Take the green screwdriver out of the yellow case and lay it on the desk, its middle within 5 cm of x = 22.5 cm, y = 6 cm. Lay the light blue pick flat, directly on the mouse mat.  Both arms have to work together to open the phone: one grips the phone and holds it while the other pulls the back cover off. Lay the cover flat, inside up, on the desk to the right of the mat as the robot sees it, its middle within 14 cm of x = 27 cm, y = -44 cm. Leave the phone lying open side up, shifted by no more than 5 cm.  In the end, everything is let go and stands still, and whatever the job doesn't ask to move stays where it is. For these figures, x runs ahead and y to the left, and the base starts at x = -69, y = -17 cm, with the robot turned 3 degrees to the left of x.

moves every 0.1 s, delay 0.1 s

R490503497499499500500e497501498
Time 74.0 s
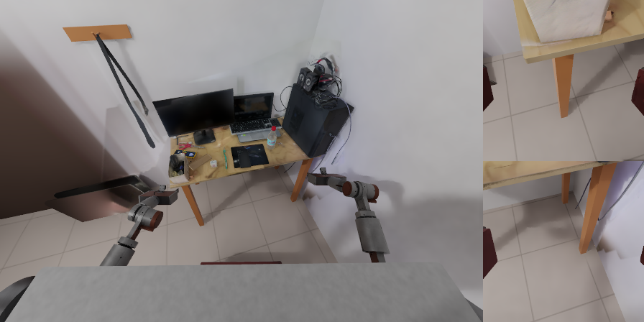C549 R610691391502568573600500498084e612651254 L399703373501568573600500499084e393654235 E500548

R463514487498496499500e490503491 L502498500
R431524473496493498500e481506483 L502499500
R401530458495490498500e472507476
R380527445496488498500e466506470
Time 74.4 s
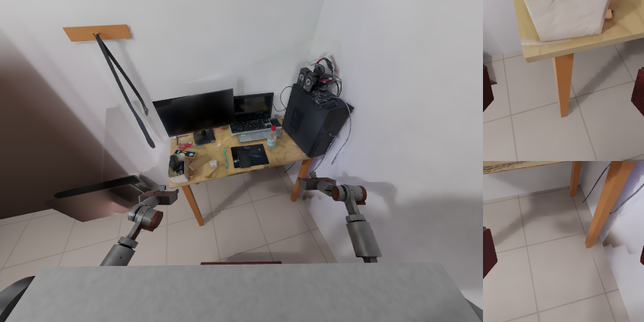C549 R592697384499571571600497504084e607653250 L399703373501568573600500499084e393654235 E500548

R369519435497487499500e462505467
R367507428499486500500e462502466
R373493426502487502500e464500466
R385483429503488503500e467497468
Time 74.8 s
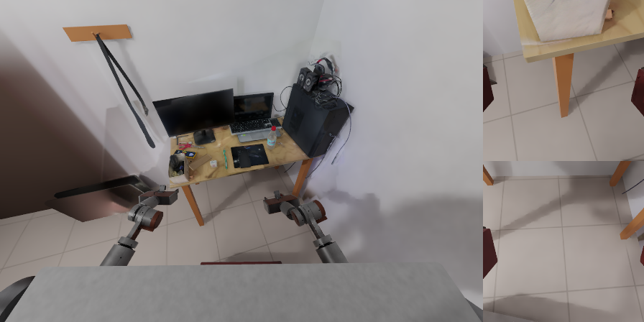C549 R540703357488573568597495522084e592654238 L399703373501568573600500499084e393654235 E500548

R403477437503490504500e471496473
R427477451503493504500e478496479
R456484469502496503500e487497487
R481493486501498502500e496499493
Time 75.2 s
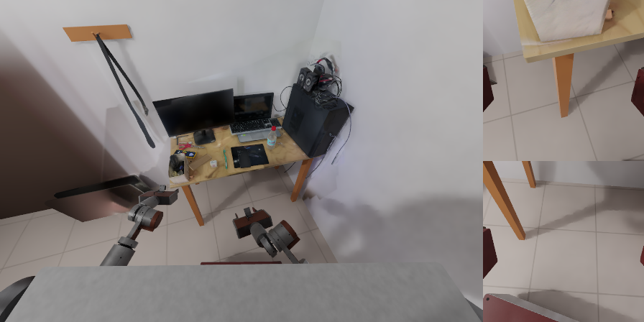C549 R504695335477569568594498534084e582653228 L399703373501568573600500499084e393654235 E500548

R494499495
R497500497
R497500498
R497500498
R498500498
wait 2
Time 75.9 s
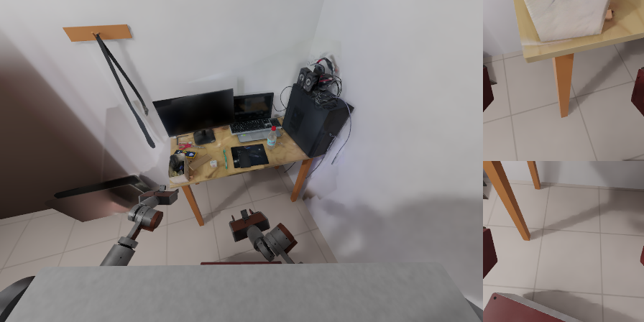C549 R501694333476569569594499534084e580653227 L399703373501568573600500499084e392654235 E500548

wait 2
L501498501499500499500e496499502
L503494503498500496500e486498509
L506489506496500494500e473495517
L509486505493501492500e460491526
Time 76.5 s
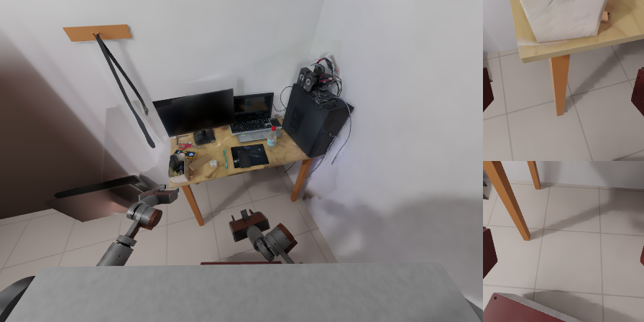C549 R501694333476569569594499534084e580653227 L400702373503570571600496499084e388653238 E500548

L510484501489502491500e451486533
L507485492485502492500e444479537
L502487481481502494500e440471538
L494490468478501497500e440464538
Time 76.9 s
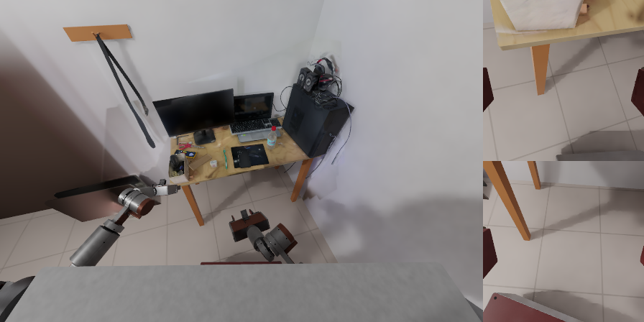C549 R501694333476569569594499534084e580653226 L405696371515581557598482500084e368646251 E500548

L484491458477500501500e442459534
L474492449476499505500e446455531
L465490445475497508500e452453526
L461488446477497509500e459455521
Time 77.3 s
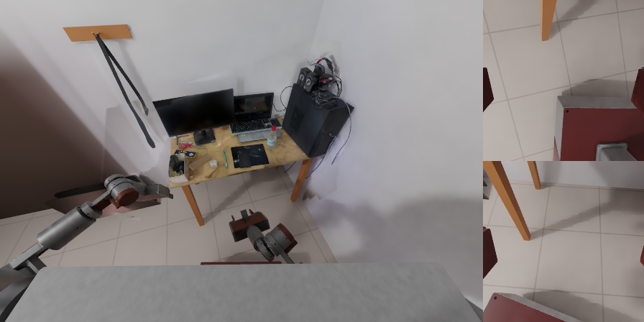C549 R501694333476569568594499534084e580653227 L398693352512596525599485508084e345630264 E500548

L462487452482497509500e467460514
L468488462486497508500e476469508
L480492477492498505500e487482505
L492496492497499502500e495492502
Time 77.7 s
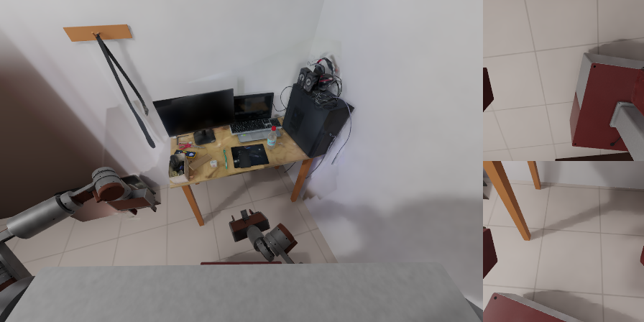C549 R501694333476569568594499534084e580653226 L384688334501600502599499514084e332616270 E500548

L498499498
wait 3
B505501497
B509502495
B514504494
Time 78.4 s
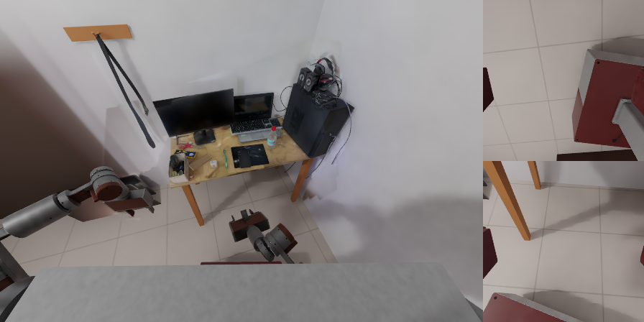C549 R501694333476569568594499534084e580653227 L383688333500600500599500515084e331614271 E500548

B517505494
B519506492
B519506492
B519506492
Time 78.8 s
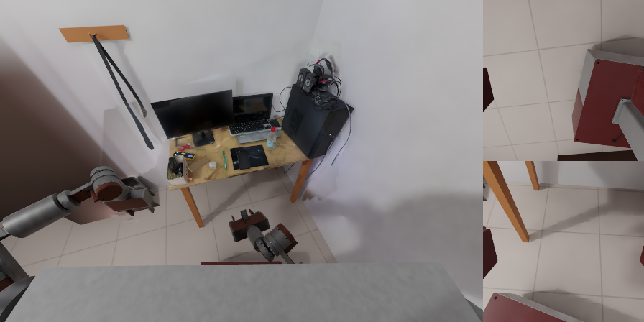C549 R504696337475569568594499535084e583655231 L386690337500600500599500515084e334616274 E500548

B520507492
B519507492
B520507492
B519507492
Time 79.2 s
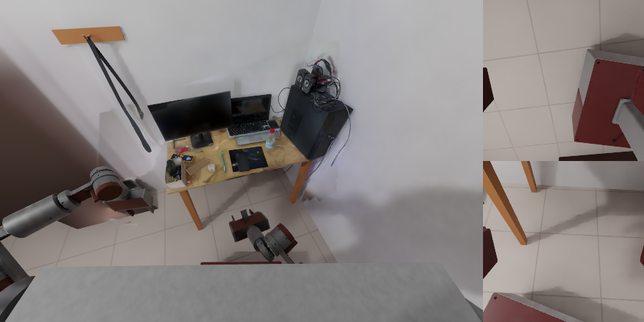C549 R499698334476569569594499534084e578657228 L381692335500600500599500514084e328618273 E500548

B519506492
B519506492
B519506492
B520507492
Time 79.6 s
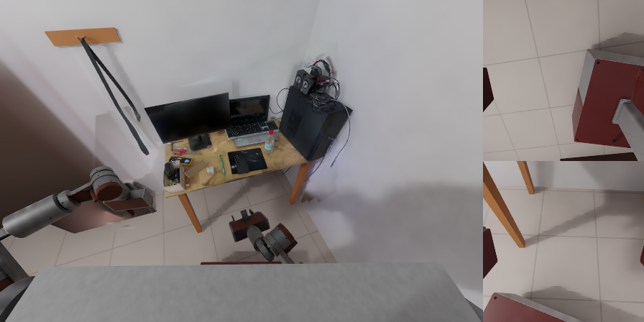C549 R500696334475569568594499535084e580655228 L382690333500600500599500515084e330616270 E500548

B520507492
B520507492
B519507492
B519507492
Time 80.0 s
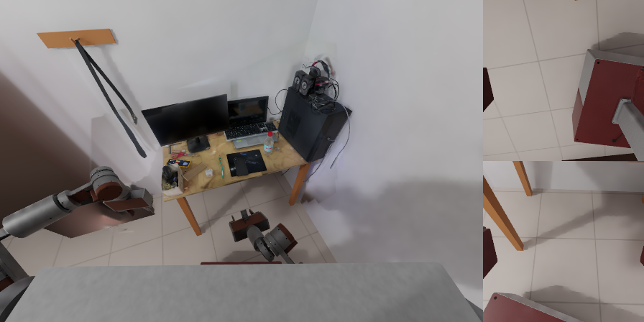C549 R498699339475569568594499535084e578658234 L380693339500600500599500515084e329619276 E500548

B519506492
B519506492
B519506492
B519507492
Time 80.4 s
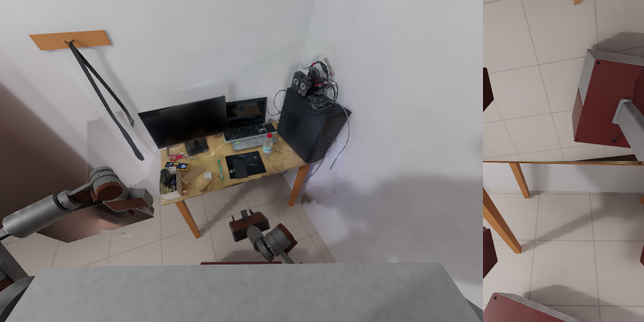C549 R502697335475569568594499535084e582657229 L384691334500600500599500515084e332618272 E500548

B519507492
B519507492
B520507492
B520507492
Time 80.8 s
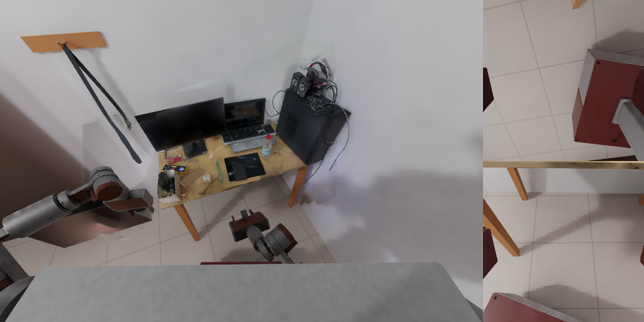C549 R495696336476569569594499534084e574656229 L377690337500600500599500514084e325617274 E500548

B520507492
B519506492
B519506492
B519506492
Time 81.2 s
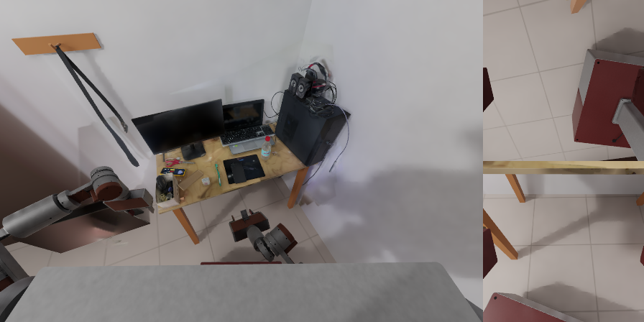C550 R498702333475569568594499535084e578661227 L380696333500600500599500515084e328622270 E500548

B519507492
B519507492
B519507492
B519507492
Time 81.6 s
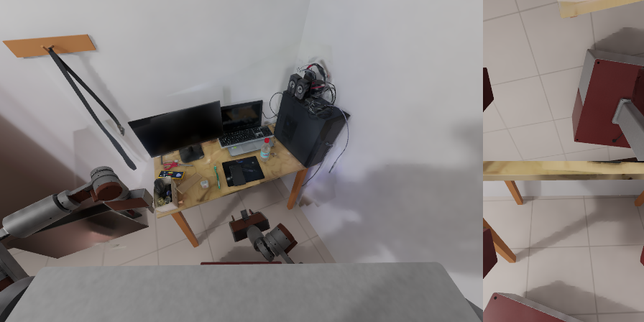C549 R501698335476569568594499534084e580657228 L383692335500600500599500515084e331618272 E500548

B519507492
B519507492
B519507491
B519506491
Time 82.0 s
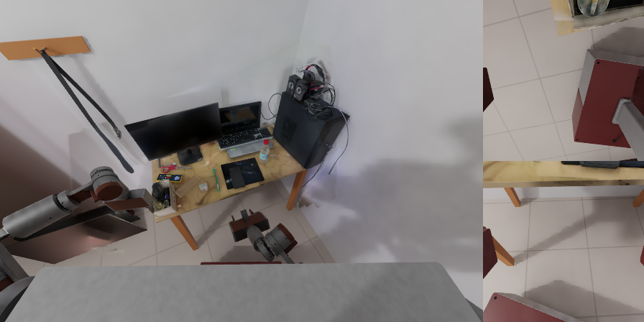C549 R499695336476569569594499534084e578654230 L381689337500600500599500514084e328615274 E500548

B519506492
B519506492
B519507492
B519507492
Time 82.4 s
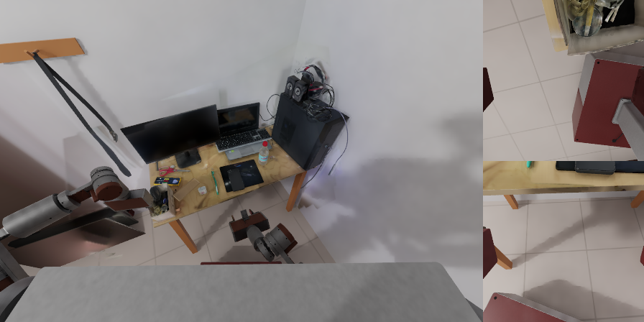C549 R502697334476569569594499534084e581656228 L384691334500600500599500515084e332617272 E500548

B519507492
B519507492
B519507492
B519507492
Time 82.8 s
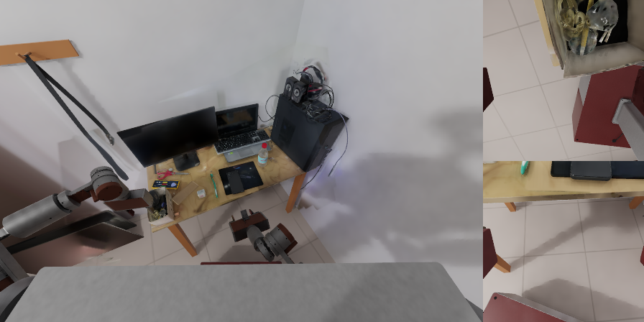C549 R497698333475569568594499535084e577657227 L379692332500600500599500516084e328618269 E500548

B520507492
B520507492
B519506492
B519506492
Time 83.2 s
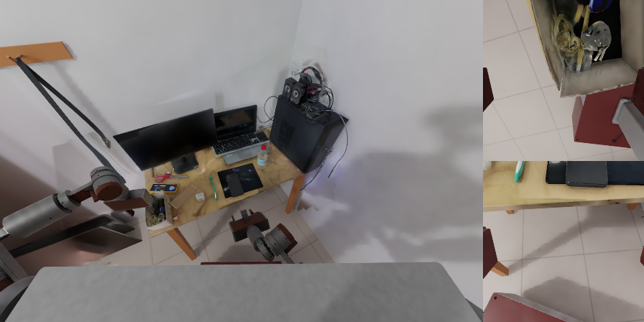C549 R500701329475569568594499535084e579660223 L382695329500600500599500515084e330621266 E500548

B519506492
B519507492
B519507492
B519507492
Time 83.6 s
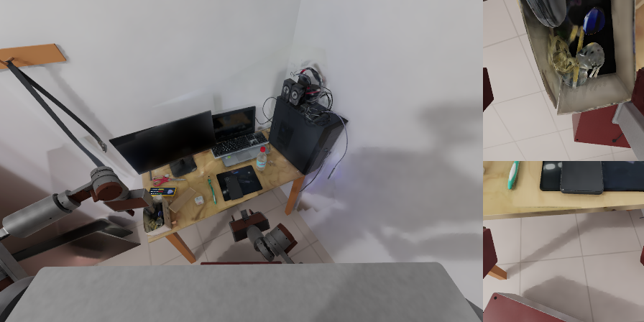C549 R501696334475569568594499535084e581655229 L382690333500600500599500516084e331616270 E500548

B519507492
B519507492
B519507492
B519507492
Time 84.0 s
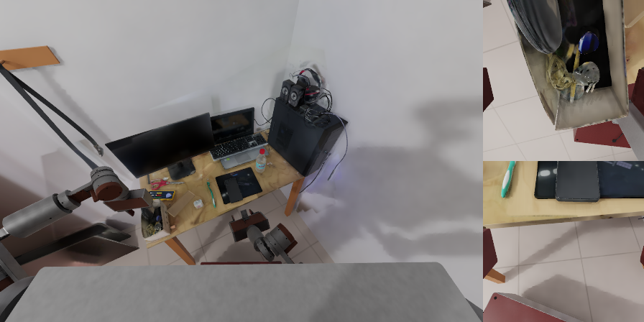C550 R496700334475569568594499535084e577659229 L378694334500600500599500516084e327620270 E500548

B519507492
B519507492
B519507492
B519507492
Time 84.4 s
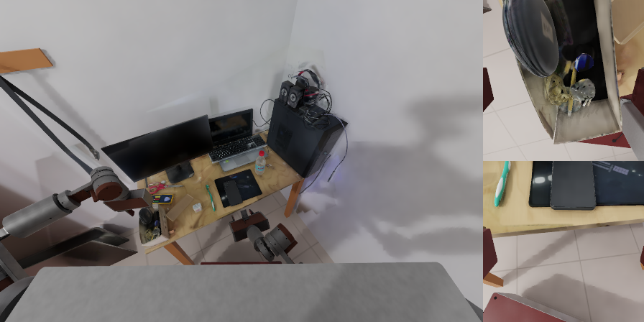C549 R502696335475569568594499535084e581655229 L384690335500600500599500515084e332616272 E500548

B519506492
B519506492
B519506492
B519507491
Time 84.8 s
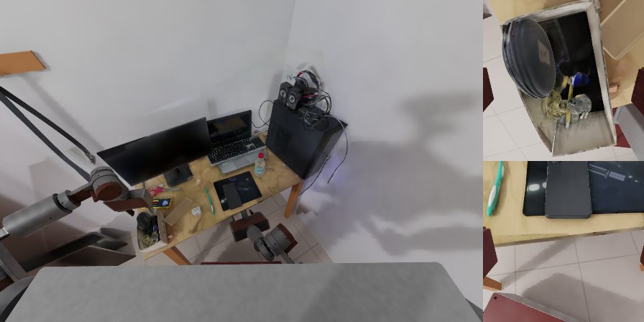C549 R496699331476569569594499534084e574659225 L378693332500600500599500514084e325620270 E500548

B519507491
B519507492
B519507492
B519507492
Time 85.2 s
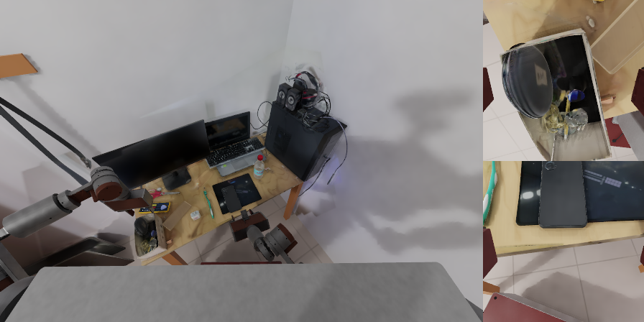C549 R501697332476569569594499534084e579656226 L382691333500600500599500514084e330617270 E500548

B519507492
B519507492
B519507492
B519507492
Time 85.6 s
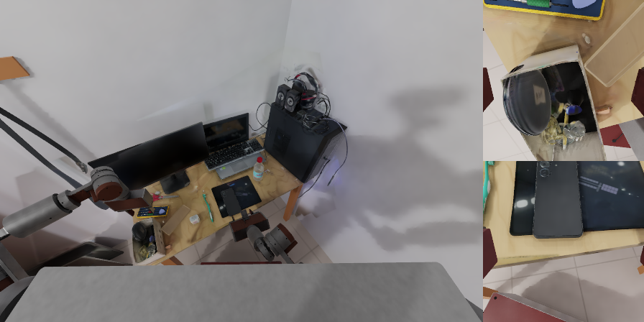C550 R498699332477569569594499533084e575658225 L380693334500600500599500513084e327619273 E500548

B519506492
B519506492
B519506492
B519506492
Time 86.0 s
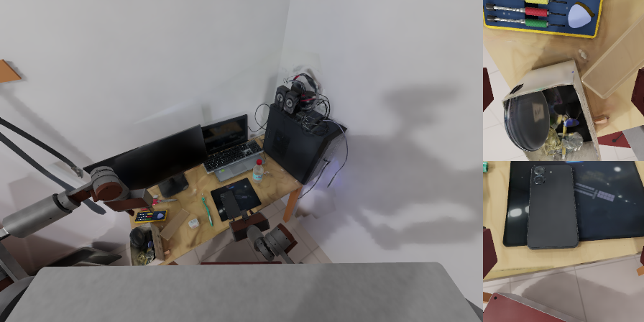C549 R499699332475569568594499535084e579658227 L381693332500600500599500515084e329619269 E500548

B519506492
B519506492
B519506492
B519506492
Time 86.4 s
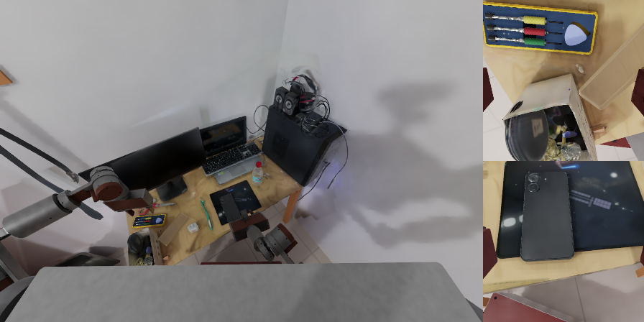C549 R500697334476569569594499534084e579657228 L382691335500600500599500515084e330617272 E500548

B519506492
B519506492
B519506492
B514505494
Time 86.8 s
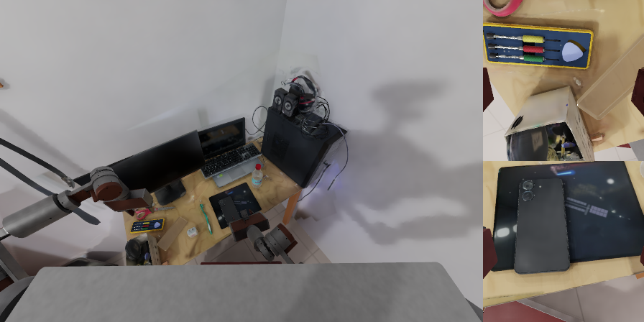C549 R503697333476569569594499534084e581657226 L384691334500600500599500514084e332618271 E500548

B510503496
B505502497
hold
hold
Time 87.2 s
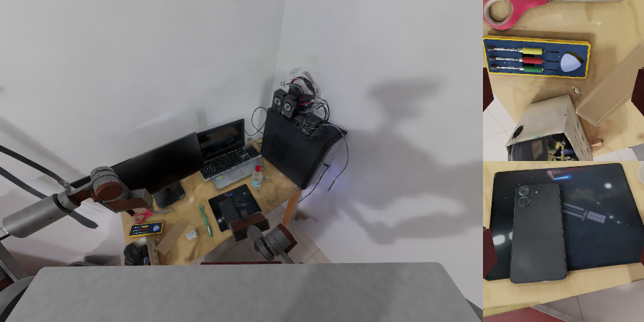C549 R504699331475569568594499535084e583658225 L386693331500600500599500515084e334619268 E500548

hold
hold
L495516494e498502491
L481550478500501500500e492506471
L469574461500503500500e487506456
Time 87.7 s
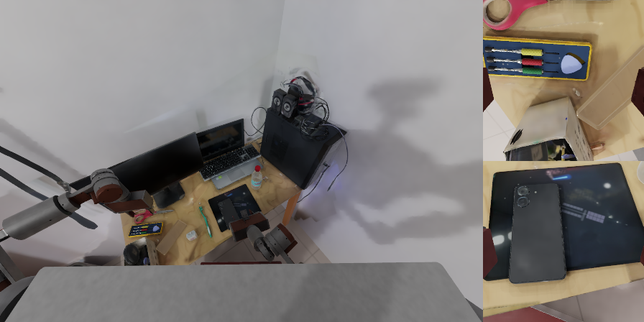C549 R504699331475569568594499535084e583658225 L384698329500600501599500515084e333619265 E500548

L472561462499504501500e489503463
L486527479e495501483
L497505496
hold
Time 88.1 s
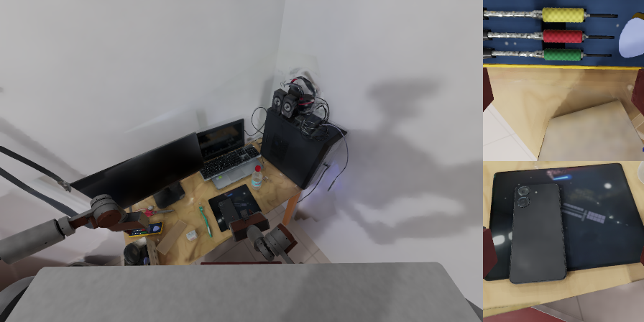C549 R504699331475569568594499535084e583658225 L375717317499600499599501511084e330621253 E500548

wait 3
L500503501500500499495
L500505501500500499495
L500506501500500500489
L500505501501500500489
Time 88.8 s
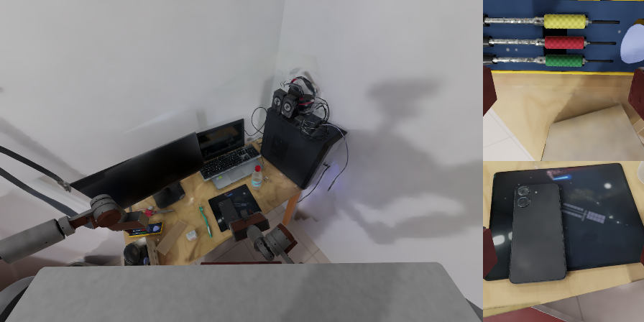C549 R504699331475569568594499535084e583658225 L375718318500600500599501511077e330621253 E500548

L500504501501500500489
L500504500500500500489
L500504500500500500489
L500504501500500500489
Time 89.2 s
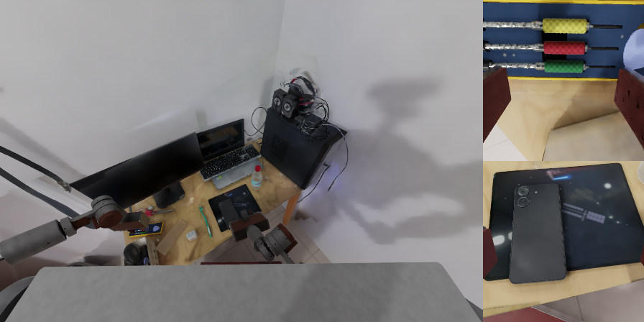C549 R504699331475569568594499535084e583658225 L375720318500600501599500511061e330622253 E500548

L500503501500500500489
L500503501500500500489
L500502500500500500489
L500502500500500500492
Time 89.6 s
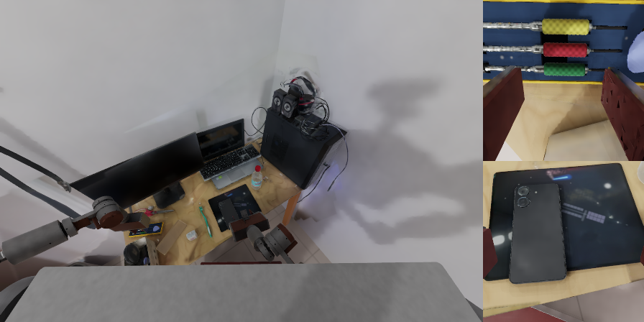C549 R504699331475569568594499535084e583658225 L375722318500600500599500512044e331622253 E500548

L500503500
L501503500
L501502500
L500502500
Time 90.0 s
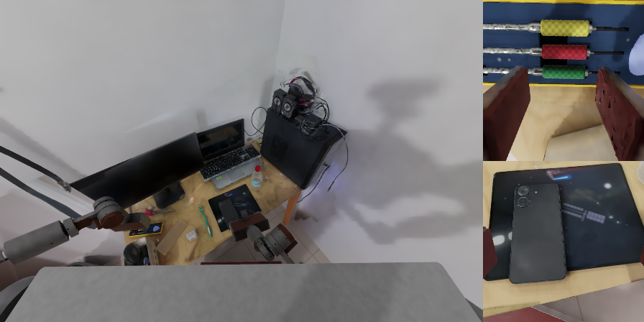C549 R504699331475569568594499535084e583658225 L375723319500600500599500512039e331623253 E500548

L500502500
L500503500
L500503500
L500502500
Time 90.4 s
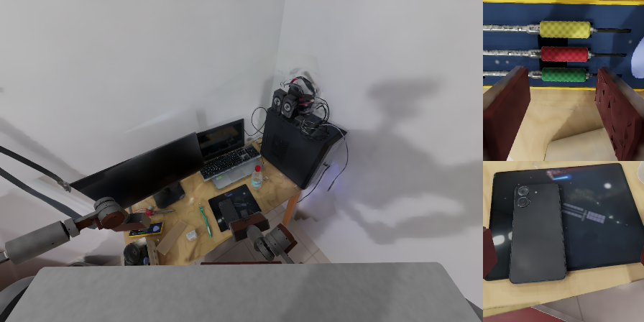C549 R504699331475569568594499535084e583658225 L375724319500600501599500512039e332623253 E500548

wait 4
L500501500
L501502499
L501502498
L500502498
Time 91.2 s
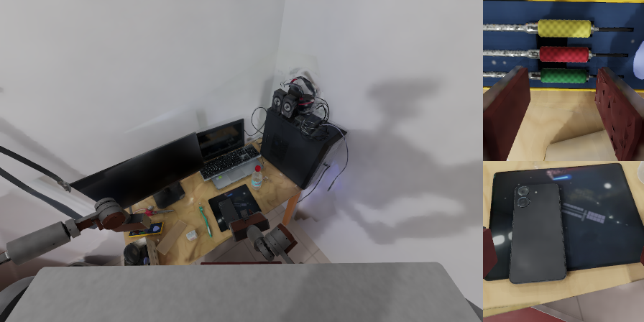C549 R504699331475569568594499535084e583658225 L375724318500600501599500511039e332624253 E500548

L500502499
L501502499
hold
hold
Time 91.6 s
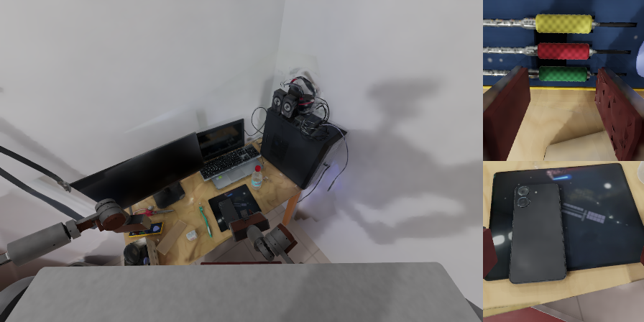C549 R504699331475569568594499535084e583658225 L375725318500600501599500511039e332624253 E500548

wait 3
L500501499499501500500
L500502499
L500503499
L500504500
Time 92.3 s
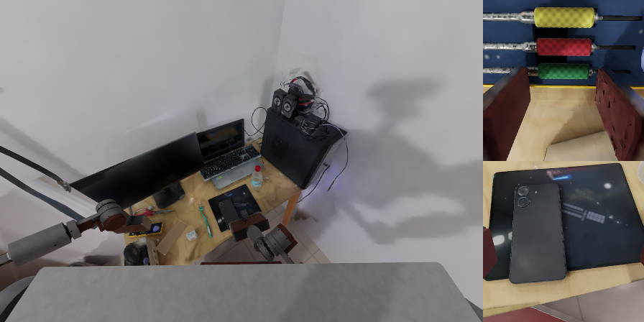C549 R504699331475569568594499535084e583658225 L375726317499600500599501511039e332624253 E500548

L500504500
L500503501
L500501500
hold
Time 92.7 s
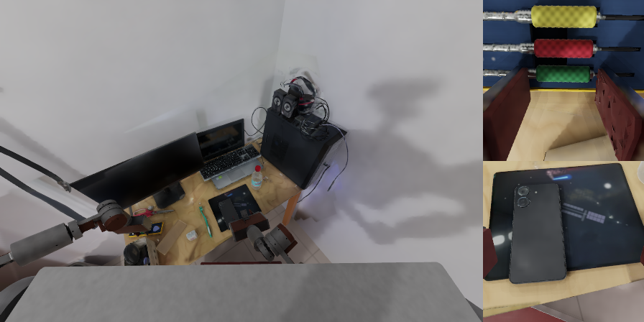C549 R504699331475569568594499535084e583658225 L375727317500600500599500511039e333625253 E500548

L500500500500500500495
L500500501500500500495
L500500501499500500489
L500499500500500500489
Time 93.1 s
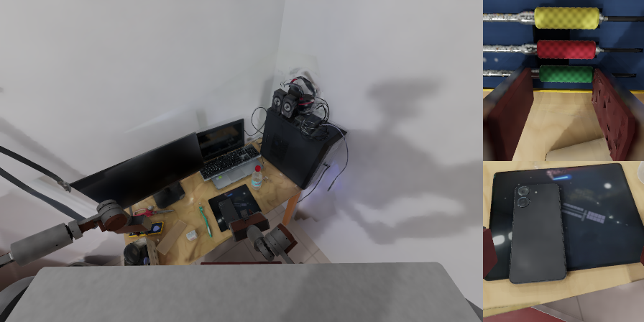C549 R504699331475569568594499535084e583658225 L375727317499600500599501511034e333625253 E500548

L500500500500500500489
L500500500500500500489
L500499500500500500495
L500500499500501501495
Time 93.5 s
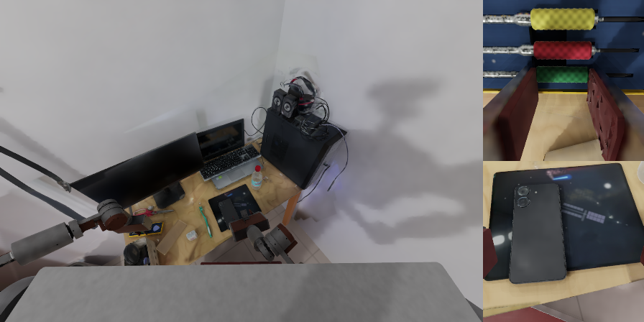C549 R504699331475569568594499535084e583658225 L375727318500600500599500511029e333625253 E500548

L500494500500500500495
L501488500500500500505
L500491500
L499490501
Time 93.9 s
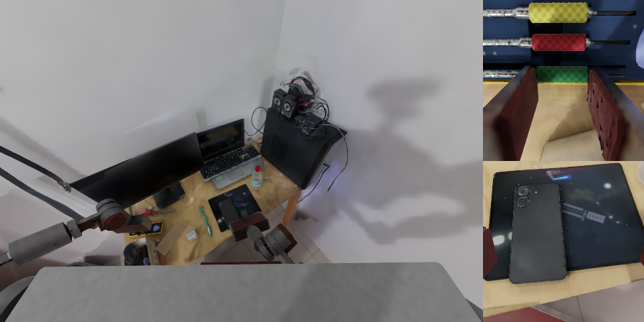C549 R504699331475569568594499535084e583658225 L376725317500600499599500510029e332624253 E500548

L499487500
L500486500
L500486500
L500492501
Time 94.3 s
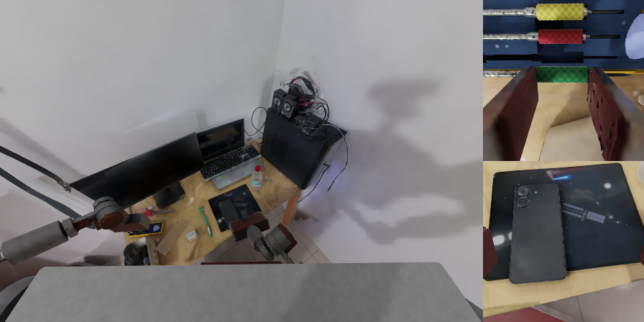C549 R504699331475569568594499535084e583658225 L376720317499600499599501510029e331622253 E500548

L499498501
hold
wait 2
L506499502500501500500
L512499504500502500500
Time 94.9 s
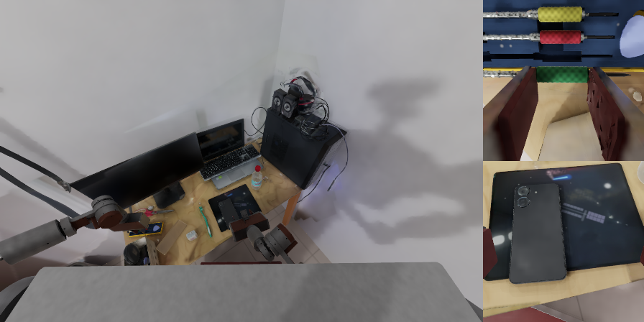C549 R504699331475569568594499535084e583658225 L376719317499600499599501510029e331622254 E500548

L513499505500503500500
L513499506
L514499506500502500500
L514499506500503500500
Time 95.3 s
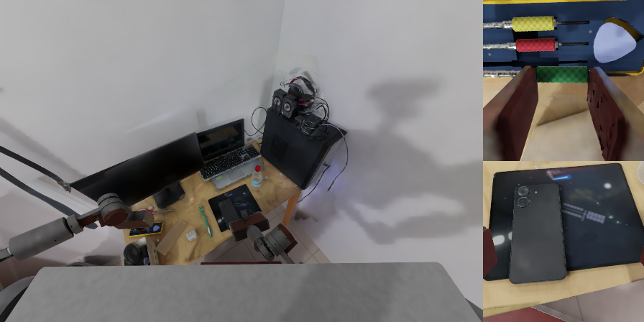C549 R504699331475569568594499535084e583658225 L381719319499600499600501507029e333624256 E500548

L512499505
L512499505500503500500
L513499505500503500500
L514499506500503500500
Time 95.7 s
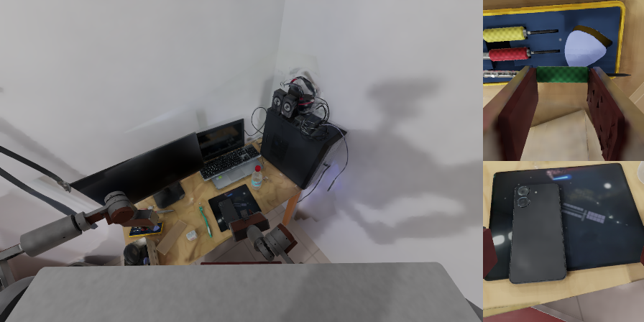C549 R504699331475569568594499535084e583658225 L386718321499600499600501503029e336626259 E500548

L514499506
L514499506500502500500
L514499506500503500500
L512499505501503500500
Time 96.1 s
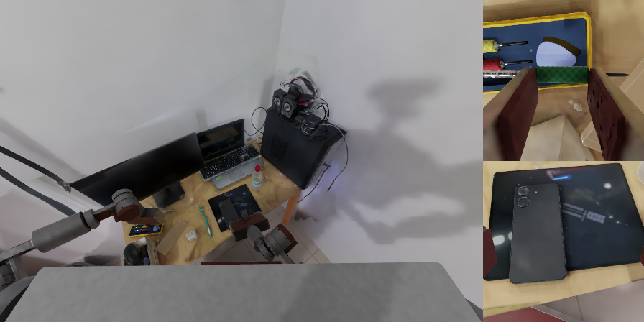C549 R504699331475569568594499535084e583658225 L392718324499600499600501500029e340629263 E500548

L512500505501503500500
L513500505
L514499506500502500500
L514499506500503500500
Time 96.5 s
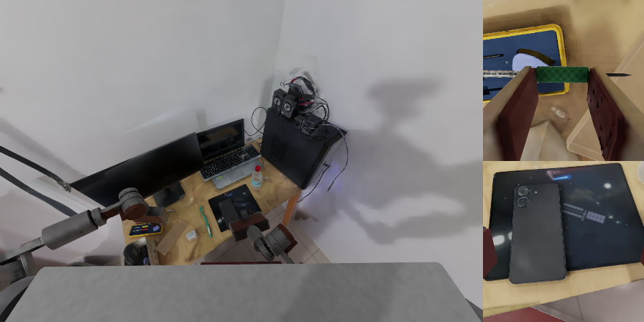C549 R504699331475569568594499535084e583658225 L397718326499600499600501496029e344631266 E500548

L514499505500503500500
L513499505500503500500
L512499505
L513499506500502500500
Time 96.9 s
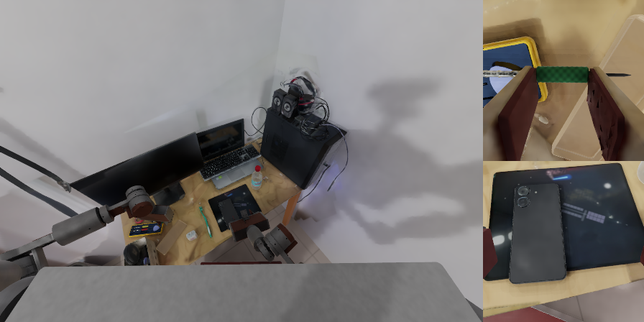C549 R504699331475569568594499535084e583658225 L403718328499600499600501492029e348632269 E500548

L513499506500503500500
L513499506500503500500e515509502
L514499505500503500500e516511501
L515499505
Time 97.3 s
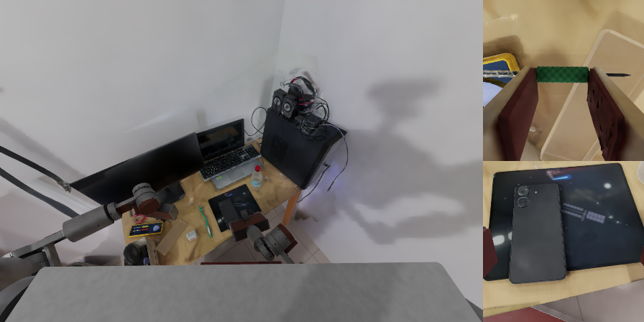C549 R504699331475569568594499535084e583658225 L408718330499600499599501488029e353635272 E500548

L514499505500503500500
L512499505
L512499506500502500500
L513499505500503500500e515508502
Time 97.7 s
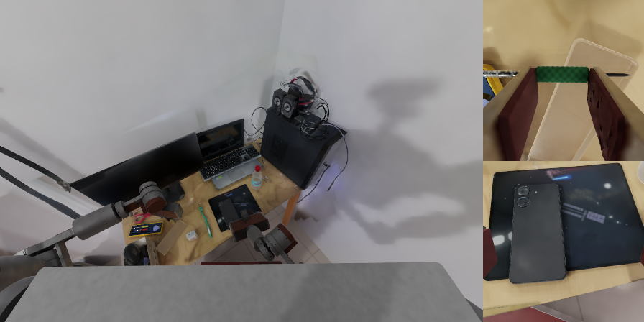C549 R504699331475569568594499535084e583658225 L413718332499600499599501485029e358637274 E500548

L514499506501503500500e516509501
L514500505500502500500
L514499505500503500500
L514498506
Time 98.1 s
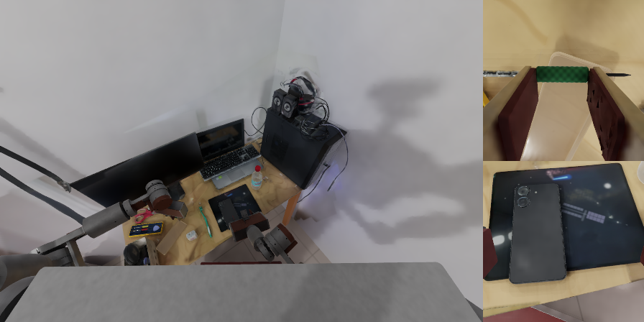C549 R504699331475569568594499535084e583658225 L419718334499600499598501481029e363639276 E500548

L512499505500502500500
L512500505500503500500e515506501
L513500505500503500500e517507500
L514500505500502500500
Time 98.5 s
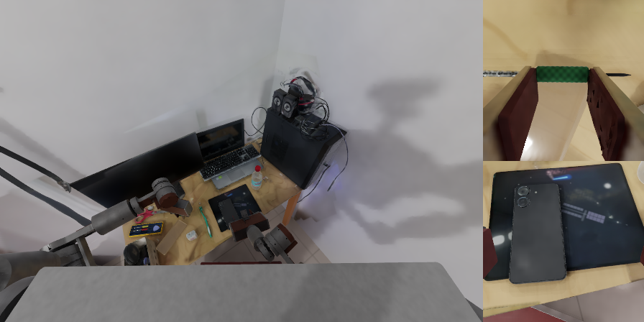C549 R504699331475569568594499535084e583658225 L424718336499600499597501477029e368640278 E500548

L514501505500503500500
L513500506500503500500
L512500505500503500500
L511500504e514505500
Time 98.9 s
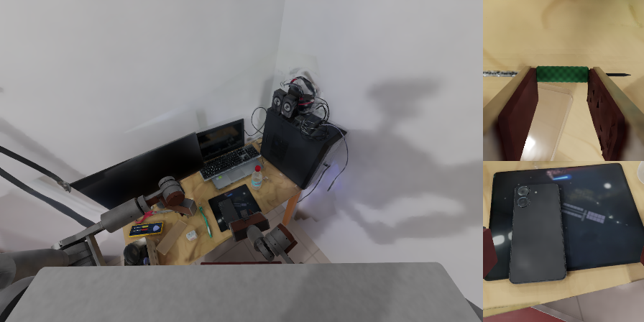C549 R504699331475569568594499535084e583658225 L429718338499600499596501474029e374641280 E500548

L507500503e512506497
L504504502
L502507501
L501507500
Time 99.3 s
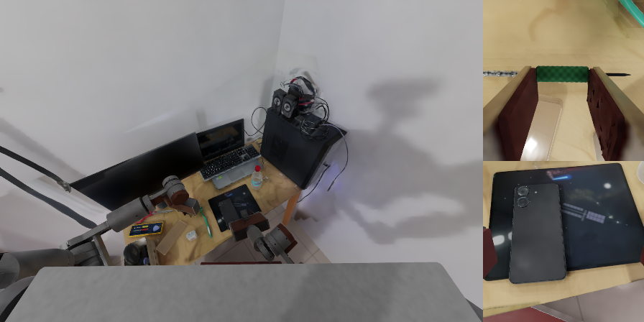C549 R504699331475569568594499535084e583658225 L432719339499600499596501472029e377643280 E500548

L501506500
L501506500
L501506501
L501505501e506504495
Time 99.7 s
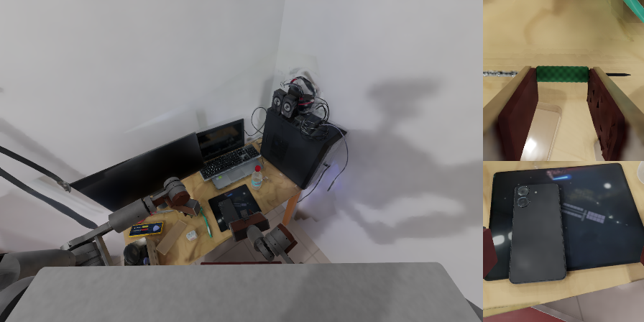C549 R504699331475569568594499535084e583658225 L432722340499600499596501473029e378643280 E500548

L501504500e506505494
L501504500
L501504500
L501503500
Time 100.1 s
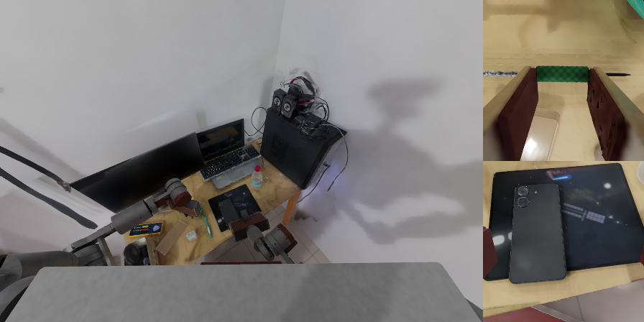C549 R504699331475569568594499535084e583658225 L433724339499600499596501472029e380645279 E500548

L500503500
L500502501
L500502501
L500502500
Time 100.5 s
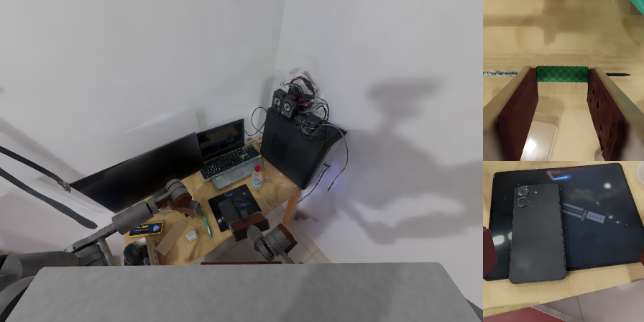C549 R504699331475569568594499535084e583658225 L433725339499600499596501472029e381645278 E500548

L500502500
L501503500
L501503500
hold
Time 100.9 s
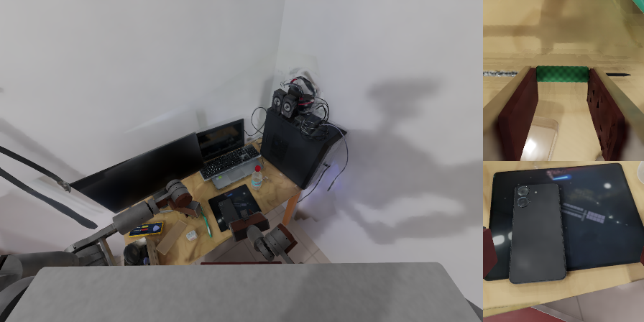C549 R504699331475569568594499535084e583658225 L433726340499600499596501473029e381645278 E500548

L500501501
L500502501
L500502501
L500502500
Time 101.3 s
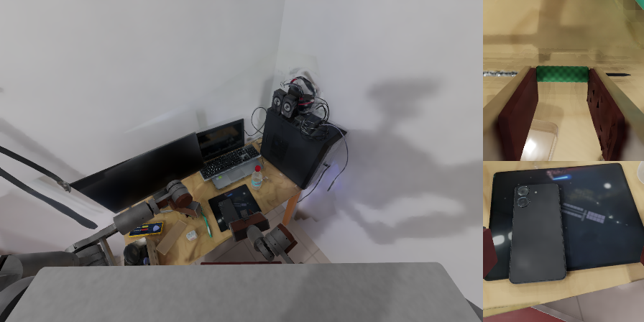C549 R504699331475569568594499535084e583658225 L433727340499600499596501473029e381645278 E500548

hold
hold
hold
hold
L500500500500501500514
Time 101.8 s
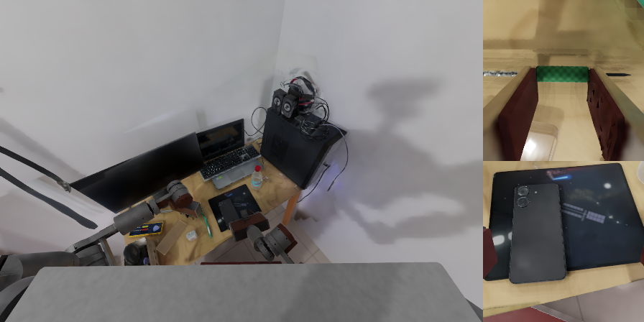C549 R504699331475569568594499535084e583658225 L433728340499600499596501473029e381645278 E500548

L500499500501501500505
hold
hold
hold
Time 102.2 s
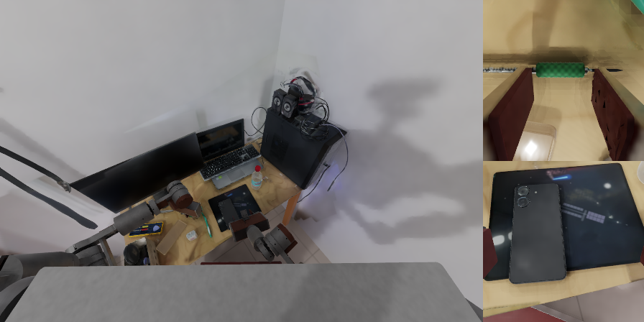C549 R504699331475569568594499535084e583658225 L433727340499600500596501472034e381645278 E500548

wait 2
L500494500
L500488500
L499486501
L500491500
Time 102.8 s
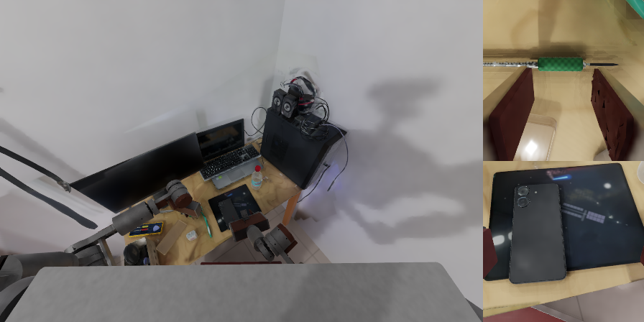C549 R504699331475569568594499535084e583658225 L433725339499600500596501471034e380645278 E500548

L496492499500501500500
L491491497500503500500
L490492497500503500500
L489495497500503500500
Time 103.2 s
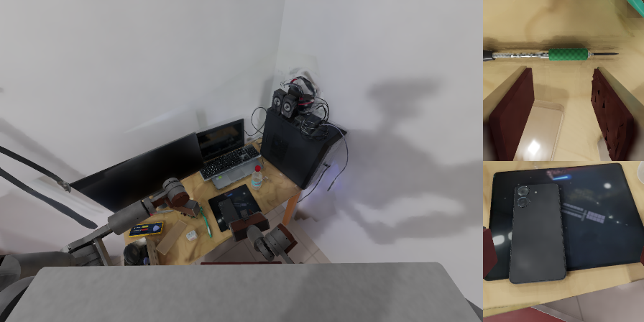C549 R504699331475569568594499535084e583658225 L431721339499600500595501469034e378644278 E500548

L487498495500504499500
L486500495501504499500
L491500497
L491500497500503500500
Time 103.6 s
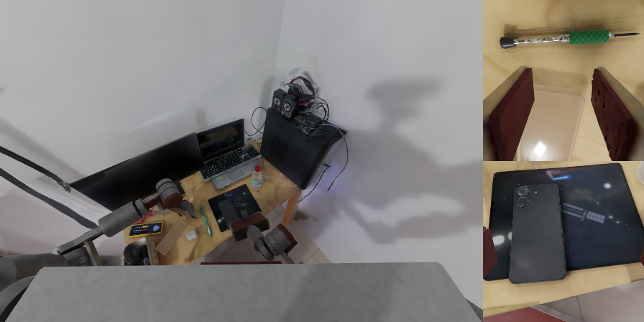C549 R504699331475569568594499535084e583658225 L426720337500600500594500465034e372643276 E500548

L488500496500504500500
L486500495501504500500
L491500497
L490500497500503500500
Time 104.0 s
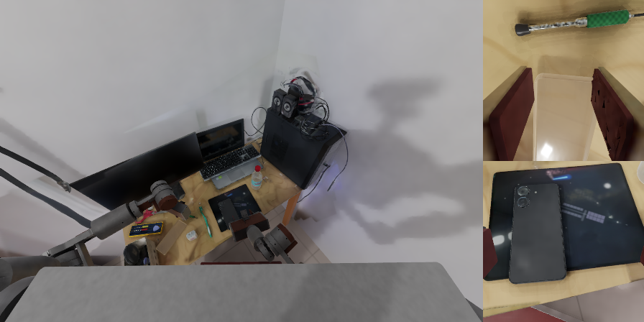C549 R504699331475569568594499535084e583658225 L422720336500600501592501460034e367642274 E500548

L488499496500504500500
L486499495500504500500
L491500497
L491500497501503500500
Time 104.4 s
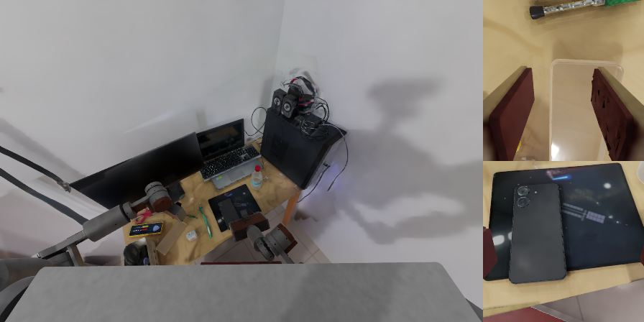C549 R504699331475569568594499535084e583658225 L417720334500600501590500456034e363641272 E500548

L488499496501504500500
L485500495500504500500
L491500497
L491500497500503500500
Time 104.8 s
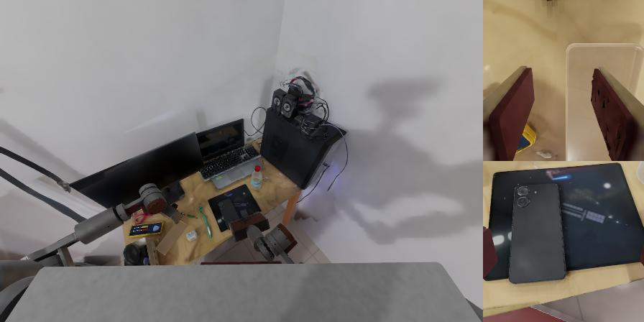C549 R504699331475569568594499535084e583658225 L413720333500600502587501451034e358639270 E500548

L488500496501504499500
L486499495501504499500
L491499497
L491500497500503500500
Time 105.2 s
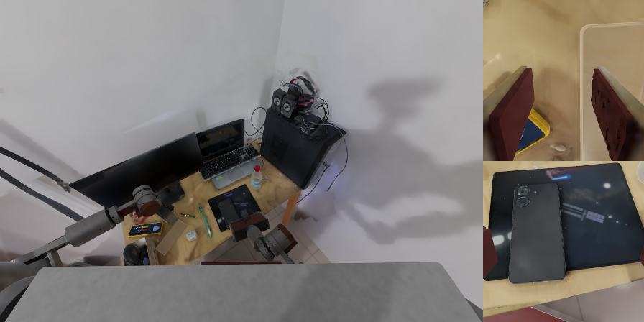C549 R504699331475569568594499535084e583658225 L408720331501600503585500447034e354637267 E500548

L488500496500504500500
L486500495501504500500
L491500497
L491500497500503500500
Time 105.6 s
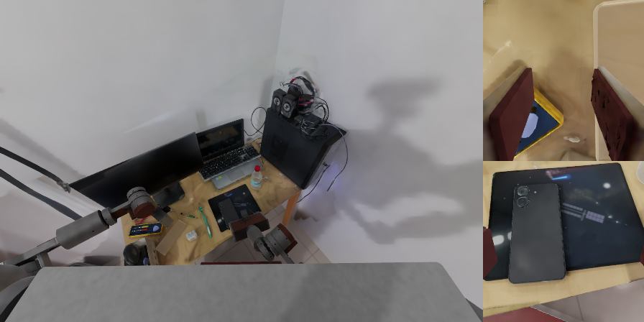C549 R504699331475569568594499535084e583658225 L404720330502600503582500443034e350635266 E500548

L490499497500504500500
L490499496500504500500
L491500496501504500500
L494500498
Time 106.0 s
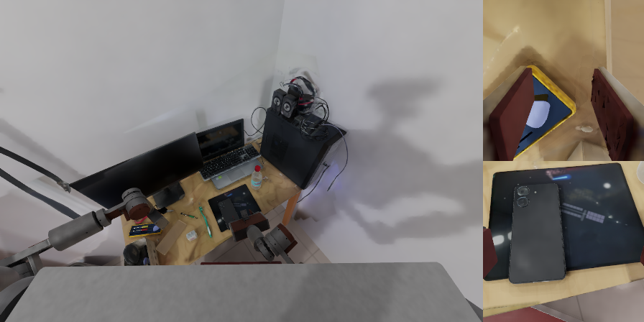C549 R504699331475569568594499535084e583658225 L400720328502600503579500439034e346633264 E500548

L494500498500504499500
L494499498500506499500
L493499498501506500500
L494500498501506500500
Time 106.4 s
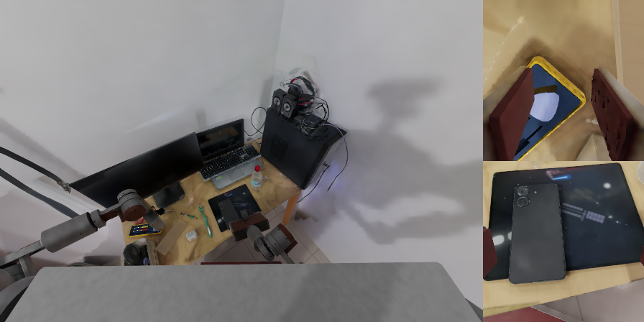C549 R504699331475569568594499535084e583658225 L398720328503600504575500434034e343631263 E500548

L494500498500505500500
L495500498500504499500
L496499499501503499500
L496499499501503500500
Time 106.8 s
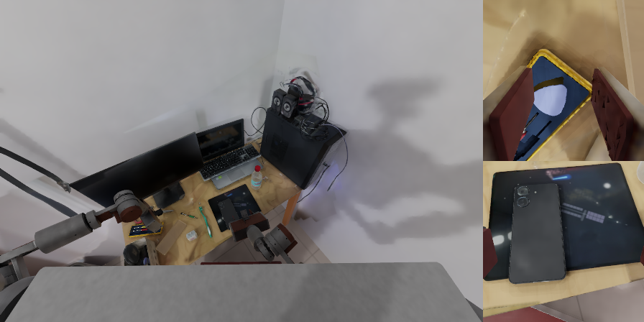C549 R504699331475569568594499535084e583658225 L396720327504600504570500429034e340629262 E500548

L497500498500504500500
L497500498500503500500
L497500499501503500500
L497500499501503500500
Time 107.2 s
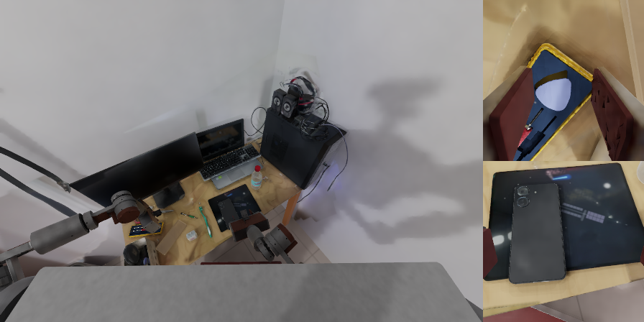C549 R504699331475569568594499535084e583658225 L394720327505600505567500426034e339628261 E500548

L497500499500503500500
L498499499
L498499499500502500500
L497500499500503499500e494493501
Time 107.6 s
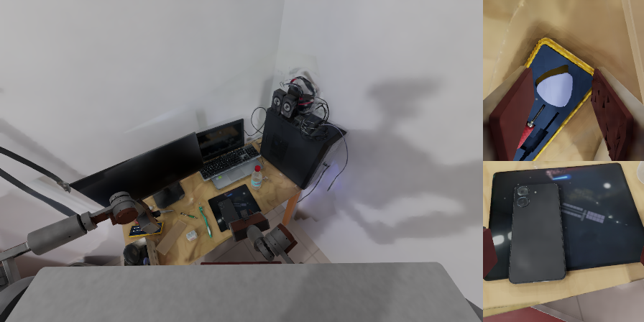C549 R504699331475569568594499535084e583658225 L393720326505600505564501423034e338627261 E500548

L497500499500503499500e494493501
L497499500501502500500
L498500499501502500500
L498500499500503500500
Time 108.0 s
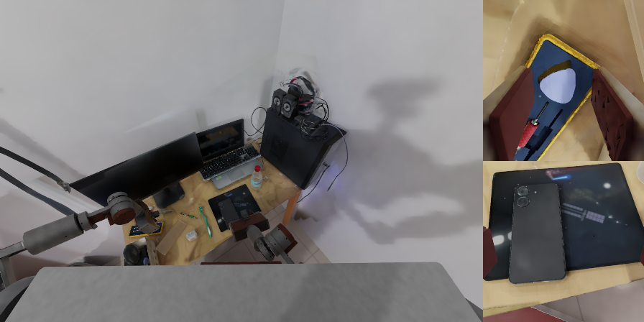C549 R504699331475569568594499535084e583658225 L392720326506600505561501421034e336625261 E500548

L497499499
hold
hold
hold
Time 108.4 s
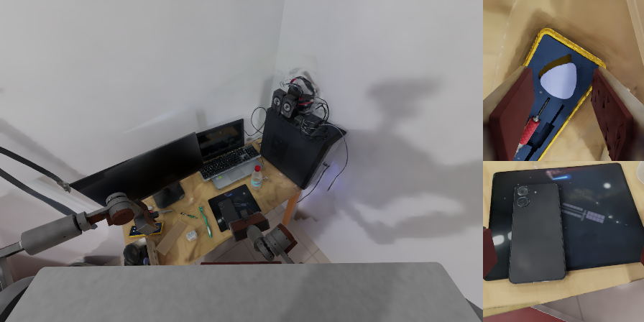C549 R504699331475569568594499535084e583658225 L391720325506600505560501420034e335624261 E500548

hold
L501503501
L500505502
L499505502501500499500
L500504501
L500504501
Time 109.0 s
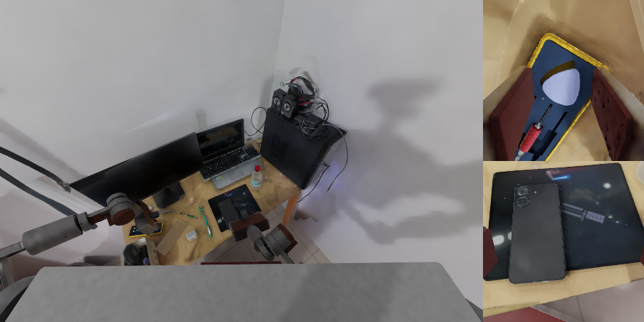C549 R504699331475569568594499535084e583658225 L392721326507600506559501419034e335625261 E500548

L499504501
L500503501
L500503500
L500503500
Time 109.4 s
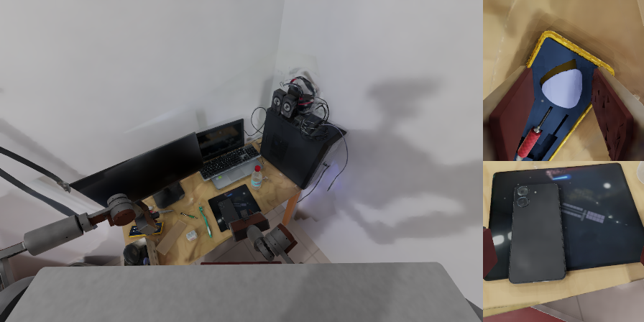C549 R504699331475569568594499535084e583658225 L391723326507600506559500419034e336625261 E500548

L500503500
L500502500
L500502500
L500503500
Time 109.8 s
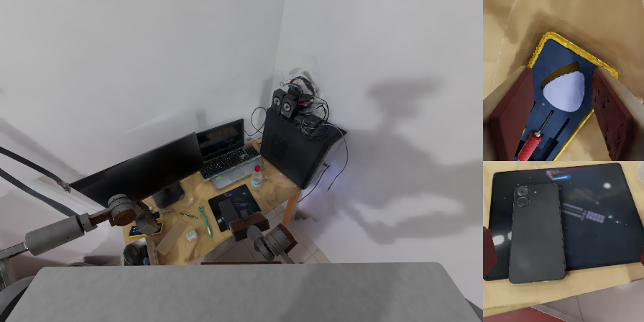C549 R504699331475569568594499535084e583658225 L391724326507600506559501420034e336626261 E500548

L500503499
hold
L500502500
L500502500
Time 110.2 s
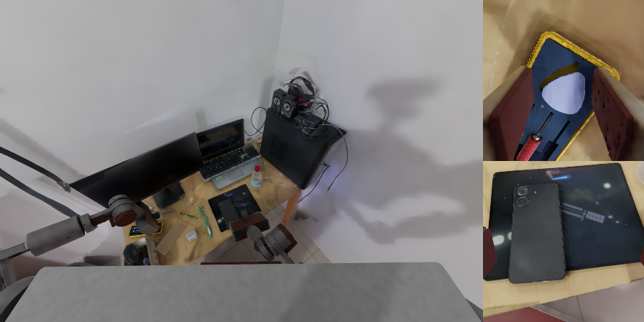C549 R504699331475569568594499535084e583658225 L391725326507600506559501420034e336626260 E500548

L500502500
L500503500
hold
hold
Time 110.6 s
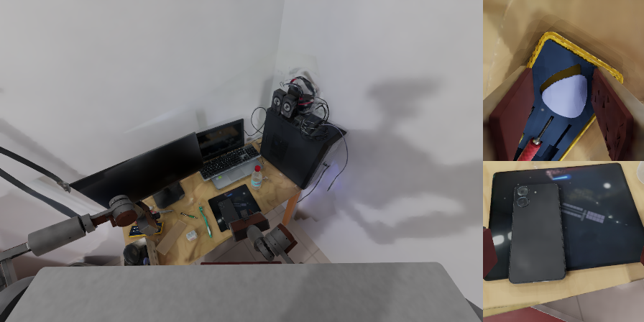C549 R504699331475569568594499535084e583658225 L391726326507600506559501420034e337626260 E500548

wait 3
L500501499
L500502499
L500502499
L500502500
L500502500
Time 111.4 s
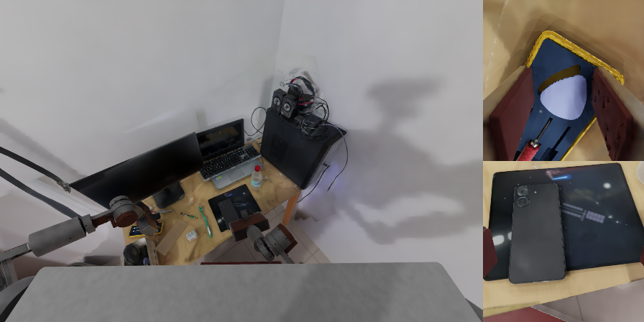C549 R504699331475569568594499535084e583658225 L391726326507600506559501420034e337627260 E500548

L500502499
L500502499
hold
hold
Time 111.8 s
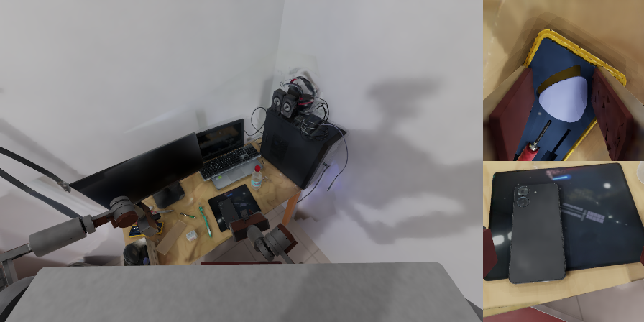C549 R504699331475569568594499535084e583658225 L391727326507600506559501420034e337627260 E500548

L500500500500499500495
L500500500500499500495
L500500500500500500491
L500500500500500500491
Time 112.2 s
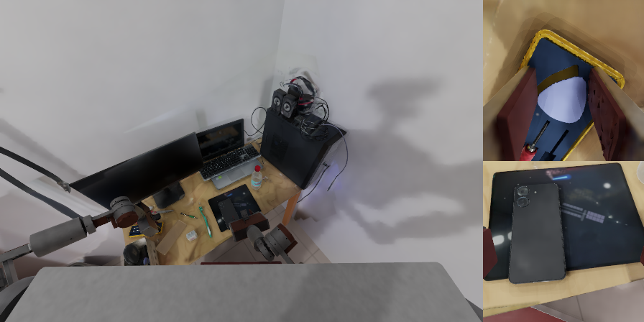C549 R504699331475569568594499535084e583658225 L391727326507600506560501420029e337627260 E500548

L500500500500500500491
L500500500500500500495
L500500500500500500495
L500500500500500500495
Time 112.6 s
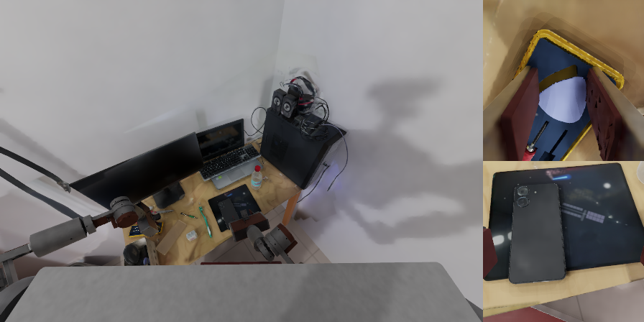C549 R504699331475569568594499535084e583658225 L391727326507600506560501420028e337627260 E500548

L500500500500500500506
hold
hold
L500497501500500500509
L500494502
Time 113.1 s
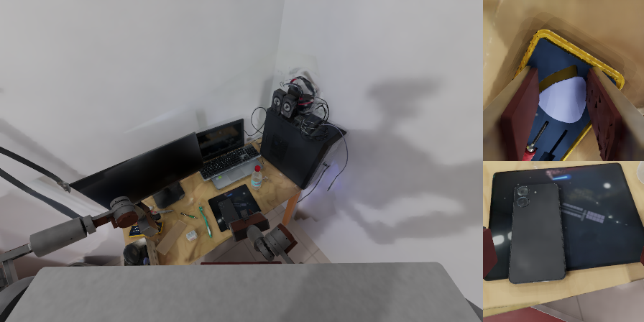C549 R504699331475569568594499535084e583658225 L391727326507600506560501420028e337627260 E500548

L499496507
L499498512
L499499509
L499499509
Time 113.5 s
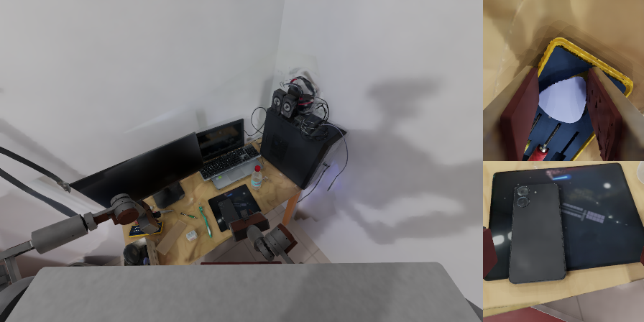C549 R504699331475569568594499535084e583658225 L391726329507600506560501420028e338627262 E500548

L499500511
L499500509
L500501504
L500503502
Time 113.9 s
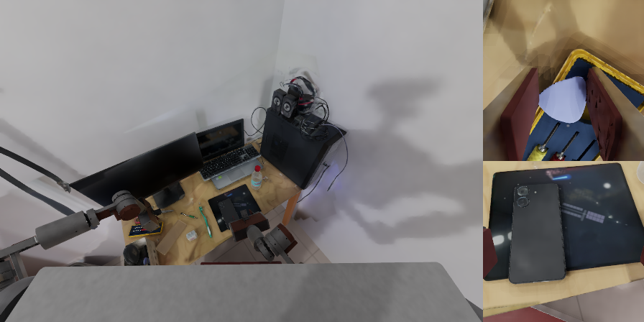C549 R504699331475569568594499535084e583658225 L390727332507600506560501420028e339627264 E500548

L500504501
L500503500
L500502500
L500502500
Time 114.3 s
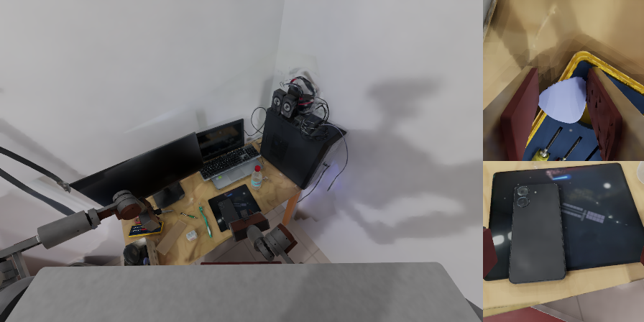C549 R504699331475569568594499535084e583658225 L390727333507600506560501420028e340627264 E500548

hold
hold
L500494500
L500488500
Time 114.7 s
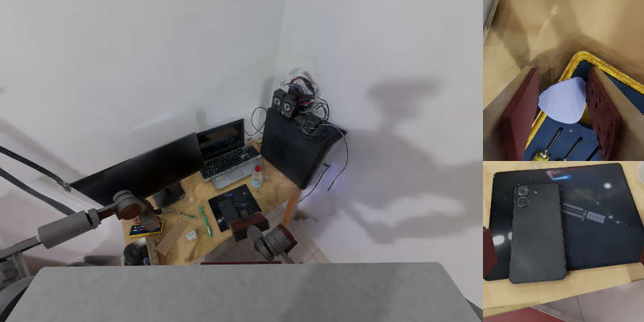C549 R504699331475569568594499535084e583658225 L390727333507600506560501420028e340627265 E500548

L500490500
L500490500
L500487500
L500486500
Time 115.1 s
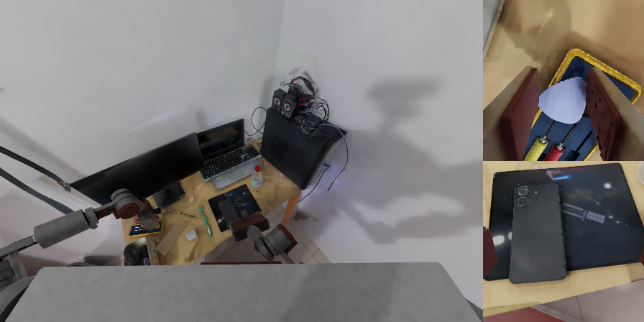C549 R504699331475569568594499535084e583658225 L391723332507600506559501419028e338626265 E500548

L500486500
L499491500
L499497501
hold
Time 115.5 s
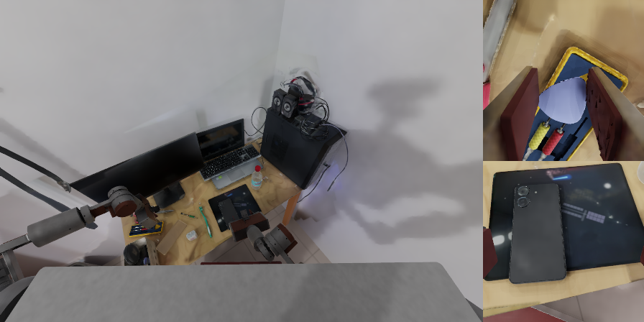C549 R504699331475569568594499535084e583658225 L391719332507600506559501419028e337624265 E500548

hold
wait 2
R496504501 L504500502500497500500
R493509502500498500500 L509500503500495500500
R491510502 L511500504500495500500
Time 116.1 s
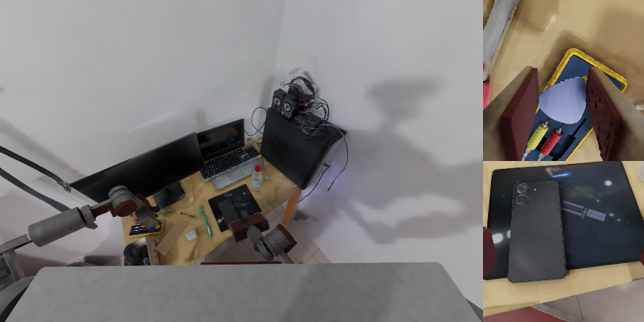C549 R503700331475569568594499535084e583658226 L392719333507600506562500421028e338625265 E500548

R491510503500498500500 L510500505500495500500
R491511503e503501513 L510500505500495500500
R491511503500498500500e504501515 L510500505500494500500
R493507502 L508500504500495500500
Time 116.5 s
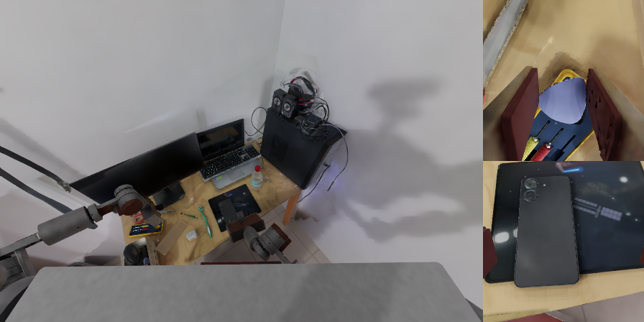C549 R499705332473569567593500538084e583658229 L396719335506600506568500427028e341628267 E500548

R494508502500498500500 L508500504500496500500
R492510502 L510500504500495500500
R492511502499498500500 L511500505500494500500
R491510502e501500513 L511500505500494500500
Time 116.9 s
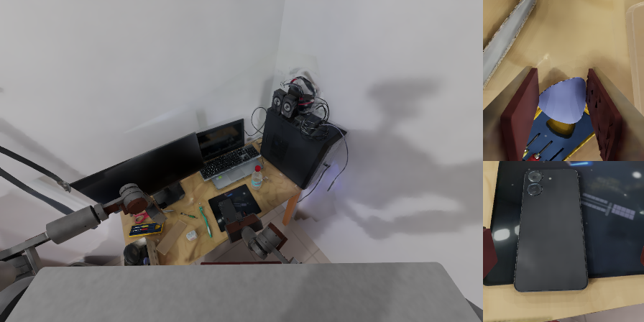C549 R496709333472569566592499540084e583658232 L400719336506600507573500432028e345630268 E500548

R492510503500498500500 L511500505500495500500
R492510503501497499500 L511500505500495500500
R494508501 L507500503500496500500
R498507501 L508500504500495500500
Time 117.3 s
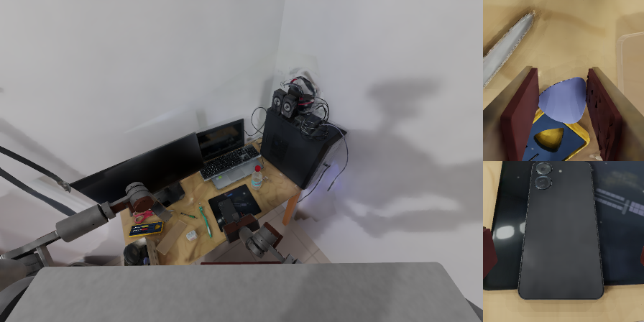C549 R493714333470570565590499543084e583658236 L404719338505600507578500438028e349633270 E500548

R499509501 L511500506500494500500
R499511500 L514500506500493500500
R499511500e504500507 L514500506500493500500
R499510500e504500508 L514500506500493500500
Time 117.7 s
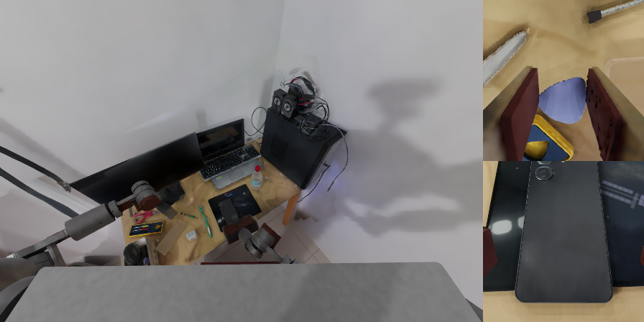C549 R492718333470570565590499543084e582658237 L408720340504600507584500446028e354636271 E500548

R500505501 L513500506500493500500
L513500506501493500500
L513500506501493500500
L514500506500493500500
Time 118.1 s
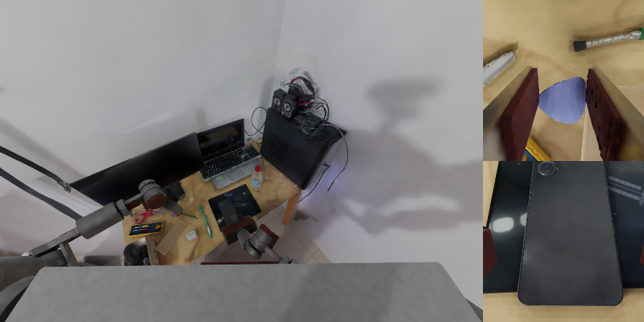C549 R491719333469569565590499543084e583658239 L414720343503600509589501455028e360638273 E500548

L514500506500493500500
L513500506500493500500
Re505500506 L513500506500493500500
Re505500507 L514499507500493500500
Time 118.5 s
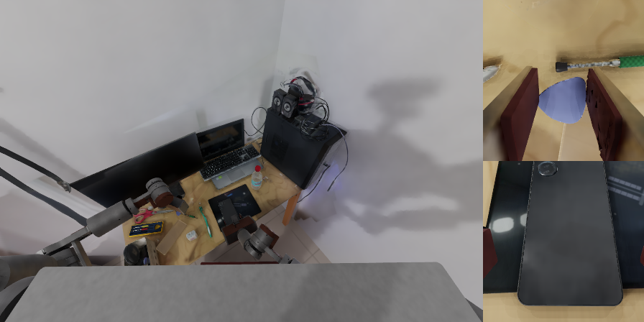C549 R491719333469569565590499543084e583658239 L419720345502600509594501465028e366641275 E500548

L514499507500493499500
L514500506500493499500
L513500506500493500500
L513500506500493500500
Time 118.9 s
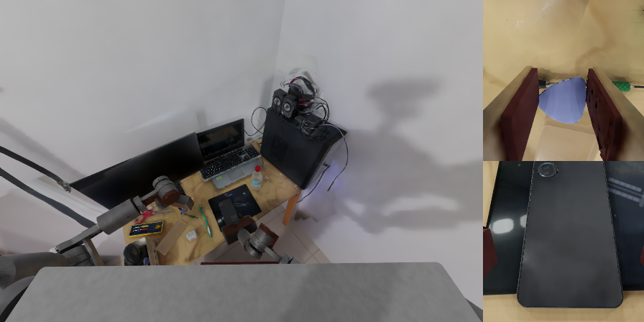C549 R491719334469569565590499544084e584658240 L424720348502600509597500475028e372643277 E500548

L514500506500493500500
L514500506500493500500
Re504500506 L514499506500493500500
Re505500507 L513500506500493500500
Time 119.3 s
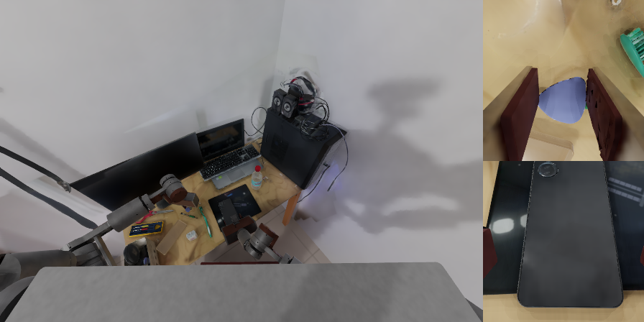C549 R491719333469569565590499543084e584658241 L430720351501600509599501486028e379644279 E500548

L513500507500493500500
L514500506500493500500
L514499506500493500500
L514500506500493500500
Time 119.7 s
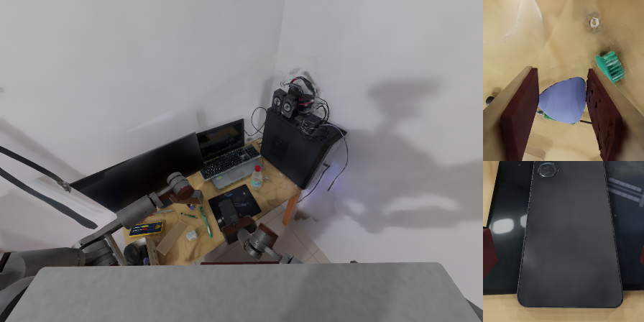C549 R491719334469569565590499544084e585658242 L435720353500600509600501497028e386644281 E500548

L513500506500493500500
L513500506500493500500
L514499506500493500500
L514500506500493500500
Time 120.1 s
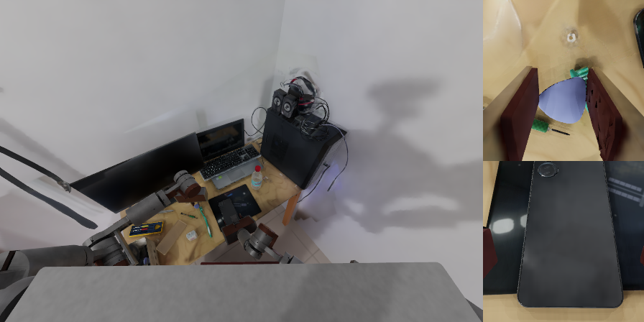C549 R491719334469569565590499543084e585658243 L441721356498600509600501508028e393644283 E500548

Re504500506 L514500506500493500500
Re504500506 L513499506500492500500
L513499506500492500500
L514500507500493500500
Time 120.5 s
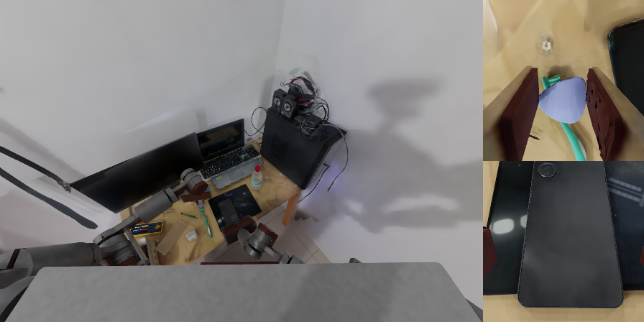C549 R491719334469569565590499543084e586658244 L446721358497600508598501519028e400644286 E500548

L514500506500493500500
L514499506501493500500
L508500504500497500500
L508500504500497500500e503495507
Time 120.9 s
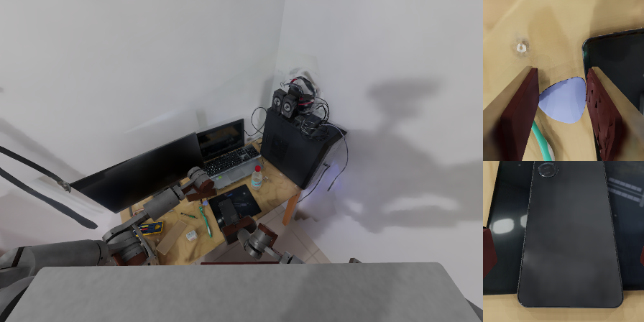C549 R491719334469569565590499543084e586658244 L451721360496600508596501529028e406642288 E500548

L509500504500495500500e505494508
L509499504500495500500
L509499504500495500500
L509500504500496499500
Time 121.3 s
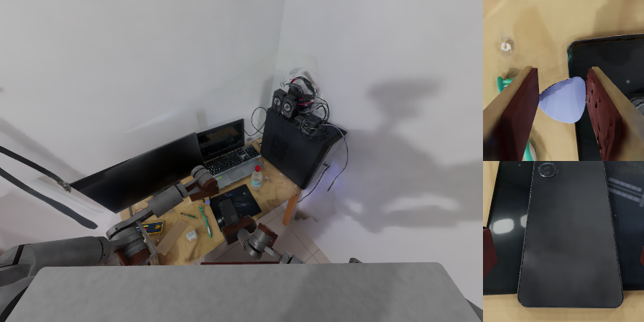C549 R491719334469569565590499543084e586658244 L454721362496600508594501535028e409641290 E500548

L508500504500496500500
L507500503500496500500
L506499503500497500500e500494508
L504499502e496494508
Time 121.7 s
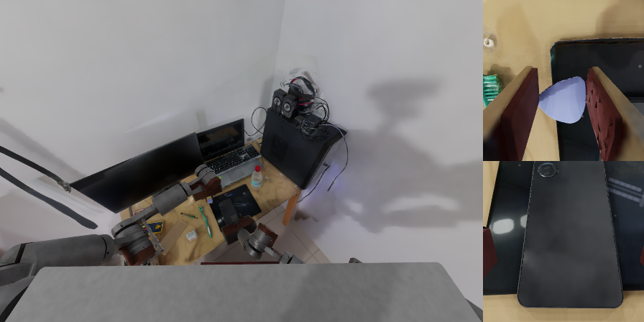C549 R491719334469569565590499543084e586658244 L457721363496600507591501541028e412639292 E500548

L502501502
L501504501501499500500
L501504501
L501503501
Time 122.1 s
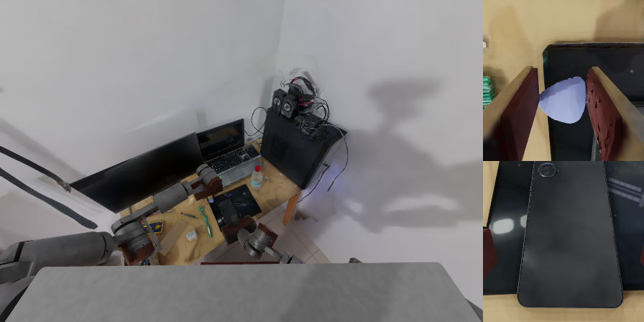C549 R491719334469569565590499543084e586658244 L458722364495600508591501542028e412638294 E500548

L501503500e497495506
L501503500e496495507
L500502502500499500500
L500502501
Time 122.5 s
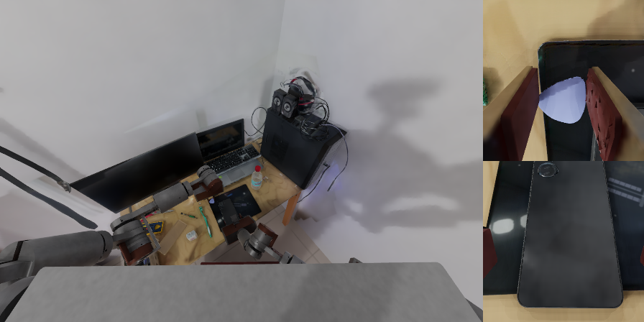C549 R491719334469569565590499543084e586658244 L459723364495600508590501543028e411637295 E500548

L501502500
L501503500
L501503500
L501502501
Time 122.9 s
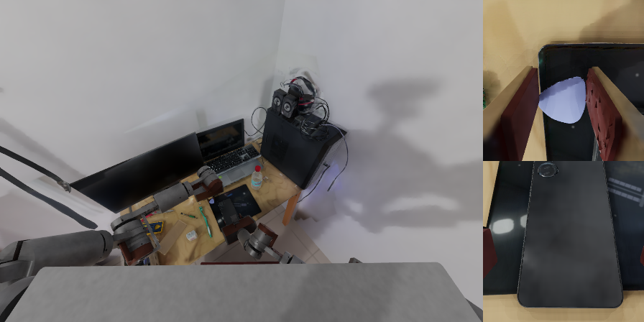C549 R491719334469569565590499543084e586658244 L459724364495600508590501543028e411637295 E500548

L501502501
L501502501
L501502500500499500500
L501502500
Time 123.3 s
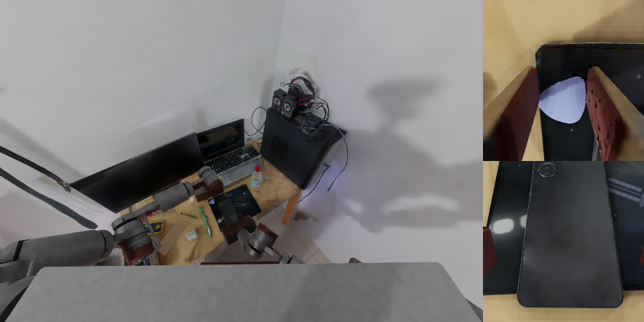C549 R491719334469569565590499543084e586658244 L459726364495600508590501544028e412637295 E500548

hold
Le498497504
Le498497504
hold
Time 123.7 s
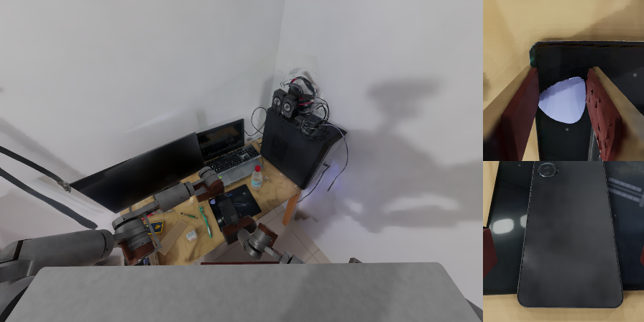C549 R491719334469569565590499543084e586658244 L460726364495600508590501544028e412636296 E500548

hold
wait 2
L500503504
L500505507
L499504506
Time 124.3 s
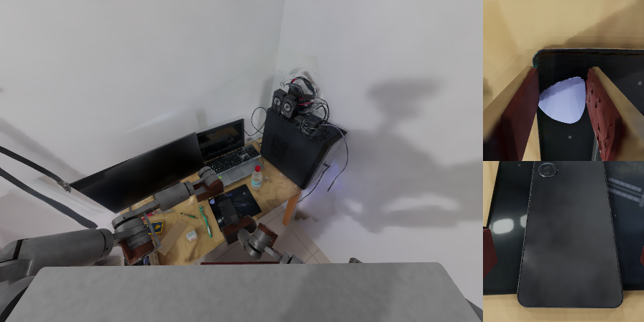C549 R491719334469569565590499543084e586658244 L459727365495600508590501544028e412636297 E500548

L501503503
L500504501
L501502500500500500514
L500500500500500500509
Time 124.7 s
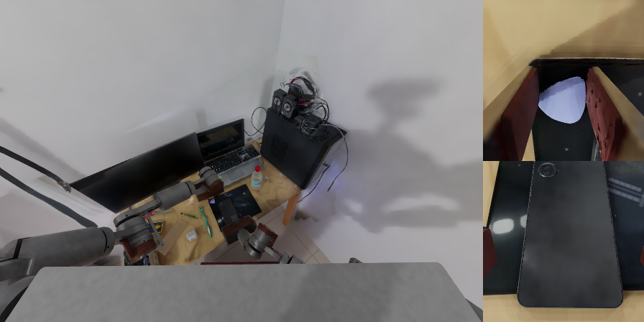C549 R491719334469569565590499543084e586658244 L459728367495600508590501544032e414635297 E500548

hold
hold
hold
hold
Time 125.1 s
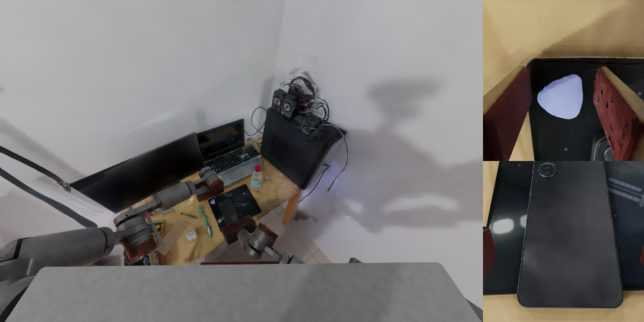C549 R491719334469569565590499543084e586658244 L459729367495600508590501544037e414635297 E500548

hold
L500494500
L500488500
L500486500
L500486500
L500486500
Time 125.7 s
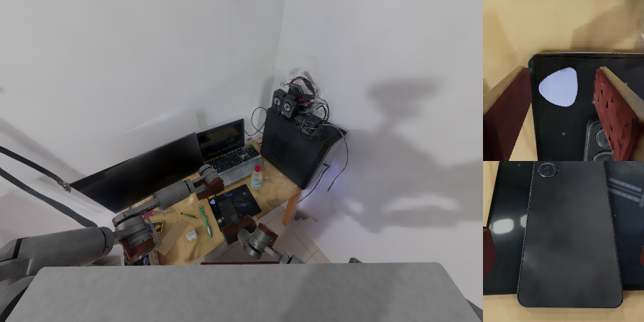C549 R491719334469569565590499543084e586658244 L460724367495600508590501544037e412635298 E500548

L500490500
L500496500
hold
hold
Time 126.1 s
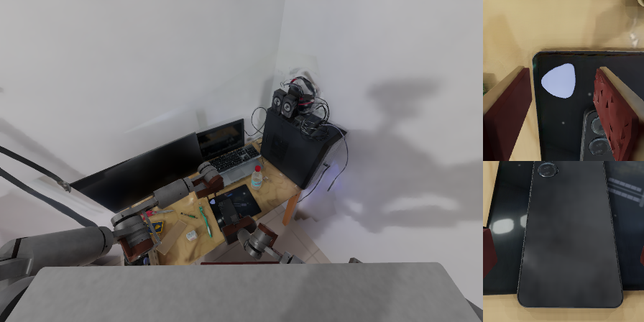C549 R491719334469569565590499543084e586658244 L460721367495600508590501544037e412634298 E500548

hold
L505499496499500500540
L510498492499500499540
L511498492499500499528
L511499491499500500508
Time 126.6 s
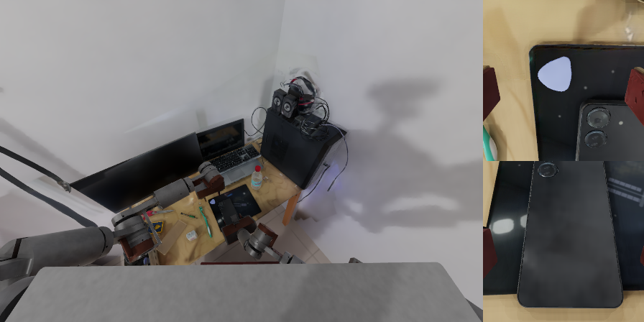C549 R491719334469569565590499543084e586658244 L461720366496600508590500544078e412635298 E500548

L512498491
L512498491499500499500
L509499493
L509499493499500500500
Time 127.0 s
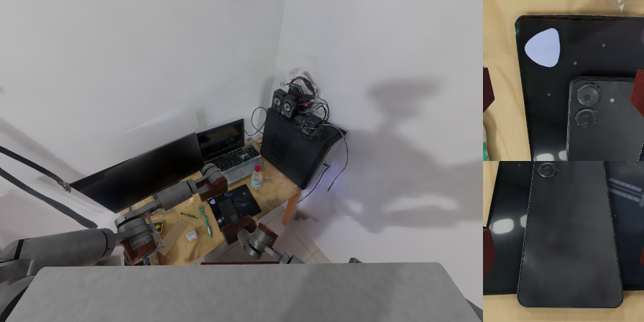C549 R491719334469569565590499543084e586658244 L466719362496600506590501545083e415635297 E500548

L510498492498501500500
L512498492
L512498491
L512498491499500499500
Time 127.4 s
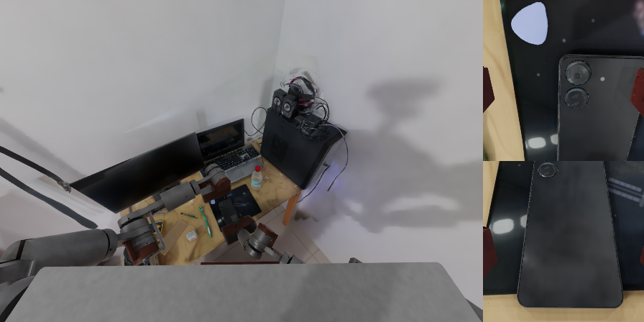C549 R491719334469569565590499543084e586658244 L471718359497600504590501544083e417635296 E500548

L511498491
L509498493
R500502502 L509499493499500499500
R499503503 L510499493
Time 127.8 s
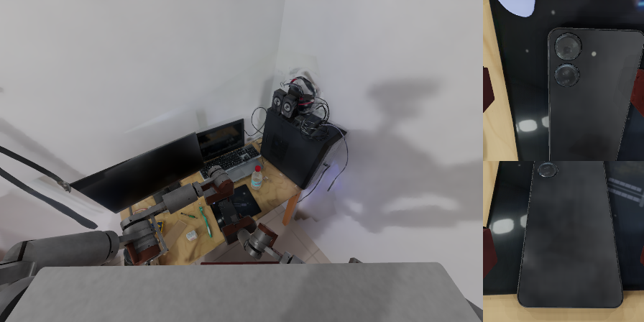C549 R491719334469569565590499543084e586658244 L475718355498600503590501544083e419636295 E500548

R499503503 L510498492
R499503503 L510498492499500500500
R499503503499500501500 L509499494
R499502502 L508499495499500499500
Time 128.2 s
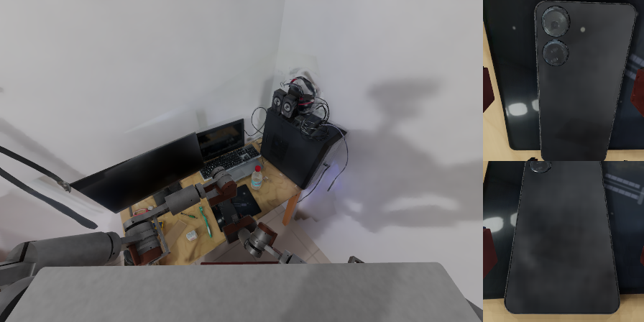C549 R492721335470570565590499543084e586658245 L479717352499600502590500544083e421637294 E500548

R500502502 L507499495
R500502502 L506499495
R500501502 L506499496499501500500
R500501502 L504499497
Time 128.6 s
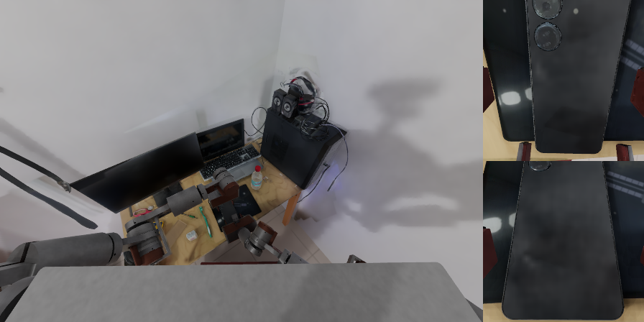C549 R492722336469570565590500543084e586658246 L482717350499600501590500544083e423637293 E500548

R499501501 L503501498
R499502500 L502503498
L502504498
R500501500 L502504499
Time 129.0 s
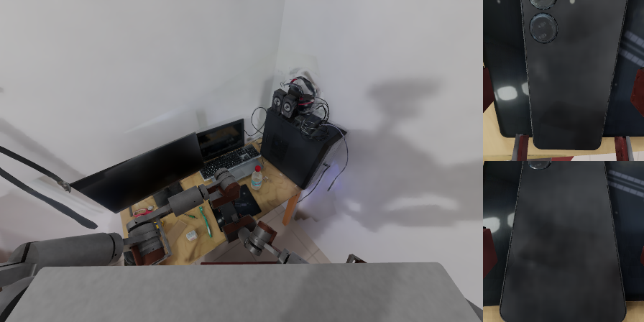C549 R492723336469570565590500543084e585658246 L483718349499600500590501544083e424636293 E500548

R500501500 L502503499
R500501500 L502502499
R500501500 L502502499
R500501500 L501503499
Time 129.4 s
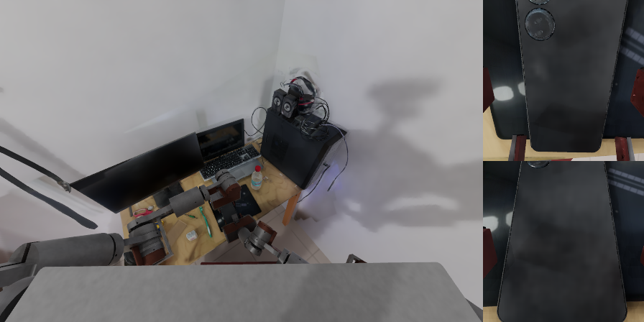C549 R492724336469570565590500543084e585658246 L483719349499600500590501543083e425637293 E500548

R500501500 L501502499
L501502499
R500501500 L502502499
L501502499
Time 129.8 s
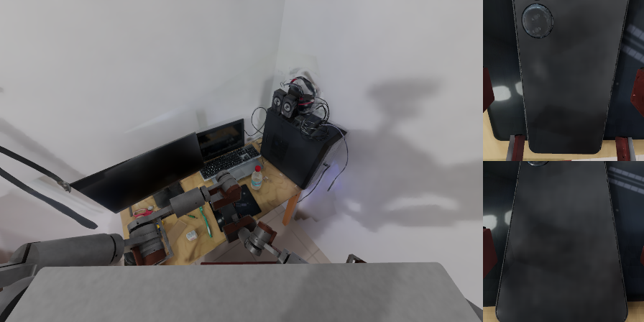C549 R492724336469570565590500543084e585658246 L484720348499600500590501543083e425637293 E500548

R500501500 L501502499
L501502499
R499501500 L502502499499500500500
L502503499
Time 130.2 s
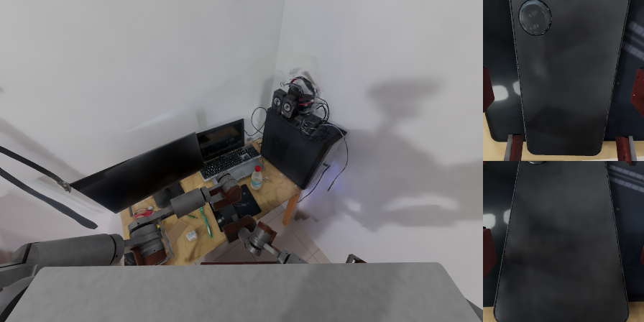C549 R492725336469570565590500543084e585658246 L484721348499600500590501543083e426637292 E500548

hold
hold
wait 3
R499501499
R499501499
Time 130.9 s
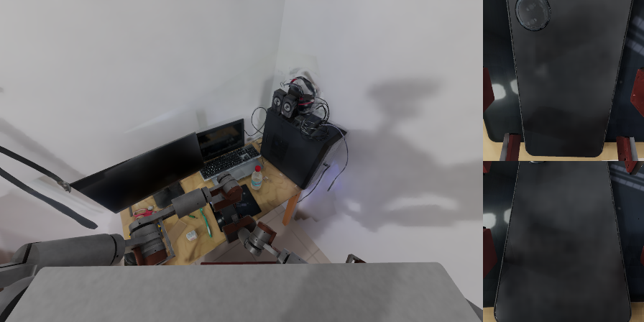C549 R492725336469570565590500543084e585658246 L485722347499600499590501544083e426637292 E500548

R498501499
R498501499501500499500
hold
hold
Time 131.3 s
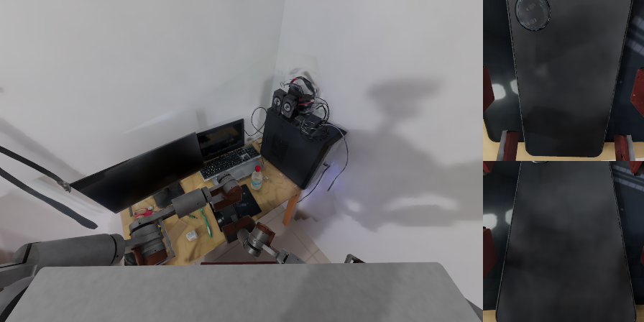C549 R491725336470569565590499543084e584658246 L485722347499600499590501543083e426637292 E500548

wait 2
R500501499
R499502499
R499504500
R500505500
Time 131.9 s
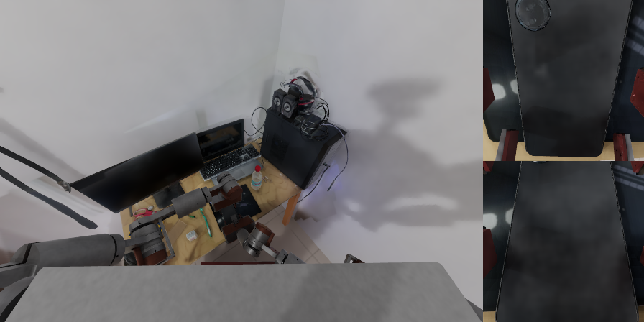C549 R491726336470569565590499543084e584658246 L485722347499600499590501543083e426637292 E500548

R500505500
R500505500
R500503499
L500501500
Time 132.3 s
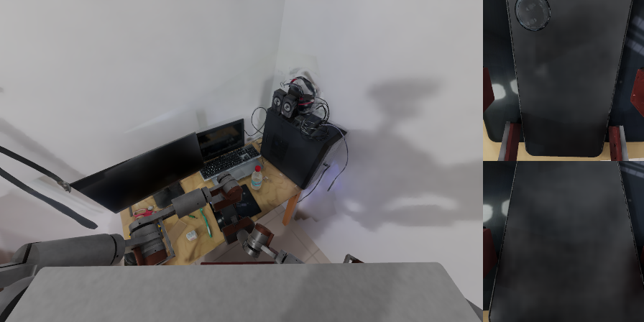C549 R491728336470569565590499543084e583657246 L485722347499600499590501543083e426637292 E500548

R500501500 L501503500
L502504499
L502503499
R500501500 L501503500
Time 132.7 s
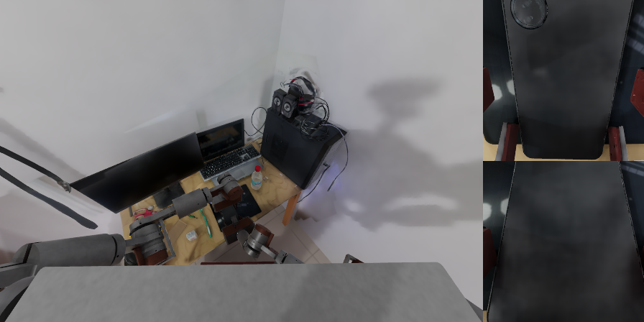C549 R491728336470569565590499543084e583657246 L485723347499600499590501544083e427637292 E500548

L501503500501500499500
L501502500
hold
L500502500
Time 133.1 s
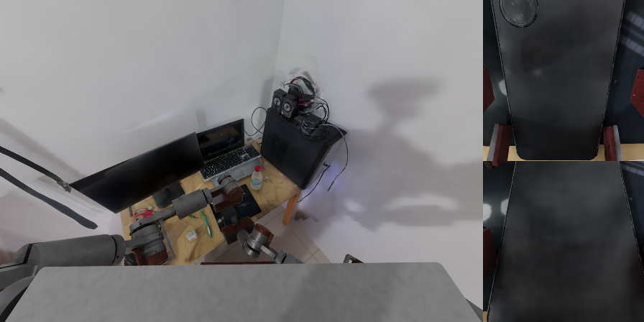C549 R491728336470569565590499543084e583657246 L486723348500600500590500543083e427637292 E500548

L500503500
L500503500
L500502500
L500502500
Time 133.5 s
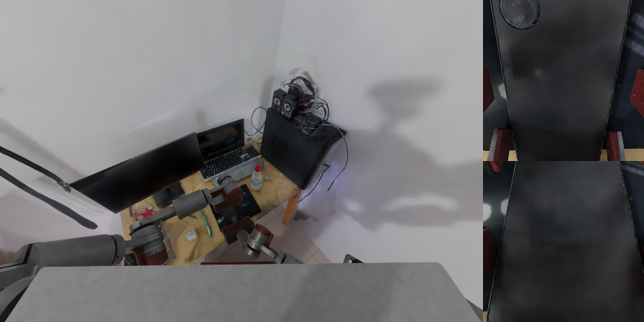C549 R491728336470569565590499543084e583657246 L486724348500600500590500544083e427637292 E500548

L500503500
L500503500
L500503500
R500501500499500500460
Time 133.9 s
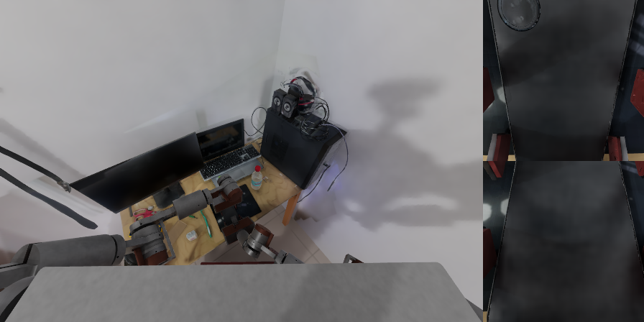C549 R491728336470569565590499543084e583657246 L486726348500600500590500544083e427637292 E500548

R500501500499500500460
R500500500500500500460
R500500500500500500460
R500500500500500500460
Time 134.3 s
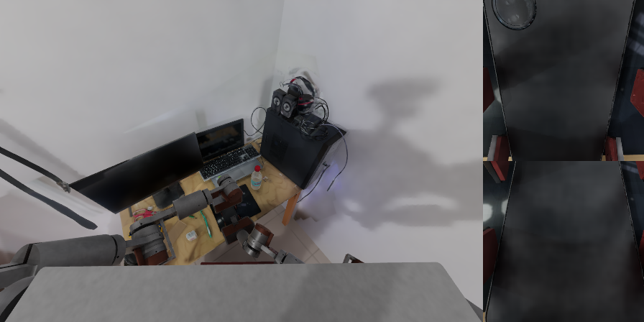C549 R490728336469569565590499543080e583657246 L486726348500600500590500544083e427637292 E500548

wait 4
L500500499
L499501499499501500500
L498502498
L498501499
L500501500
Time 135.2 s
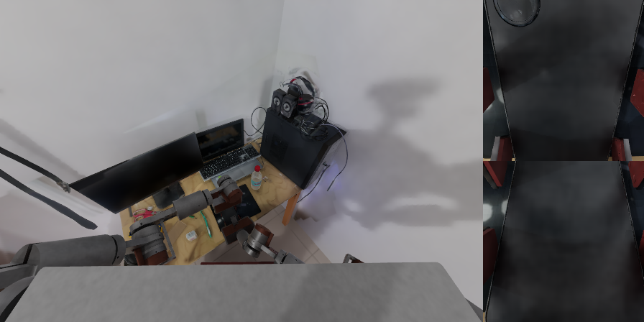C549 R490728336469569565590499543080e583657246 L485727347500600499590501543083e427637292 E500548

L500502500
L500502500
L500502500
L500502500
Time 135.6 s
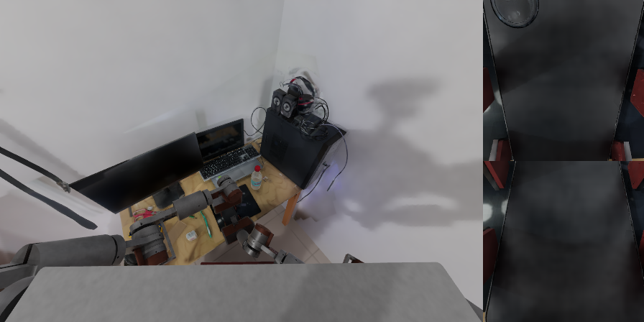C549 R490728336469569565590499543080e583657246 L485727347500600499590500543083e427637292 E500548

L500502500
hold
hold
L500500500500500501495
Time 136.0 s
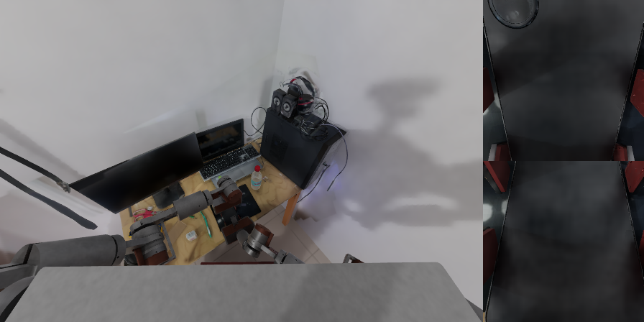C549 R490728336469569565590499543080e583657246 L485728347500600499590500543083e427637292 E500548

L500500500500500501495
L501499500500500500491
L499500500500500500491
L499500500500500500491
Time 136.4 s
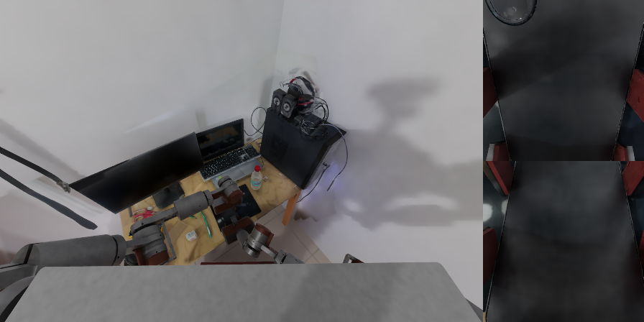C549 R490728336469569565590499543080e583657246 L485728347499600499590501543079e428637292 E500548

L500500500500500500495
L500500500500500500495
L500499500500500500495
L500500500500500500506
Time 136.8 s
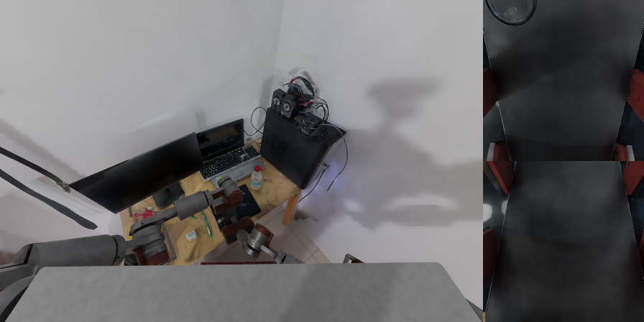C549 R490728336469569565590499543080e583657246 L485728347500600499590501543079e428637292 E500548

hold
hold
L500498500
L500497500
L500496500
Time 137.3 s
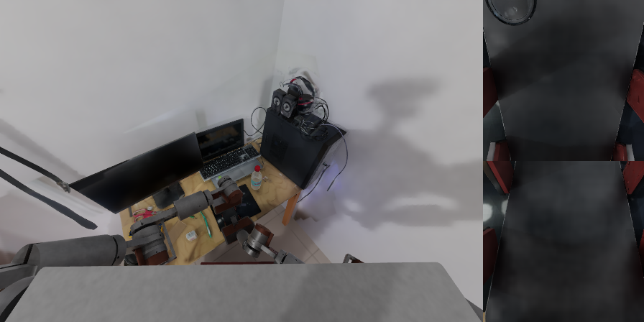C549 R490728336469569565590499543080e583657246 L485728347500600499590501543079e428637292 E500548

L500496500
L500492500
L500489500
L500493500
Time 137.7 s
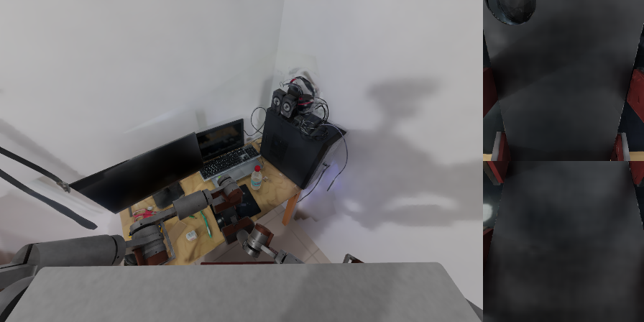C549 R490728336469569565590499543080e583657246 L485725347500600499591501542079e427637292 E500548

hold
hold
hold
R500500500500500500514 L500498500
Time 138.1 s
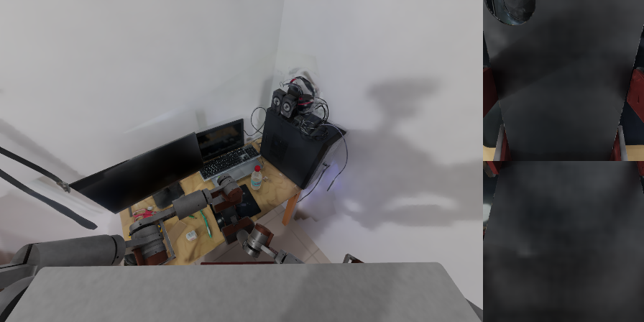C549 R490728336469569565590499543080e583657246 L485724347500600499591501542079e427637292 E500548

R500500500500500500505 L500497500
R500499499 L500497501
L500497501
L499497502
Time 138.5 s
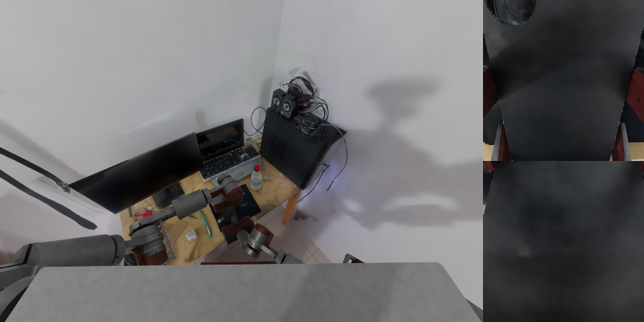C549 R490728336469569565590499543085e583657246 L486723347500600499591501542079e427637292 E500548

R501499499 L499497502
R502497496 L497495506
R503496493 L496493509
R503496493 L495493511
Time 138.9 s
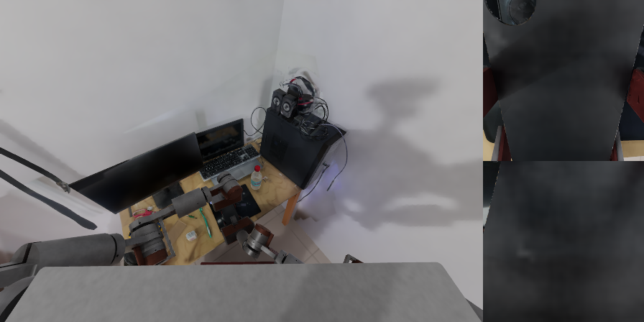C549 R490727335469569565590499543085e583658246 L485721348500600499591501542079e426636293 E500548

R504495493499501501500 L495492511
R504494494499501502500 L495491510500500498500
R505494494499501502500 L495490510500500497500
R506494494499501502500 L494491510500499497500
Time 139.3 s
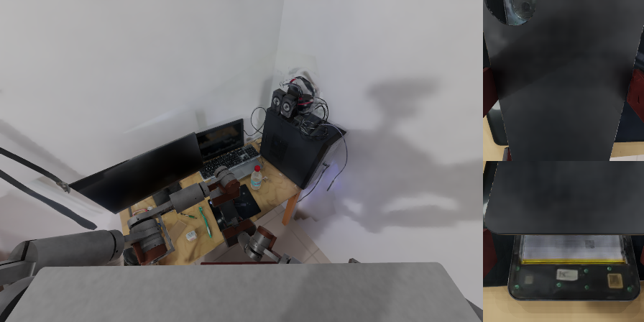C549 R491725332468569565590501543085e586658243 L483718353501600499591499542079e424635295 E500548

R505495495499501502500 L495492509
R507493498497502505500 L496490505501499494500
R509491501494504509500 L497487502501499489500e470508498
R511491503494505510500 L495489500500499489500e467507497
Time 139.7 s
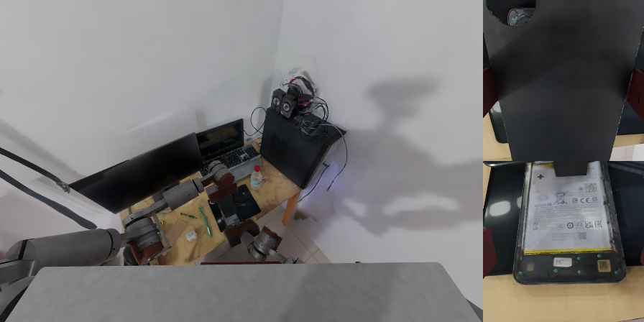C549 R494722331466570563591509540085e590659241 L481713356509600501589491544079e419635296 E500548

R511491503494505509500 L496489501501498489500
R511491503494505509500 L497488500501498488500
R510491503494505509500 L496489500500499489500
R511491503494504510500 L496489500500498488500
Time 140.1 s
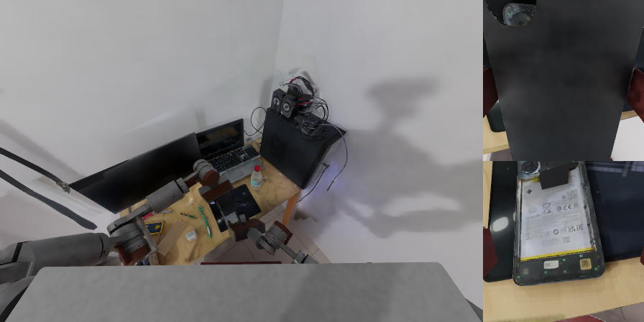C549 R498719332460570559591524532085e596660242 L480708356526597502586476545079e407639292 E500548

R511491503494504510500 L497488500501498488500
R511491503494505509500 L496489499501498489500
R510490503494505509500 L497489499500498488500e479505490
R510490503494505510500 L497488500500498488500e479505489
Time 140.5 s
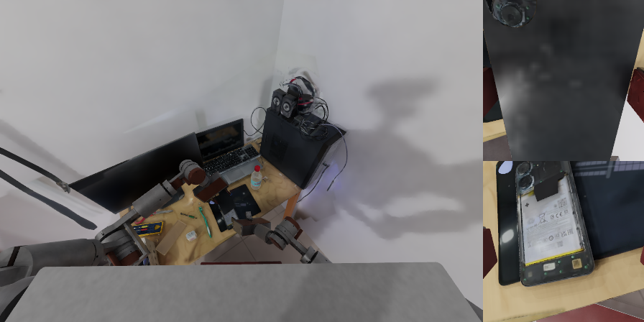C549 R502715333454570555589540523085e603660242 L479703356543590504579461547079e399642287 E500548

R509491503494505509500 L497489500501499489500
R508491502494505509500 L499489499501499488500
R508488503494505511500 L499489498500498487500
R507490502494504509500 L499491498500498489500
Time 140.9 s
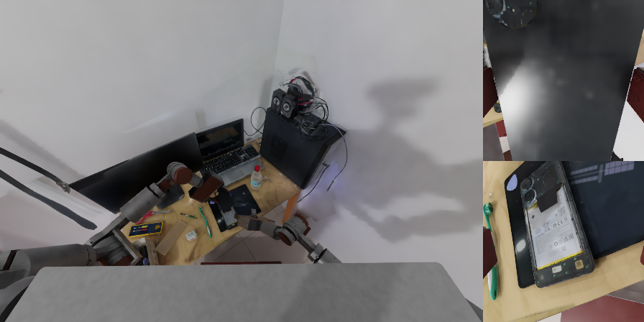C549 R505711334448568552583554513084e608660242 L479698356558581506570447548079e392645282 E500548

R505490503494504509500 L500492498500498488500
R504487503493505511500 L501491497501498486500
R504490502495505509500 L500493497500498490500
R502490502495505509500 L502494497500498490500
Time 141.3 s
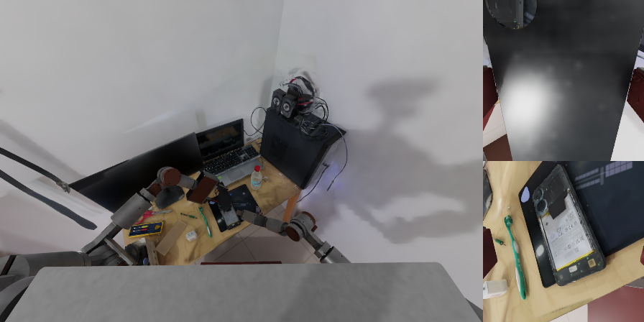C549 R507707335442565550575566502084e612659242 L479695355571570508558435550079e389648276 E500548

R500487502493505510500 L504493496501498487500
R500489502494504508500 L503495496500498489500
R498489502495504509500 L503496496500498489500
R497487502494505510500 L505495495501498488500
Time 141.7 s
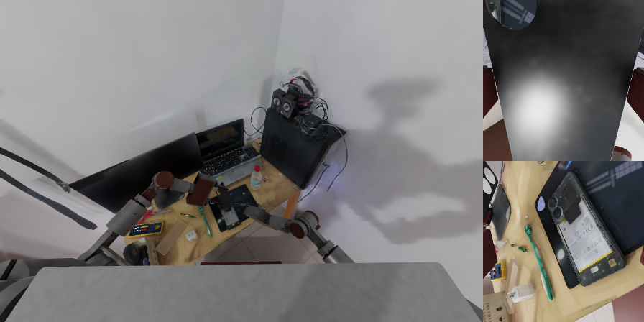C549 R507702336437561549565575491084e613659241 L481692354582557511545426550079e388650270 E500548

R497487502494504509500 L505497495500498489500
R496487502495504509500 L505498495500499489500
R494487502494505509500 L506497495500498488500
R494487501494504509500 L506497494500498488500
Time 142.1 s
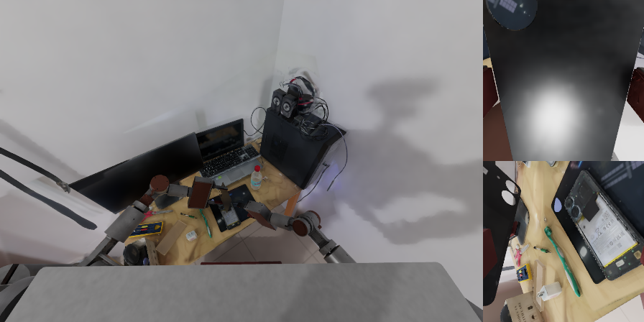C549 R506697337433556548554582480084e613659240 L483690352590542513531419550079e389652265 E500548

R494486501495504509500 L506498494500498489500
R495488501495504508500 L506498495500498490500
R495489501495503508500 L506498495500499491500
R496490501496503507500 L505498496500499492500
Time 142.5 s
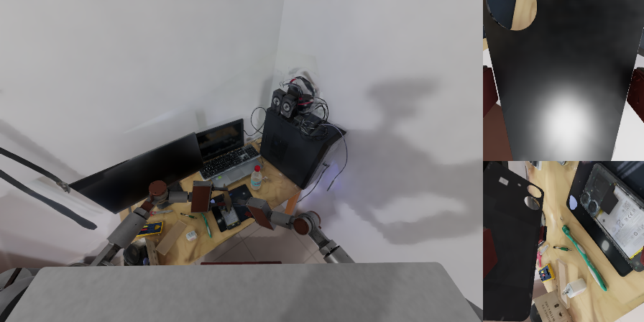C549 R504692338429552548542586470084e611659239 L485689350595527516516415550079e392654260 E500548

R497492501497503506500 L504498497500499493500
R496493501497503505500 L503498497500499493500
R496492501497502505500 L503498497500499494500
R497492500497502505500 L503499497500499494500
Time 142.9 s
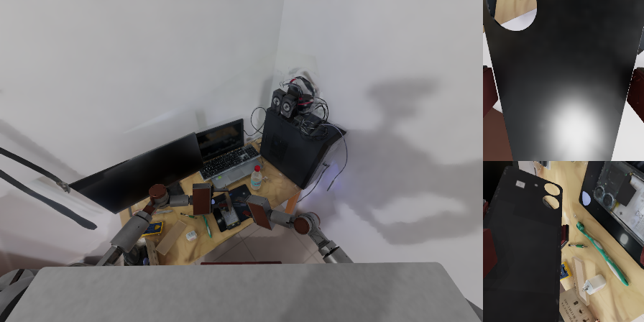C549 R502689338426548548533587464084e610659238 L487688349597517517507413549079e395655258 E500548

R498494500497502504500 L503499497500499495500
R498495501498502503500 L503498498500499495500
R498496501498501503500 L502499498500500496500
R498496500498501503500 L502499499500500497500
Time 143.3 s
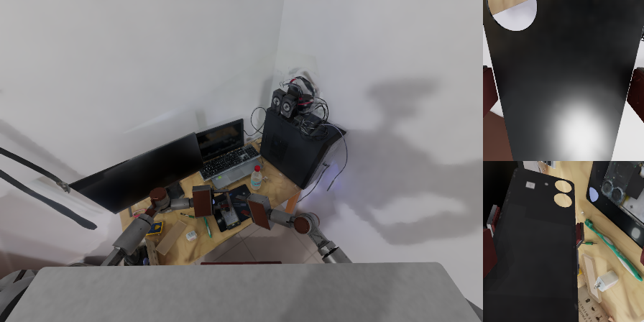C549 R501687338425546548527587460084e608660237 L488688347598510518500413549079e398656257 E500548

R499495500499501502500 L502499499500499497500
R498495500499501502500 L502499499500499497500
R498496500498501502500 L502499498500500497500
R499496500499501502500 L501499498
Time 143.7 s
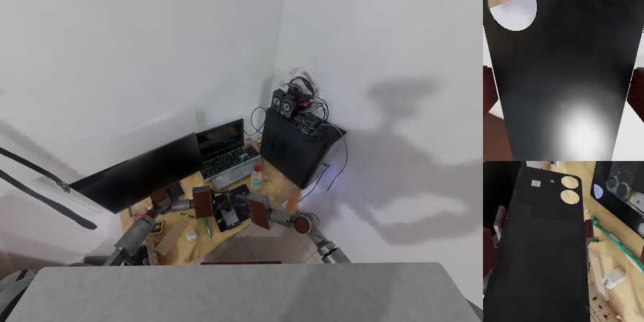C549 R501685339425544549524587457084e608660237 L489688347598506519495413549079e399656257 E500548

R499497500499501502500 L501499499501500498500
R499497500499501502500 L501500499501499497500
R499497500499501502500 L502499499
R499497500499501502500 L502499499500500498500
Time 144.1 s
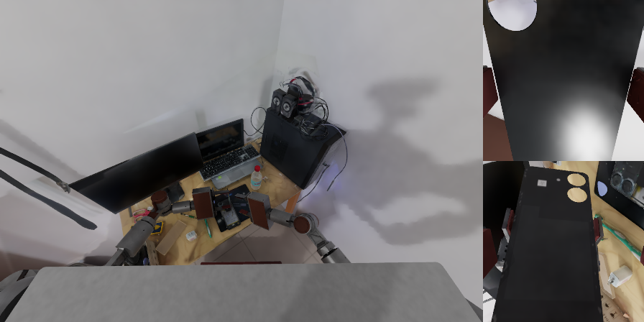C549 R500684339424543549521587456084e607660237 L489688346598502520492413549079e401656257 E500548

R499497500499501502500 L501500499500500498500
R499497500499501502500 L501499499500500498500
R499496500499501502500 L501499499500500497500
R499496500499501502500 L501499499
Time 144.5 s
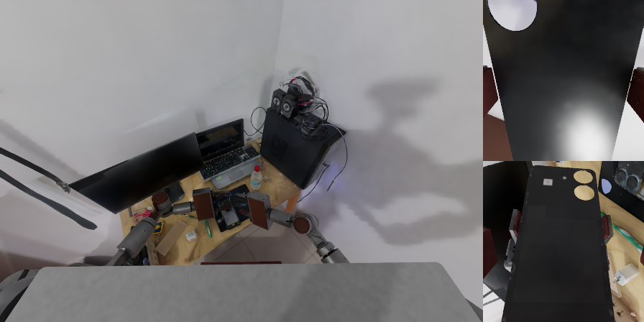C549 R500683339424542549518587454084e606660236 L490688346598499520489413549079e402656257 E500548

R498497500499501502500 L501499499500499498500e497500501
R499498500 Le496499501
hold
hold
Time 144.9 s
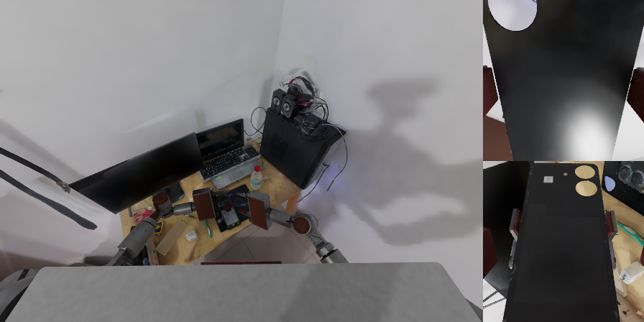C549 R499682339423540550515587453084e606660235 L490687346598496521486414548079e401656257 E500548

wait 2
R498499500499499501500
R496499501
R496499501
R497499501
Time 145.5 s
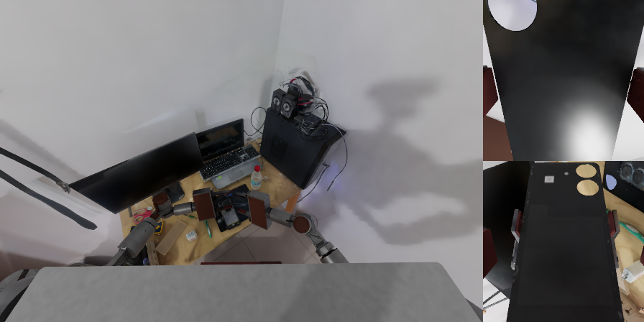C549 R499682340423540549514587452084e605660236 L490687346598496521486414548079e401656257 E500548

R497499501500499500500
R497499501
R497499501499499501500
R498499500
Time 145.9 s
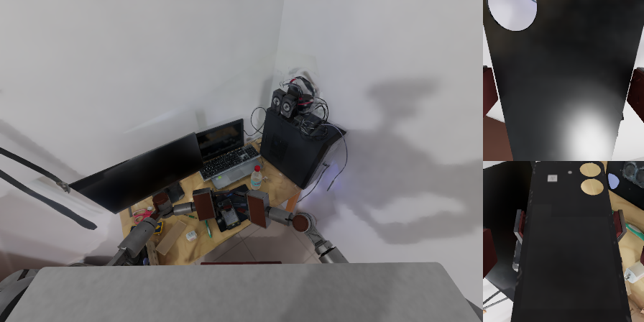C549 R498682340422540549514586452084e605660237 L490687346598496521487414548079e401656257 E500548

R498500501
R497500500
R497500500
R497500500
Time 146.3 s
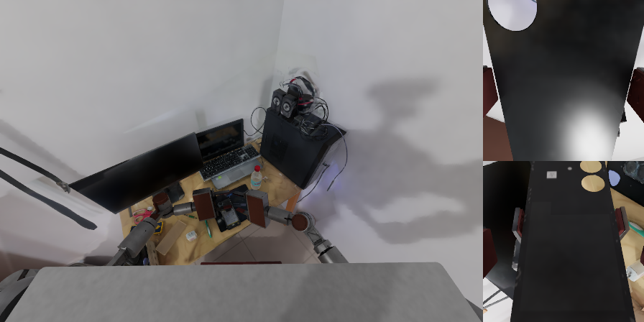C549 R497682340422540548514586451084e604660238 L490687346598496521487414548079e401656257 E500548

R497500501
R497500501
R497500500
hold
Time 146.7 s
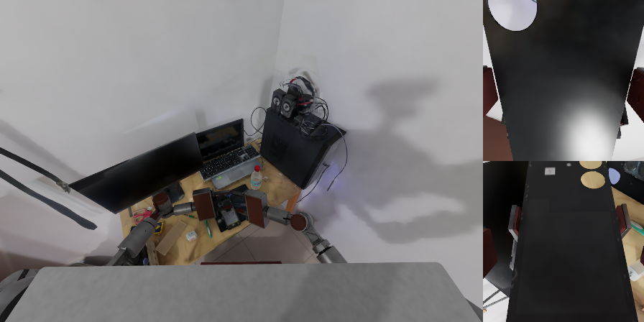C549 R495682340422540548514586451084e603660238 L490687346598496521487414548079e401656257 E500548

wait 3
R499500500
R497501500502500500500
R497501500
R498501500
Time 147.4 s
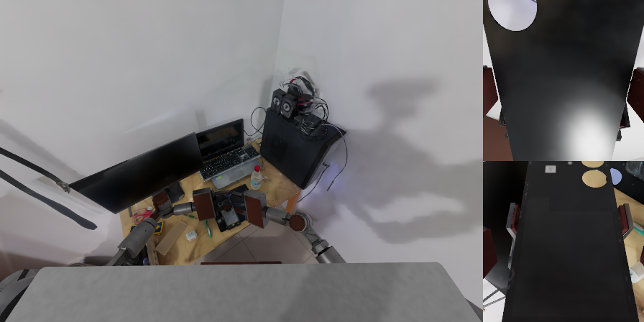C549 R495682340422539548514587453084e603660238 L490687346598496521487414548079e401656257 E500548

R498500500
R497500500
R497500500
R497500500
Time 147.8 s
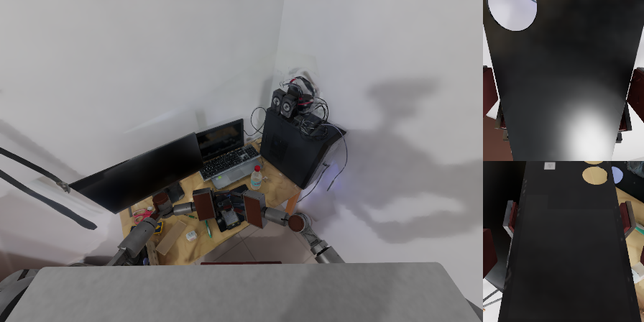C549 R494683340422539548514587453084e602660238 L490687346598496521487414548079e401656257 E500548

R497500500
R498500500
R498500500
R497500500
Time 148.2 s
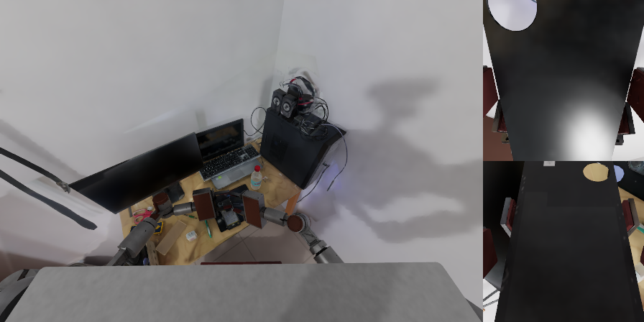C549 R493683340422539548514587453084e602660238 L490687346598496521487414548079e401656257 E500548

R497500500
R497501500
R497501500
hold
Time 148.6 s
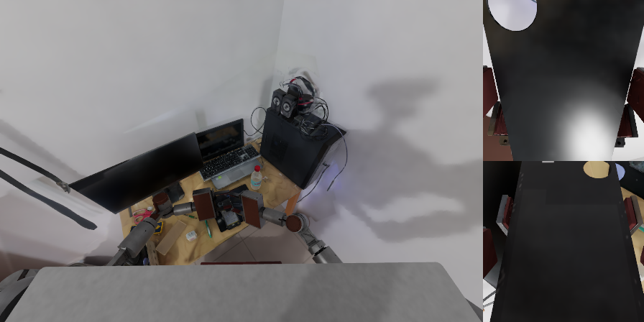C549 R492683340422539548514587452084e601660238 L490687346598496521487414548079e401656257 E500548

hold
hold
R500499500500500500495
R500499500500500500495
R499500500500500500491
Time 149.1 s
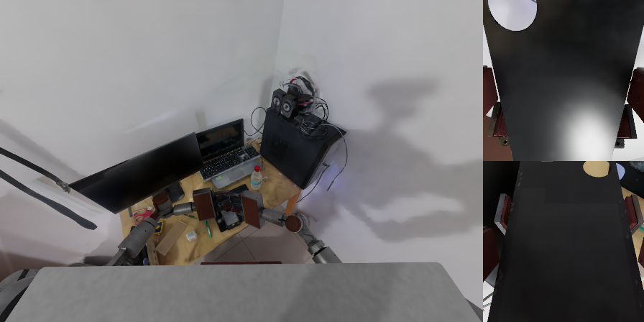C549 R491683340422539548514587453081e600660238 L490687346598496521487414548079e401656257 E500548

R500500500500500500491
R500499500500500500491
R500500500500500500495
R500500500500500500495
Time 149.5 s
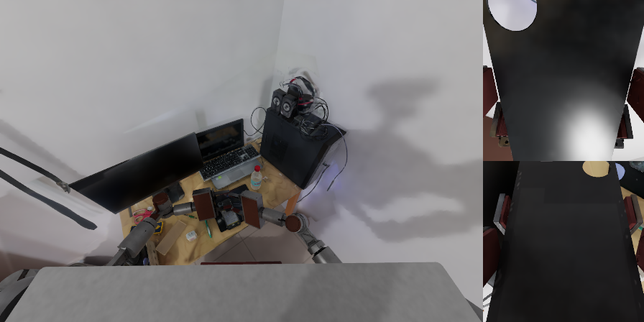C549 R491683340422539548514587453078e600660238 L490687346598496521486414548079e401656257 E500548

R500500500500500500495
R500500500500500500506
hold
hold
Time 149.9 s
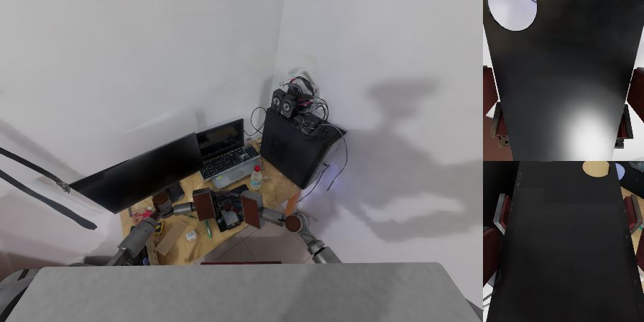C549 R491683340422539548514587453078e600660238 L490687346598496521486414548079e401656257 E500548

L500500500500500499514
L500500500500500499505
hold
hold
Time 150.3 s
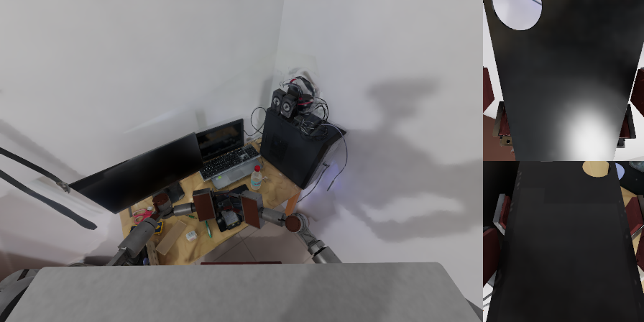C549 R491683340422539548514587453078e600660238 L490687345598496521486414549083e401656257 E500548

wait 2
L497499499
L494499499
L493499498
L493499498
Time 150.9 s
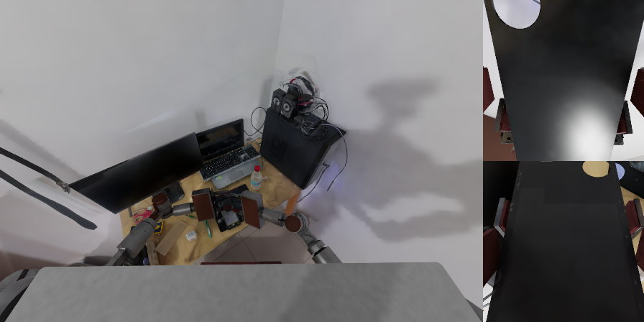C549 R491683340422539548514587453078e600660238 L489687345598496520486414548083e401656257 E500548

L494499499
L494499499
L495499499
L496500499
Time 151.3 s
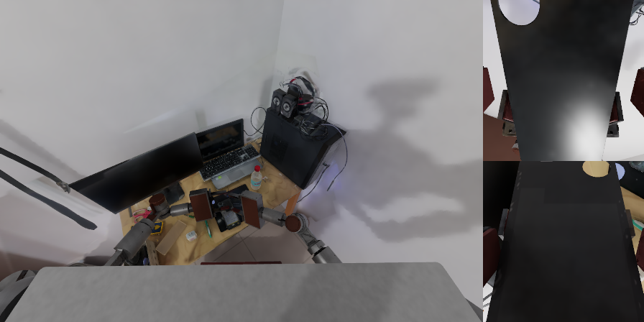C549 R491683340422539548514587453078e600660238 L487686345598496520486413548083e399656256 E500548

L496500499
L496499499
L497499499
L498500500
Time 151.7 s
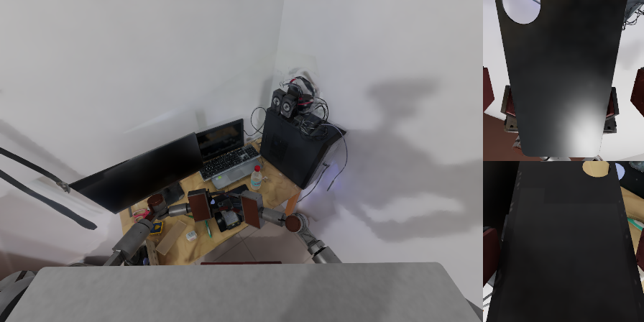C549 R491683340422539548514587453078e600660238 L485686344598496520486413548083e398656255 E500548

L499494500
L500488500
L500493500
hold
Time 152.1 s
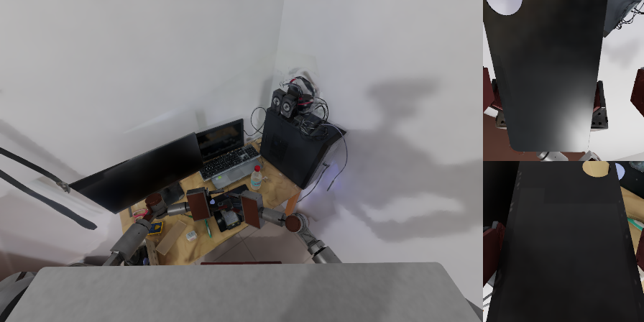C549 R491683340422539548514587453078e600660238 L484683344598495521485414548083e397656254 E500548

hold
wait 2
R501502500501500499500e501500500
R504507498503498495500e504500501
R510514496506496489500e508500502
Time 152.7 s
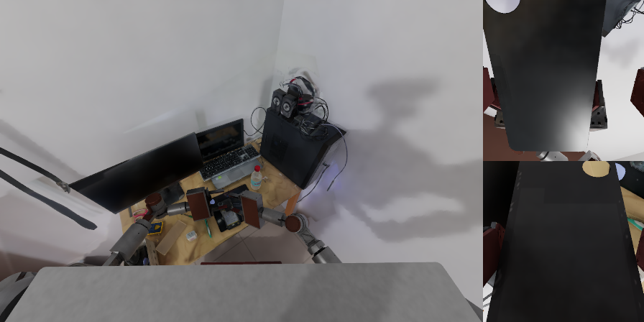C549 R491684340422539549515587454078e601660239 L484683344598495521485414548083e397656254 E500548

R516521496508494483500e511500503
R523528497510493479500e514500504
R531531498512492476500e518499504
R539533500514492473500e520499504
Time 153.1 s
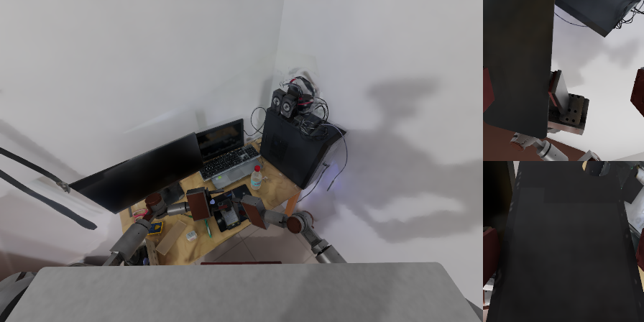C549 R499693339430552548541585468078e605660240 L484683344598495521485414548083e397656254 E500548

R546533504514492471500e521498504
R553530508514493469500e521498505
R559525513515494468500e522497505
R563518516514494469500e522497505
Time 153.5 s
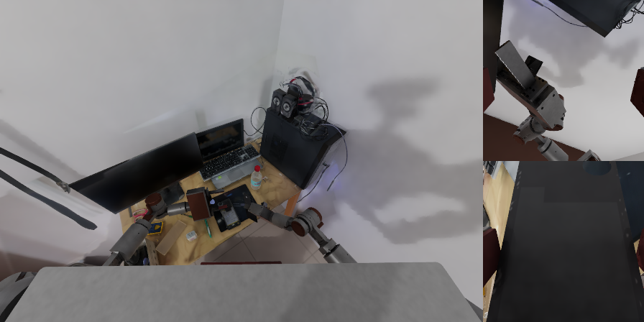C549 R519706341451568554577563491078e614659242 L484683344598495521485414548083e397656254 E500548

R564512518513495470500e522496504
R562505519513497472500e520496504
R557498518512498475500e518496503
R551494516510498478500e516496502
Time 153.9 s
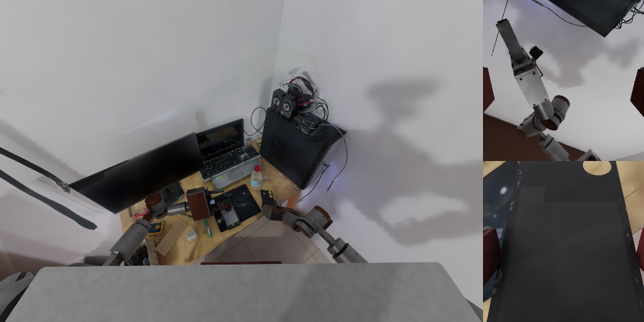C549 R545710349478572566597525505078e622657243 L484683344598495521485414548083e397656254 E500548

R542492513508499482500e513497502
R531493510507500487500e509497502
R517495506504500492500e505498501
R506498502501500497500e502499501
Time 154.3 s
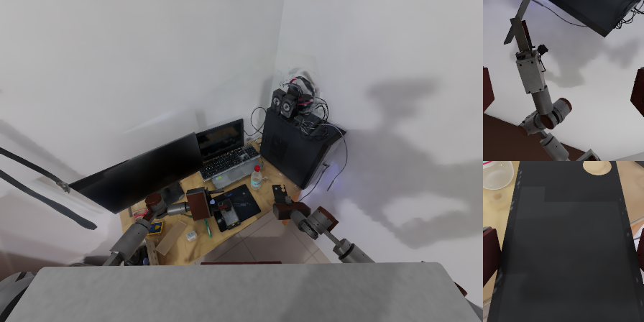C549 R560707354493567574600502508078e627656244 L484683344598495521485414548083e397656254 E500548

hold
hold
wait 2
R499503505500502500500
R498506510500505500500
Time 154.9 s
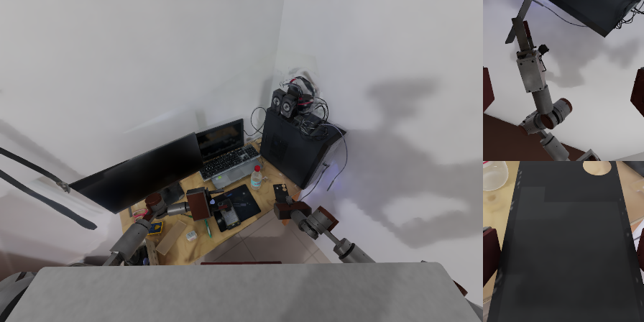C549 R562707355495567574600500507078e627656245 L484683344598495521485414548083e397656254 E500548

R496506512500506500500
R495506512500505500500
R496506512500505500500
R496506511500505500500
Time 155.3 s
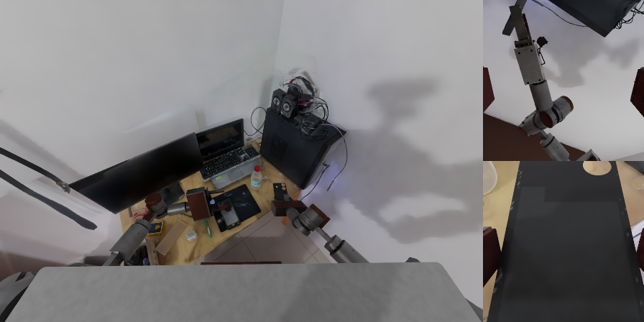C549 R560710359501567574600499500078e620657247 L484683344598495521485414548083e397656254 E500548

R496506511500505500500
R496506512500505500500
R496506512500505500500
R495506512500506500500
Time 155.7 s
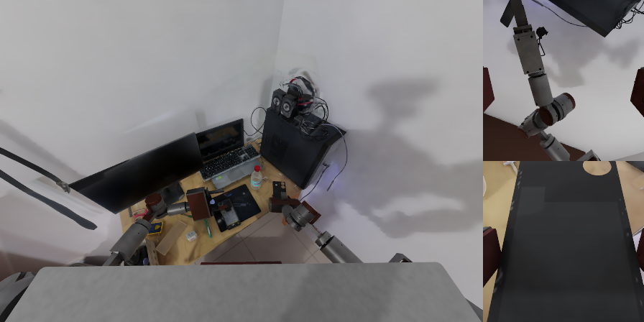C549 R559713364506567574600499492078e613658250 L484683344598495521485414548083e397656254 E500548

R495506512500506500500
R495506511500505500500
R496506511500505500500
R496506511500505500500
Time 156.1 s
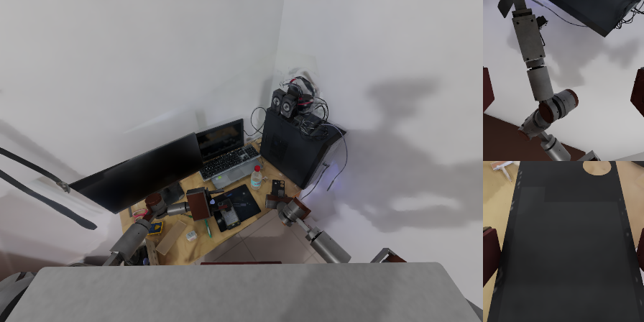C549 R557716368513567573599499484078e605658254 L484683344598495521485414548083e397656254 E500548

R496506512500505500500
R496506512500505500500
R496506512501505500500
R495505511501505500500
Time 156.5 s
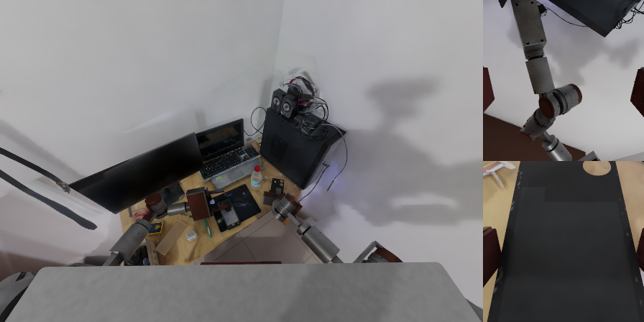C549 R556719373519567572597499476078e598656259 L484683344598495521485414548083e397656254 E500548

R495506511500504499500
R496509510500503500500
R497509509500503500500
R497509509
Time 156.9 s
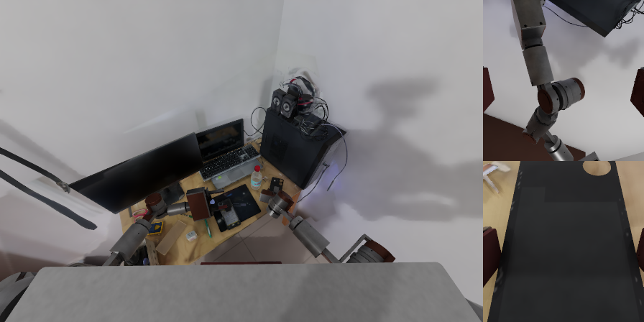C549 R555723377523567571595499470078e591654264 L484683344598495521485414548083e397656254 E500548

R496509510500502500500
R497507508
R497505504
R499504501
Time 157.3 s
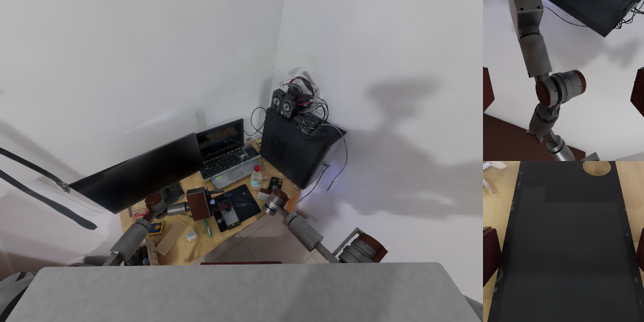C549 R554726381525567570594499467078e587652268 L484683344598495521485414548083e397656254 E500548

R500502500500501500514
R500501500500501500506
hold
hold
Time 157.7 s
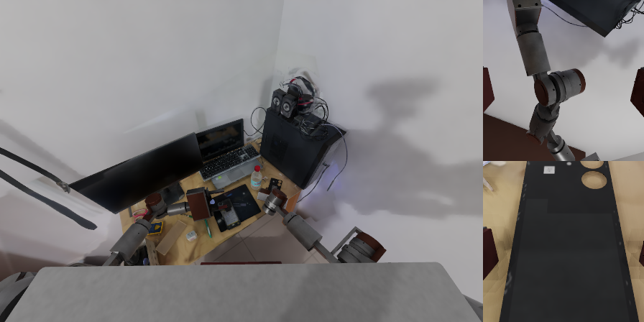C549 R554727381526567570594499466083e586652269 L484683344598495521485414548083e397656254 E500548

hold
hold
R500494500
R500488500
R500486500
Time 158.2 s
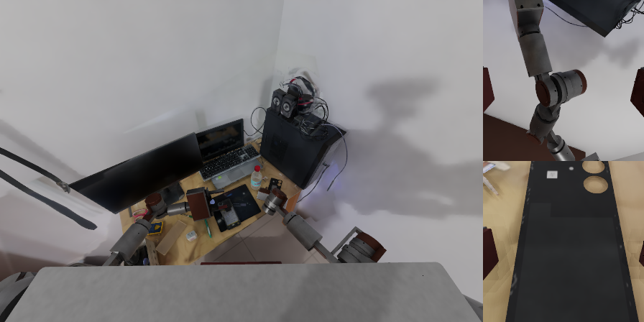C549 R553725381525566571594499467083e586652268 L484683344598495521485414548083e397656254 E500548

R500486500
R501488500
R501489499
R500487499
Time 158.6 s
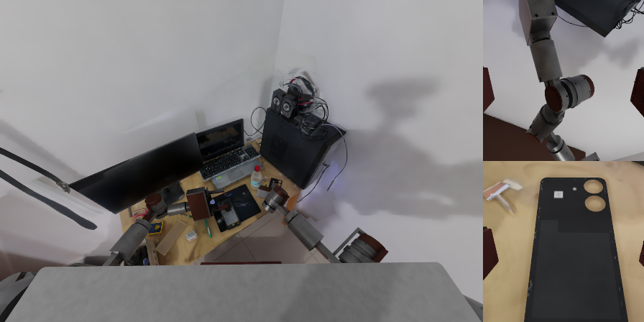C549 R553719382525566571594500467083e587652268 L484683344598495521485414548083e397656254 E500548

R500486500e507500503
R500486500e507500503
R501489500
R500494500
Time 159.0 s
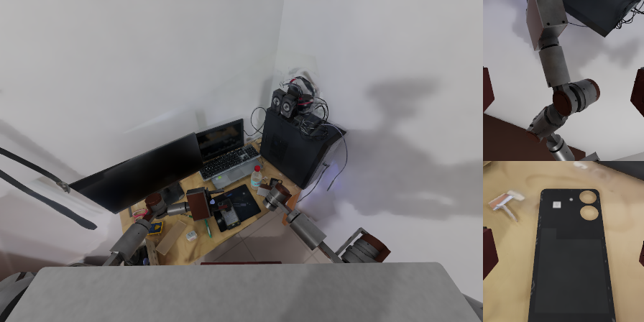C549 R553714381525566570594500467083e589653268 L484683344598495521486414548083e397656254 E500548

hold
hold
hold
hold
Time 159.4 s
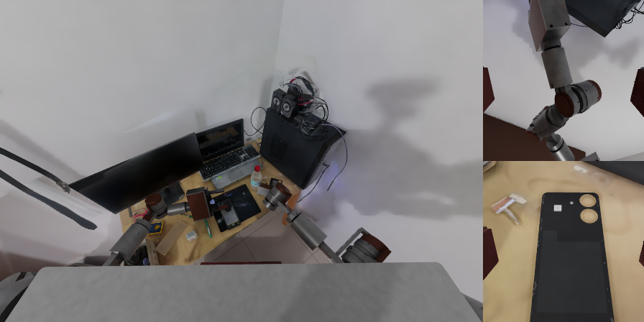C549 R553713381525566570594500467083e589653268 L484683344598495521486414548083e397656254 E500548

hold
hold
hold
hold
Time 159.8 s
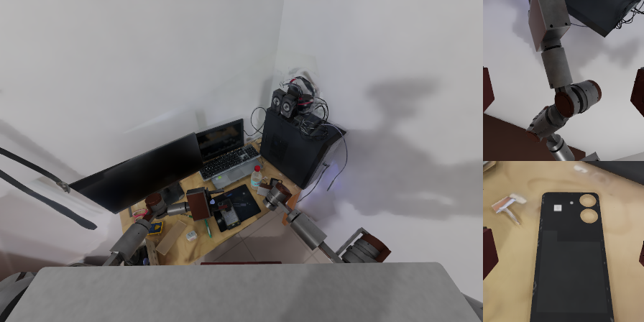C549 R553713381525566570594500467083e589653268 L484683344598495521486414548083e397656254 E500548

hold
hold
hold
hold
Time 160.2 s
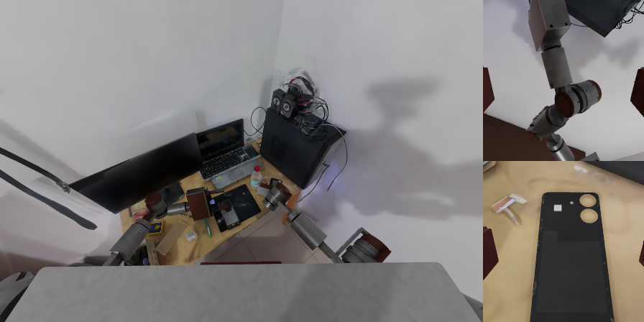C549 R553713381525566570594500467083e589653268 L484683344598495521486414548083e397656254 E500548

hold
hold
hold
hold
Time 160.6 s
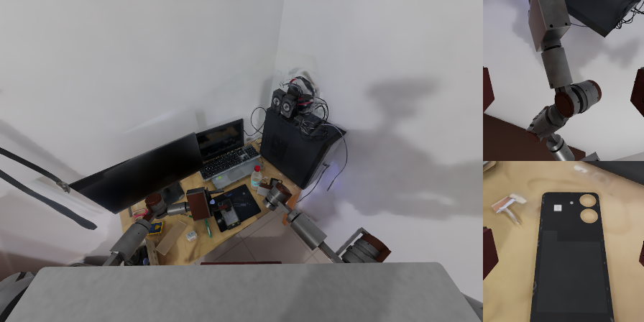C549 R553713381525566570594500467083e589653268 L484683344598495521486414548083e397656254 E500548

done
